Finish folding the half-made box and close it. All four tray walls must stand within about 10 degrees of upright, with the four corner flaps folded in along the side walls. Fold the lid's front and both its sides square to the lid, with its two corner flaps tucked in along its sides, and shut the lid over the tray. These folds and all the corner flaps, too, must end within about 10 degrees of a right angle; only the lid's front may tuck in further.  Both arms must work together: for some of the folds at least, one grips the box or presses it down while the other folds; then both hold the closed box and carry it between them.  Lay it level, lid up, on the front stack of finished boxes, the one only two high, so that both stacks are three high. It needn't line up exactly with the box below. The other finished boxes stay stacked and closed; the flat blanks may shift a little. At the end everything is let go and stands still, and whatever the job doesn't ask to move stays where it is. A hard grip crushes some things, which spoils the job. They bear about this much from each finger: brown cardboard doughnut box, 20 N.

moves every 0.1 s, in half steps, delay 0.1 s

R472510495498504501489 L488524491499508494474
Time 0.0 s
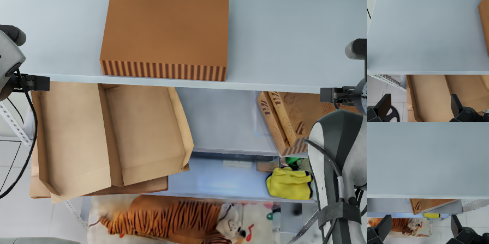C564 R585702363504587549600498494090e558663215 L422705373505588548600498493090e425663223

R444520492495510505489 L478548482499516487474
R417528488492514506490 L467570475500524482475
R424522490494512507500 L474558479502522482491
R419522486494512507489 L479556478504524483475
R416524483496514509489 L481556475507526481475
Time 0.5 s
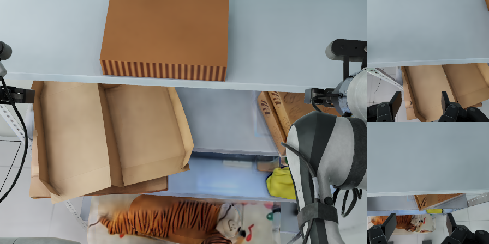C564 R576706363507589545599499488078e556663215 L416716370517588544598489484064e421664222

R404528480496516509490 L480562472507528479475
R422522483496514507500 L487546478508522483490
R422522481496514507489 L489548477508524485481
R419522478496514509489 L489552477507526487480
R407526477495516511490 L486562472505530487481
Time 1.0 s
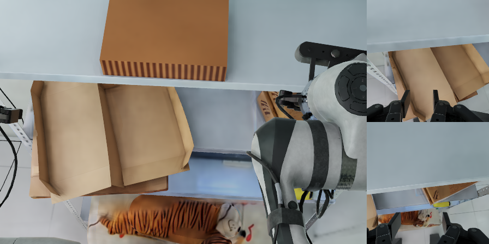C564 R562711361507591540598501480056e555664215 L411727366533585541593478471023e417666222

R425520479498512508500 L491548479505524489500
R422522481496514507489 L499550477502526492500
R418526480496514509489 L504552474499530496500
R406530479493516511490 L508562467497536497500
R426524484494512509500 L506550475496528499500
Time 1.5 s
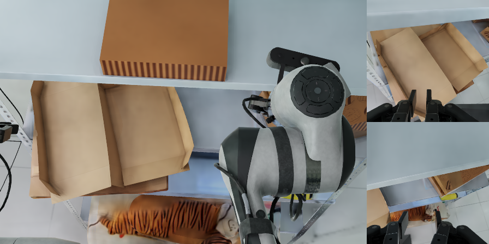C564 R548715358507593537596504472046e555664215 L409736361545581537585472456019e412667221

R423526485494514509489 L504554474496530499494
R417526486491516510489 L503558472496532499494
R403528484489516510490 L500568467496536499494
R420520489492512508500 L500554475496528499500
R416520490492512508489 L500556473494530499500
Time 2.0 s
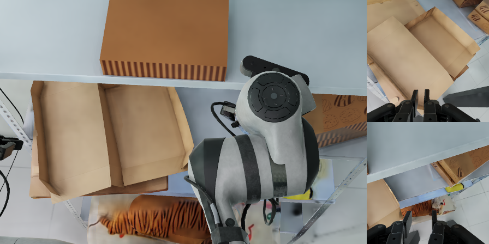C564 R537720356508594533593505464034e554663216 L410745356552580529577470444013e408666223

R412522489491514510489 L499558469494532499500
R401526486489516512490 L496566464494536499500e447482540
R418518488489512510500 L494552474496528499500e455486534
R436538499495504505494 L493556471495532497494
R450558510500496500494e489478526 L492562467495536497494
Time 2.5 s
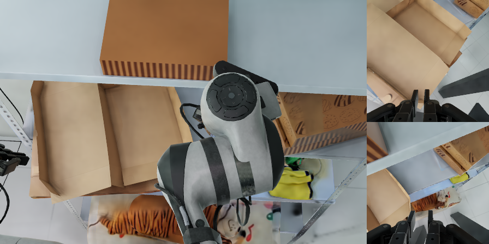C564 R524724355507595529590506457023e552660219 L411756351559579520566467433013e402664228

R459566515502492499495 L490566465494538499494
R472582522507486496500 L489570462494538499500
R486590525510482492500 L489572460494538499500
R493596529510478492500 L488572458494540499500
R495574519508482494500 L489554469494530501500
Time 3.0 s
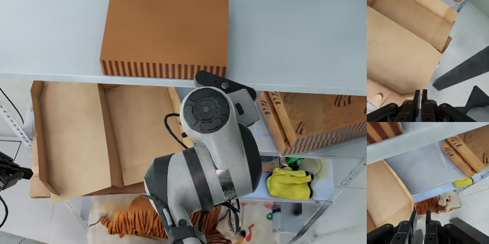C564 R518737358510594533593503464018e550656224 L411767345564576507551465421007e393661235

R495574519508482494493 L487554468494532501493
R494574523508478494493 L488558466494534501493
R495586528511476490494 L489568460494538499494e445492571
R499570522506482493500 L489554469494530501500e455496557
R502574525506482491500 L488534481496520501500
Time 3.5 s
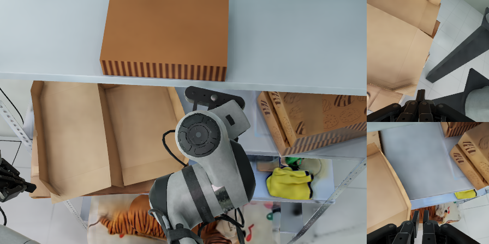C564 R518751362511591540597499476011e548651231 L411778339566575494535462414000e386659244

R503576530509480490500 L488514491497512503500
R504586536511476488500 L487506493499510504500
R506570526507480489500 L490504491499508504500
R506574526507480489493 L492504490500508502500
R503576530507478487493 L494504492500506502500
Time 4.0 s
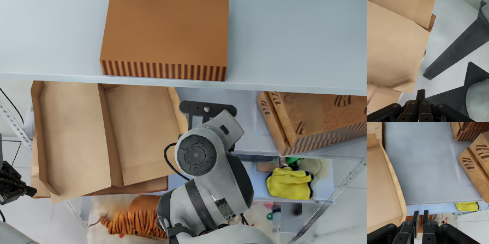C564 R518764366511588547599494487011e540646243 L411780338566575491531462413000e383660248

R503582532510476486494 L495502495
R504570524507482489500 L497502497
R503562521506486493500
R500552518505488495500
R496546517507488496490
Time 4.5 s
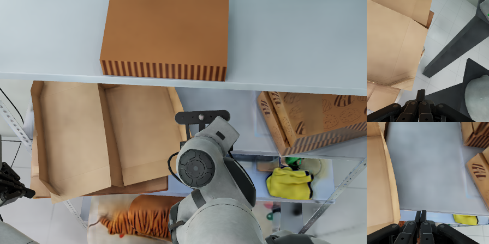C564 R519777371512585552599487499004e529646259 L410781337565575489529462412000e383659248

R496540516505490495496
R496532516505492497496
R496524516505494497500
R499518514505494497500 Le494510492
R501516515507494496500 Le492510492
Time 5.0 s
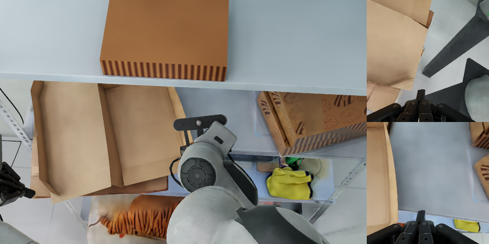C564 R518784373510583554599485505001e522648268 L410781337565575489529462412000e383659249

R502516515507494496500
R504518516507496496500 L503498503
R506512516508498494500 L505496505
R508506516508498494500 L505496505
R508500516508500494500e471522493 L505496505
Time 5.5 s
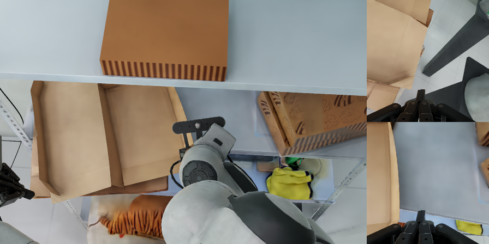C564 R517788373508584554598485508001e519649272 L409781337565575488529461412000e383659249

R506498516508500494500 L505496505
R508498516508500494500 L505496505
R510496517508500494500 L505496505
R512494517507500496500 L505496505
R511496513507500496500 L503496505
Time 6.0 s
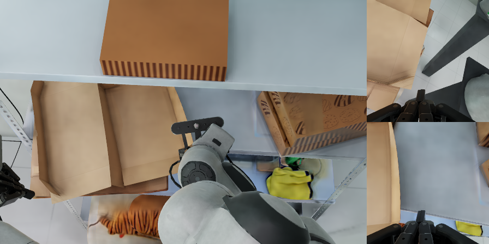C564 R517788373509583555598484508001e518650272 L410781337565575488529461413000e382660248

R506496508 L503498503
hold
hold
hold
R497500497
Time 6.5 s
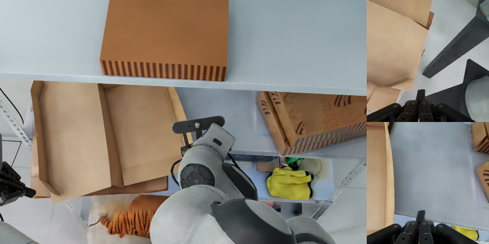C564 R519787375511581558598481508001e515653271 L410780338565575489529462412000e382660248

R497500495
R497500495
R497500495
R497500495
R497500495
R497500495
R497500495 Le513474522
R497500495 Le527454540
R497500495 Le541436560
R497500495 L497502497e555418577
R499500496 L489510493497502505500e568408591
L487516486496502507500e575408599
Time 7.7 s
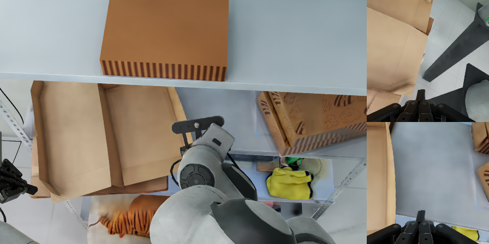C564 R518787375511581558598481508001e515653271 L411779339568573491529462412000e385656251

L488518483494502507500e575418597
L494514484495500505500e573432588
R503502497 L497508489e568448576
R503502497 Le560460564
R505502497 L502496507e556468557
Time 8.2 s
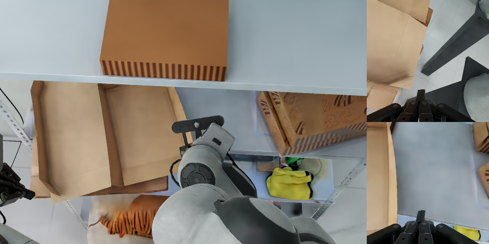C564 R518787375510581558598482508001e516652271 L410781336564576487529460413000e398642269

R502502499 L503492511505498497500e556474555
L503492511e558476558
L504492507e563478563
L503496503e567482570
L504498499
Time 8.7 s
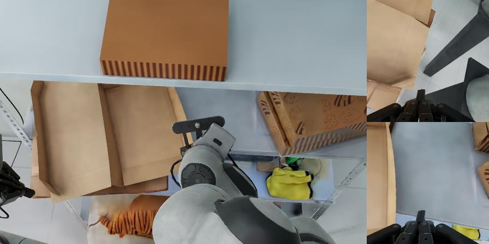C564 R518787375510581557598482508001e516652271 L409781338564576489530462412000e408637279

L503500497
hold
L500492510
L499488512
L500490510
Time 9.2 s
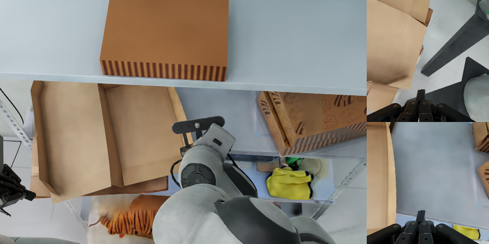C564 R518787375510581557598482508001e516652271 L410781337565575488529461413000e413636286

L501494506
L503498503
hold
hold
hold
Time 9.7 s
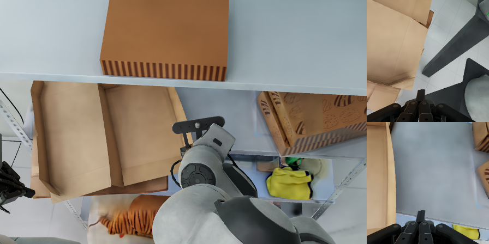C564 R518787375510581557598482508001e516652272 L410781337565575488529461413000e414636288

R494512507493488496500 L507528506503504497500
R489524512485474494500 L511556513503510495500
R488526514485474494500 L508562508501512496500
R483530520480468497500 L510576502494516501500
R475530525478462499500 L509580504491516502500
R469532525474456498500 L523558514493514504500
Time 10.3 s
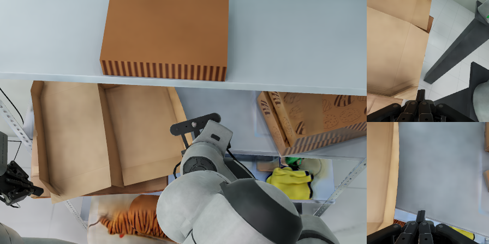C564 R518792375509585552595476522001e517651279 L414786340570571490524464410000e415637298

R466530529473454500500 L533538518492510506500
R464510522481468502500 L535518527494508507500
R461490515489482503500 L533504535498504508500
R455476505495490505500 L525500539498500508500
R452474494497492503500 L522498543498498508500
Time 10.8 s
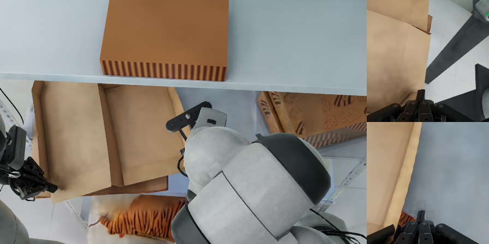C564 R514796378501591542587479543001e525648293 L422790345569570484518462409000e418639310

R456474493497494503500 L513500532498498508500
R464470497 L505502520498498508500
R465470500 L503484505514500512500
R465468502 L503466495529502517500
R473474502 L517440506533502518500
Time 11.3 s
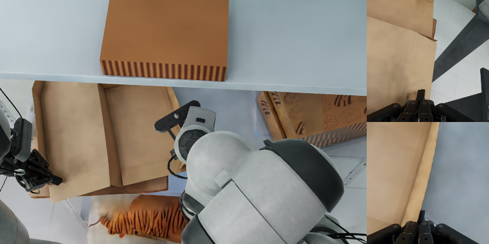C564 R508793376500591541586479546001e527646290 L423790348567572485518464409000e419639308

R481480503 L536414519534502512500
R488486505 L538420522527498507500
R503490497497498497500 L529454542519496505500
R514492487490490491500 L515492557511496507500
R518492478487484486500 L504522567502498509500
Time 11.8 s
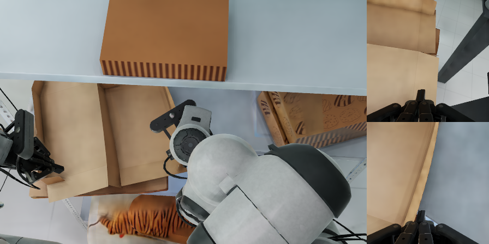C564 R507791376501591540585478548001e529644287 L426779354565576497519480404000e416636287

R514492460486484488500 L497558563498500508500
R509492447488484491500 L485590552496504509500
R504496451491488496500 L474592531493506511500
R499500438492490498500 L469592515491506512500
R498502432496494501500 L471578509491506510500
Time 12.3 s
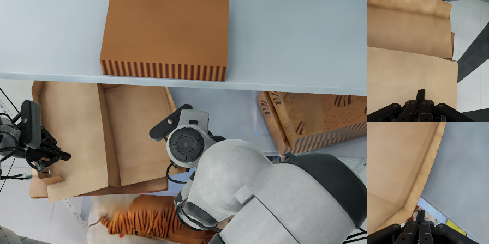C564 R510790369506594535579474555001e534642283 L428785363565576500521483404000e419637300

R476502438 L482558508496504509500
R451502447 L488544505497504505500
R436502476 L493534502
R434498502 L495530503
R438496526 L496524501
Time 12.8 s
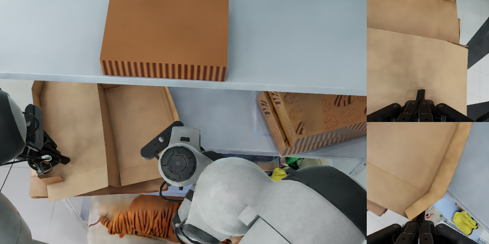C564 R502791357505594533577476559001e535641279 L426794364563578498520482404000e423640314

R447494540 L496518499
R458494545501506502500 L496514499
R466494547502506500500 L496514499
R478496538 L494514499
R487496530 L494514499
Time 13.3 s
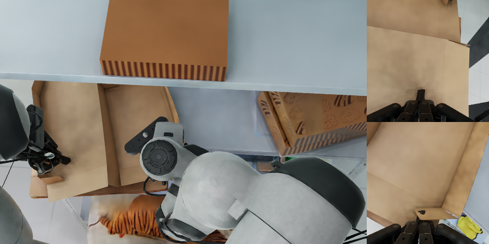C564 R494791361504595532578477558001e533642281 L426795364563577498519482404000e424641316

R485496494505492505500 L494514499
R479494462507480512500 L494514499
R476492447509474515500 L494514499
R471494427510470517500 L494514499
R464494421508468516500 L495512497
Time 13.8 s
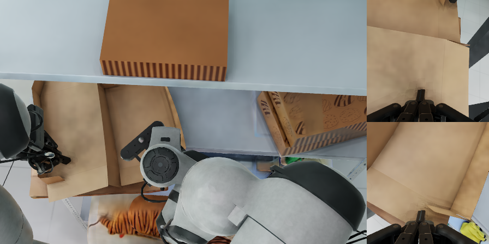C564 R491790357498594535574478563001e533642279 L426795364563577498519481404000e424641316

R465494432507472514500 L495512497
R449498446506482510500 L495512497
R433500463504490507500 L495512497
R416502471505496505500 L495512497
R431502487 L495512497
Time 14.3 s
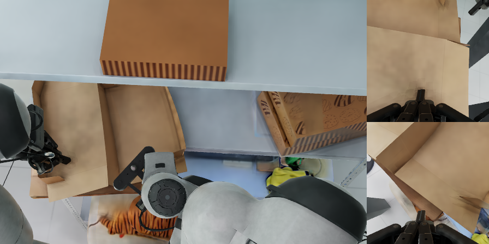C564 R481790342486593534566483573001e534641273 L426795364563577498519481404000e424641316

R432504493506502501500 L495512497
R430506499506504499500 L495512497
R418510496507506498500 L495512497
R435508505509506498500 L495512497
R431522512509506498500 L495512497
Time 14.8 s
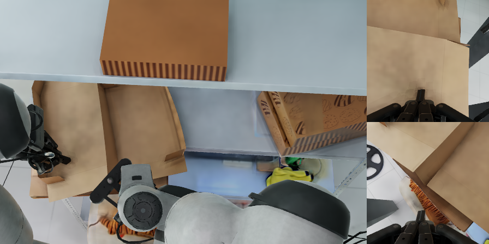C564 R469791335484593533565485574001e531643272 L426795364563577498519481404000e424641316

R429538520509506498500 L495512497
R421550522509506498500 L495512497
R419556538509506498500 L495512497
R420558550509506498500 L495512497
R436538560506506499500 L495512497
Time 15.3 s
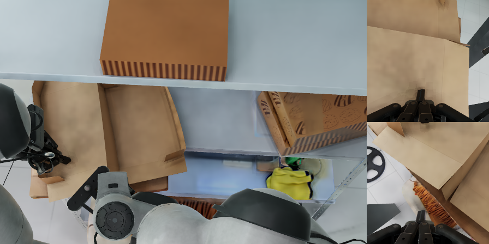C564 R455796334485593534565483574001e521648271 L426795364563577498519481404000e424641316

R451516564504506499500 L495512497
R463486551504506501500 L495512497
R468464531 L495512497
R469450519 L495512497
R470440513 L495512497
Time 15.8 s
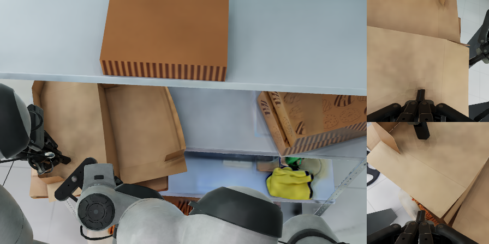C564 R449796341487592537566481572001e517651273 L426795364563577498519481404000e424641316

R469432517 L495512497
R472430522 L495512497
R478444521 L495514497
R480450530 L495514497
R483458535 L495514497
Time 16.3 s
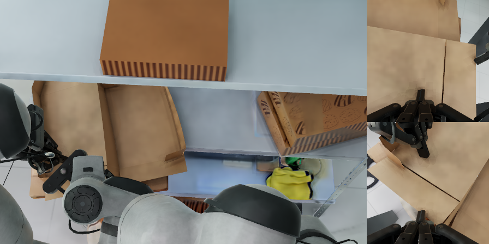C564 R445787343487592537567481572001e520648273 L426795365564577498519481404000e424641316

R486468532 L495514497
R486472534 L495512497
R487474536 L495512497
R487474538 L495512497
R488476532 L495512497
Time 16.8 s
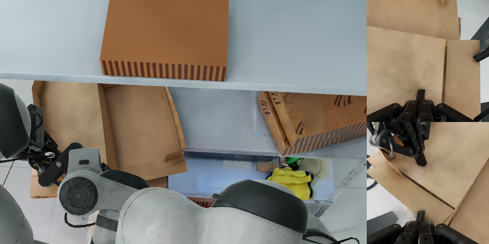C564 R444785346487592537567481572001e522648274 L426795365564577498519481404000e424641316

R487478530 L495512497
R487478528 L495512497
R487478530 L495512497
R487478530 L495512497
R487480526 L495512497
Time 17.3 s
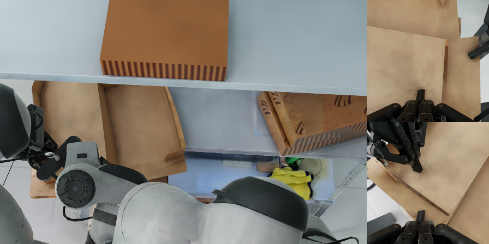C564 R443783349487592538567480572001e522648275 L426795365564577498519481404000e424641316

R489482520 L495512497
R490484514 L495512497
R491486512 L495512497
R491486512 L495512497
R493488511 L495512497
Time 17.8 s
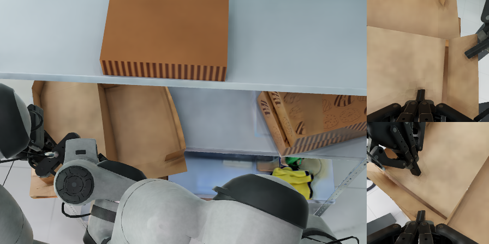C564 R442782350487592537567481572001e522647276 L426795365564577498519481404000e424641316

R496490509 L495512497
R497494503 L495512497
L495512497
L495512497
R500504498 L495512497
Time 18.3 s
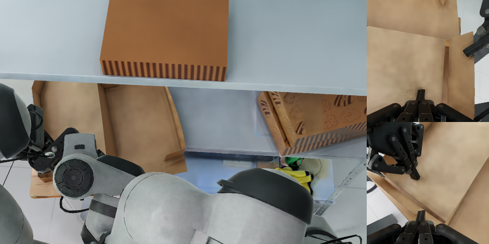C564 R441780352486592537567482572001e523647278 L426795365564577498519481404000e424641316

L495512497
R501504502 L495512497
R501502502 L495512497
R501502502 L495512497
R501502502 L495512497
R501502502 L495512497
R501502502 L495512497
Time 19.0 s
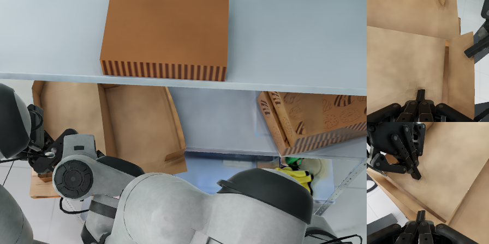C564 R441780351486592537566481572001e523647278 L426795365564577498519481404000e424641316

R501502511 L495512497
R500502516 L495512497
R498502516 L495512497
R497502514 L495512497
R494502509 L495512497
R491502504 L495512497
R500502484 L495512497
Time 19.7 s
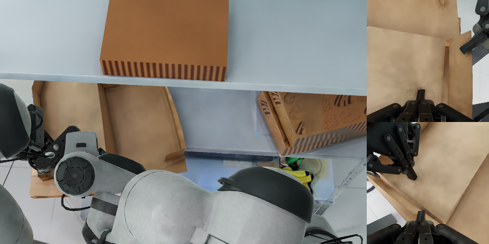C564 R442780353486592537567481572001e523647278 L426795365564577498519481404000e424641316

R511502464 L495512497
R524528461498492493500 L495512497
R540554463495490486500 L495512497
R537552474495490486500 L495512497
R537564499496494491500 L495512497
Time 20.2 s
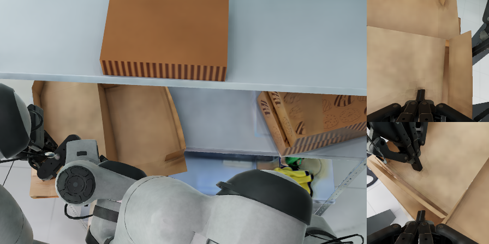C564 R445784348489593535564479574001e522647277 L426795365564577498519481404000e424641316

R536572521 L495512497
R529568526 L495512497
R542548523 L495512497
R555526511 L495512497
R564506508 L495512497
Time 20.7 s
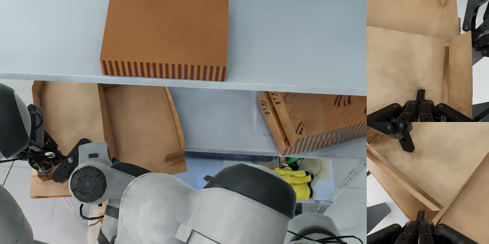C564 R453794351492594534561477576001e519650280 L426795365564577498519481404000e424641316

R572492507 L495512497
R569482513 L495512497
R562478515 L495512497
R544478513497498505500 L495514497
R530480513497498505500 L495514497
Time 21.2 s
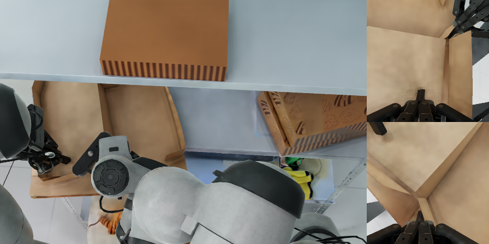C564 R463794356493593535562476575001e520649281 L426795365564577498519481404000e424641316

R521484515497498505500 L495514497
R518486519 L495512497
R514490512 L495512497
R506490501 L495512497
R501492494 L495512497
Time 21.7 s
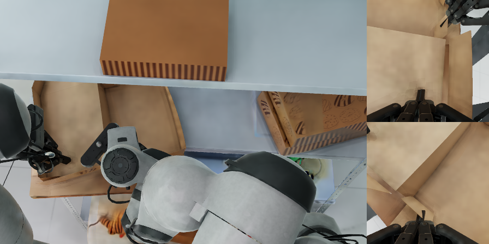C564 R467793361493593535562477575001e523647284 L426795365564577498519481404000e424641316

R499492489 L495512497
R516486469503482503500 L495512497
R535480451510468500500 L495512497
R567482455510468500500 L495512497
R590488460506476499500 L495512497
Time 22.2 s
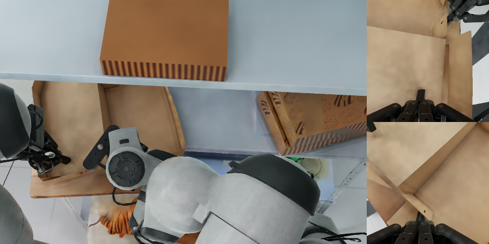C564 R469791359490592538555474579001e524647283 L426795365564577498519481404000e424641316

R581496473502486500500 L495512497
R584498492500492502500 L495512497
R584498502 L495512497
R581496507 L495512497
R578498517 L495512497
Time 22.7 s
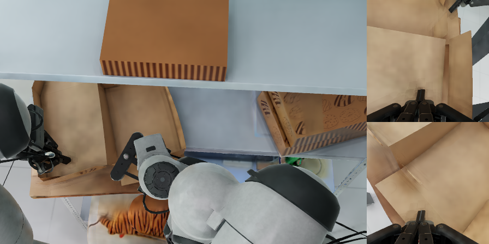C564 R486791358488591540548470582001e527644280 L426795365564577498519481404000e424641316

R572498524 L495512497
R547498526 L495512497
R524496527 L495512497
R502496519 L495512497
R488496516 L495512497
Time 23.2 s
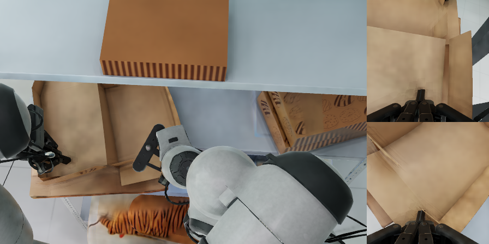C564 R495792363488591539548471583001e529644285 L426795365564577498519481404000e424641316

R485494513 L495512497
R489494510 L495512497
R495494505 L495512497
R498496501 L495512497
R494494492504486493500 L495512497
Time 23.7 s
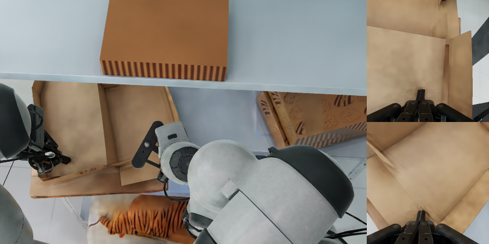C564 R494791364487591539548472583001e530644286 L426795365564577498519481404000e424641316

R492492484508474483500 L495512497
R490490475514462479514 L495512497
R490490467517458473500 L495512497
R496494466518456469505 L495512497
R503496472520456468492 L495512497
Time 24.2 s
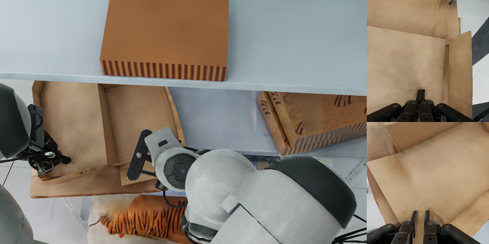C564 R490790360487591539529466589014e530643281 L426795365564577498519481404000e424641316

R505494481525456467495 L495512497
R506492485527456467500 L495512497
R505490487529458468507 L495512497
R503488486529458468505 L495512497
R479494486525470475540 L493512496
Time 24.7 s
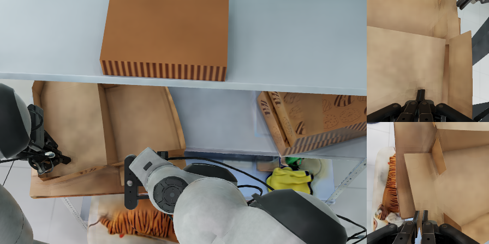C564 R488790352489589544493455589013e527645269 L426795365564577498519481404000e424641316

R456498485520484484540 L493512496
R458498496517492490540 L493512496
R470520523514500495533 L493512496
R488542550513504497519 L493512496
R501540556511506497506 L493512496
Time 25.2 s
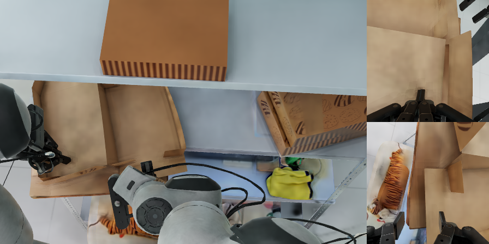C564 R481792348490588546481453586063e522649264 L426795365564577498519481404000e424641316

R505532563511506499500 L493512496
R501522562511504499500 L493512496
R492514556510502500500 L493512496
R490510555510502500500 L493512496
R492496550508500500500 L493512496
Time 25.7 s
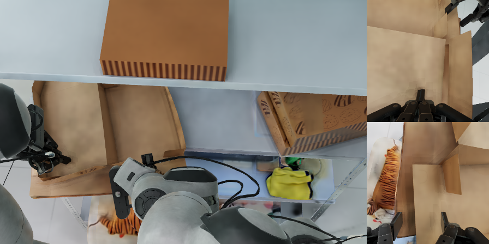C564 R482797356492588548483452586062e515653268 L426795365564577498519481404000e424641316

R493482544508500500500 L493512496
R495472538508500500500 L493512496
R495464536507500498500 L493512496
R494462540 L493512496
R491462543 L493514496
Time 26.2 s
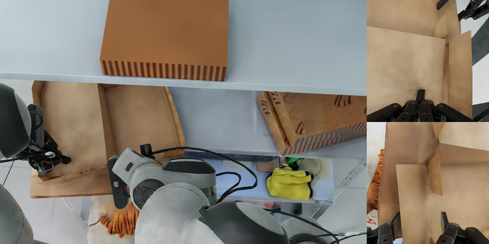C564 R481794362492586550483449585062e514653271 L426795365564577498519481404000e424641316

R490468541 L493514496
R492476541 L493514496
R494482542 L493512496
R494488540 L493512496
R493492527 L493512496
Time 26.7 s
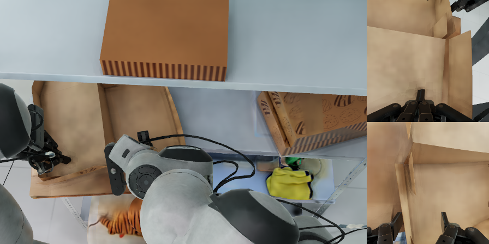C564 R480790369493586551483449584062e516652274 L426795365564577498519481404000e424641316

R494494515 L493512496
R495496505 L493512496
R496496499 L493512496
R499492485 L493512496
R502488474 L493512496
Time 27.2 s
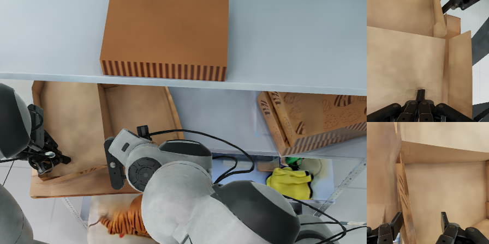C564 R479790371493586551483449584062e517651275 L426795365564577498519481404000e424641316

R503454472 L493512496
R505420472 L493512496
R506428475 L493512496
R507454471495500503500 L493512496
R509488471493500502500 L493512496
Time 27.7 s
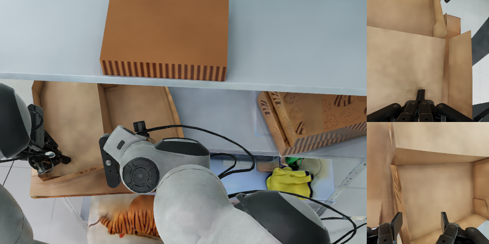C564 R478780371493584553483446583062e523647272 L426795365564577498519481404000e424641316

R513502481 L493512496
R511502488e514492503 L493512496
R508500492e510496500 L493512496
R503498495 L493512496
R499498496 L493512496
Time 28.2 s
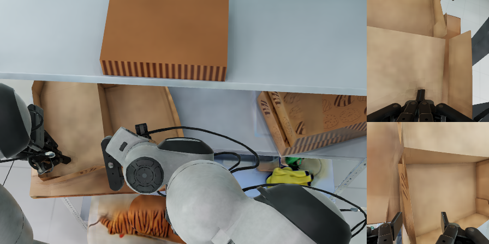C564 R480779368493586551482448584062e528644273 L426795365564577498519481404000e424641316

R497498495 L493512496
L493512496
L493512496
L493512496
L493512496
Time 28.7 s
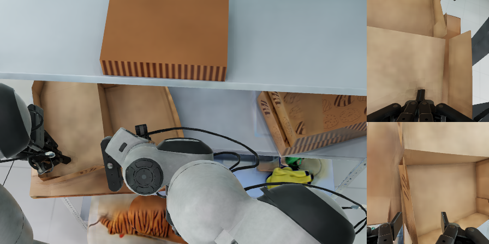C564 R479779367493586551483448584062e529644273 L426795365564577498519481404000e424641316

L493512496
L493512496
R478516490 L493512496
R454532478 L493512496
R455530481 L493512496
R444536484 L493512496
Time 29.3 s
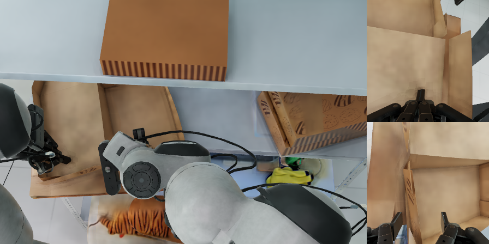C564 R477781364492586550483450585062e528644273 L426795365564577498519481404000e424641316

R438538491 L493512496
R446550503 L493512496
R457558514507504498500 L493512496
R479560526507504498500 L493512496
R490560531507502498500 L493512496
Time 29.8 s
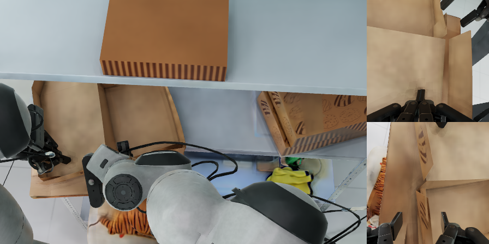C564 R467787359491587548483451586062e522647274 L426795365564577498519481404000e424641316

R497546522507502498500 L493512496
R499534512506502499500 L493512496
R497522503506502499500 L493512496
R497518495 L493512496
R497516497 L493512496
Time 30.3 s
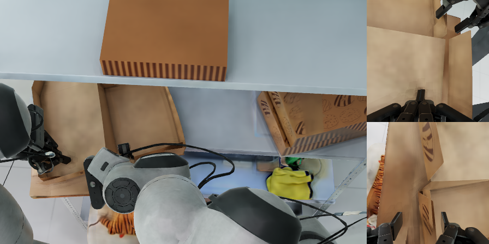C564 R468791359492587549482451585062e517651273 L426795365564577498519481404000e424641316

R500514500 L493512496
R502514507 L493512496
R503512511506504501500 L493512496
R501512521506504501500 L493512496
R497510530506504501500 L493512496
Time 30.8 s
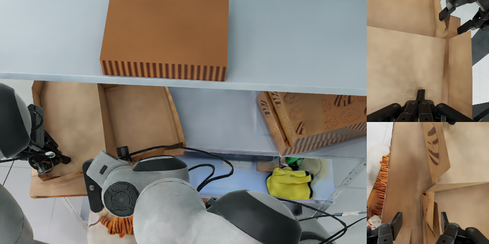C564 R467791358492587549483451585062e517651272 L426795365564577498519481404000e424641316

R499494520 L493512496
R500476510 L493512496
R498460500 L493512496
R499452485 L493512496
R503466480 L493512496
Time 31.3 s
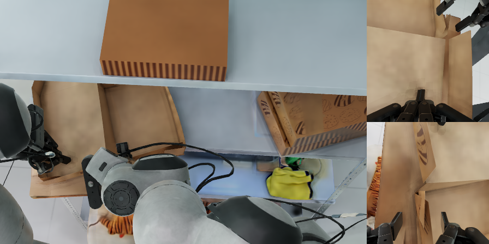C564 R466787360491585552483447583062e518650270 L426795365564577498519481404000e424641317

R507482479 L493512496
R512496486494500499500 L493512496
R514502493494502499500 L493512496
R511504497 L493512496
R509502498 L493512496
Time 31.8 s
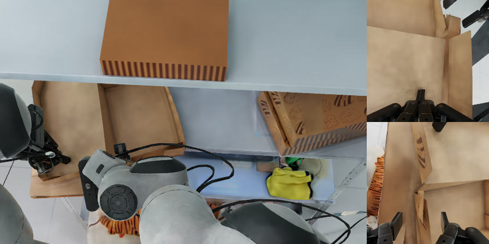C564 R467784358492585552484447583062e522648268 L426795365564577498519481404000e424641317

R507502498 L493512496
R504502499 L493512496
L493512496
L493512496
L493512496
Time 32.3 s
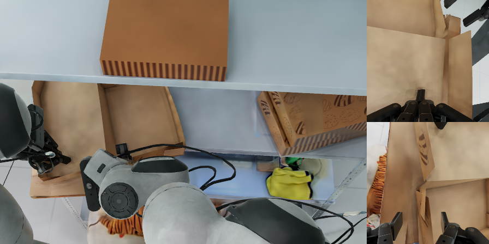C564 R468784358492586551483449584062e523647269 L426795365564577498519481404000e424641317

L493512496
R496502499 L493512496
R497502497 L493512496
L493512496
L493512496
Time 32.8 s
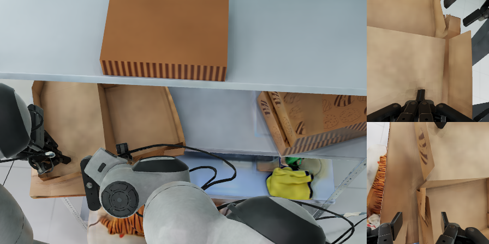C564 R468785357492586550483449584062e523647269 L426795365564577498519481404000e424641316

L493512496
L493512496
R496500499503510511500 L492482500506494493500
R493500496504520524500 L491452502513486482500
R493500494504518524500 L491450502515486481500
R497502495508522527492 L491424504521482474500
R499500498511526531492 L496400509527480467500
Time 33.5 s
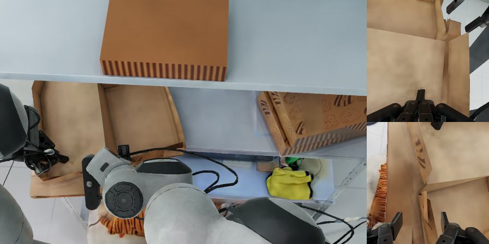C564 R466785356488586549494450586062e523648268 L425793365568574502522483404000e422641316

R497498503512522526493 L502404509524482471500
R497498503516524527500 L475422500513476470500
R497496505516528529500 L452446486501470469500
R496494507515522524500 L455466481498476475500
R497494505516522527492 L435484478491476477500
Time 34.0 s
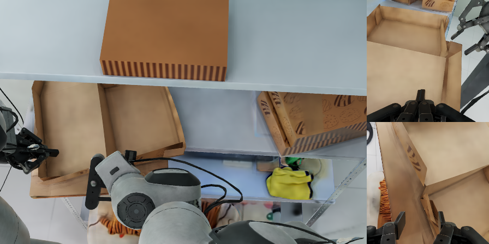C564 R465786354481583552517451585054e518652261 L420782365578561517531485406000e417640311

R497494503516524529492 L425500477485476478500
R497496503514522526493 L429508478482478479500
R496498499515526531500 L423522477479478478500
R495496497514530534500 L422532475479478478500
R493496496515532539492 L445552480483484484500
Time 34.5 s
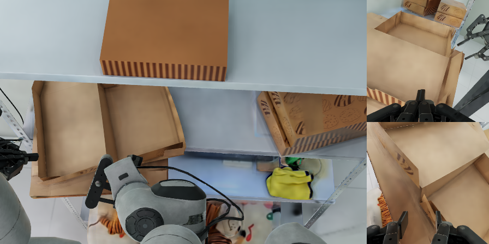C564 R464785353476578558538453580046e514658253 L408781362582551525543474413000e413645320

R493496494517534541492 L468570486488490489500
R493496494517534541488 L492582492491498494500e460566572
R493494494519534542495 L506584493495502495500e462564563
R493492496518532544492 L505558495
R491488496518532544500 L497530495
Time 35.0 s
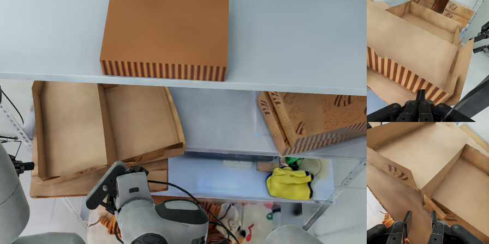C564 R463786350472570566566464566033e510668242 L404794361584548527545467417000e407656335

R490488498518532544492 L493508494
R490486498518532544495 L492492498
R463502499517522533482 L496486499e484480471
R437518503516512520487 L497484497e483478469
R430522508514504512488 L499486496
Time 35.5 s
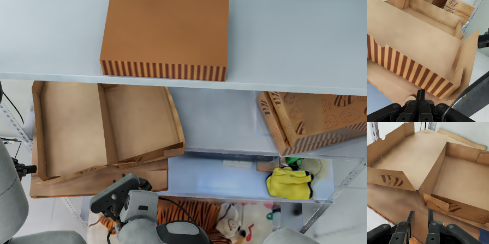C564 R460788348472560575585480548012e509681229 L403799361584547526545466417000e404660339

R420530517513500507489 L497484495
R416536523511500505488 L501486494
R433530523509500504489 L506488493
R445530538509500504500 L510492494e496482476
R457528549509500504500 L510496494e493486480
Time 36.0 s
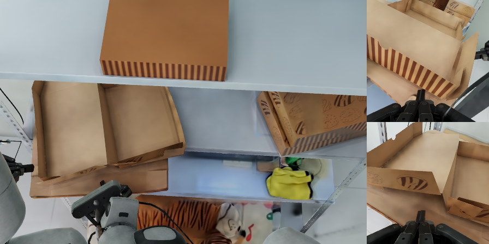C564 R449794348472559576586481547001e505690228 L402797361584548527545467417000e402658336

R470522554509500504500 L505498495
R474514555509498504500 L501498496
R475504552509498504500
R476500548507496504500 L499504498
R478482532508494502500 L500504500
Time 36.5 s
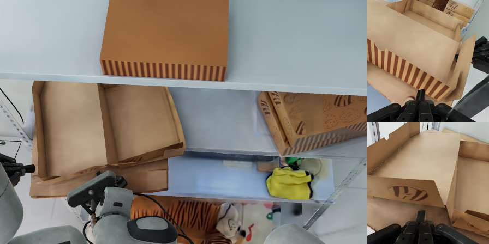C564 R446798356473558577587481545001e500695233 L403796360584548527545467417000e401657333

R479466519506492501500 L500504500e489498493
R481452510506492499500 L500504500e488498491
R484442504506492499500
R486440499504492499500 L495498503
R490442491502492499500 L495496503
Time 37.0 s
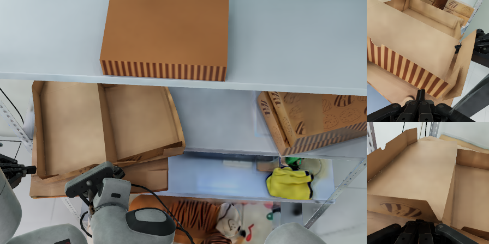C564 R445793361472556578588481544001e499694235 L404797360584548526545466417000e400657333

R495448488500494498500 L497498503
R501460486
R505466487 Le492496490
R505468487501496496500 Le490496489
R505466487501496496500
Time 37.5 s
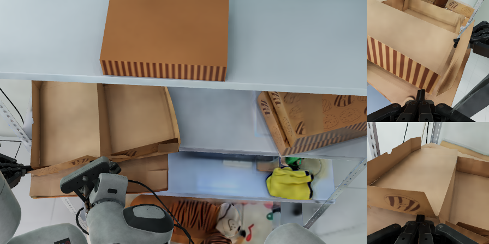C564 R443787362471555578587482545001e500690236 L403797360584548526545466417000e400656332

R505466487501496496500
R505464487501496496500
R505470487501496496500
R505476489501496496500
R503482488501494496500
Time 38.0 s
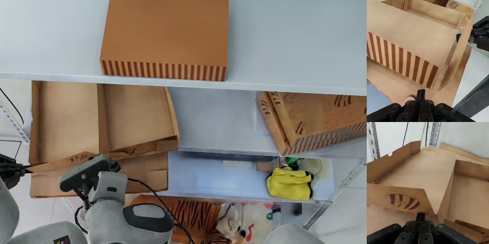C564 R443784362471555578588482545001e501688235 L403797360584548527545467417000e398656331

R503484488501494496500
R503484488501494496500
R503484488501496496500
R502486490
R502492490
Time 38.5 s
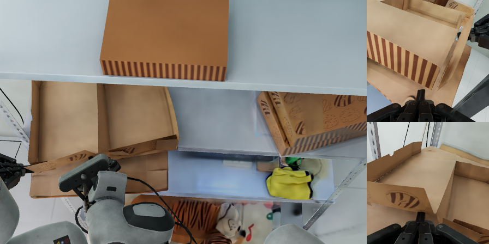C564 R443782361471555578586480546001e502687235 L403797360584548526545467417000e398656331

R502498492
hold
hold
R497504503
R497502503
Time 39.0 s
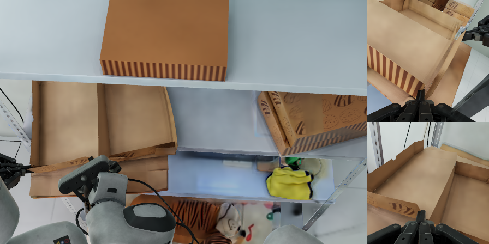C564 R444781360471556578586480547001e503685234 L403797360584548526545467417000e398656331

R497502503
R497502503
R497502503
R497502503
R497502503
R497502503
R492500500497504514514 L493500502504502493500
R488500497493510529505 L484500506510506486500
R485498494489514543509 L477498509515510479500
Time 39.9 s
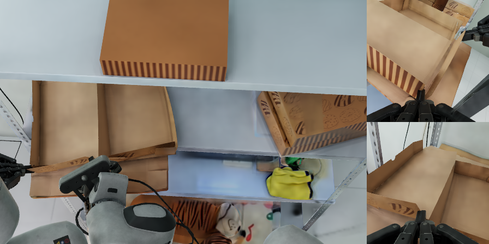C564 R444781359470555578588485545014e503685234 L403796361584547526544467417000e397657331

R485498492488518549500 L469504509521512474500
R489496495487520552510 L474514522517510480500e434566527
R489496493487520552505 L483524535512508484500e446558526
R487494493487520552510 L498524541509506490500
R487492495487522552506 L508516541506504491500
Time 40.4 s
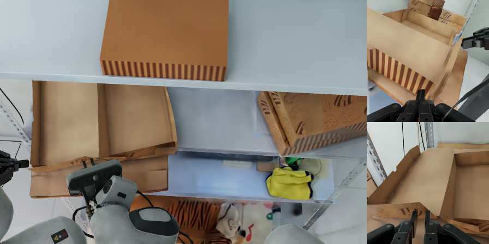C564 R441781357463552577593516534017e502686235 L399796365589538526538469413000e391662332

R487492495489522555510e489522501 L515510532504502493500
R485490494489522555506e491528496 L516508529504500493500
R487490495489522555510 L512508519502498492500
R488490499491522553506 L508510516501496494500e483514502
R487492501493520554510 L505510514501496494500e480514499
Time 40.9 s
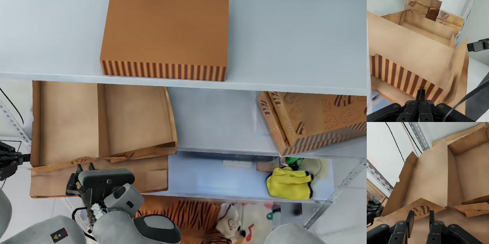C564 R439781355458548577587545520030e501688235 L401796368590537523535470411000e390663333

R487492503495520554506e498586456 L501510513503496495500
R487492503497520553510 L496510507503496497500
R486488499500520551506 L495510505
R484482498499520553510 L497510503
R483482496497520553506 L499510504
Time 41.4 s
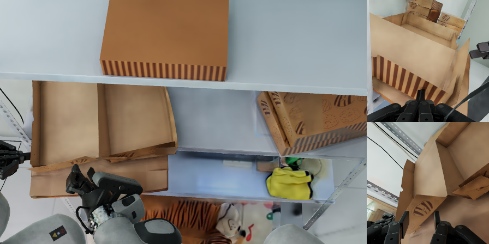C564 R437781354455542579570571502043e501696231 L401796369590536525536470412000e389664332

R485492502499516545515e509584463 L501508504e483508494
R486498513499512537510e505584472 L501506504e484504490
R490504531504508524522 L499502504
R491508545507506514513
R487510554509502506525 L499498496
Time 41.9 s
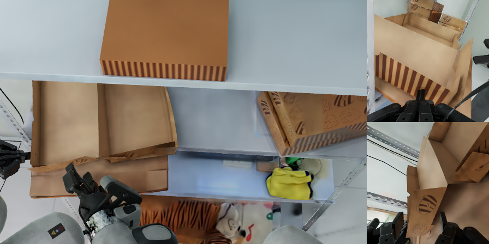C564 R435781355453535581551585492072e501705228 L401798370590534526537470412000e386665332

R483514560507502504513 L501498496
R483514562505500503518e474564529 L503498497
R483514560506500501505e476560529 L503498497e491494485
R488508559506498501505 L503498497e490494483
R490504555508498502500 L501494496
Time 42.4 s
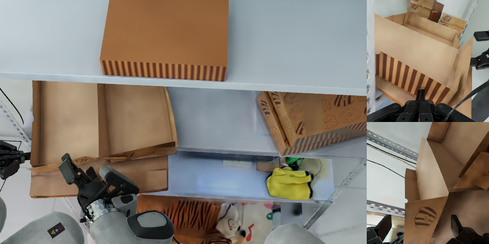C564 R432784363454534582550586492090e497712233 L402798370590535525536471411000e386665331

R490504551506498501500 L499492498
R490500551508498502500 L497492497
R489474543506498501500 L500492500
R491448535506498501500 L501492502
R493426529506498501500 L504494501e493492486
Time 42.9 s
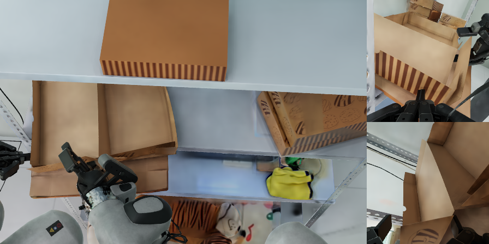C564 R431784370454534582550586492090e495716236 L401798370590535525536470412000e384665330

R498416524e500462502 L506496499498500500500e491494485
R504426516e502458500 L525498500485492494500
R512438509 L542500498474488489500
R518458502 L544500498475488492500
R517476496 L545498501479490493500
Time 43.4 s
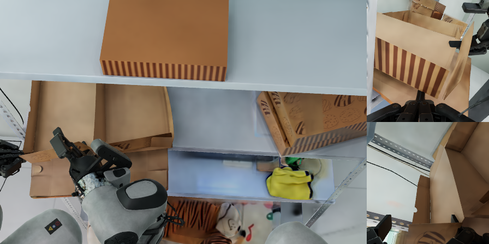C564 R428772375453531583550587496090e494713238 L404797370591534524537462415000e384664328

R516486492 L542494506483490494500
R516488494 L539492510484490496500
R514488493 L530494512488490497500
R514490493 L523490514494490499500
R512490493 L517488514498492500500
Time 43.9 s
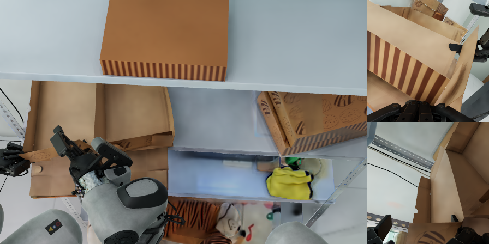C564 R429771375454531583550587495090e494711238 L410796369592533523537452421000e386662328

R510490494 L513486514500492500500
R505492495e504502493 L511484513500492500500
R500496498e503508495 L513482514502494500500
L513482514502494500500
L511486515502494500500
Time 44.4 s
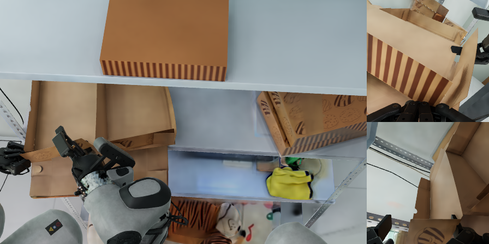C564 R431769374454532583550586495090e495709237 L411793369591534523538451421000e387660327

R497504503 L511490513500494500500
R497504503 L509496513500494500500
R497504503 L509498513500494500500
R499504504 L509500513
R499502504 L509500513
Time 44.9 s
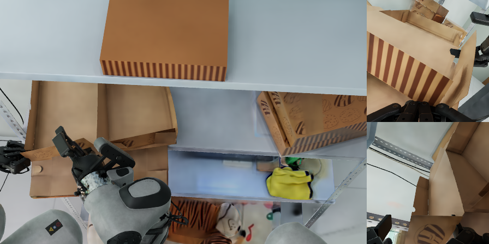C564 R431770374454532582550587494090e495709237 L411792369591534523538451422000e388659326

R499502504 L508500510
R499502504 L502500507
R497502503
R497500503
R496498501
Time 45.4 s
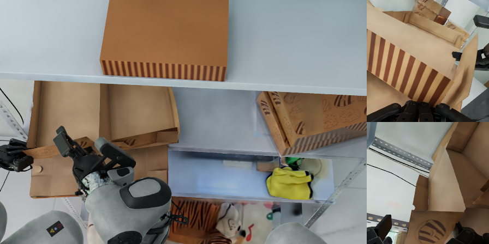C564 R431770374454532583550586494090e495710237 L412792371591534525540451423000e390658327

R494498501
R496498501
R496498499
hold
hold
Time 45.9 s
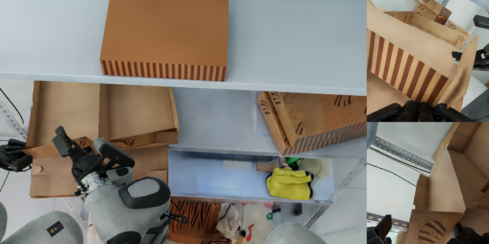C564 R430770374454532583550586495090e495711236 L412792371590534525540451423000e390658327

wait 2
R503524497
R504546491
R508566485500504500500
R509574480
R516548461
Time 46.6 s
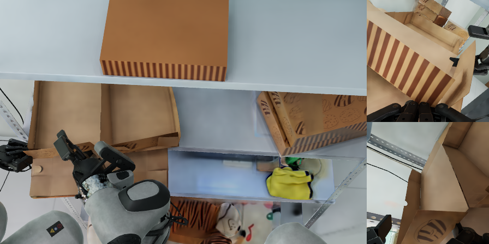C564 R431776373455533583551586493090e495714235 L412792371590534525540451422000e390658327

R520522443
R533498434497504503500
R548486431491508502500
R567486446476516498489
R580486458462522495489
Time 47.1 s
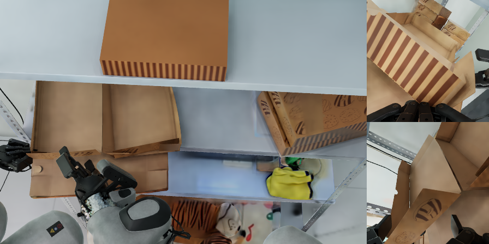C564 R433779363456533583550586493089e501715228 L412792371590534525540451422000e390658327

R587492464449528491481
R587498464439528489491
R587504457433526488484
R582508450431524487492
R579512447429522489484
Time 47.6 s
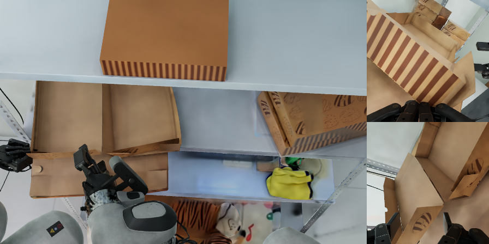C564 R447775362474553581549579464062e506688231 L412792371590534525540451422000e390658327

R573512446431520489491
R570512449432516492482
R568510451436514492490
R566510473450504496472
R563510495463496499480
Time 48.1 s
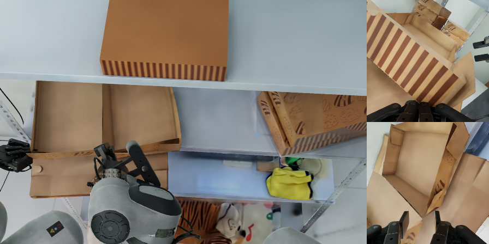C564 R462774361490576564543561433042e517659246 L412792371591534525540451422000e390658327

R562510515475492500482
R544512513483490502500
R535510527489488503485
R530508538491488504485
R533508551491488504487
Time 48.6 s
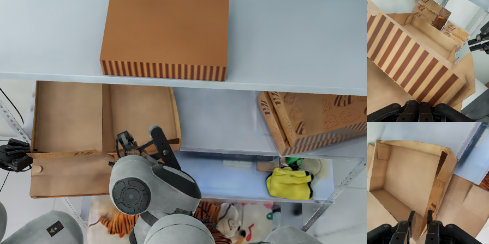C564 R474774368493580559543556429009e521651258 L412792371591534526540451422000e390658327

R521514565490488506500
R506522569488488507500
R490524576490488508500
R474512557492488508500
R466504564494486509492
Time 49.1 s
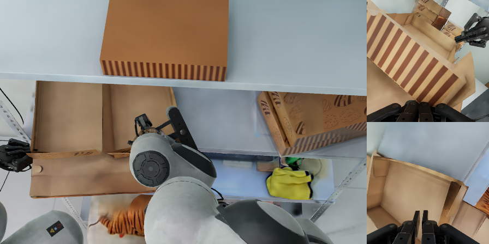C564 R483779382495582557543554427009e518651273 L412792371591534526540451422000e390658327

R465502568496486509492
R466504578495486511492
R467494566497488512500
R464508563500488510500
R455524557501488511500
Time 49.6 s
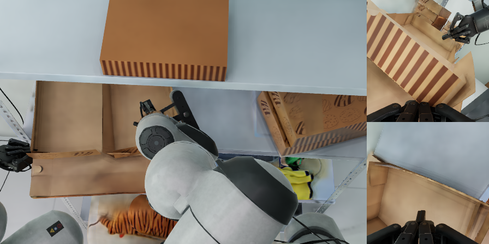C564 R484784392494583555543552426001e515653286 L412792371591534526540451422000e390658327

R448540553502488509500
R451532548504488507500
R456532545506488508500
R454526538506490508500
R453522532506490510500
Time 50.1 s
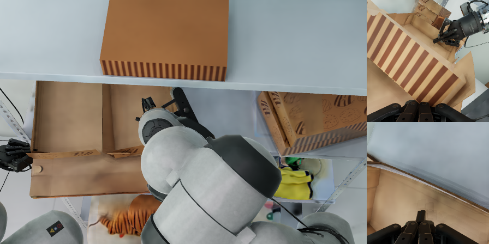C564 R484794398494584553544550426001e512658296 L412792371591534526540451422000e390658327

R452516529506492510500
R452508527505492512500
R453502523503492511500e499514529
R456508518502492509500
R457512516502492509500
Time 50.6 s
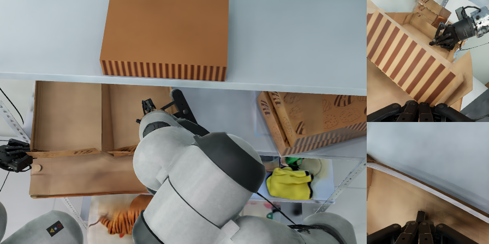C564 R483798400493584554544551427000e508663299 L412792371591534526540451423000e390658327

R458518512502492507500
R460524511502492507500
R461522507502492507500
R462520505502492507500
R462520505501492506500
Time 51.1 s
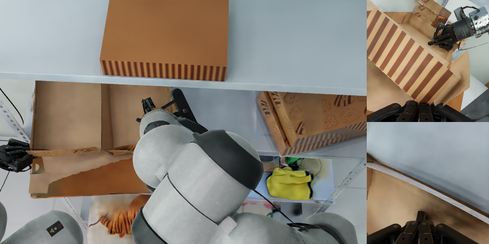C564 R483799401492583555544552427000e508664301 L412792371590534526540451422000e389658327

R462520505501492506500
R462520503501494506500
R462520503501494504500
R462520503501494504500
R462520503501494504500
R462520503501494504500
R462520503501494504500
R462520503501494504500
R462520503501494504500
R462520503501494504500
R462520503501494504500
R500500500500500500500
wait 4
R498504500
R498506500
R498508500
R498510500
R498514500
R498516500
R498516500 L501490502516496496500
R498516500 L503478505531492493500
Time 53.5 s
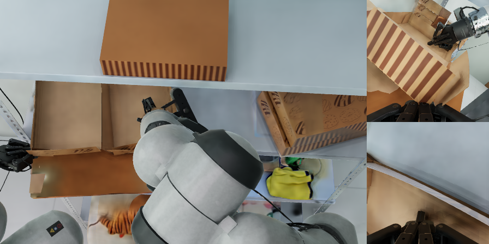C564 R483799401491583555544553427000e508664301 L412792371591533526540452422000e389659326

R498516500 L504468507544488488500
R498516500 L504464509551482486500
R498516500 L508446508542484488500
R498516500 L514430510531486491500
R498516500 L522414512517490496500
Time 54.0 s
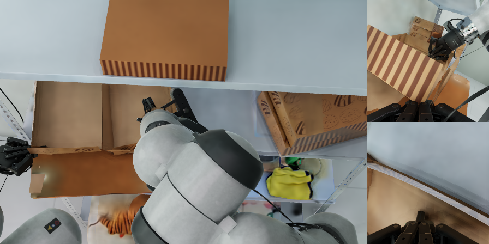C564 R483799401491583555544553427000e508664301 L413785371591518536540470414000e387658324

R498516500 L530400513510492500500
R498516500 L528408511505492503500
R498516500 L537402507501492504500
R498516500 L544400507499492504500
R498516500 L542414506497492503500
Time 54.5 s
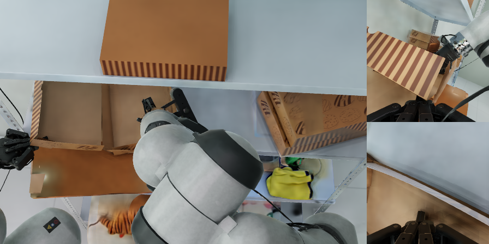C564 R483799401491583555544553427000e508664301 L417774373591515538540474412000e391652319

R498516500 L554418507497492503500
R498516500 L564420508497492503500
R498516500 L558434506497494503500
R498516500 L566436506497494503500
R498516500 L572436507495494503500
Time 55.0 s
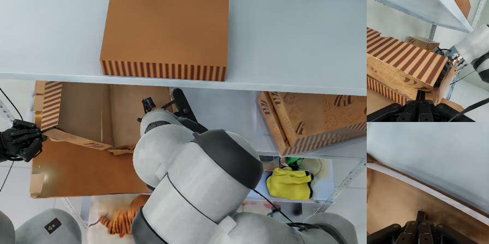C564 R483799401491583555544553427000e508664301 L427760373591515538541474412000e403643310

R498516500 L562448507495492503500
R498516500 L571452505495494505500
R498516500 L573458506496492507500
R498516500 L566466506496492507500
R498516500 L565476504496492507500
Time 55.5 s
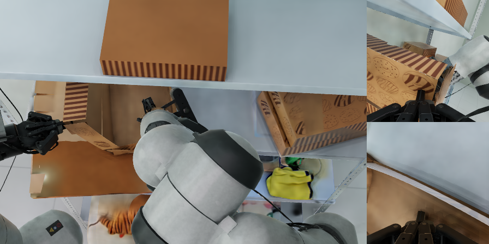C564 R483799401491583555544553427000e508664301 L439753375592513538540474412000e412639303

R498516500 L559484504496492507500
R498516500 L550490504496492507500
R498516500 L544494505496494507500
R498516500 L536494505495494505500
R498516500 L528494505495494505500
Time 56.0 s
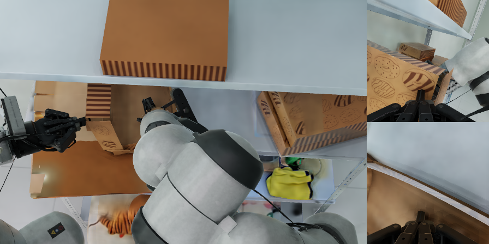C564 R483799401491583555544553427000e508664301 L448751375591514538541474412000e418637299

R498516500 L521496505497494505500
R498516500 L519496505497492505500
R498516500 L519496505496492507500
R498516500 L522496503496494507500
R498516500 L518494502496494507500
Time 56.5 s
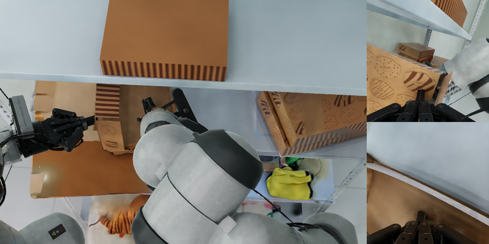C564 R483799401491583555544553427000e508664301 L453751375591514538541473413000e420636299

R498516500 L512494503497494505500
R498516500 L505494503497492505500
R498516500 L503496505497492505500
R498516500 L503496505497492505500
R498516500 L503496505497494505500
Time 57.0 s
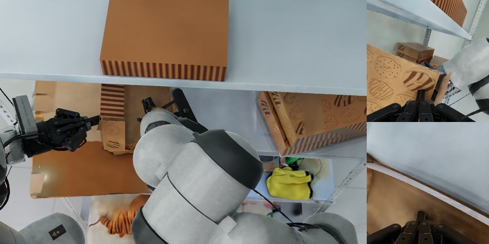C564 R483799401491583555544553427000e508664301 L454751375591514539541473413000e421636298

R498516500 L503494503499496506500
R498516500 L502492500
R498516500 L500492500
R498516500 L498496500
R498516500
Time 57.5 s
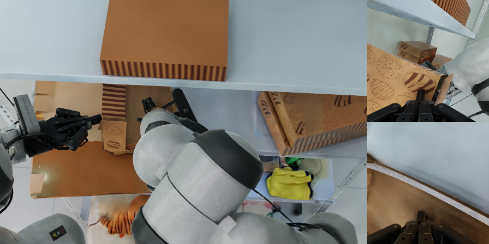C564 R483799401491583555544553427000e508664301 L454750375590517540544474414000e424635295

R498516500
R498516500 L499504504
R498516500 L499504504
R498516500 L499504504
R498516500 L499504504
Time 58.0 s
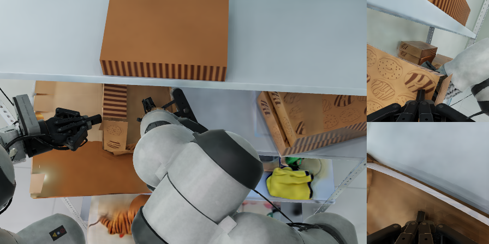C564 R483799401492583555544553427000e508664301 L454750375590517541544474414000e424635293

R498516500 L500504502
R498516500 L500504502
R498516500 L500504502
R498516500 L500504502
R498516500 L499504504
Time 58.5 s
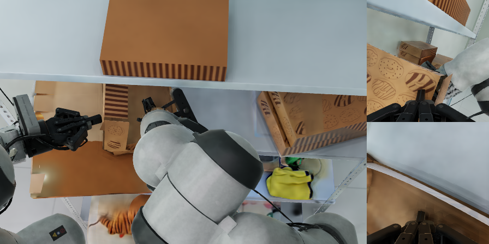C564 R483799401492583555544553427000e508664301 L454750375590517541544474414000e424635293

R498516500 L499502504
R498516500 L499500504
R498516500
R498516500
R498516500
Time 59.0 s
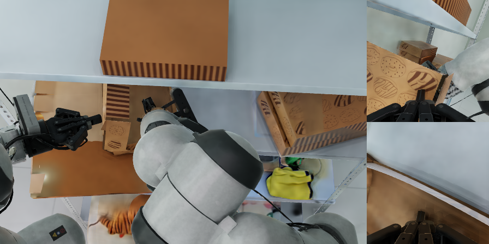C564 R483799401492583555544553427000e508664301 L454751376590517540544473414000e424635295

R498516500
R498516500
R498516500
R498516500
R498516500
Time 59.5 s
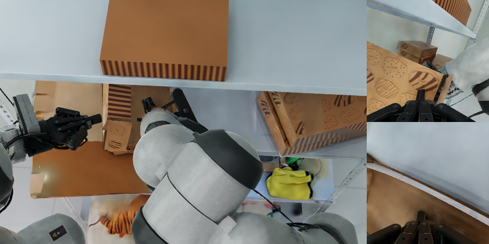C564 R483799401492583555544553427000e508664301 L454751376590517540544474414000e424635295

R498516500
R498516500
R498516500
R498516500
R498516500
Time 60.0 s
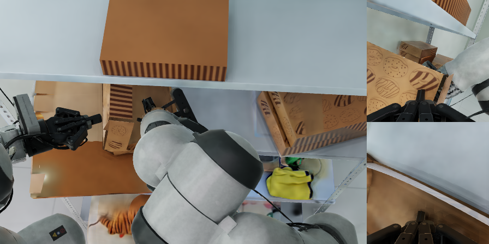C564 R483799401492583555544553427000e508664301 L454750376590517540543474414000e424635295

R498516500
R498516500
R498516500
R498516500
R498516500
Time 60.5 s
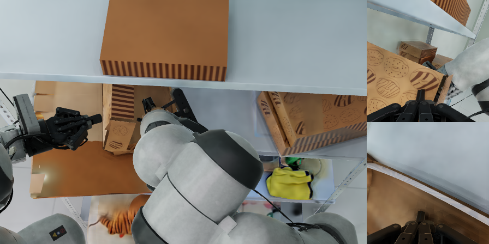C564 R483799401492583555544553427000e508664301 L454750376590517540543474414000e424635295

R498516500
R498516500
R498516500
R498516500
R498516500
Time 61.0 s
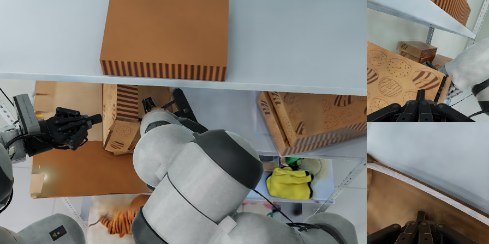C564 R483799401492583555544553427000e508664301 L454750376590517540543474414000e424635295

R498516500
R498502500
R500486500
R500472502
R501460502
R508434492
R511408480
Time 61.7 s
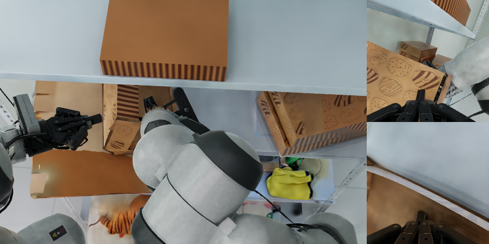C564 R485799402494583555544552427001e508664299 L454750376590517540543474414000e424635295

R505392470500496508500
R516398450497502512500
R530414435492510517500
R545430427489518518500
R527450439491514518500
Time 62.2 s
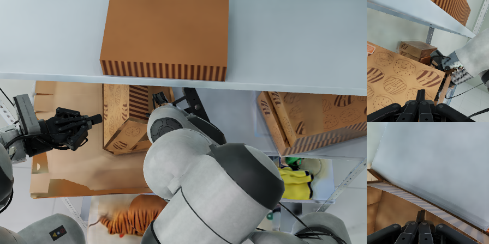C564 R494788399499583556540552425001e513656292 L454750376590517540543474414000e424635295

R531470440492508517500
R537488443494504515500
R550496446494504515500
R556502450497500514500 L502502500
R556506450499498514500 L506504499
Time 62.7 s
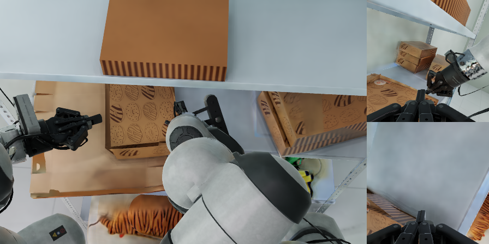C564 R506787390502584553532550420001e519651287 L454750376590517540543474414000e424635295

R544506455499496514500 L508504500500502500500
R520498470499494512500 L534518504499510496500
R496490484499492512500 L558532506500516492500
R474486496500490510500 L562536509498518491500
R467482500501490511500 L563554513498512493500
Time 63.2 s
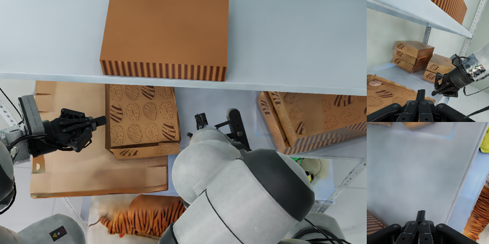C564 R518790383502585553529550418001e519650289 L460752374592515536539474412000e423636298

R465482500501490511500 L555562520497508495500
R465482500501490511500 L551566521
R471484499500490510500 L536556519
R480486499498494508500 L529554517
R488490499499496506500 L520550517
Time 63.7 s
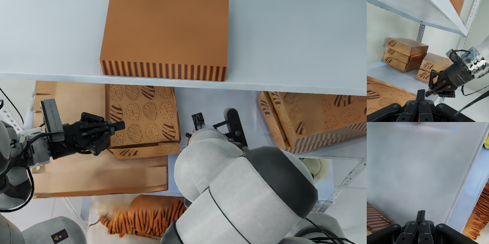C564 R515789384497585553530552420001e521649290 L468759375593513533535472411000e419639308

R492492498 L518548517
R497500497 L519546515
R501504496 L519542515
R505506497 L519540515
R504506499 L517540514
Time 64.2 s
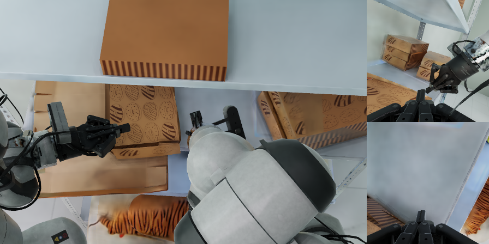C564 R513787383494585553529552420001e525647291 L470763375593513533536472411000e417641313

R504504501 L517538514
R503504503 L516536512
R503502503 L514532512
R503502503 L509528513
R503502503 L507524512
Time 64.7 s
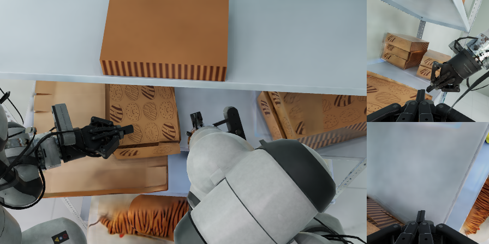C564 R513787383495585552529552419001e525647291 L472766375593512533535472411000e416642316

R503502503 L507522512
R503502503 L507522512
R501502502 L508522510
L508518510
L506514508
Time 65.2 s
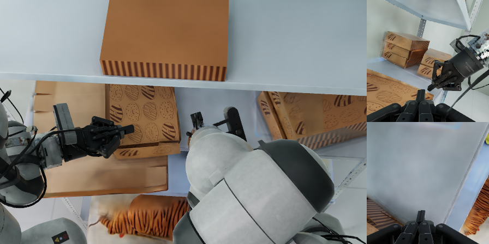C564 R514788383495585552530551419001e525647291 L472767376593513533535472411000e415643318

R499500504 L503508505
R499498504
R499498506
R497496505 L499496498
R497496505 L497494497
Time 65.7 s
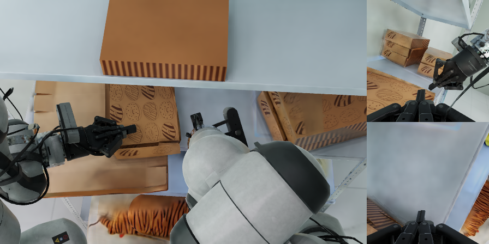C564 R514788383496585553530551420001e524648291 L473769377594514532535471411000e415644321

R499498504 L497494497
L497494497
L497494497
L497494497
L497494497
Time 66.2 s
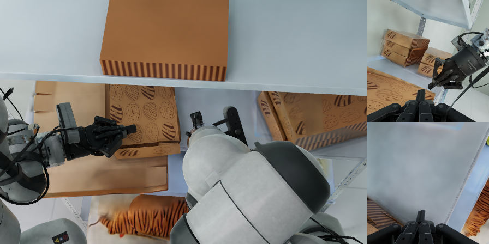C564 R514788384496585553530552420001e524648291 L473769377594514532535471411000e415644320

L497494497
R483506520500510510517 L469502507493486502500
R465512543498520518517 L440510518486474507500
R465514543498518518515 L440508516484474506500
R461518558499522520517 L428508517480468507500
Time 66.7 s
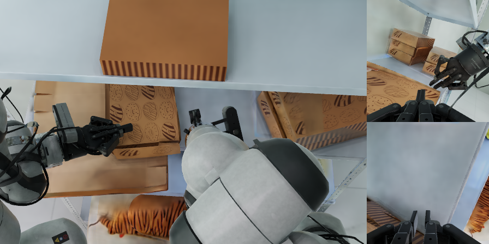C564 R510788387494585553520553418018e523649293 L468771380590517539543470415000e414644319

R457520566499526522516 L423508520475464508500
R462518554497520520514 L437504515478470505500
R470514540499512512500 L432504516478470507500
R477508525498506508500 L423506518476466506500
R483504512 L437506515478470505500
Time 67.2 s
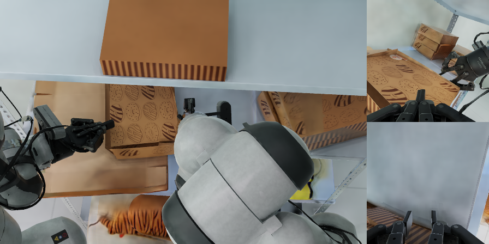C564 R506791394493584553505554416033e521652300 L457774384581526552558464427000e415641314

R482500506 L442518517483474504500
R482498506 L448534518485478502500
R484498506 L458554521488484499500
R484498506 L470564521490490498500
R484498506 L478572521493496494500
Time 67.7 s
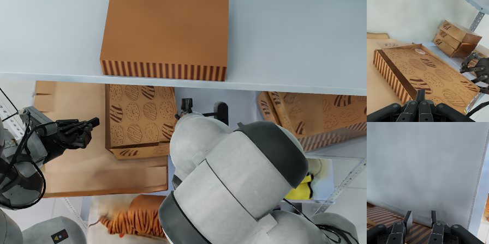C564 R504792394492584553503554416033e519654300 L446778387572535561570461440000e415641313

R488498507 L486564521495498495500
R490496508 L491556518
R490496508 L498548516
R490494508 L503536513
R490494508 L505528512
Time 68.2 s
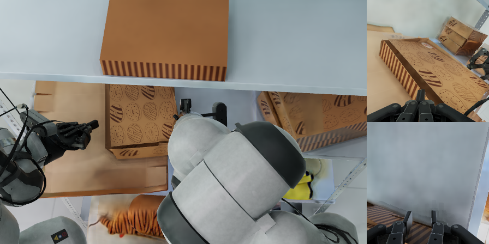C564 R503793394492584553504553416033e519654301 L445785388571535560570459441000e411645319

R492494506 L510522511
R497496505 L514520510
R494496501 L520518509
R488496497 L524518510
R483496496 L529518509
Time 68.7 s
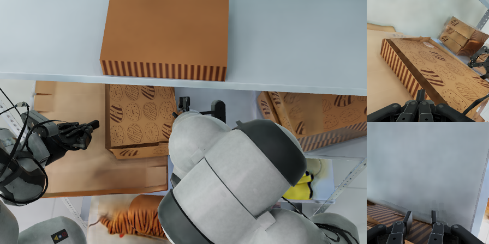C564 R502792396492584553503554416033e519654301 L446786389571535561570459442000e411646321

R479496495 L529518507
R477496494 L532518506
R475496492 L530520503
R481496493 L524520502
R485496492 L518520500e506514526
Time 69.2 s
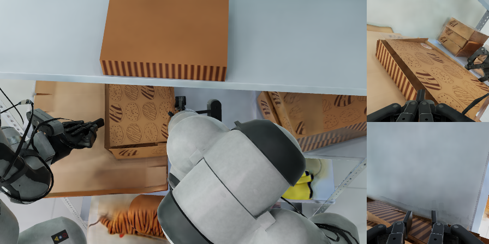C564 R499792396491585553504553415033e519654301 L449786390571534561570459442000e411646322

R492496492 L515520499e504512524
R491496494 L513520499
R491496494 L515518499
R491496494 L515516499
R491496494 L515516499
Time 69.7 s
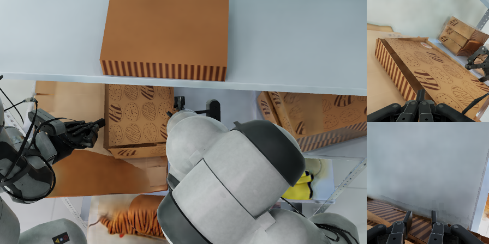C564 R499793396492585552504553415033e519654301 L449786390571535561571459442000e412646323

R491494494 L513514499
R491494496 L515510499
R493494496 L515506499
R492496498 L515500499
R492496500 L513496499
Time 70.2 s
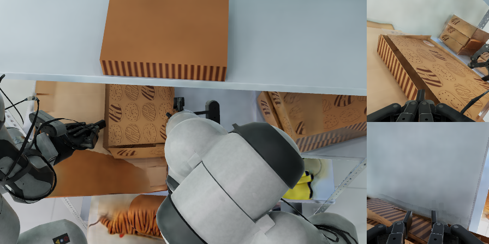C564 R499793395492585552504553415033e518654300 L449789390571535561571458443000e412647325

R492496500 L513494497
R492496500 L513494497
R492496500 L513494497
R492496500 L513494497
R492496500 L511494497
R492496500 L511494497
R492496500 L512494495
R494494492500502502500 L514492495502506500500
R496492484498506501500 L514492493502508500500
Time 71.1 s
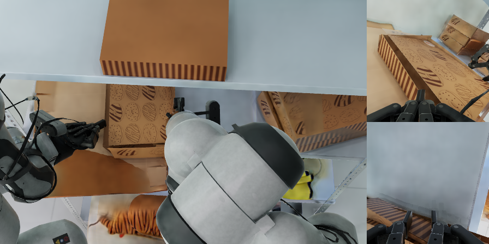C564 R499793395492585552504553415033e518654299 L450789391571535561571458443000e412648325

R495492478496508501500 L515490491501508502500
R497490472494510501500 L515488487501510502500
R496490458489514503500 L516488483501514504500
R495490445484518504500 L517488480503518505500
R496488433480522505500 L519488474502522507500
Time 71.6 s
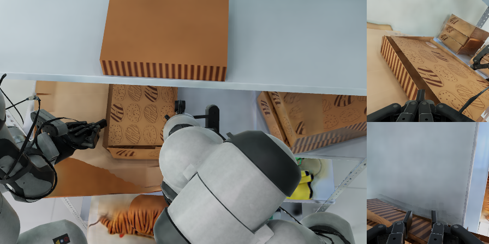C564 R500793391498586550498550413033e518653294 L450789391572535560570461440000e412648326

R493486428480524507500 L517490471502524507500
R489484421477526509500 L518490467502526509500
R486486416475528510500 L517490465502528509500
R484486414474530512500 L517490463501528511500
R482486413474530512500 L516490461503528511500
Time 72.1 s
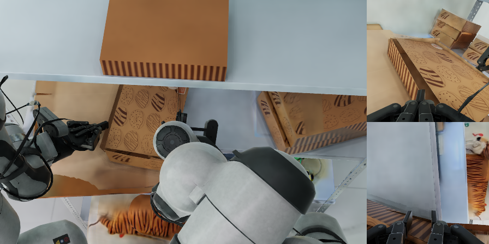C564 R500793380505591540483541410033e521649287 L452788389576536554565464433000e412648326

R478488412474532514500 L514490458503528511500
R474490413473532516500 L513488456503528511500
R470490414473534516500 L510488453503528513500
R467490416473532516500e545476478 L510488453503530513500
R462490419473532518500e538480479 L508488452503530513500
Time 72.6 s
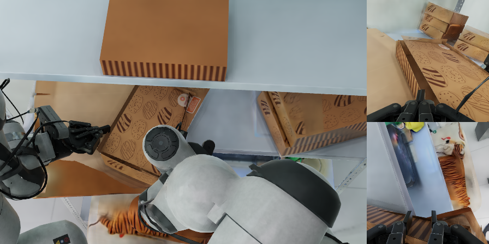C564 R498793364507596526462527412033e527644280 L453789386581537546557470424000e412648326

R459490424475530519500 L503486453503528513500
R459492430477528517500 L501486453503526513500
R457492434477528519500 L499484452503526513500
R456492438477528519500e524488494 L497484454503526513500
R452490443478526521500e519492490 L496484456503524513500
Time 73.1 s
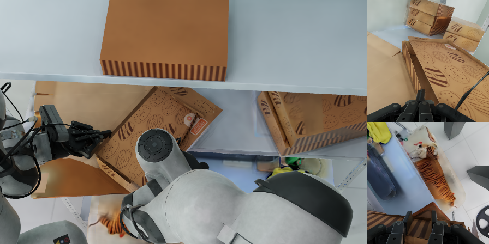C564 R493793350504599512441512420033e531643275 L454789382585539536548474416000e412648325

R453490449481522520500 L494484457503522513500
R455490458484520517500 L491484461503522513500
R460490470486516515500e503500488 L491484463501520511500
R463490476486516515500e499502487 L488484464501518511500
R465490483488512514500 L488484466501514511500
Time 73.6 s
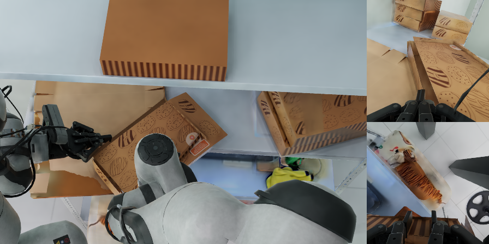C564 R485793338494600502427497432033e532642272 L454789379587541527538478410000e412647325

R469490490491510510500 L487484468501514511500
R478492499494506507500 L487484470501512511500
R483492504496506507500e482510473 L487484470502510509500
R486492507497506505500e479514468 L486484472500510508500
R489494512499502504500 L484484471500508508500
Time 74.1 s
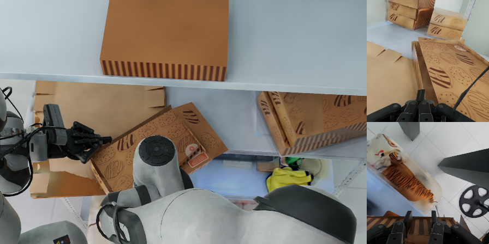C564 R481792334489599497423490437033e533642270 L454789377588542524535480408000e412647325

R497496520 L484482473500508508500
R502498525 L485482476500506508500
R509498523 L482482481500506508500
R514498518 L477482486500504508500
R517498514e479516458 L475484494500502508500
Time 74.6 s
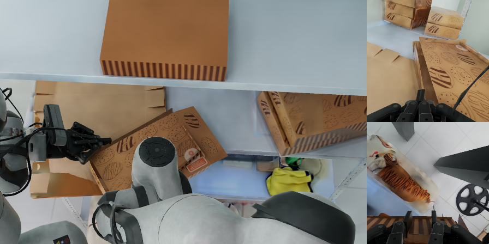C564 R479792332488599496422488439033e532642268 L454789377588543522533481407000e412647325

R522500510e481516452 L475484500499502506500
R526502511503496497500 L475484502499500506500
R533504510503496495500 L471484507
R537506507503496495500e481518452 L469484515
R538508505501496494500e480518454 L469484515
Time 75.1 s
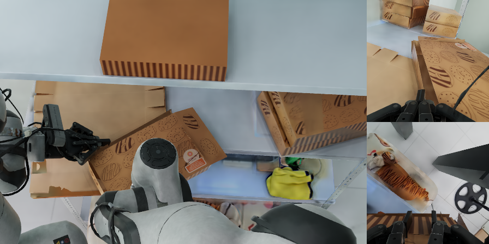C564 R478790331486599497422487439033e532643265 L454789376588543520531481407000e412647324

R537510507501496494500 L469484515499498506500
R537512509502496492500 L469484515499496506500
R537512509502496492500 L470484513499496504500
R535512509499496494500 L470484513497496503500
R535512507499496494500 L470484513497496503500
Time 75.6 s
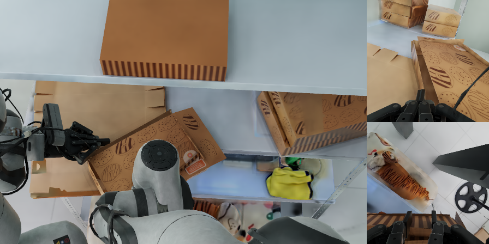C564 R479790331486599497422487439033e531644261 L453789376588544520530481407000e412647324

R531510508499496494500 L474484512499496504500
R523508508 L481486510
R511504505 L489488503
R503502503 L494494499
L499500494
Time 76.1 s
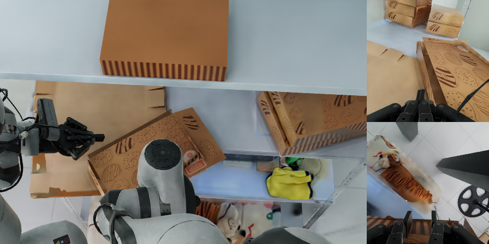C564 R483791332489599498423490437033e530645259 L449786379587545521532481407000e413646322

L504504493
R496500499 L504504491
R494500499 L505504495
R495500497 L502502499
R493500496
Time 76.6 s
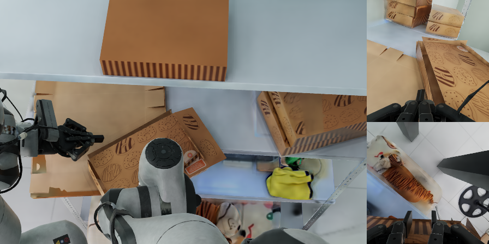C564 R484792332489599498423490437033e529645258 L450787378587545521532481407000e413645322

R493500496
R493498496
R494498499
R496498499
hold
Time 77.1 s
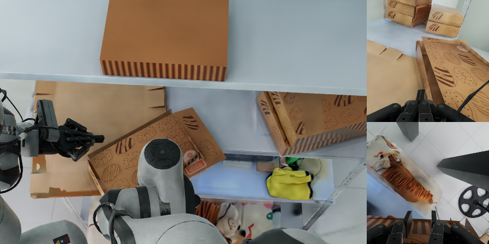C564 R483792332489599498423490437033e530645259 L450787378587545521532481407000e413645321

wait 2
R510500494498514508500 L508472494500502492500
R521498491495524513500 L516444485500504484500
R530498489494528515500 L521430481499504479500
R537498484494528515490e540478512 L533442457498502483500
R538500479494528517490e541480508 L542462436497500489500
R540502479494530515491 L555478417496500493500
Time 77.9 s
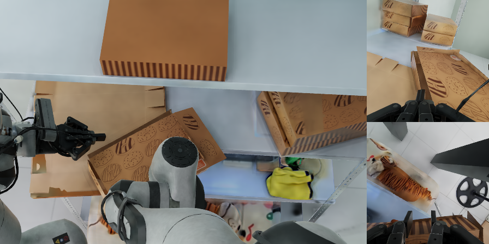C564 R486791332479598496415480451023e533643260 L453780374590539519529480406000e413643318

R535502484498520510500 L547484433
R538504487498526510500 L533484459
R542504490496534516500 L518486486
R548506495493542519492 L512488503503494497500
R554510499491544520492 L508490508503494497500
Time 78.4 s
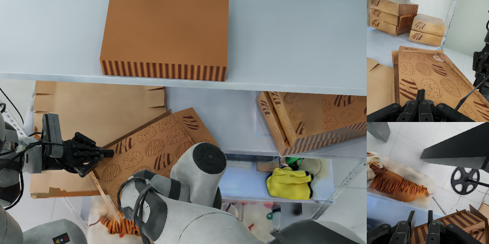C564 R491791331470595499410471468023e537642261 L458779364591538517527477406000e416641313

R555512501491546520490 L508492510503494497500
R553512503489546520500 L508492510
R551514502489546520493 L508492510
R547512501489546520500 L509492506
R547512501488546522493 L507492504
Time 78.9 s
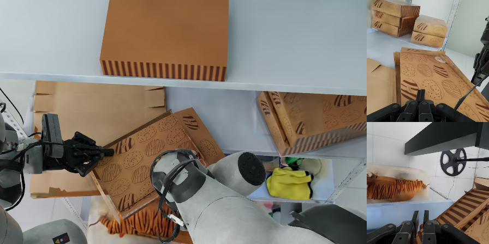C564 R499792334455589506411455501008e540640265 L458779365591537519529478407000e416641313

R549512504488546522500e518490535 L506494501
R550512506488546522493e519490542 L504496501
R550514506488546522500
R546518507488546524500
R541520510488546524500
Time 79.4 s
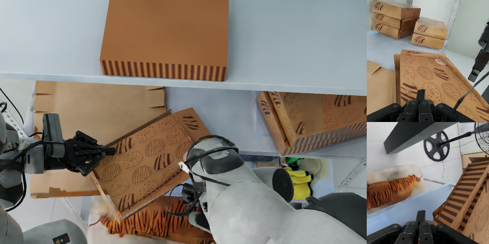C564 R506793337446582517423443529001e543638271 L459778365591537520529479407000e416641313

R535522515488548524500
R531524516486548525500
R527524515486548525500e579494633
R525526514485548527500
R521528514485548527500
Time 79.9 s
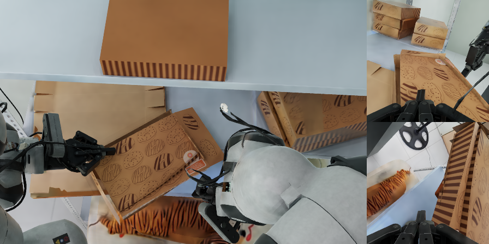C564 R512795342442576530443436551001e548637284 L459778365591537520529479407000e417641313

R518530511483546527500
R513528514486542525500
R510524517486540521500e596528602
R502522519490526514500e582528584
R493518519492514508500
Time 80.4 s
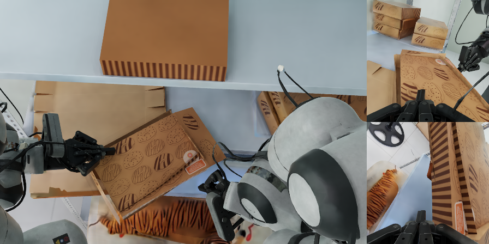C564 R516798348442569544472433568001e564639303 L459778365591537520529479407000e417641313

R483514518494504507500
R481514518495500503500
R486514505
R492514492494498499500
R493514488494498499500
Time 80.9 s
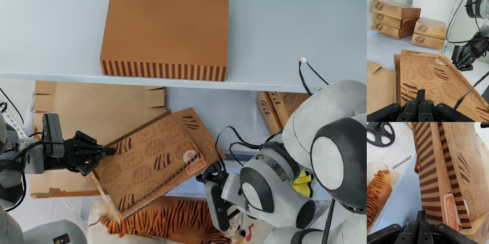C564 R514799354441566546477432569001e572643311 L459778365591537520529479407000e417641313

R492512492495498497500
R491512496495498497500
R488512499495496497500
R485512501495496497500
R484514500495496497500
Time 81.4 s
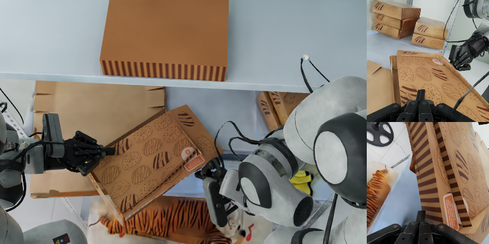C564 R513799357441566546477431569001e573644313 L459778365591537520529479407000e417641313

R484514498495496497500
R484514498492496498500
R484514498492496498500
R486514499494496499500
R496512483494496499500
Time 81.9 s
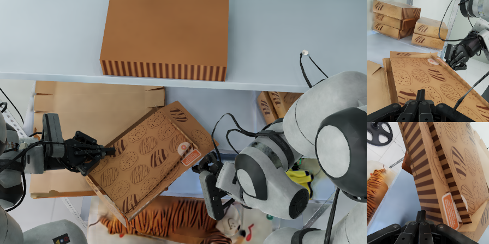C564 R511799361441566546477432569001e574645315 L459778365591537520529479407000e417641313

R506512467495496497500
R513512454495496497500
R513510454495496497500
R517508455495496497500
R519506457497496497500
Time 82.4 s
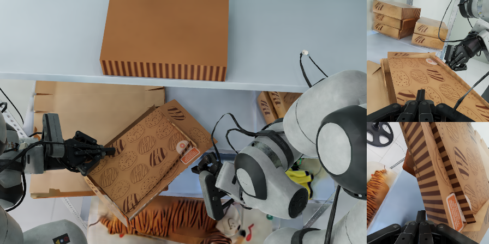C564 R511800359441567545477433570001e574645315 L459778365591537520529479407000e417641313

R520502460
R523500458
R523498458
R520496460500494498500
R517496463500492498500
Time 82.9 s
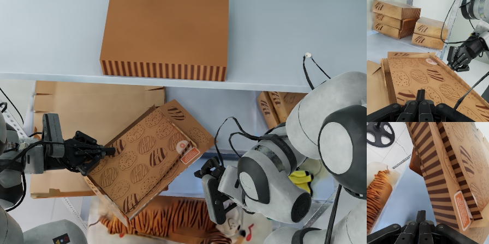C564 R513801357442568545478434572001e575645315 L459778365591537520529478407000e417641313

R514494466501492496500
R512494470501492496500e467480467
R511494472501492496500
R509494471500492498500
R509494471500492498500
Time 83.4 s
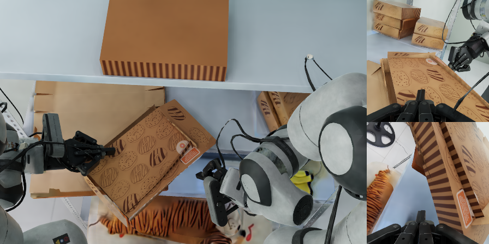C564 R514801356442568545478434571001e575644314 L459778365591537520529478407000e417641313

R508494475500494498500
R508492485
R503492497
R499494504
R497496505
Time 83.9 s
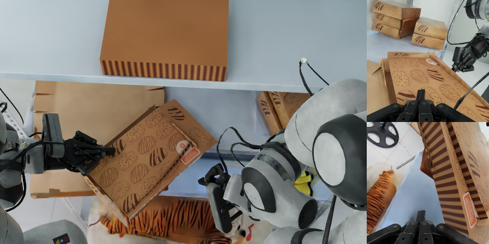C564 R515800352441568543475434571001e572643311 L459778365591537520529478407000e417641313

R497500503
R498502501
R498504501
R498504501
R498504501
R498504501
R498504501
R498504501
R498504501
R498504501
R508500510515498506500 L506512493496496516500
R520496519531494510500 L510524486490492531500
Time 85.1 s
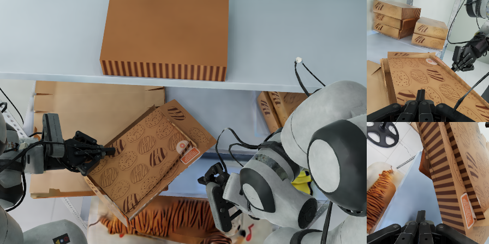C564 R515799353441567544475433569001e572643311 L459778365591537520529478407000e417640312

R531494524542490512499 L511528488492492531500
R541498518548490514500 L512518493496492524500
R541498518550492514500 L507508498501494515500
R540498520550494512500 L498510501502494509500
R535498525549494512500 L497514503502494507500
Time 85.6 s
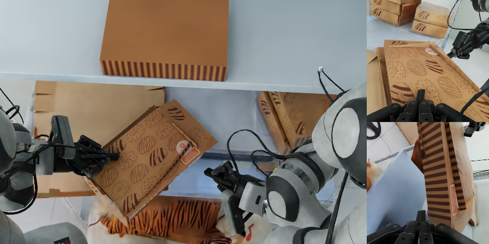C564 R520797358432549555477415547001e583648316 L461782363586547518532477408000e421639309

R534498531545494511500 L497518505502494507500
R531502551532496506500 L499518506503494505500
R531506567518498502500 L499516504503494505500
R508508576514498495500 L501514504503496505500
R488508575515496491499 L501514504503496505500
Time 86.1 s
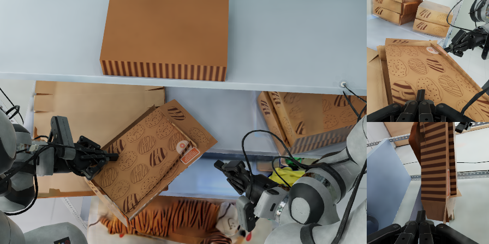C564 R526797365428532562483406528001e599659324 L460783363586548519533477409000e421639309

R468508564511496490500 L501514504503496505500
R451510556507496489500 L501514504503496505500
R443512546502500490500 L501512502
R443512539502500492500 L502510500
R447512524500502492499 L500506500
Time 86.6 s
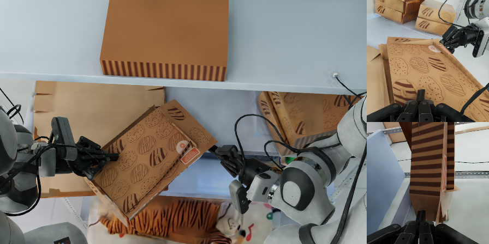C564 R520797376427529562481404522001e597661328 L460784363584549521535479409000e421639309

R453512513500502492500 L500504502
R465512502500504492500 L500504502
R472510495500504492500 L500504502
R483510496500504492500
R489508495500504492500e503506503
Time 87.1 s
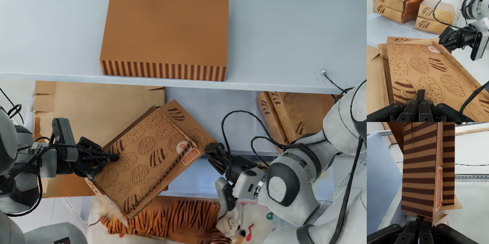C564 R513797377427529562481404522001e595663331 L461785363584549522535479409000e421639310

R493506496500502492499e504502501
R494504499499502494499
R496502499501502494500
R498502501501504494500
R514502501501504494500
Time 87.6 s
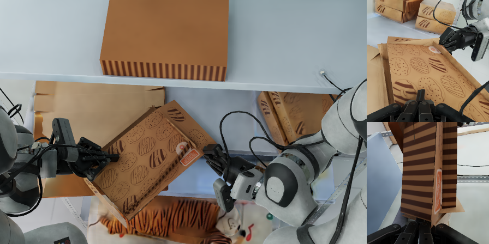C564 R512798376427530562480405523001e595664331 L460785363584550522536479409000e421639310

R530500503501504494499
R546496489501504494499
R551492478
R552488465
R549484461
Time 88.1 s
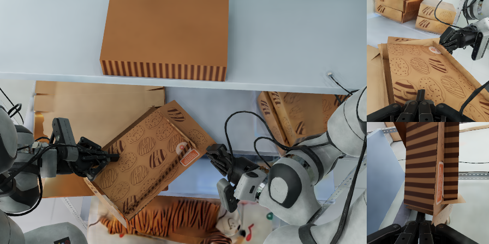C564 R517798376429530564480405523001e598664330 L460785363584550521536479409000e421639310

R536484470
R531480475
R529476476503496497500
R529474476503496497499
R530474477
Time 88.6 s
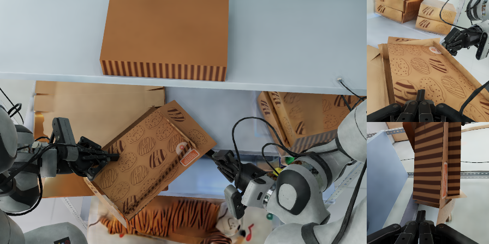C564 R520799372429531563480405524001e601663328 L460785364584550521536479409000e421639310

R532474477
R532474477
R530474480
R524474485
R519476488
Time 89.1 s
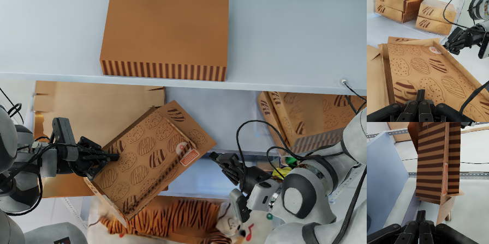C564 R523798370429531563479405523001e601662326 L460785364584550521536479409000e421639310

R515476489
R515478491
R515478491
R516480494
R515484498
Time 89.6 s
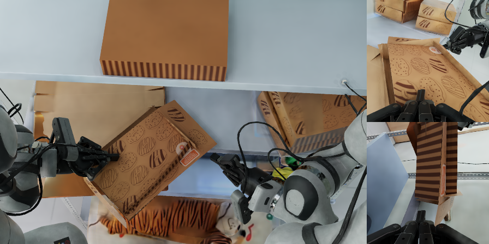C564 R523797368428531563480405524001e600660324 L460785364584550521536479409000e421639310

R512488501
R507492504
R503498505
R499502504
R495504503
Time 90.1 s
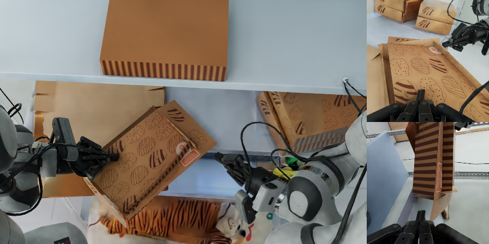C564 R526795368429531563478405523001e598656322 L460785364584550521536479409000e421639310

R495504503
R495504503
R495504503
R496506501
R496506501
R496506501
R496506501
R498482508497502503500 L490490508
R501458515493504504499 L481482518
R498444524490506506500 L470484530
R501436531491506502500 L463486534
R490450539493506496500 L471494526
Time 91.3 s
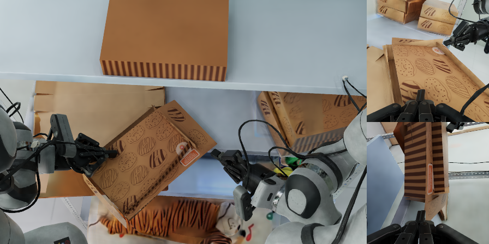C564 R523791370427529562484405525001e596655321 L458784367584550522536480409000e421639311

R477466542494506492499 L481502512
R473482535496506491500 L492508500
R472492530496504493500 L495512495
R482514533496504493499 L495508495
R492534539496504493500 L495506495
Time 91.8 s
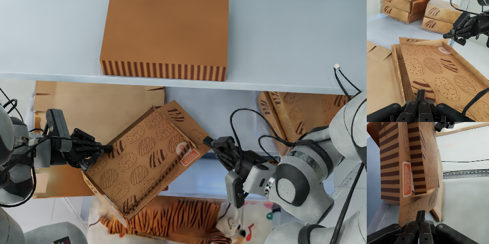C564 R517785376427529562484405527001e589651318 L456785369584550522537480409000e419640312

R498554534497506495499 L495504495
R498572526497506495499 L495504495
R492582508497506495500 L495504495
R484584496497506495500 L495504495
R478574488497506497499 L495504495
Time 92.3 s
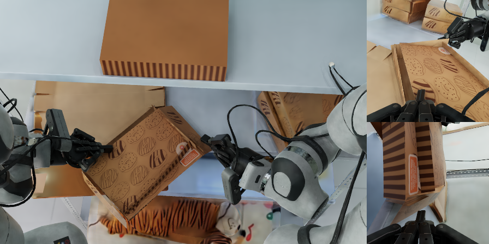C564 R516793379428530562483405527001e592657325 L456785369584550522536479409000e419640313

R475560486497506495499 L495504495
R480542491499506496499 L495504495
R484528496499506494499 L495504495
R492520500499504494500 L497504495
R494516501499504494500 L497504497
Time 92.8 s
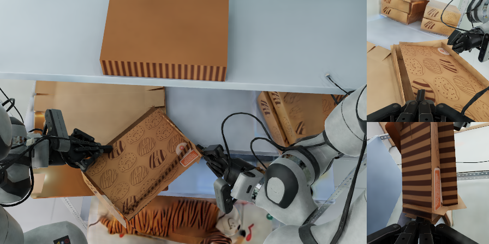C564 R512799376428530562485405528001e597665332 L456785369585549521535479409000e418641314

R496514501499504494499 L499504498
R496514501499504494499 L499504498
R498514501499504494499 L499502498
R498514501499504494499 L499502498
R514510501499504494500 L499502498
R531506501 L499502498
R541496492
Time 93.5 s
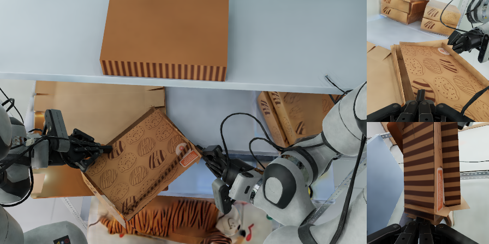C564 R512800376429532563483406529001e597665332 L455785369585549521535479409000e418641314

R547488483
R545480476
R544472472
R542468473
R537468476e507460454
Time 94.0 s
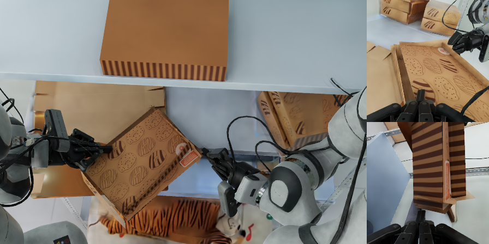C564 R517801374430533564483406530001e598665331 L455785369585549521535479409000e418641314

R532466477e505460456
R530468477
R529468476
R526468478
R523468481
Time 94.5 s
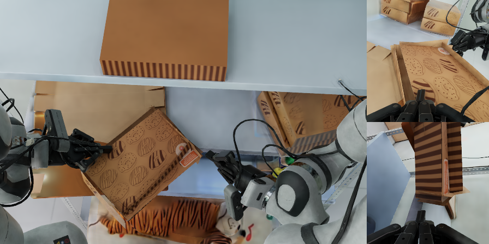C564 R521800371431533564483406530001e600664328 L455785369585549521535479409000e418641314

R518470484
R515472487
R513474489
R513474489
R513474489
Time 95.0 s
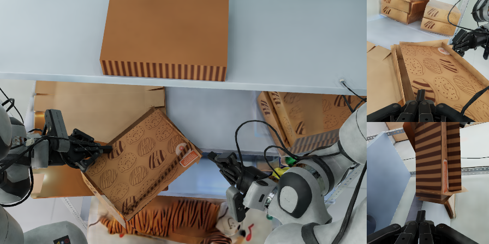C564 R522800371431533564483406529001e600662327 L455785369585549521535479409000e418641314

R514476493
R513480497
R508486500
R503492503
hold
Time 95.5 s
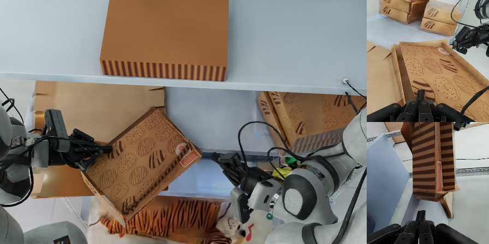C564 R524796369430533564482406529001e599659324 L455785369585549521535479409000e418641314

R497502503
R495506503
R496506501
R496506501
R496506501
R496506501
R496506501
R496506501
R495504495505498505516 L489476485
R495504488508496508516 L480452472
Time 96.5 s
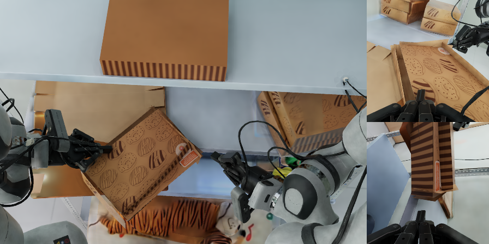C564 R523795369429532563482406528003e599658323 L455785369585549521535479409000e418640313

R497506487508496508514 L479444470
R503508486510498509518 L464444454494496492514
R503508486513498507517 L458442446490494481509
R505508489513498507515 L461442449488494474509
R507508489513500507518 L457450450485492468509
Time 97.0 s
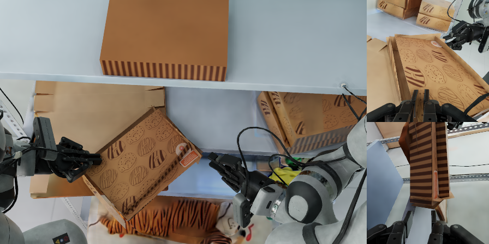C564 R521795365425524561488403523034e603663325 L447783359585549518534474410010e416639308

R507508489513500507516 L455458450484492465512
R509506490515500508517 L453468447480494462512
R500508490517500508512 L449478446475492459512
R492510492516498510507 L445486447469492457511
R493512496513500507506 L458488469476494465510
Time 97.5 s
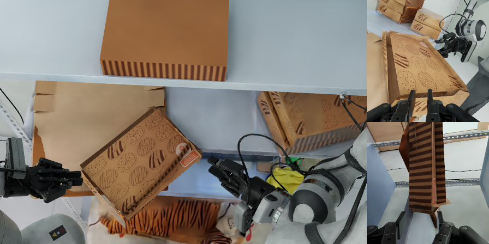C564 R520794362422515560493401515057e609669328 L437780345592536517532458415032e407642309

R486514499513500507507 L484492490470490470508
R482514498515500508507 L507494504465488475507
R479512495516498510513 L525494508458486477514
R477514492518498511507 L530492512456484479507
R475518492518496511513 L532492514455482481514
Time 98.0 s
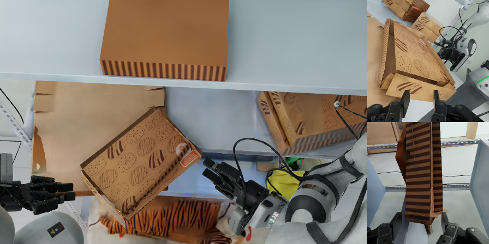C564 R516794361420505559500400509067e613678331 L435784340594530517532439427043e399647316

R471520491518496511506 L535496517453480480508
R469520490518496511512 L539498518453480480515
R467520490518496511507 L541502516453478482508
R466520488518496511513 L539504516453478482514
R466520488518496511507 L540506514454478485507
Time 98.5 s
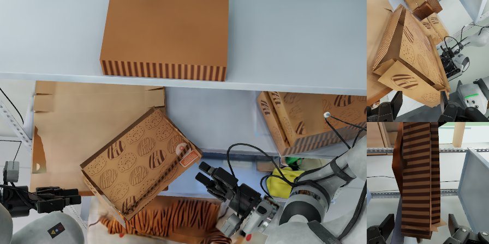C564 R510794359418491556510400498083e617691335 L440787338595526518532417454061e396650320

R478520490513496505507 L538508513454478485514
R487520495510498502500 L538508513454478487508e512514534
R497516497507500498500 L529502517466482489507e514510528
R502512499505502497500 L526502519467484490507
R503510497503502495500 L524500520471484491507
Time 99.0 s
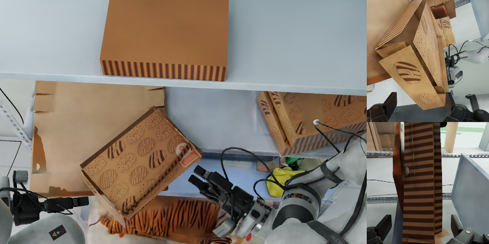C564 R507795358417485554514401494090e617699337 L444790336595526520530407478076e395653324

R503508497 L524500520472484489507
R501508496 L519496521480486491500
R500506498 L520496519480486491507
R499504498 L519496521477486492507
L522498520475484492507
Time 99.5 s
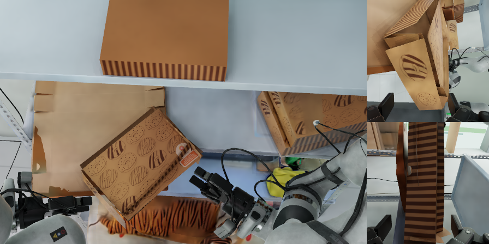C564 R507796358417486554512401492090e617699337 L446792335594525521527404495089e395656328

L521496522477486492500
L519492521485488494500
L515490524491492494500
L512488526495492495500
L512486528497492495500
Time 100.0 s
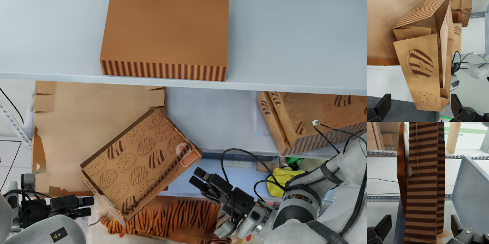C564 R507796358417486554512401492090e617700338 L448794334594526522525403504089e395657329

L509486529497492497500
L511486523499496496500
L510484517
L505486514
L500490510
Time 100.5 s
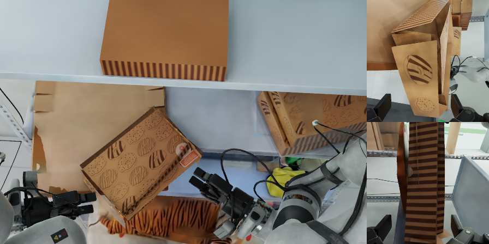C564 R507796357417486554512401492090e617700338 L450793336594524524524403507089e396657330

L496492507
L496494507
L497496505
L495496505
L497496503
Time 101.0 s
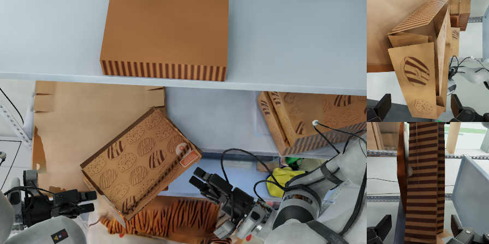C564 R507796358417486554512401492090e617700338 L450792337594524524523403506089e397657330

L498498501
hold
hold
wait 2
R488496507 L512504501
R478494515 L524506504500500502500
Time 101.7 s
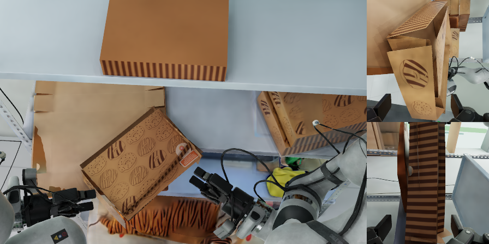C564 R507797358417486555512401493090e617700338 L449792338594524524523403506089e397656330

R466492520 L535510507
R455490522 L542514504
R451494523 L545520501499502506500
R449496522502494500500 L546524497498502508500
R461502515502494500500 L536522495499504506500
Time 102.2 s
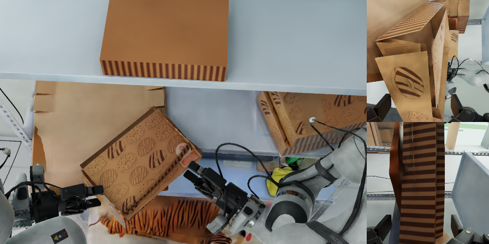C564 R502794362419485556513401492090e615700339 L455792341594524526523403507089e398656331

R465504516 L535522492501504506500
R469506517 L531522493501504506500
R469504517 L531522493501504506500
R474504514 L525522490501504506500
R476504513 L524522487501504506500
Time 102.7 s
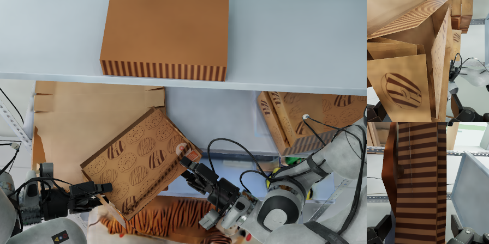C564 R497794365418484556514401492090e613701341 L460793342594525525524403508089e401656332

R477504511 L524522487502504507500
R474504512 L525522490502504507500
R472504514 L527522490503504505500
R474504512 L526522488501504504500
R479504509 L520522486501504504500
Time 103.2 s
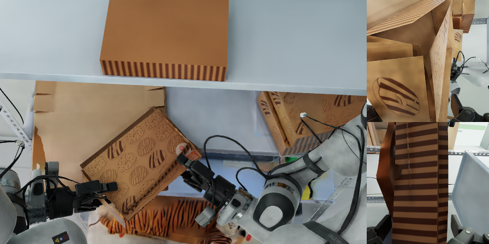C564 R495793366418484556514401492090e612701342 L463794343593526525524403508089e402656333

R484506506 L514522485501504504500
R486506505 L510520484503504505500
R488506505 L510520484503504505500
R490504506 L510518486
R493502504 L509514490
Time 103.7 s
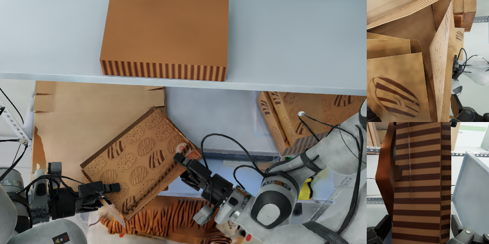C564 R493794367418485555513401492090e611702343 L464795342593527524526404507089e403657334

R496502501 L503510495
L500506500
L497502503
L494500507
L494500507
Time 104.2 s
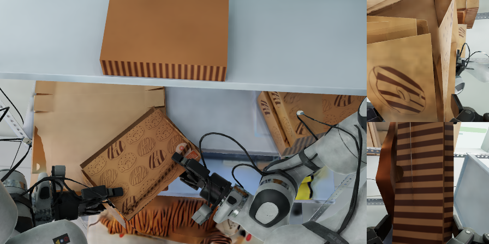C564 R492794367417485554513401492090e611702343 L465796340593527523527404507089e403658336

L494500507
L497500503
hold
hold
hold
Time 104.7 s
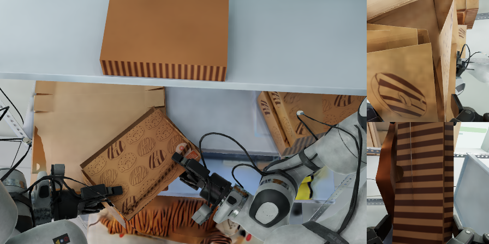C564 R492794367417485554513401492090e611702343 L464796341593528524527404506089e403658336

R504498499500500500492 L496496499
R507496498500500500492 L496494499
R509496496500500500484 L494490499498500500493
R512494495500500500491 L492488498498500500493
R514494493500500500484 L493486496498500500489
R515492491500500500492 L493482496498500500495
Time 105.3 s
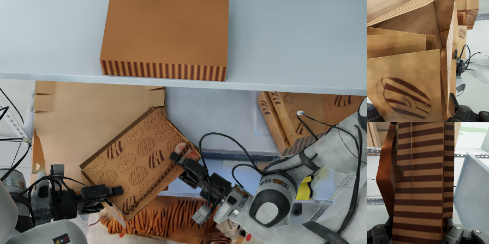C564 R493794367417485554513401492073e611702343 L464797341593528524527404506082e403658336

R515484491500500500492 L495474497
R513474491 L497464495
R515466491 L497456495
R514458493 L497446495
R514460495 L499448494
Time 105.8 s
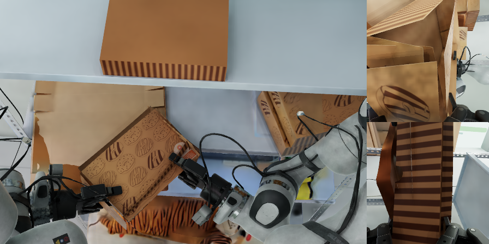C564 R493794367417485554513401492065e611702343 L463796342593528525527404507078e403657335

R514466495 L499452494
R514470495 L502458492
R513474497 L502464490
R513474497 L502468490
R513476497 L500468490
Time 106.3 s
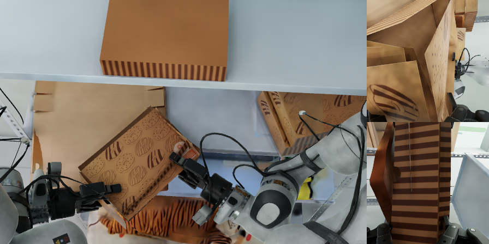C564 R493792366417485554513401492065e611700342 L463794342593529524528404508078e405654332

R511476499 L499470494
R510482500 L498476501
R506490499 L497482505
R502496500 L497490505
L497498503
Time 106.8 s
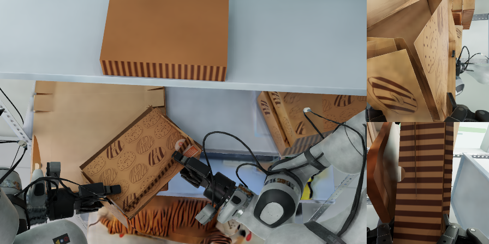C564 R495789366417485554512401492065e612696341 L463790341593528523527404507078e406651328

R496504501 L498502501
R496504501 L500506502
R496504501 L500506500
R496504501 L500506500
R496504501 L500506500
R496504501 L500506500
R496504501 L500506500
R496504501 L500506500
R496504501 L500506500
R496504501 L500506500
R497504503 L500506500
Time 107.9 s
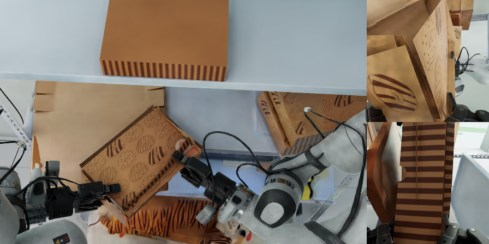C564 R495789366417485554512401492065e612695341 L463789341593528524527404507078e406650327

R497504503 L500506500
R499504504 L500506502
L500504502
hold
hold
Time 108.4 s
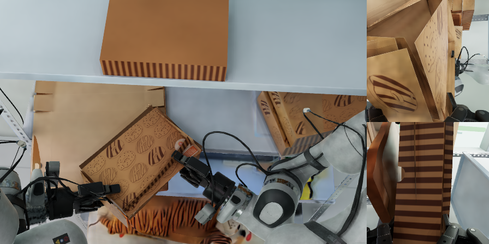C564 R494789366418485554513401492065e612697341 L463790341593528524527404508078e406651328

hold
hold
hold
R500508498499500498500 L502506500
R499516498497500495500 L502516500
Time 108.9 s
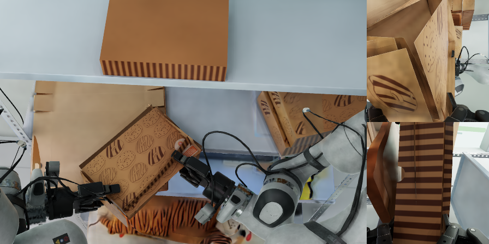C564 R494789366417485554513401492065e612697341 L463790341593528524527404507078e406652329

R499524498496500493500 L502524500
R499532498494498490500 L502530500
R499528498496498493500 L501526502
R500522498497498495500 L501520504
R502518499 L501514506
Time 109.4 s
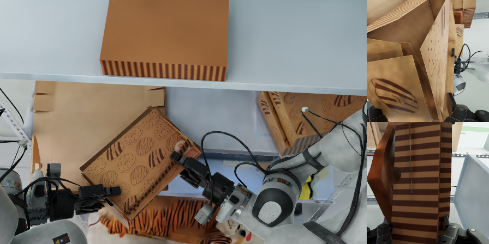C564 R494792366417488554510401493065e611697342 L463793340594527522527404507078e404654332

R505518497 L500508508
R505508497 L500496508
R505498497500500500500 L501486506
R505488497500500502500 L501476504
R505480497501500504500 L501468504
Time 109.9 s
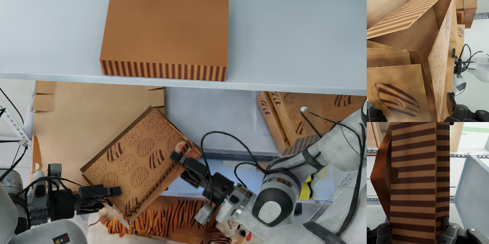C564 R494792366417488554510401493065e610697342 L463794340594527523526404507078e404655333

R505472495 L499460504
R505464495502500507500 L500452502
R506468493 L500456500
R508474492 L500460498
R509480490 L501466496
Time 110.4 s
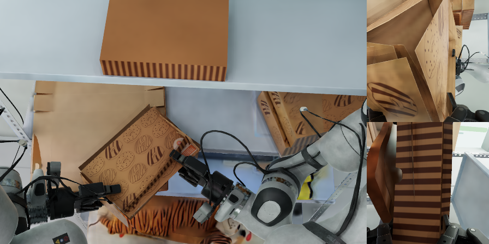C564 R493790367417486555512401492065e610697342 L463792342593527523526404506078e404654331

R511482490 L499472494
R511482490 L499474494
R511482490 L499476494
R511482490 L499478496
R510484492 L496480501
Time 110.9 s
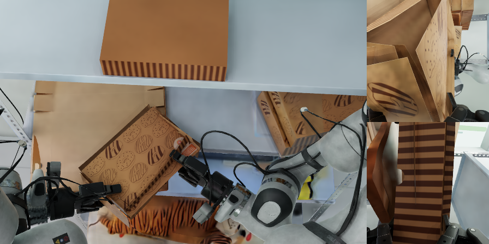C564 R493789367418485555513401492065e611696341 L464790341593527524526404508078e406651328

R508488494 L493486502
R505492497 L493492504
L493498502
L498504501
R496502499 L499508498
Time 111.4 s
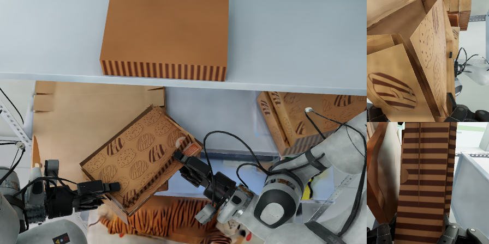C564 R495787366418484555513401491065e612695340 L463787341593528524527404507078e407648325

R496504499 L500510498
R496506499 L500510498
R494506499 L500510498
R496506499 L500508498
R496506499 L502508499
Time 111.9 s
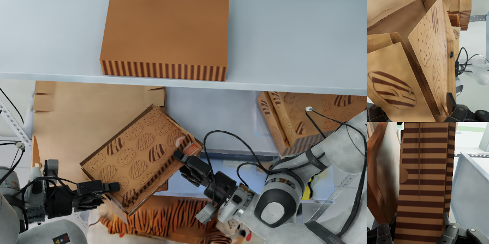C564 R495787366418484554513401492065e612694340 L463787341593528524527404507078e407648324

R496504499 L502506499
R496504501 L502506499
R498504501 L502506499
R500504502 L502506500
R499504504 L502504500
R501504504 L499504504
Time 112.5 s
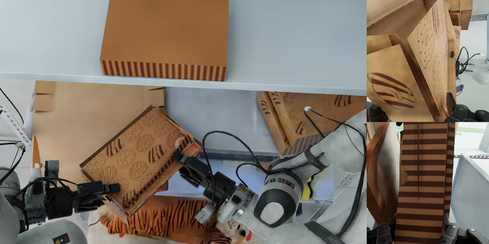C564 R494787365417485554513401492065e612694340 L463788340593528524527404508078e407649325

R501504504 L499502504
R501502502
hold
hold
hold
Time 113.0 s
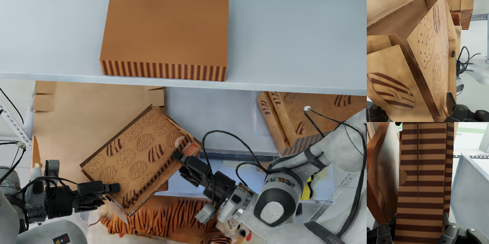C564 R494787366417485554513401492065e611694340 L463788341593528523527404508078e407649326

hold
R500512500499502498500 L500506500
R500520502497502495500 L500514500
R500530502496502493500 L500524500
R499534504494502492500 L500530502
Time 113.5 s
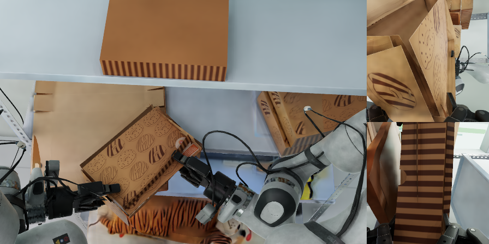C564 R494789365416486553512401492065e611694341 L463789340593528523527404506078e406651327

R497538505494502492500 L499536504
R496540507492504492500 L501538506
R496532507493504494500 L500530508
R496524507495506495500 L500522508
R496518507497506497494 L502512509
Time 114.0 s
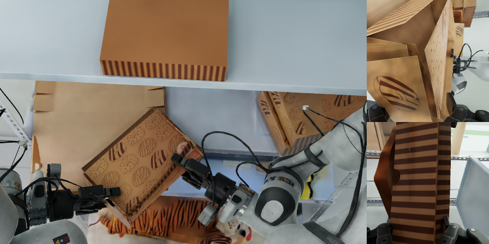C564 R494793365415490552508400494065e610695341 L463793340594527522527404506078e404655332

R498514508496506499494 L501506511
R498514508496508499494 L501502511
R498514508496508499500 L501502511
R497512505496506499500 L502502509
R497508503 L503500505
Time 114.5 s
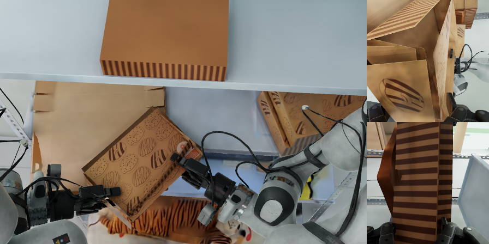C564 R494794366416492553507400496058e610695342 L463795341593527523527404507078e403656334

R498504501
hold
hold
hold
R500490500504500501500 L499492498
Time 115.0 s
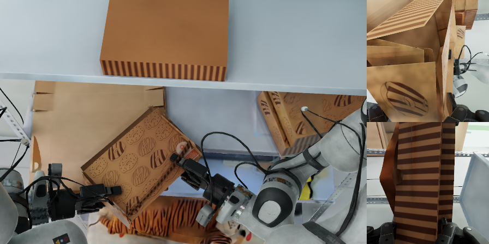C564 R494795366417492555507400496058e610696342 L463795341593528523527404507078e404656334

R502482500505500503500 L500482498
R502474500504500507500 L500474498
R502466499506500510500 L500466500
R503462497506498510500 L498458500
R502458492507498512500 L498452501
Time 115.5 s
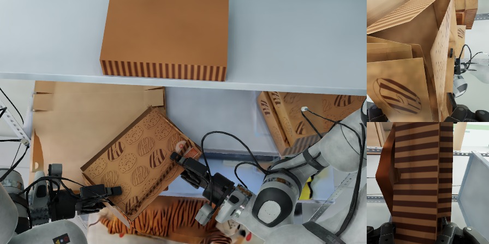C564 R494793367418490556508400495058e610696342 L463794341593528524527404507078e404655333

R502462490506496510500 L498456501
R501466488506496508500 L498462500
R501470486504494507500 L498468500
R501470486504494507500 L497474497
R502472484504494507500 L497476497
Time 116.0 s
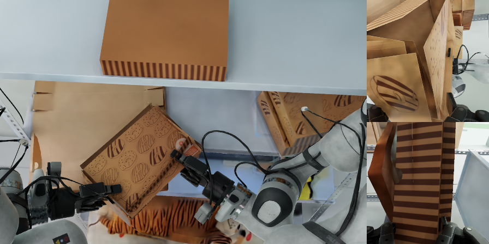C564 R494792368418489556510401494058e610696342 L464791341593528524528404506078e406652329

R502472484504494507500 L497478497
R503476488503496505500 L497478497
R506482493 L497482497
R507488496 L496486499
R506492499 L498492500
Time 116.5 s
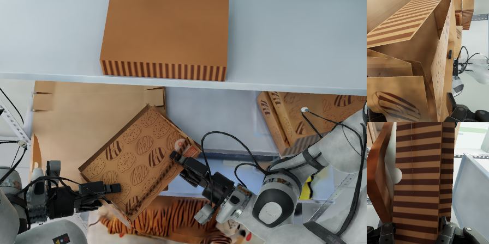C564 R494789366417485554512401491058e611696341 L463789341593528524528404507078e407650327

R504496501
hold
hold
hold
hold
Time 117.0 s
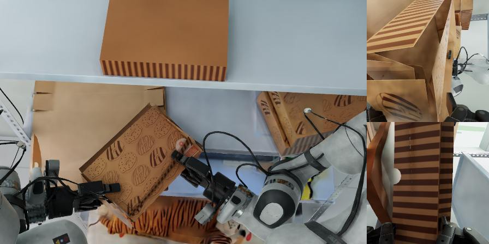C564 R495788366418484555513401492058e612696340 L463788341593528524528404507078e407649325

L500504500
L500506500
R499502498 L500506500
R497504497 L500506500
R497504497 L500506500
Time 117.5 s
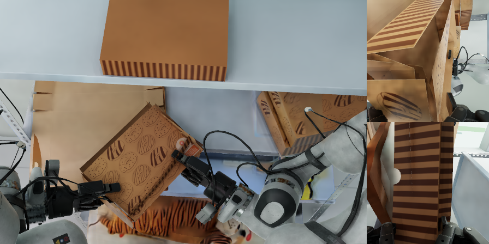C564 R495788366417485554513401492058e612695340 L463788341593528524527404507078e407649325

R497504497 L500506500
R497502497 L500506500
L500504502
L498504501
L498502501
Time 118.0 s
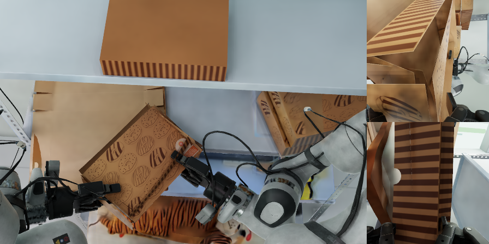C564 R494788366417485554512401492058e612695340 L463788341593528524527404508078e407649326

hold
R503502503
R503502503
R503502503
R511478515 L507474514503500495500
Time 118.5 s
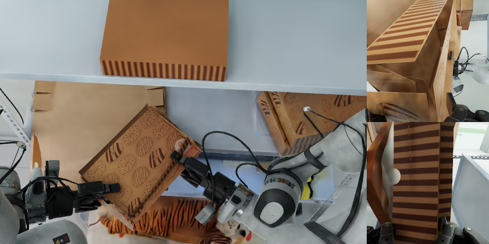C564 R494788365417485553512401492058e611694340 L463789341593528524527404508078e407650326

R520456526500504500500 L514448528503500488500
R532434539500506500500 L521426542504498484500
R542418545500510500500 L525414549504498484500
R559412552498512500500 L533406560504498484500
R571414553498514500500 L543400566504500484500
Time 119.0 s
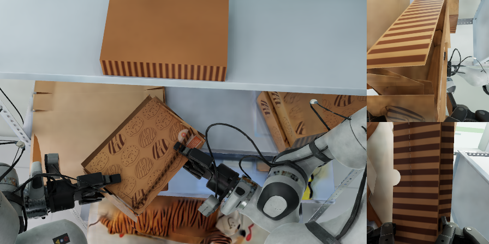C564 R498780371418484554513401491058e611684336 L466779347595516526515401504078e408648325

R584416554498518500500 L556402574504498483500
R592420554498520500500 L565406578502496482500
R601422552498522500500 L578414577502496482500
R605424549500522500500 L585418574502496482500
R607432541500524500500 L587428567502496482500
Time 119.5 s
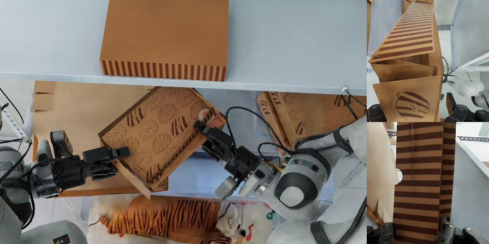C564 R511768379421485560512401491058e610668325 L474765358596502528502400500078e413645321

R607440535500524500500 L587438558502496482500
R586452527500520500500 L570452544501498486500
R585458521501520502500 L571462538501498486500
R590462520501522502500 L575468539500496484500
R580466518501520502500 L568478533499496485500
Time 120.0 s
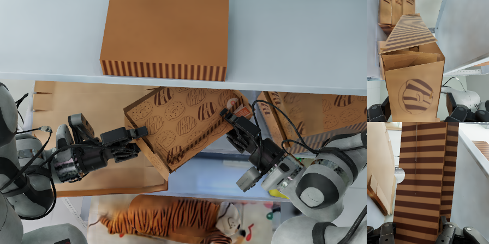C564 R527760383427487567510401491058e606655312 L486755367595490529491401495078e418645323

R591468516501522502500 L577484531499496485500
R598468514503522503500 L583486533499496485500
R586470511503518503500 L573490528501496488500
R594474503503520503500 L581496522500496492500
R597478493503520503500 L588500518499494496500
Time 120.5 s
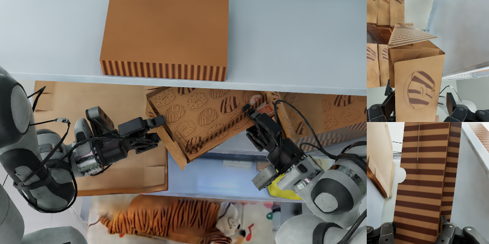C564 R540757384435487575509401491058e604650305 L497751372593481531482402494078e421647327

R583480490503516503500 L577500513499494498500
R588480485505516503500 L584500508
R593480482505516503500 L588500509500496500500
R580482485506512501500 L576502510
R589482483506514501500 L586506509500496502500
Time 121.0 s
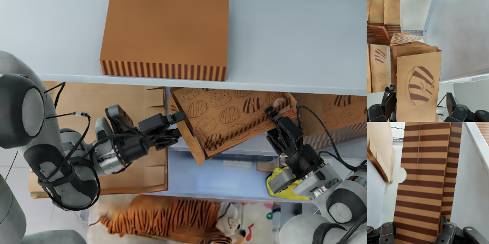C564 R554756382443487581508401490058e603648300 L509749374592477533479403493078e426649330

R593482482506516501500 L592510510498494501500
R580484483505514503500 L582512510497494503500
R587484480505514503500 L591514508497496503500e547510510
R592486477506516501500 L597514509497496503500
R581486481506514501500 L586512509497496505500
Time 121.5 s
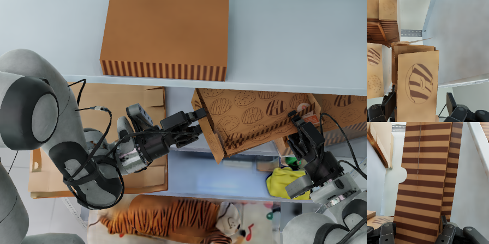C564 R569756379451487586507401489058e604647295 L523749376590476536478403491078e432650332

R589486481504514501500 L595512509499496506500
R595486480504514501500 L600512510497496505500
R582486483504512501500 L586510509497496503500
R588490493506512501500 L593514517497496503500
R592494502506514501500 L595518525497494503500
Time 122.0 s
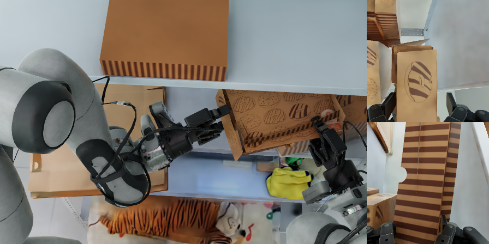C564 R583755376460487591506401489058e605646290 L536749378590476537478403491078e438652334

R579496505506510501500 L582518526497494503500
R585500506506512501500 L589518530495496503500
R591502508506514501500 L597520532495494503500
R581504507505512503500 L586518527495496503500
R582510508505514503500 L588518526495496503500
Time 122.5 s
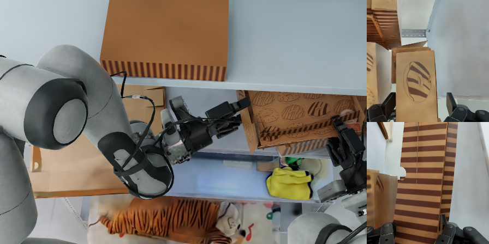C564 R593755376465488593504401488058e606646289 L547750384589477539479403490078e442656338

R582514510505514503500 L585520523495496503500
R568516508505512505500 L570516517495496503500
R568520508505514505500 L568516515495496503500
R566524510505514505500 L563516513495496503500
R564524509505514505500 L561514511495496503500
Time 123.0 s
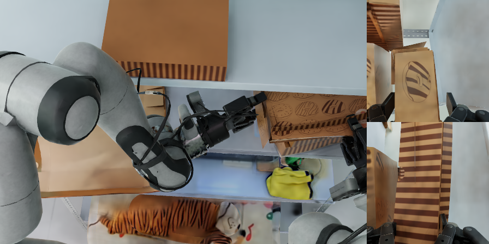C564 R602755377470488594502401488058e607647288 L557753389589477540479403490078e446662343

R557524510505512505500 L554512507495496503500
R553526509505512505500 L550512504495496503500e513520514
R551528509503512505500 L545512501495496503500e509520515
R548528508503512505500 L541510502495496503500
R546530507503512505500 L536512503494496501500
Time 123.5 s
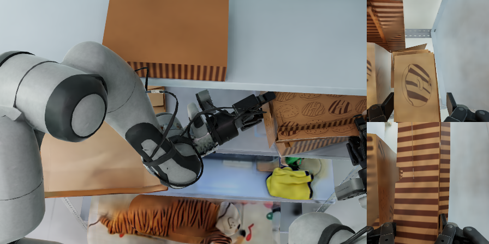C564 R606756378472487595502401487058e610648287 L562755391589477540480403489078e447665345

R543530509503512505500 L532512504494496501500
R543532509503512503500 L532514504493496502500
R545534509503512503500 L533514502493496502500
R542532506503510503500 L531510499495496503500
R538528505503510503500 L528506497495498503500
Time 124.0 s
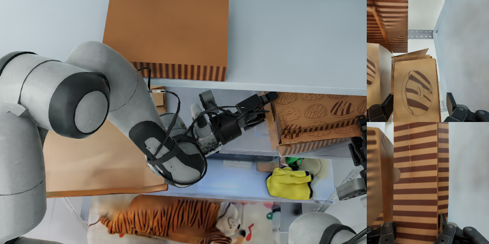C564 R609758378473487595503401487058e612650287 L564757392588477541479403489078e448668347

R533526506504510501500 L526502494495498503500
R530524505504508501500 L527500492495498503500
R530522505504508501500 L525500492495498503500
R530522505504508501500 L525500492495498503500
R526522504504508501500 L523498491
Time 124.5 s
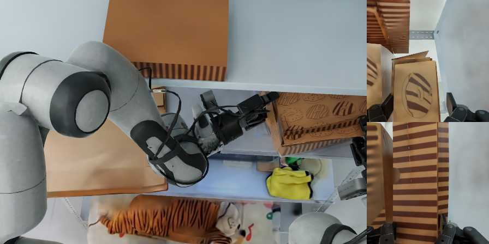C564 R611759378474486596503401487058e614651287 L566757392588477542480403490078e448668348

R516520502501506502500 L516498494
R506518499501504504500 L509500496
R500512500
R496504501
R496498501 L498500501
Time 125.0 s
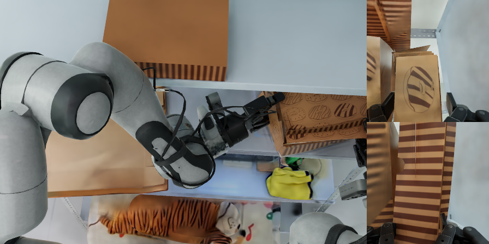C564 R613762379477485596504401485058e618655287 L568757391588479543481402491078e449668347

R496494499 L498500501
R496492499
R496492499
R496492499
R496492499
R496492499
R496492499
R496492499
R494494499
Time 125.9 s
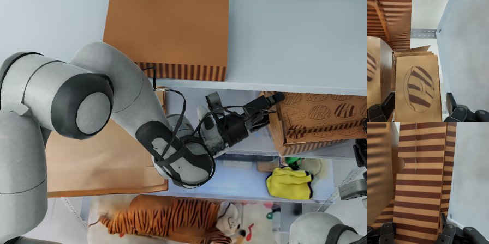C564 R614762379477485596504401485058e619655287 L568758392588479543481402491078e449668347

R494496499
R492498500
R494500501
R496500501
hold
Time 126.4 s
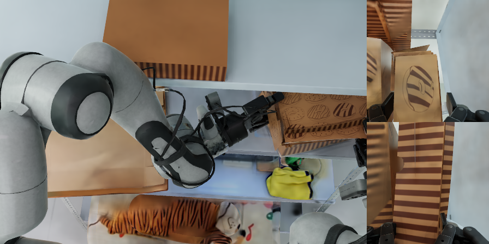C564 R613761379477485596504401486058e618654287 L568758392588479543481402491078e449668347

hold
hold
hold
L503498503489498510500
L507500506478494521500
L512500509470490532500
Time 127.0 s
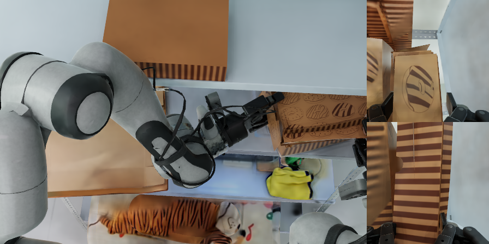C564 R613761379477485596504401486058e618654287 L568760393588483545485401493078e449666346

L513486507464490537500
L501476502473494526500e483432442
L488474497484498515500e479452460
L478482497491498504500
L469498501492498500500
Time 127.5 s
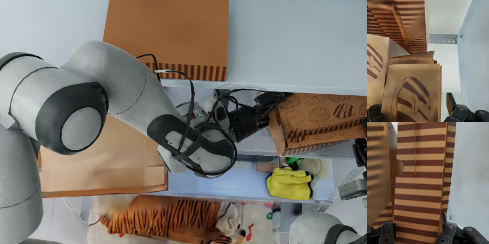C564 R613761379477485596504401486058e618654287 L571758394587503549500400505078e449659339

L472504497492498500500
L479500495494498499500
L485496494
L489494493
L489492495
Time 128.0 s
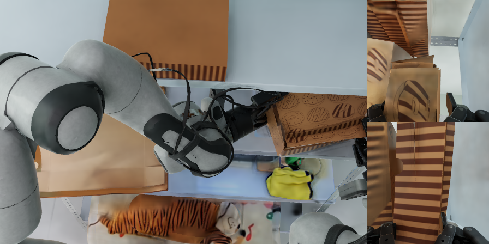C564 R613761379477485596504401486058e618654287 L569759394586504550501400507078e448658339

L489492495
L491492496
L490492498
L494492499
L496492499
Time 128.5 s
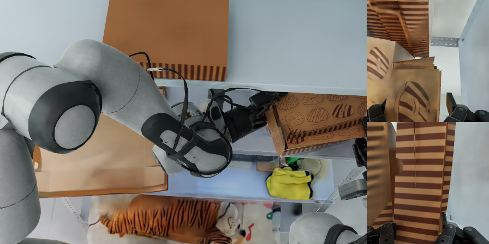C564 R613761379477485596504401486058e618654287 L568759394586504550500400509078e447658339

L498494500
L500496500
hold
hold
hold
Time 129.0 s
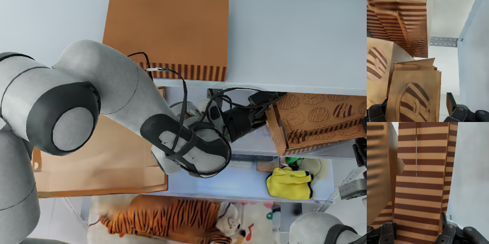C564 R613761379477485596504401486058e618654287 L567758393586504550500400508078e446657338

hold
R502506500 L504506501
R506510501 L508512502
R510514502 L512516503
R512520503 L516520504
R510522502500500500508 L516526504e498530533
R505524503500500502508 L515532506e497536538
R501526504500500502515 L517538506500500500506
R497528505501500502508 L517540508500500500506
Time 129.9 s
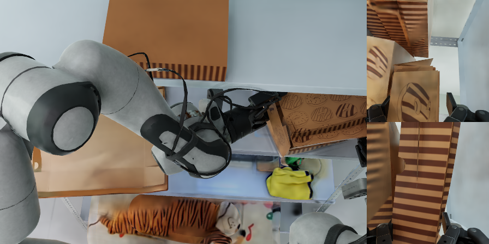C564 R615761379477486596502401486067e618654287 L568759393586505550500400509078e447658339

R496530507501500502515 L518540513502500500509
R496530507501500502508 L517538514
R496530507501500502515 L517538516504500501506e486556556
R496530507500500500508 L517540516e484558558
R487530501490500498507 L516534504502504499500
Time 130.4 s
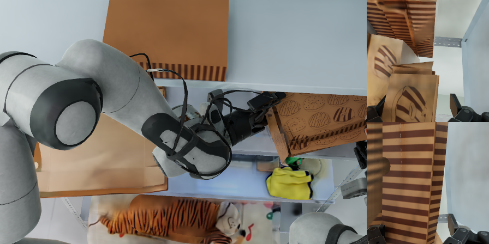C564 R615763380477485596504401486090e618655287 L568763393586505551500400510090e446661341

R476530496479500495500 L515528491501510496500
R466524489471498493500 L514522477499514494500
R456514485466498489500 L512516470499516494500
R453502480466496489500 L508514467498514493500
R454494478466496489500 L504512466496514493500e471532532
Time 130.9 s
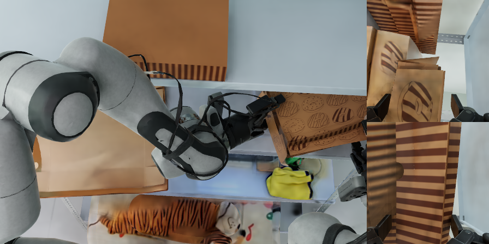C564 R613768380477497597501400498090e615652289 L568765390588505547500401510090e444663344

R458492477469496490500 L503510470496512493500e470532532
R467494482479498493500 L503510478498510493500
R469498482481498493500 L504512483498510493500
R471502485481498495500 L506512483498510493500
R471506485481498495500 L507510479498510493500
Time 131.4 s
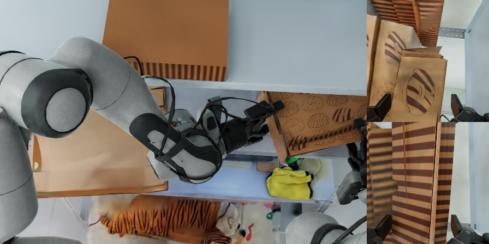C564 R608767377476514596497401514090e597642289 L567765386590504543499401512090e442664346

R470504487481498495500 L508508477498510493500
R476500490484498496500 L506508483498508493500
R480498491490498498500 L507508489498506493500
R485498492494498499500 L508506494499506494500
R487502493 L507506496499506496500
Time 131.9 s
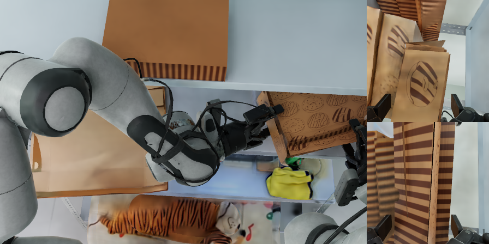C564 R606767376476521595495402520090e589639289 L567765383591504541498401514090e441664346

R489504493 L509506496499506496500
R489504495 L509508496499506496500e483528527
R490502498 L506508499
R492500498 L505510503
L507508506
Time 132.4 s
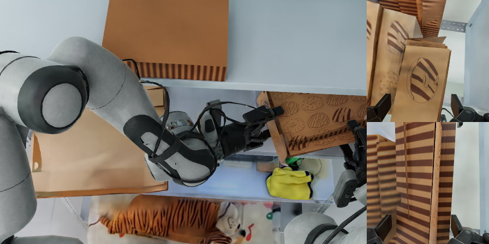C564 R604767376476522594495402522090e588639289 L567766382592502539496401515090e440666348

L509506506
L508502502
L504500499
L501500496
L501500496
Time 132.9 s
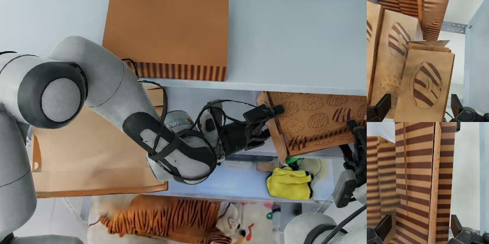C564 R604767375476523594495403522090e587638289 L568766383592501539495401515090e439668350

hold
hold
hold
hold
hold
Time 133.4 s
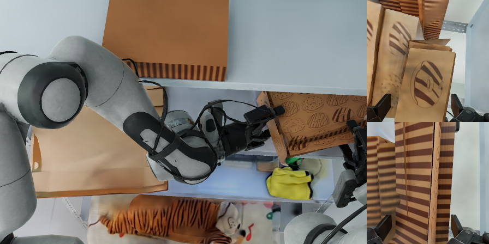C564 R604767376476523594495403522090e585638289 L568767383592502539496401514090e439668350

R501502494487496495500
R501502488474492489500
R498498483465488485500
R497488481459484482500
R494486476457480481500
R491488469456478479500
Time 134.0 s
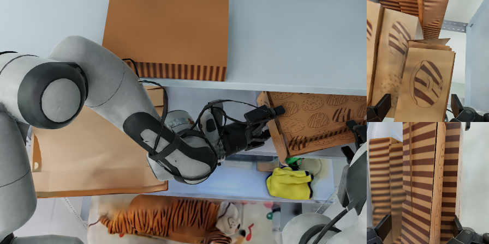C564 R605769374474542587488409540090e573636288 L569766383592502538496401514090e439668350

R490492465456478479500
R491496463455480481500 L496502499
R491498471468484486500 L496504499
R493500471468484486500 L496504499
R493504469466482488500 L496504499
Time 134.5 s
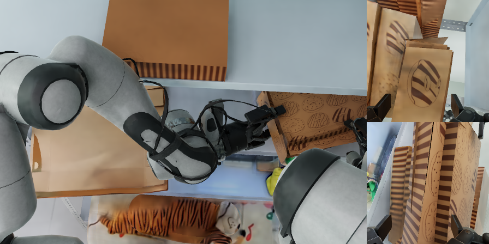C564 R605767370473564572475423559090e553636284 L569766383592502538497401513090e439668349

R494506474471484491500 L496502499
R497502479470484488500
R499500479466482488500
R500498484472484489500
R499496494482488491500
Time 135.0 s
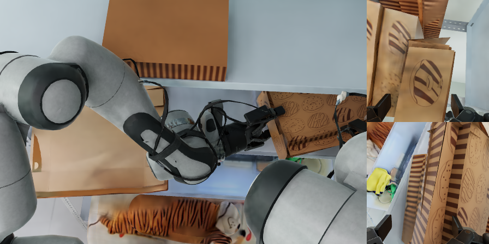C564 R604768366473578557467437571090e546637282 L568766383592502538497401514090e439668349

R501496496489490495500
R499500496492492498500
R501502494494492499500
R501502496496492499500
R500500498496492499500
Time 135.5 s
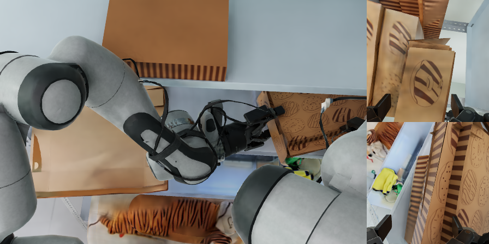C564 R604767365475580554465441572090e543638282 L568766383592502538497401514090e439667349

hold
hold
hold
hold
hold
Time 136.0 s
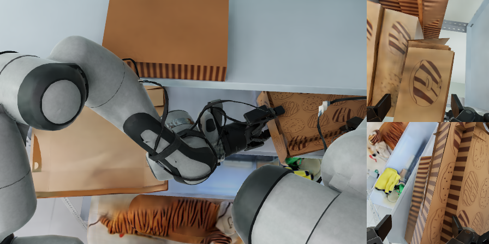C564 R604767365474582552462442572090e543638282 L568766383592502538496401514090e439667349

hold
R500508498
R501512496
R501518494
R502522492
R505520489
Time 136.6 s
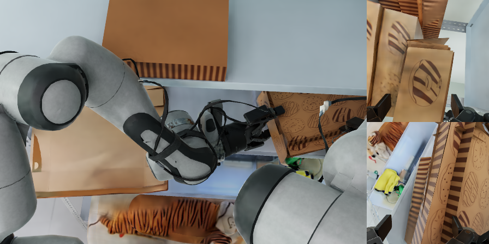C564 R604768365473581551463442572090e544638282 L568766383592502538496401514090e439667349

R506516483
R509514480
R508512477
R506510475
R506508475
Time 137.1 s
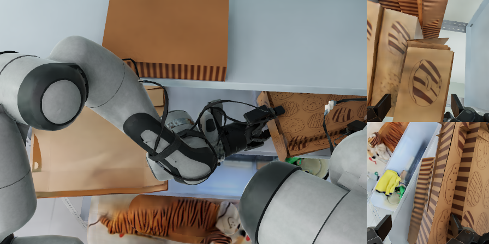C564 R605769363473581552464442573090e545638282 L568766383592502538496401514090e439667349

R503506478
R502506482
R499498487
R499490487
R499482489
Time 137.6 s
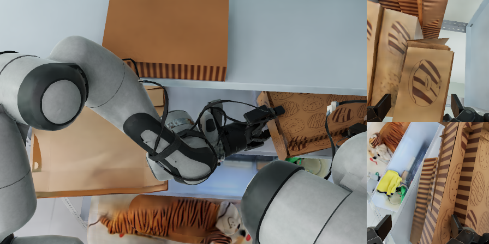C564 R605769362472581552464441573090e545638282 L568766383592502538496401514090e439667349

R500474492
R501476494
R503480495
R501484494
R501488494
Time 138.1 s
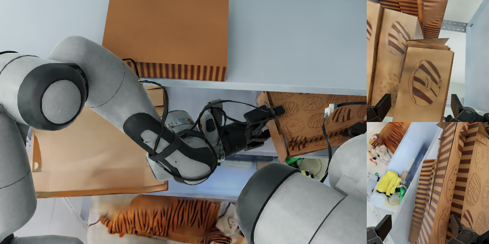C564 R605767362472581552463441572090e543638281 L568766383592502538496401514090e439667349

R501492494
R501492494
R499494494
R500496492
R498500491
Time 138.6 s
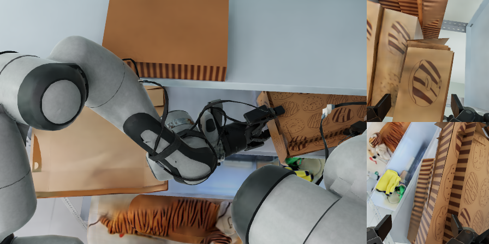C564 R605766362473581552462441572090e542638281 L568766383592502538496401514090e439667349

R498502491
R499502496
hold
hold
hold
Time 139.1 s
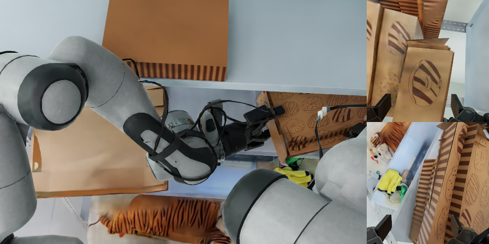C564 R605766360473581552462442572090e539639280 L568766383592502538496401514090e439667349

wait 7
R498506516
R495510528
R495520528
R500528527
R503530523
R503524521505504503500
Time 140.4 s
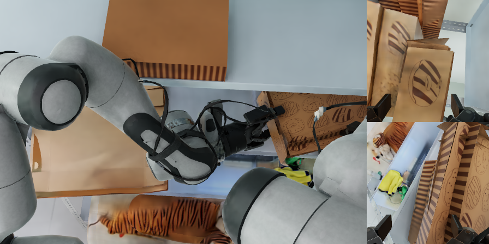C564 R604768362473583550461444573090e540639281 L568766383592502538496401514090e439667349

R503518519505504503500
R507512514506502501500
R508508508506502499500
R510506502506502499500
R511506497506502499500
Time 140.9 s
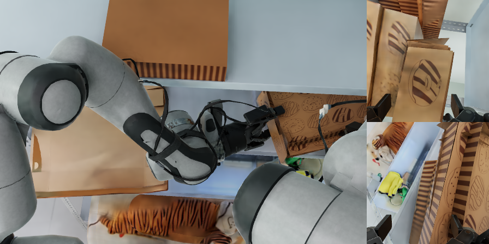C564 R604769362473582549462443573090e543638282 L568766383592502538496401514090e439667349

R510506492506502499500
R509506488506500499500
R507506489506500499500
R502506492506500499500
R501506494
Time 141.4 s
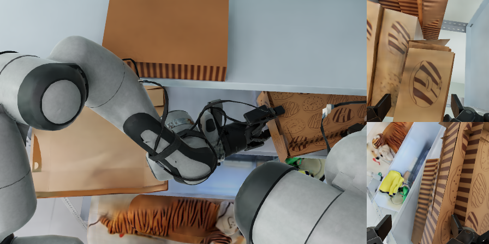C564 R605769361473582550463443574090e543638282 L568766383592502538496401514090e439667349

R499506496
R499506496
R499506496
R499504498
R498504501
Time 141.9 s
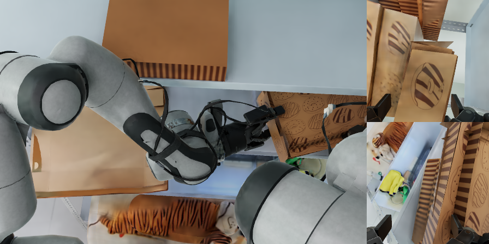C564 R605769360474582551462442573090e543638282 L568766383592502538496401514090e439667349

R497502503
R497502505
R497500505
R497500505
R497500505
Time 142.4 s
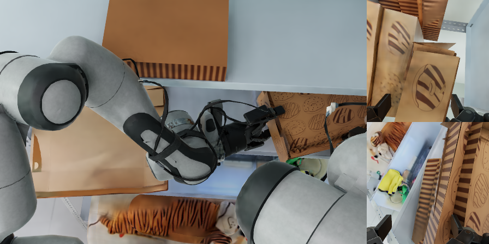C564 R605770360474581552463442572090e544638282 L568766383592502538496401514090e439667349

R499500504
hold
hold
hold
L495506513505492503500
L488510524511486507500
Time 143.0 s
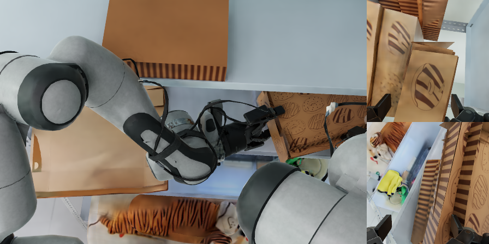C564 R605770360473581552463441572090e544638282 L568766383592502539496401514090e439667349

R503500503 L485512529514482510500
L486512525514484510500
L489510518514486510500
L496506509511492507500e496510509
L499508504507496504500e491516512
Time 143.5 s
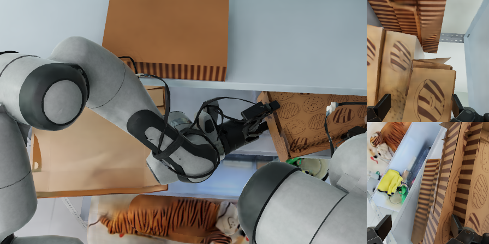C564 R605770361473581552463441572090e544638282 L565768389587504549501400507090e439668349

L502512500
L501514502
L501516504
R501500496 L501512504
R502500492 L502510507e478530523
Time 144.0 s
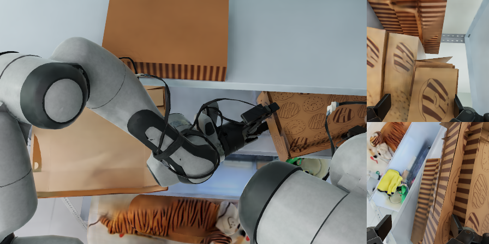C564 R605770361473581552463441572090e544638282 L565770388587504549502400506090e439669350

R500500492 L502506507e478528521
R500500492 L503506505
R500500492 L505504505
R500500492 L505504503
R500502490 L505504503
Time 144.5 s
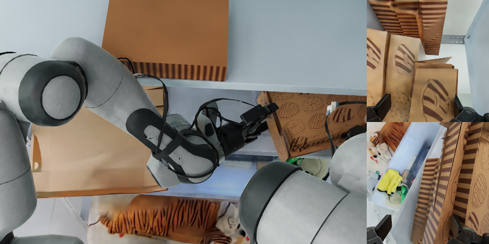C564 R605769361473581552463441572090e544638282 L565770389586503550501400505090e438671352

R500502490 L503504503
R500502492 L504504501
R498502491
R498502491
R498502491 L501502496
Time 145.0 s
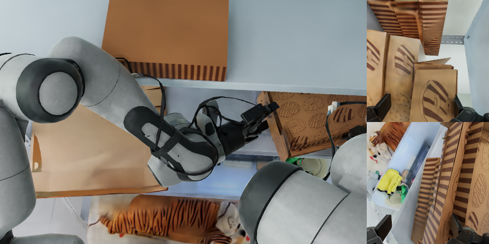C564 R605769361474581553463441572090e544638282 L565770389587503550501400505090e436673353

R498502493 L501502496
R498502493 L501502496
R498502493 L501502496
R498502493 L501502496
R498502493 L501502496
R498502493 L501502496
R498502493 L501502496
R498502493 L501500496
R498502493
R497502495
R499502496
R499502496
R499502496
R499502496
hold
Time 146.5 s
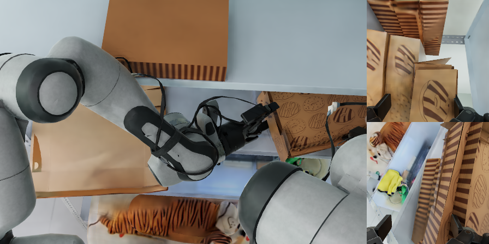C564 R605769360473581553463441572090e544638282 L565770389587503550501400505090e436673353

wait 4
R500500498
R501500494
R501500494
R501500496
hold
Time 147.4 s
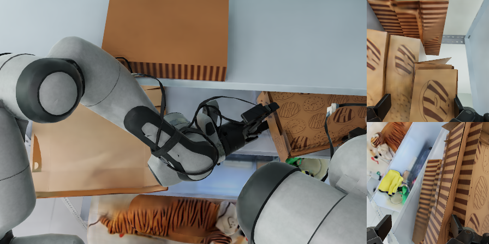C564 R605770359473581552463441572090e544638282 L565771389587503550501400505090e436673353

hold
R500482500
R499462504
R482462514505498503500 L495492495e483502502
R469464525511498507500 L491486496e477496501
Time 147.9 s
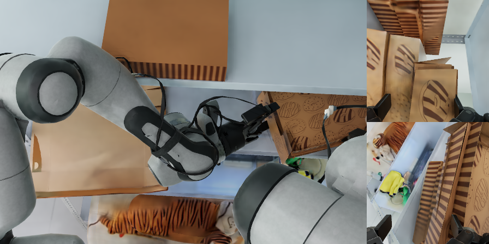C564 R604769358472582550461442572090e542638281 L566771389587504549501400505090e436672353

R462468536515498508500 L463480485
R459470548519498507500 L434476475
R468468554519500505500 L426474474
R467468558521500505500 L413468470505496497500
R467468558523500508500 L411462470505496495500e435458470
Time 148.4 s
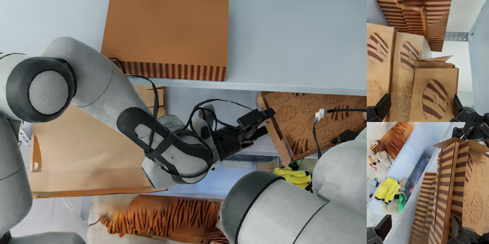C564 R597769358467579551460439569090e539639280 L560771384588507547504400508090e432670352

R469468558523500508500 L414458473508494494500e438460468
R480468555519502505500 L434456484508494492500
R485468554519504505500 L443456488508494492500
R487468554519504505500 L454454493508496492500
R487468554519504507500 L458454494509496490500
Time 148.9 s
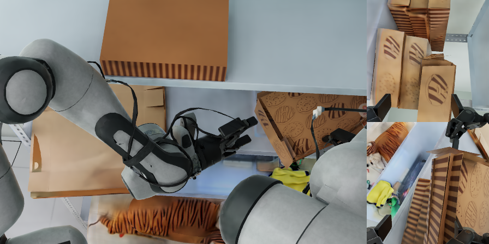C564 R592769360464576553460436565090e539639279 L550771378587509548505401509090e425666349

R489468553517504506500 L460452496511496490500e464478479
R491468553517506506500 L464454497509496490500
R493468554517506504500 L465454500509494490500
R493470554517506504500 L468456503509494490500
R491470551515506506500 L471456501511494490500
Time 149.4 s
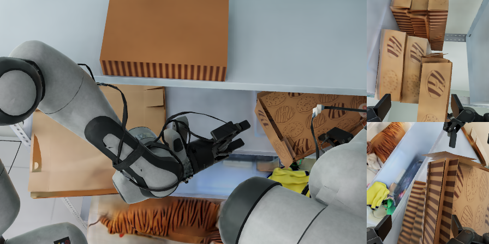C564 R590769361462575555460433563090e539639278 L545770376588509548505401509090e422665347

R493470552515506506500 L473456502511496490500
R496470550515506506500 L476456504511496490500
R498470551516506504500 L482456508510496492500
R500470549514506503500 L485456511508496492500
R500472549514506503500 L487456511509496490500e481488487
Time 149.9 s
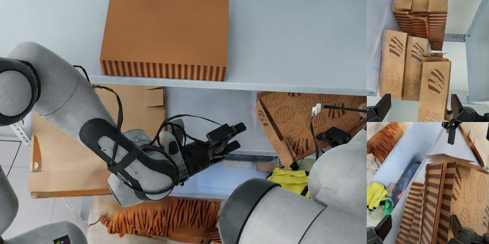C564 R589769361461574555460432562090e539639278 L543770374588509548505401509090e420664346

R501472548514506503500 L487458511509496490500e482490487
R504474544512506503500 L486460513508496492500
R506480534507504504500 L487466511508496494500
R507488522505504503500 L492476506505496495500
R505496512 L498486501
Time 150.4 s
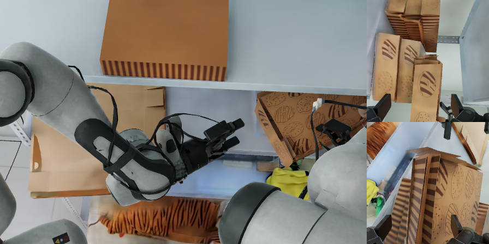C564 R588765367462570560461429559090e539639277 L542766376587505549502400506090e418663345

R503504503 L500494500
R500508500 L502500500
R500506500 L503502503
R502504500 L503502503
L503502503
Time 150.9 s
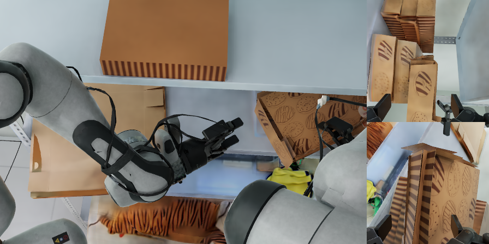C564 R589765368461569561464428559090e541639277 L541764375587503550501400505090e418662344

L503502503
L503502503
L503502503
L503502503
L503502503
L530498497
L555492493
L579486489502500500500
L592486486
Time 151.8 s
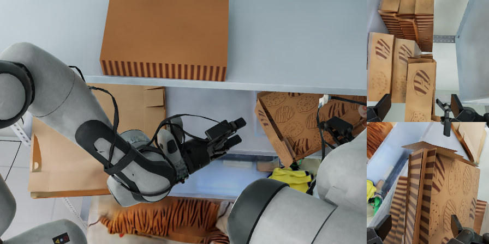C564 R589765368461569561463428559090e541638278 L544763375587503549501400504090e420662344

R502502507 L596488487
R504504517 L594494488498500501500e527544540
R504504524 L569502503e508550543
R502506527 L545514517493498502500
R499508529 L525522531491494502500
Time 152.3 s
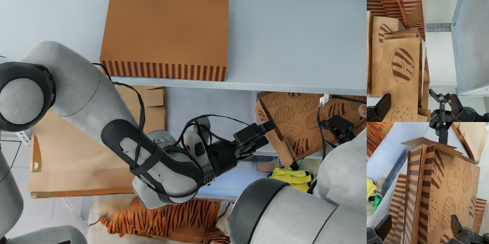C564 R590765369462569561463428559090e542638278 L560757371589501547501400500090e428663346

R499508529 L516526535491494504500
R499508531 L514526534491494504500e473556541
R500508533 L512526534493496504500e474554539
R500508535 L510522535493496502500
R502506535 L507520537492496500500
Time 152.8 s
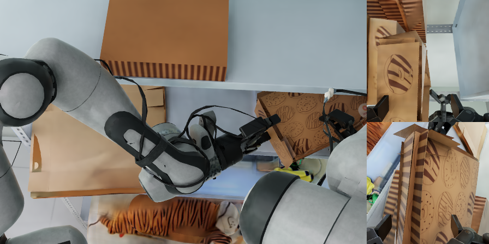C564 R591765373462570561463428559090e546637280 L563758376588502548502400500090e427666349

R502506535 L505518536492496500500
R502506535 L506518534494498501500
R499506529 L504518526494498501500e470550532
R500506527 L504520524e469550534
R500506527 L503520523
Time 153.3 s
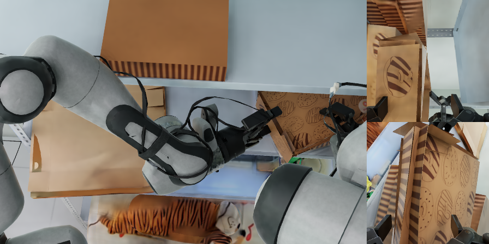C564 R592765378462570561462428559090e550636283 L564758381587502549502400501090e426668351

R500506525 L503518521
R500504527 L505514522
R499504529 L505514522
R500504527 L505514522e468548529
R499504522 L504514516e469548527
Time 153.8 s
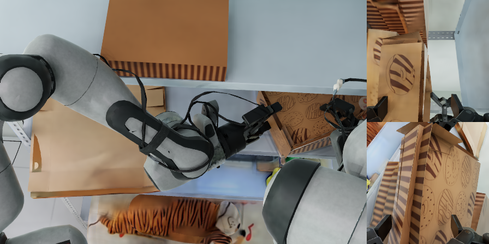C564 R592765380462570561462428558090e553636284 L564759384587503550502400502090e425670352

R498504518 L501514511
R497504514 L501514506
R495504511 L501514504
R496504507 L501514504
R499504506 L501512504
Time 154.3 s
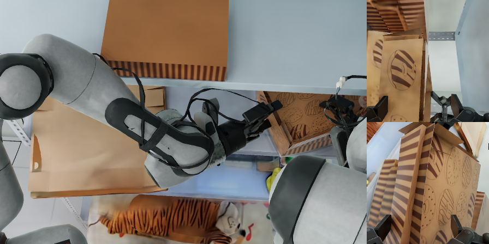C564 R592765382462569561463428558090e555636285 L564759385587503549502400502090e424673353

R500502502 L501512504
L500510502
L500508498
L503506497
L503502495
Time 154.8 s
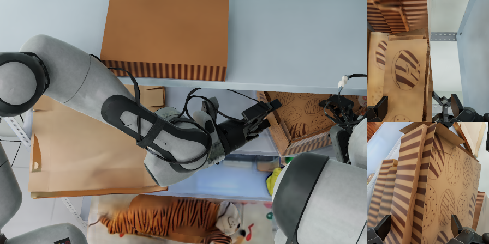C564 R592766383461569561463428559090e556636286 L564761386587503549502400504090e421676355

L503498497
L501496496
hold
hold
hold
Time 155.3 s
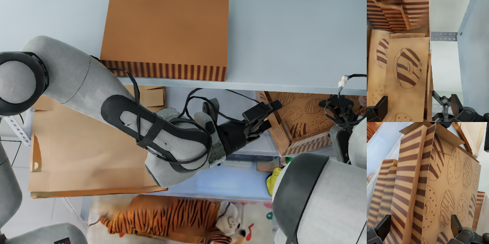C564 R592766383461569561463428559090e556636286 L565761385587503549501400504090e420677356

hold
R508496483 L480498489
R518492467 L464498481
R543488453506504501500 L447494464
R561486437511508505500 L433490455
R557486438512506503500 L437486456
R560486432513508505500 L433484453
R560486432513508505500 L434482451
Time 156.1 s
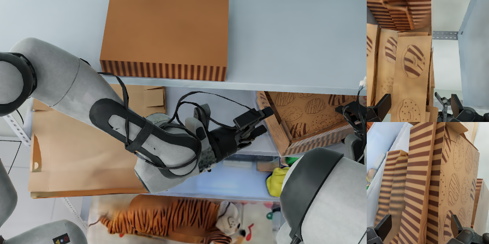C564 R603764377465564568471423557090e558636285 L557761380587505548502400506090e415675354

R547486442511504505500 L443482457e462466470
R550488440513504505500 L441482457e461468468
R547490444513504505500 L442482459
R544494445513504505500 L446482462
R527500455509500504500 L456484471
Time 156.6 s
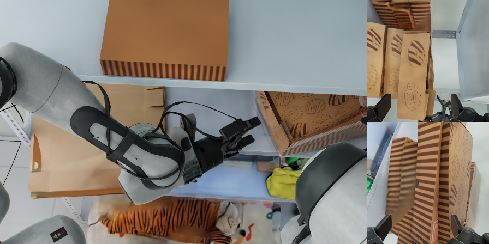C564 R615761369470556577478417552090e561635284 L549760372588505548503400506090e408673351

R520504462507498504500 L470486480
R512506466507496506500 L482486489
R512504468507496506500 L489486493e495488488
R513502470505496503500 L491486496e494490492
R513502474505494503500 L490488498
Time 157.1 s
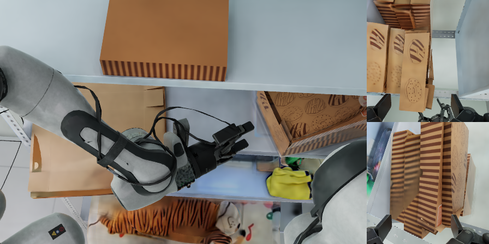C564 R621761364472552581483415549090e565635284 L547759370587505548503400505090e405672349

R510502478505494503500 L490490498
R509502480505494503500 L490494498
R509504480503494503500 L494496499
R507504479503494503500
R502504482503492503500 Le491508502
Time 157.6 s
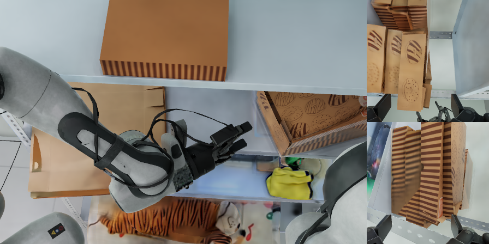C564 R624760362474550583485413547090e567635283 L545758370587503549502400504090e404671348

R498504485502492500500 Le491510504
R493504486502490500500
R491504487502490500500
R491504487500490500500
R493504488500490500500 L502504499
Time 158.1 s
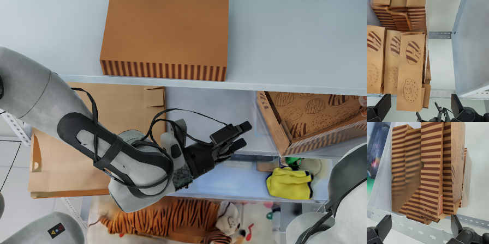C564 R624760362473549583485413547090e569635283 L545758370587503549502400503090e404671348

R495504488500492500500 L502504499
R498504493 L502504499
R499502498 L502504499
hold
hold
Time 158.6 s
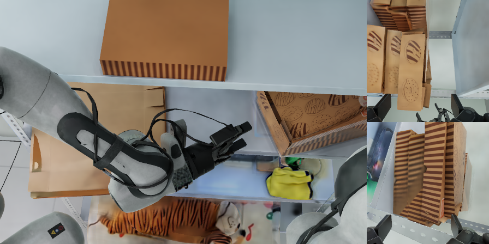C564 R624761360470549582483413546090e570635283 L545758370587504549502400503090e404671348

hold
hold
L501500504
L501500504
L501500504
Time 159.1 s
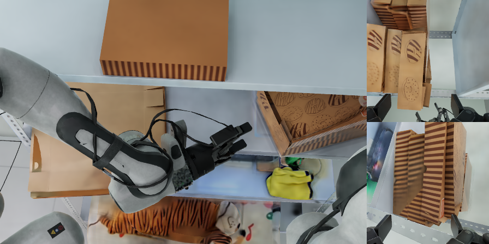C564 R624761360470549582483413546090e570635283 L545758369587503549502400504090e403672348

L503500505
hold
hold
hold
hold
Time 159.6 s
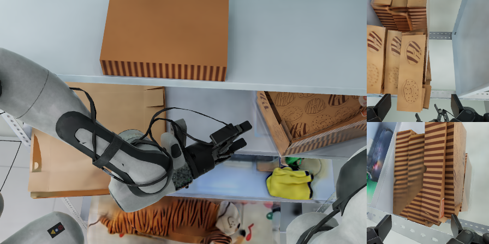C564 R624761361470549582483413546090e570635283 L545758370587503549502400504090e403673349

hold
hold
hold
hold
hold
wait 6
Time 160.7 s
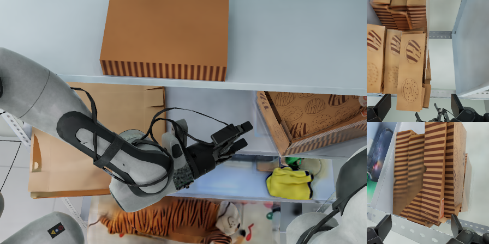C564 R624761361470549582483413546090e570635283 L546758370587503549502400504090e403673349

done
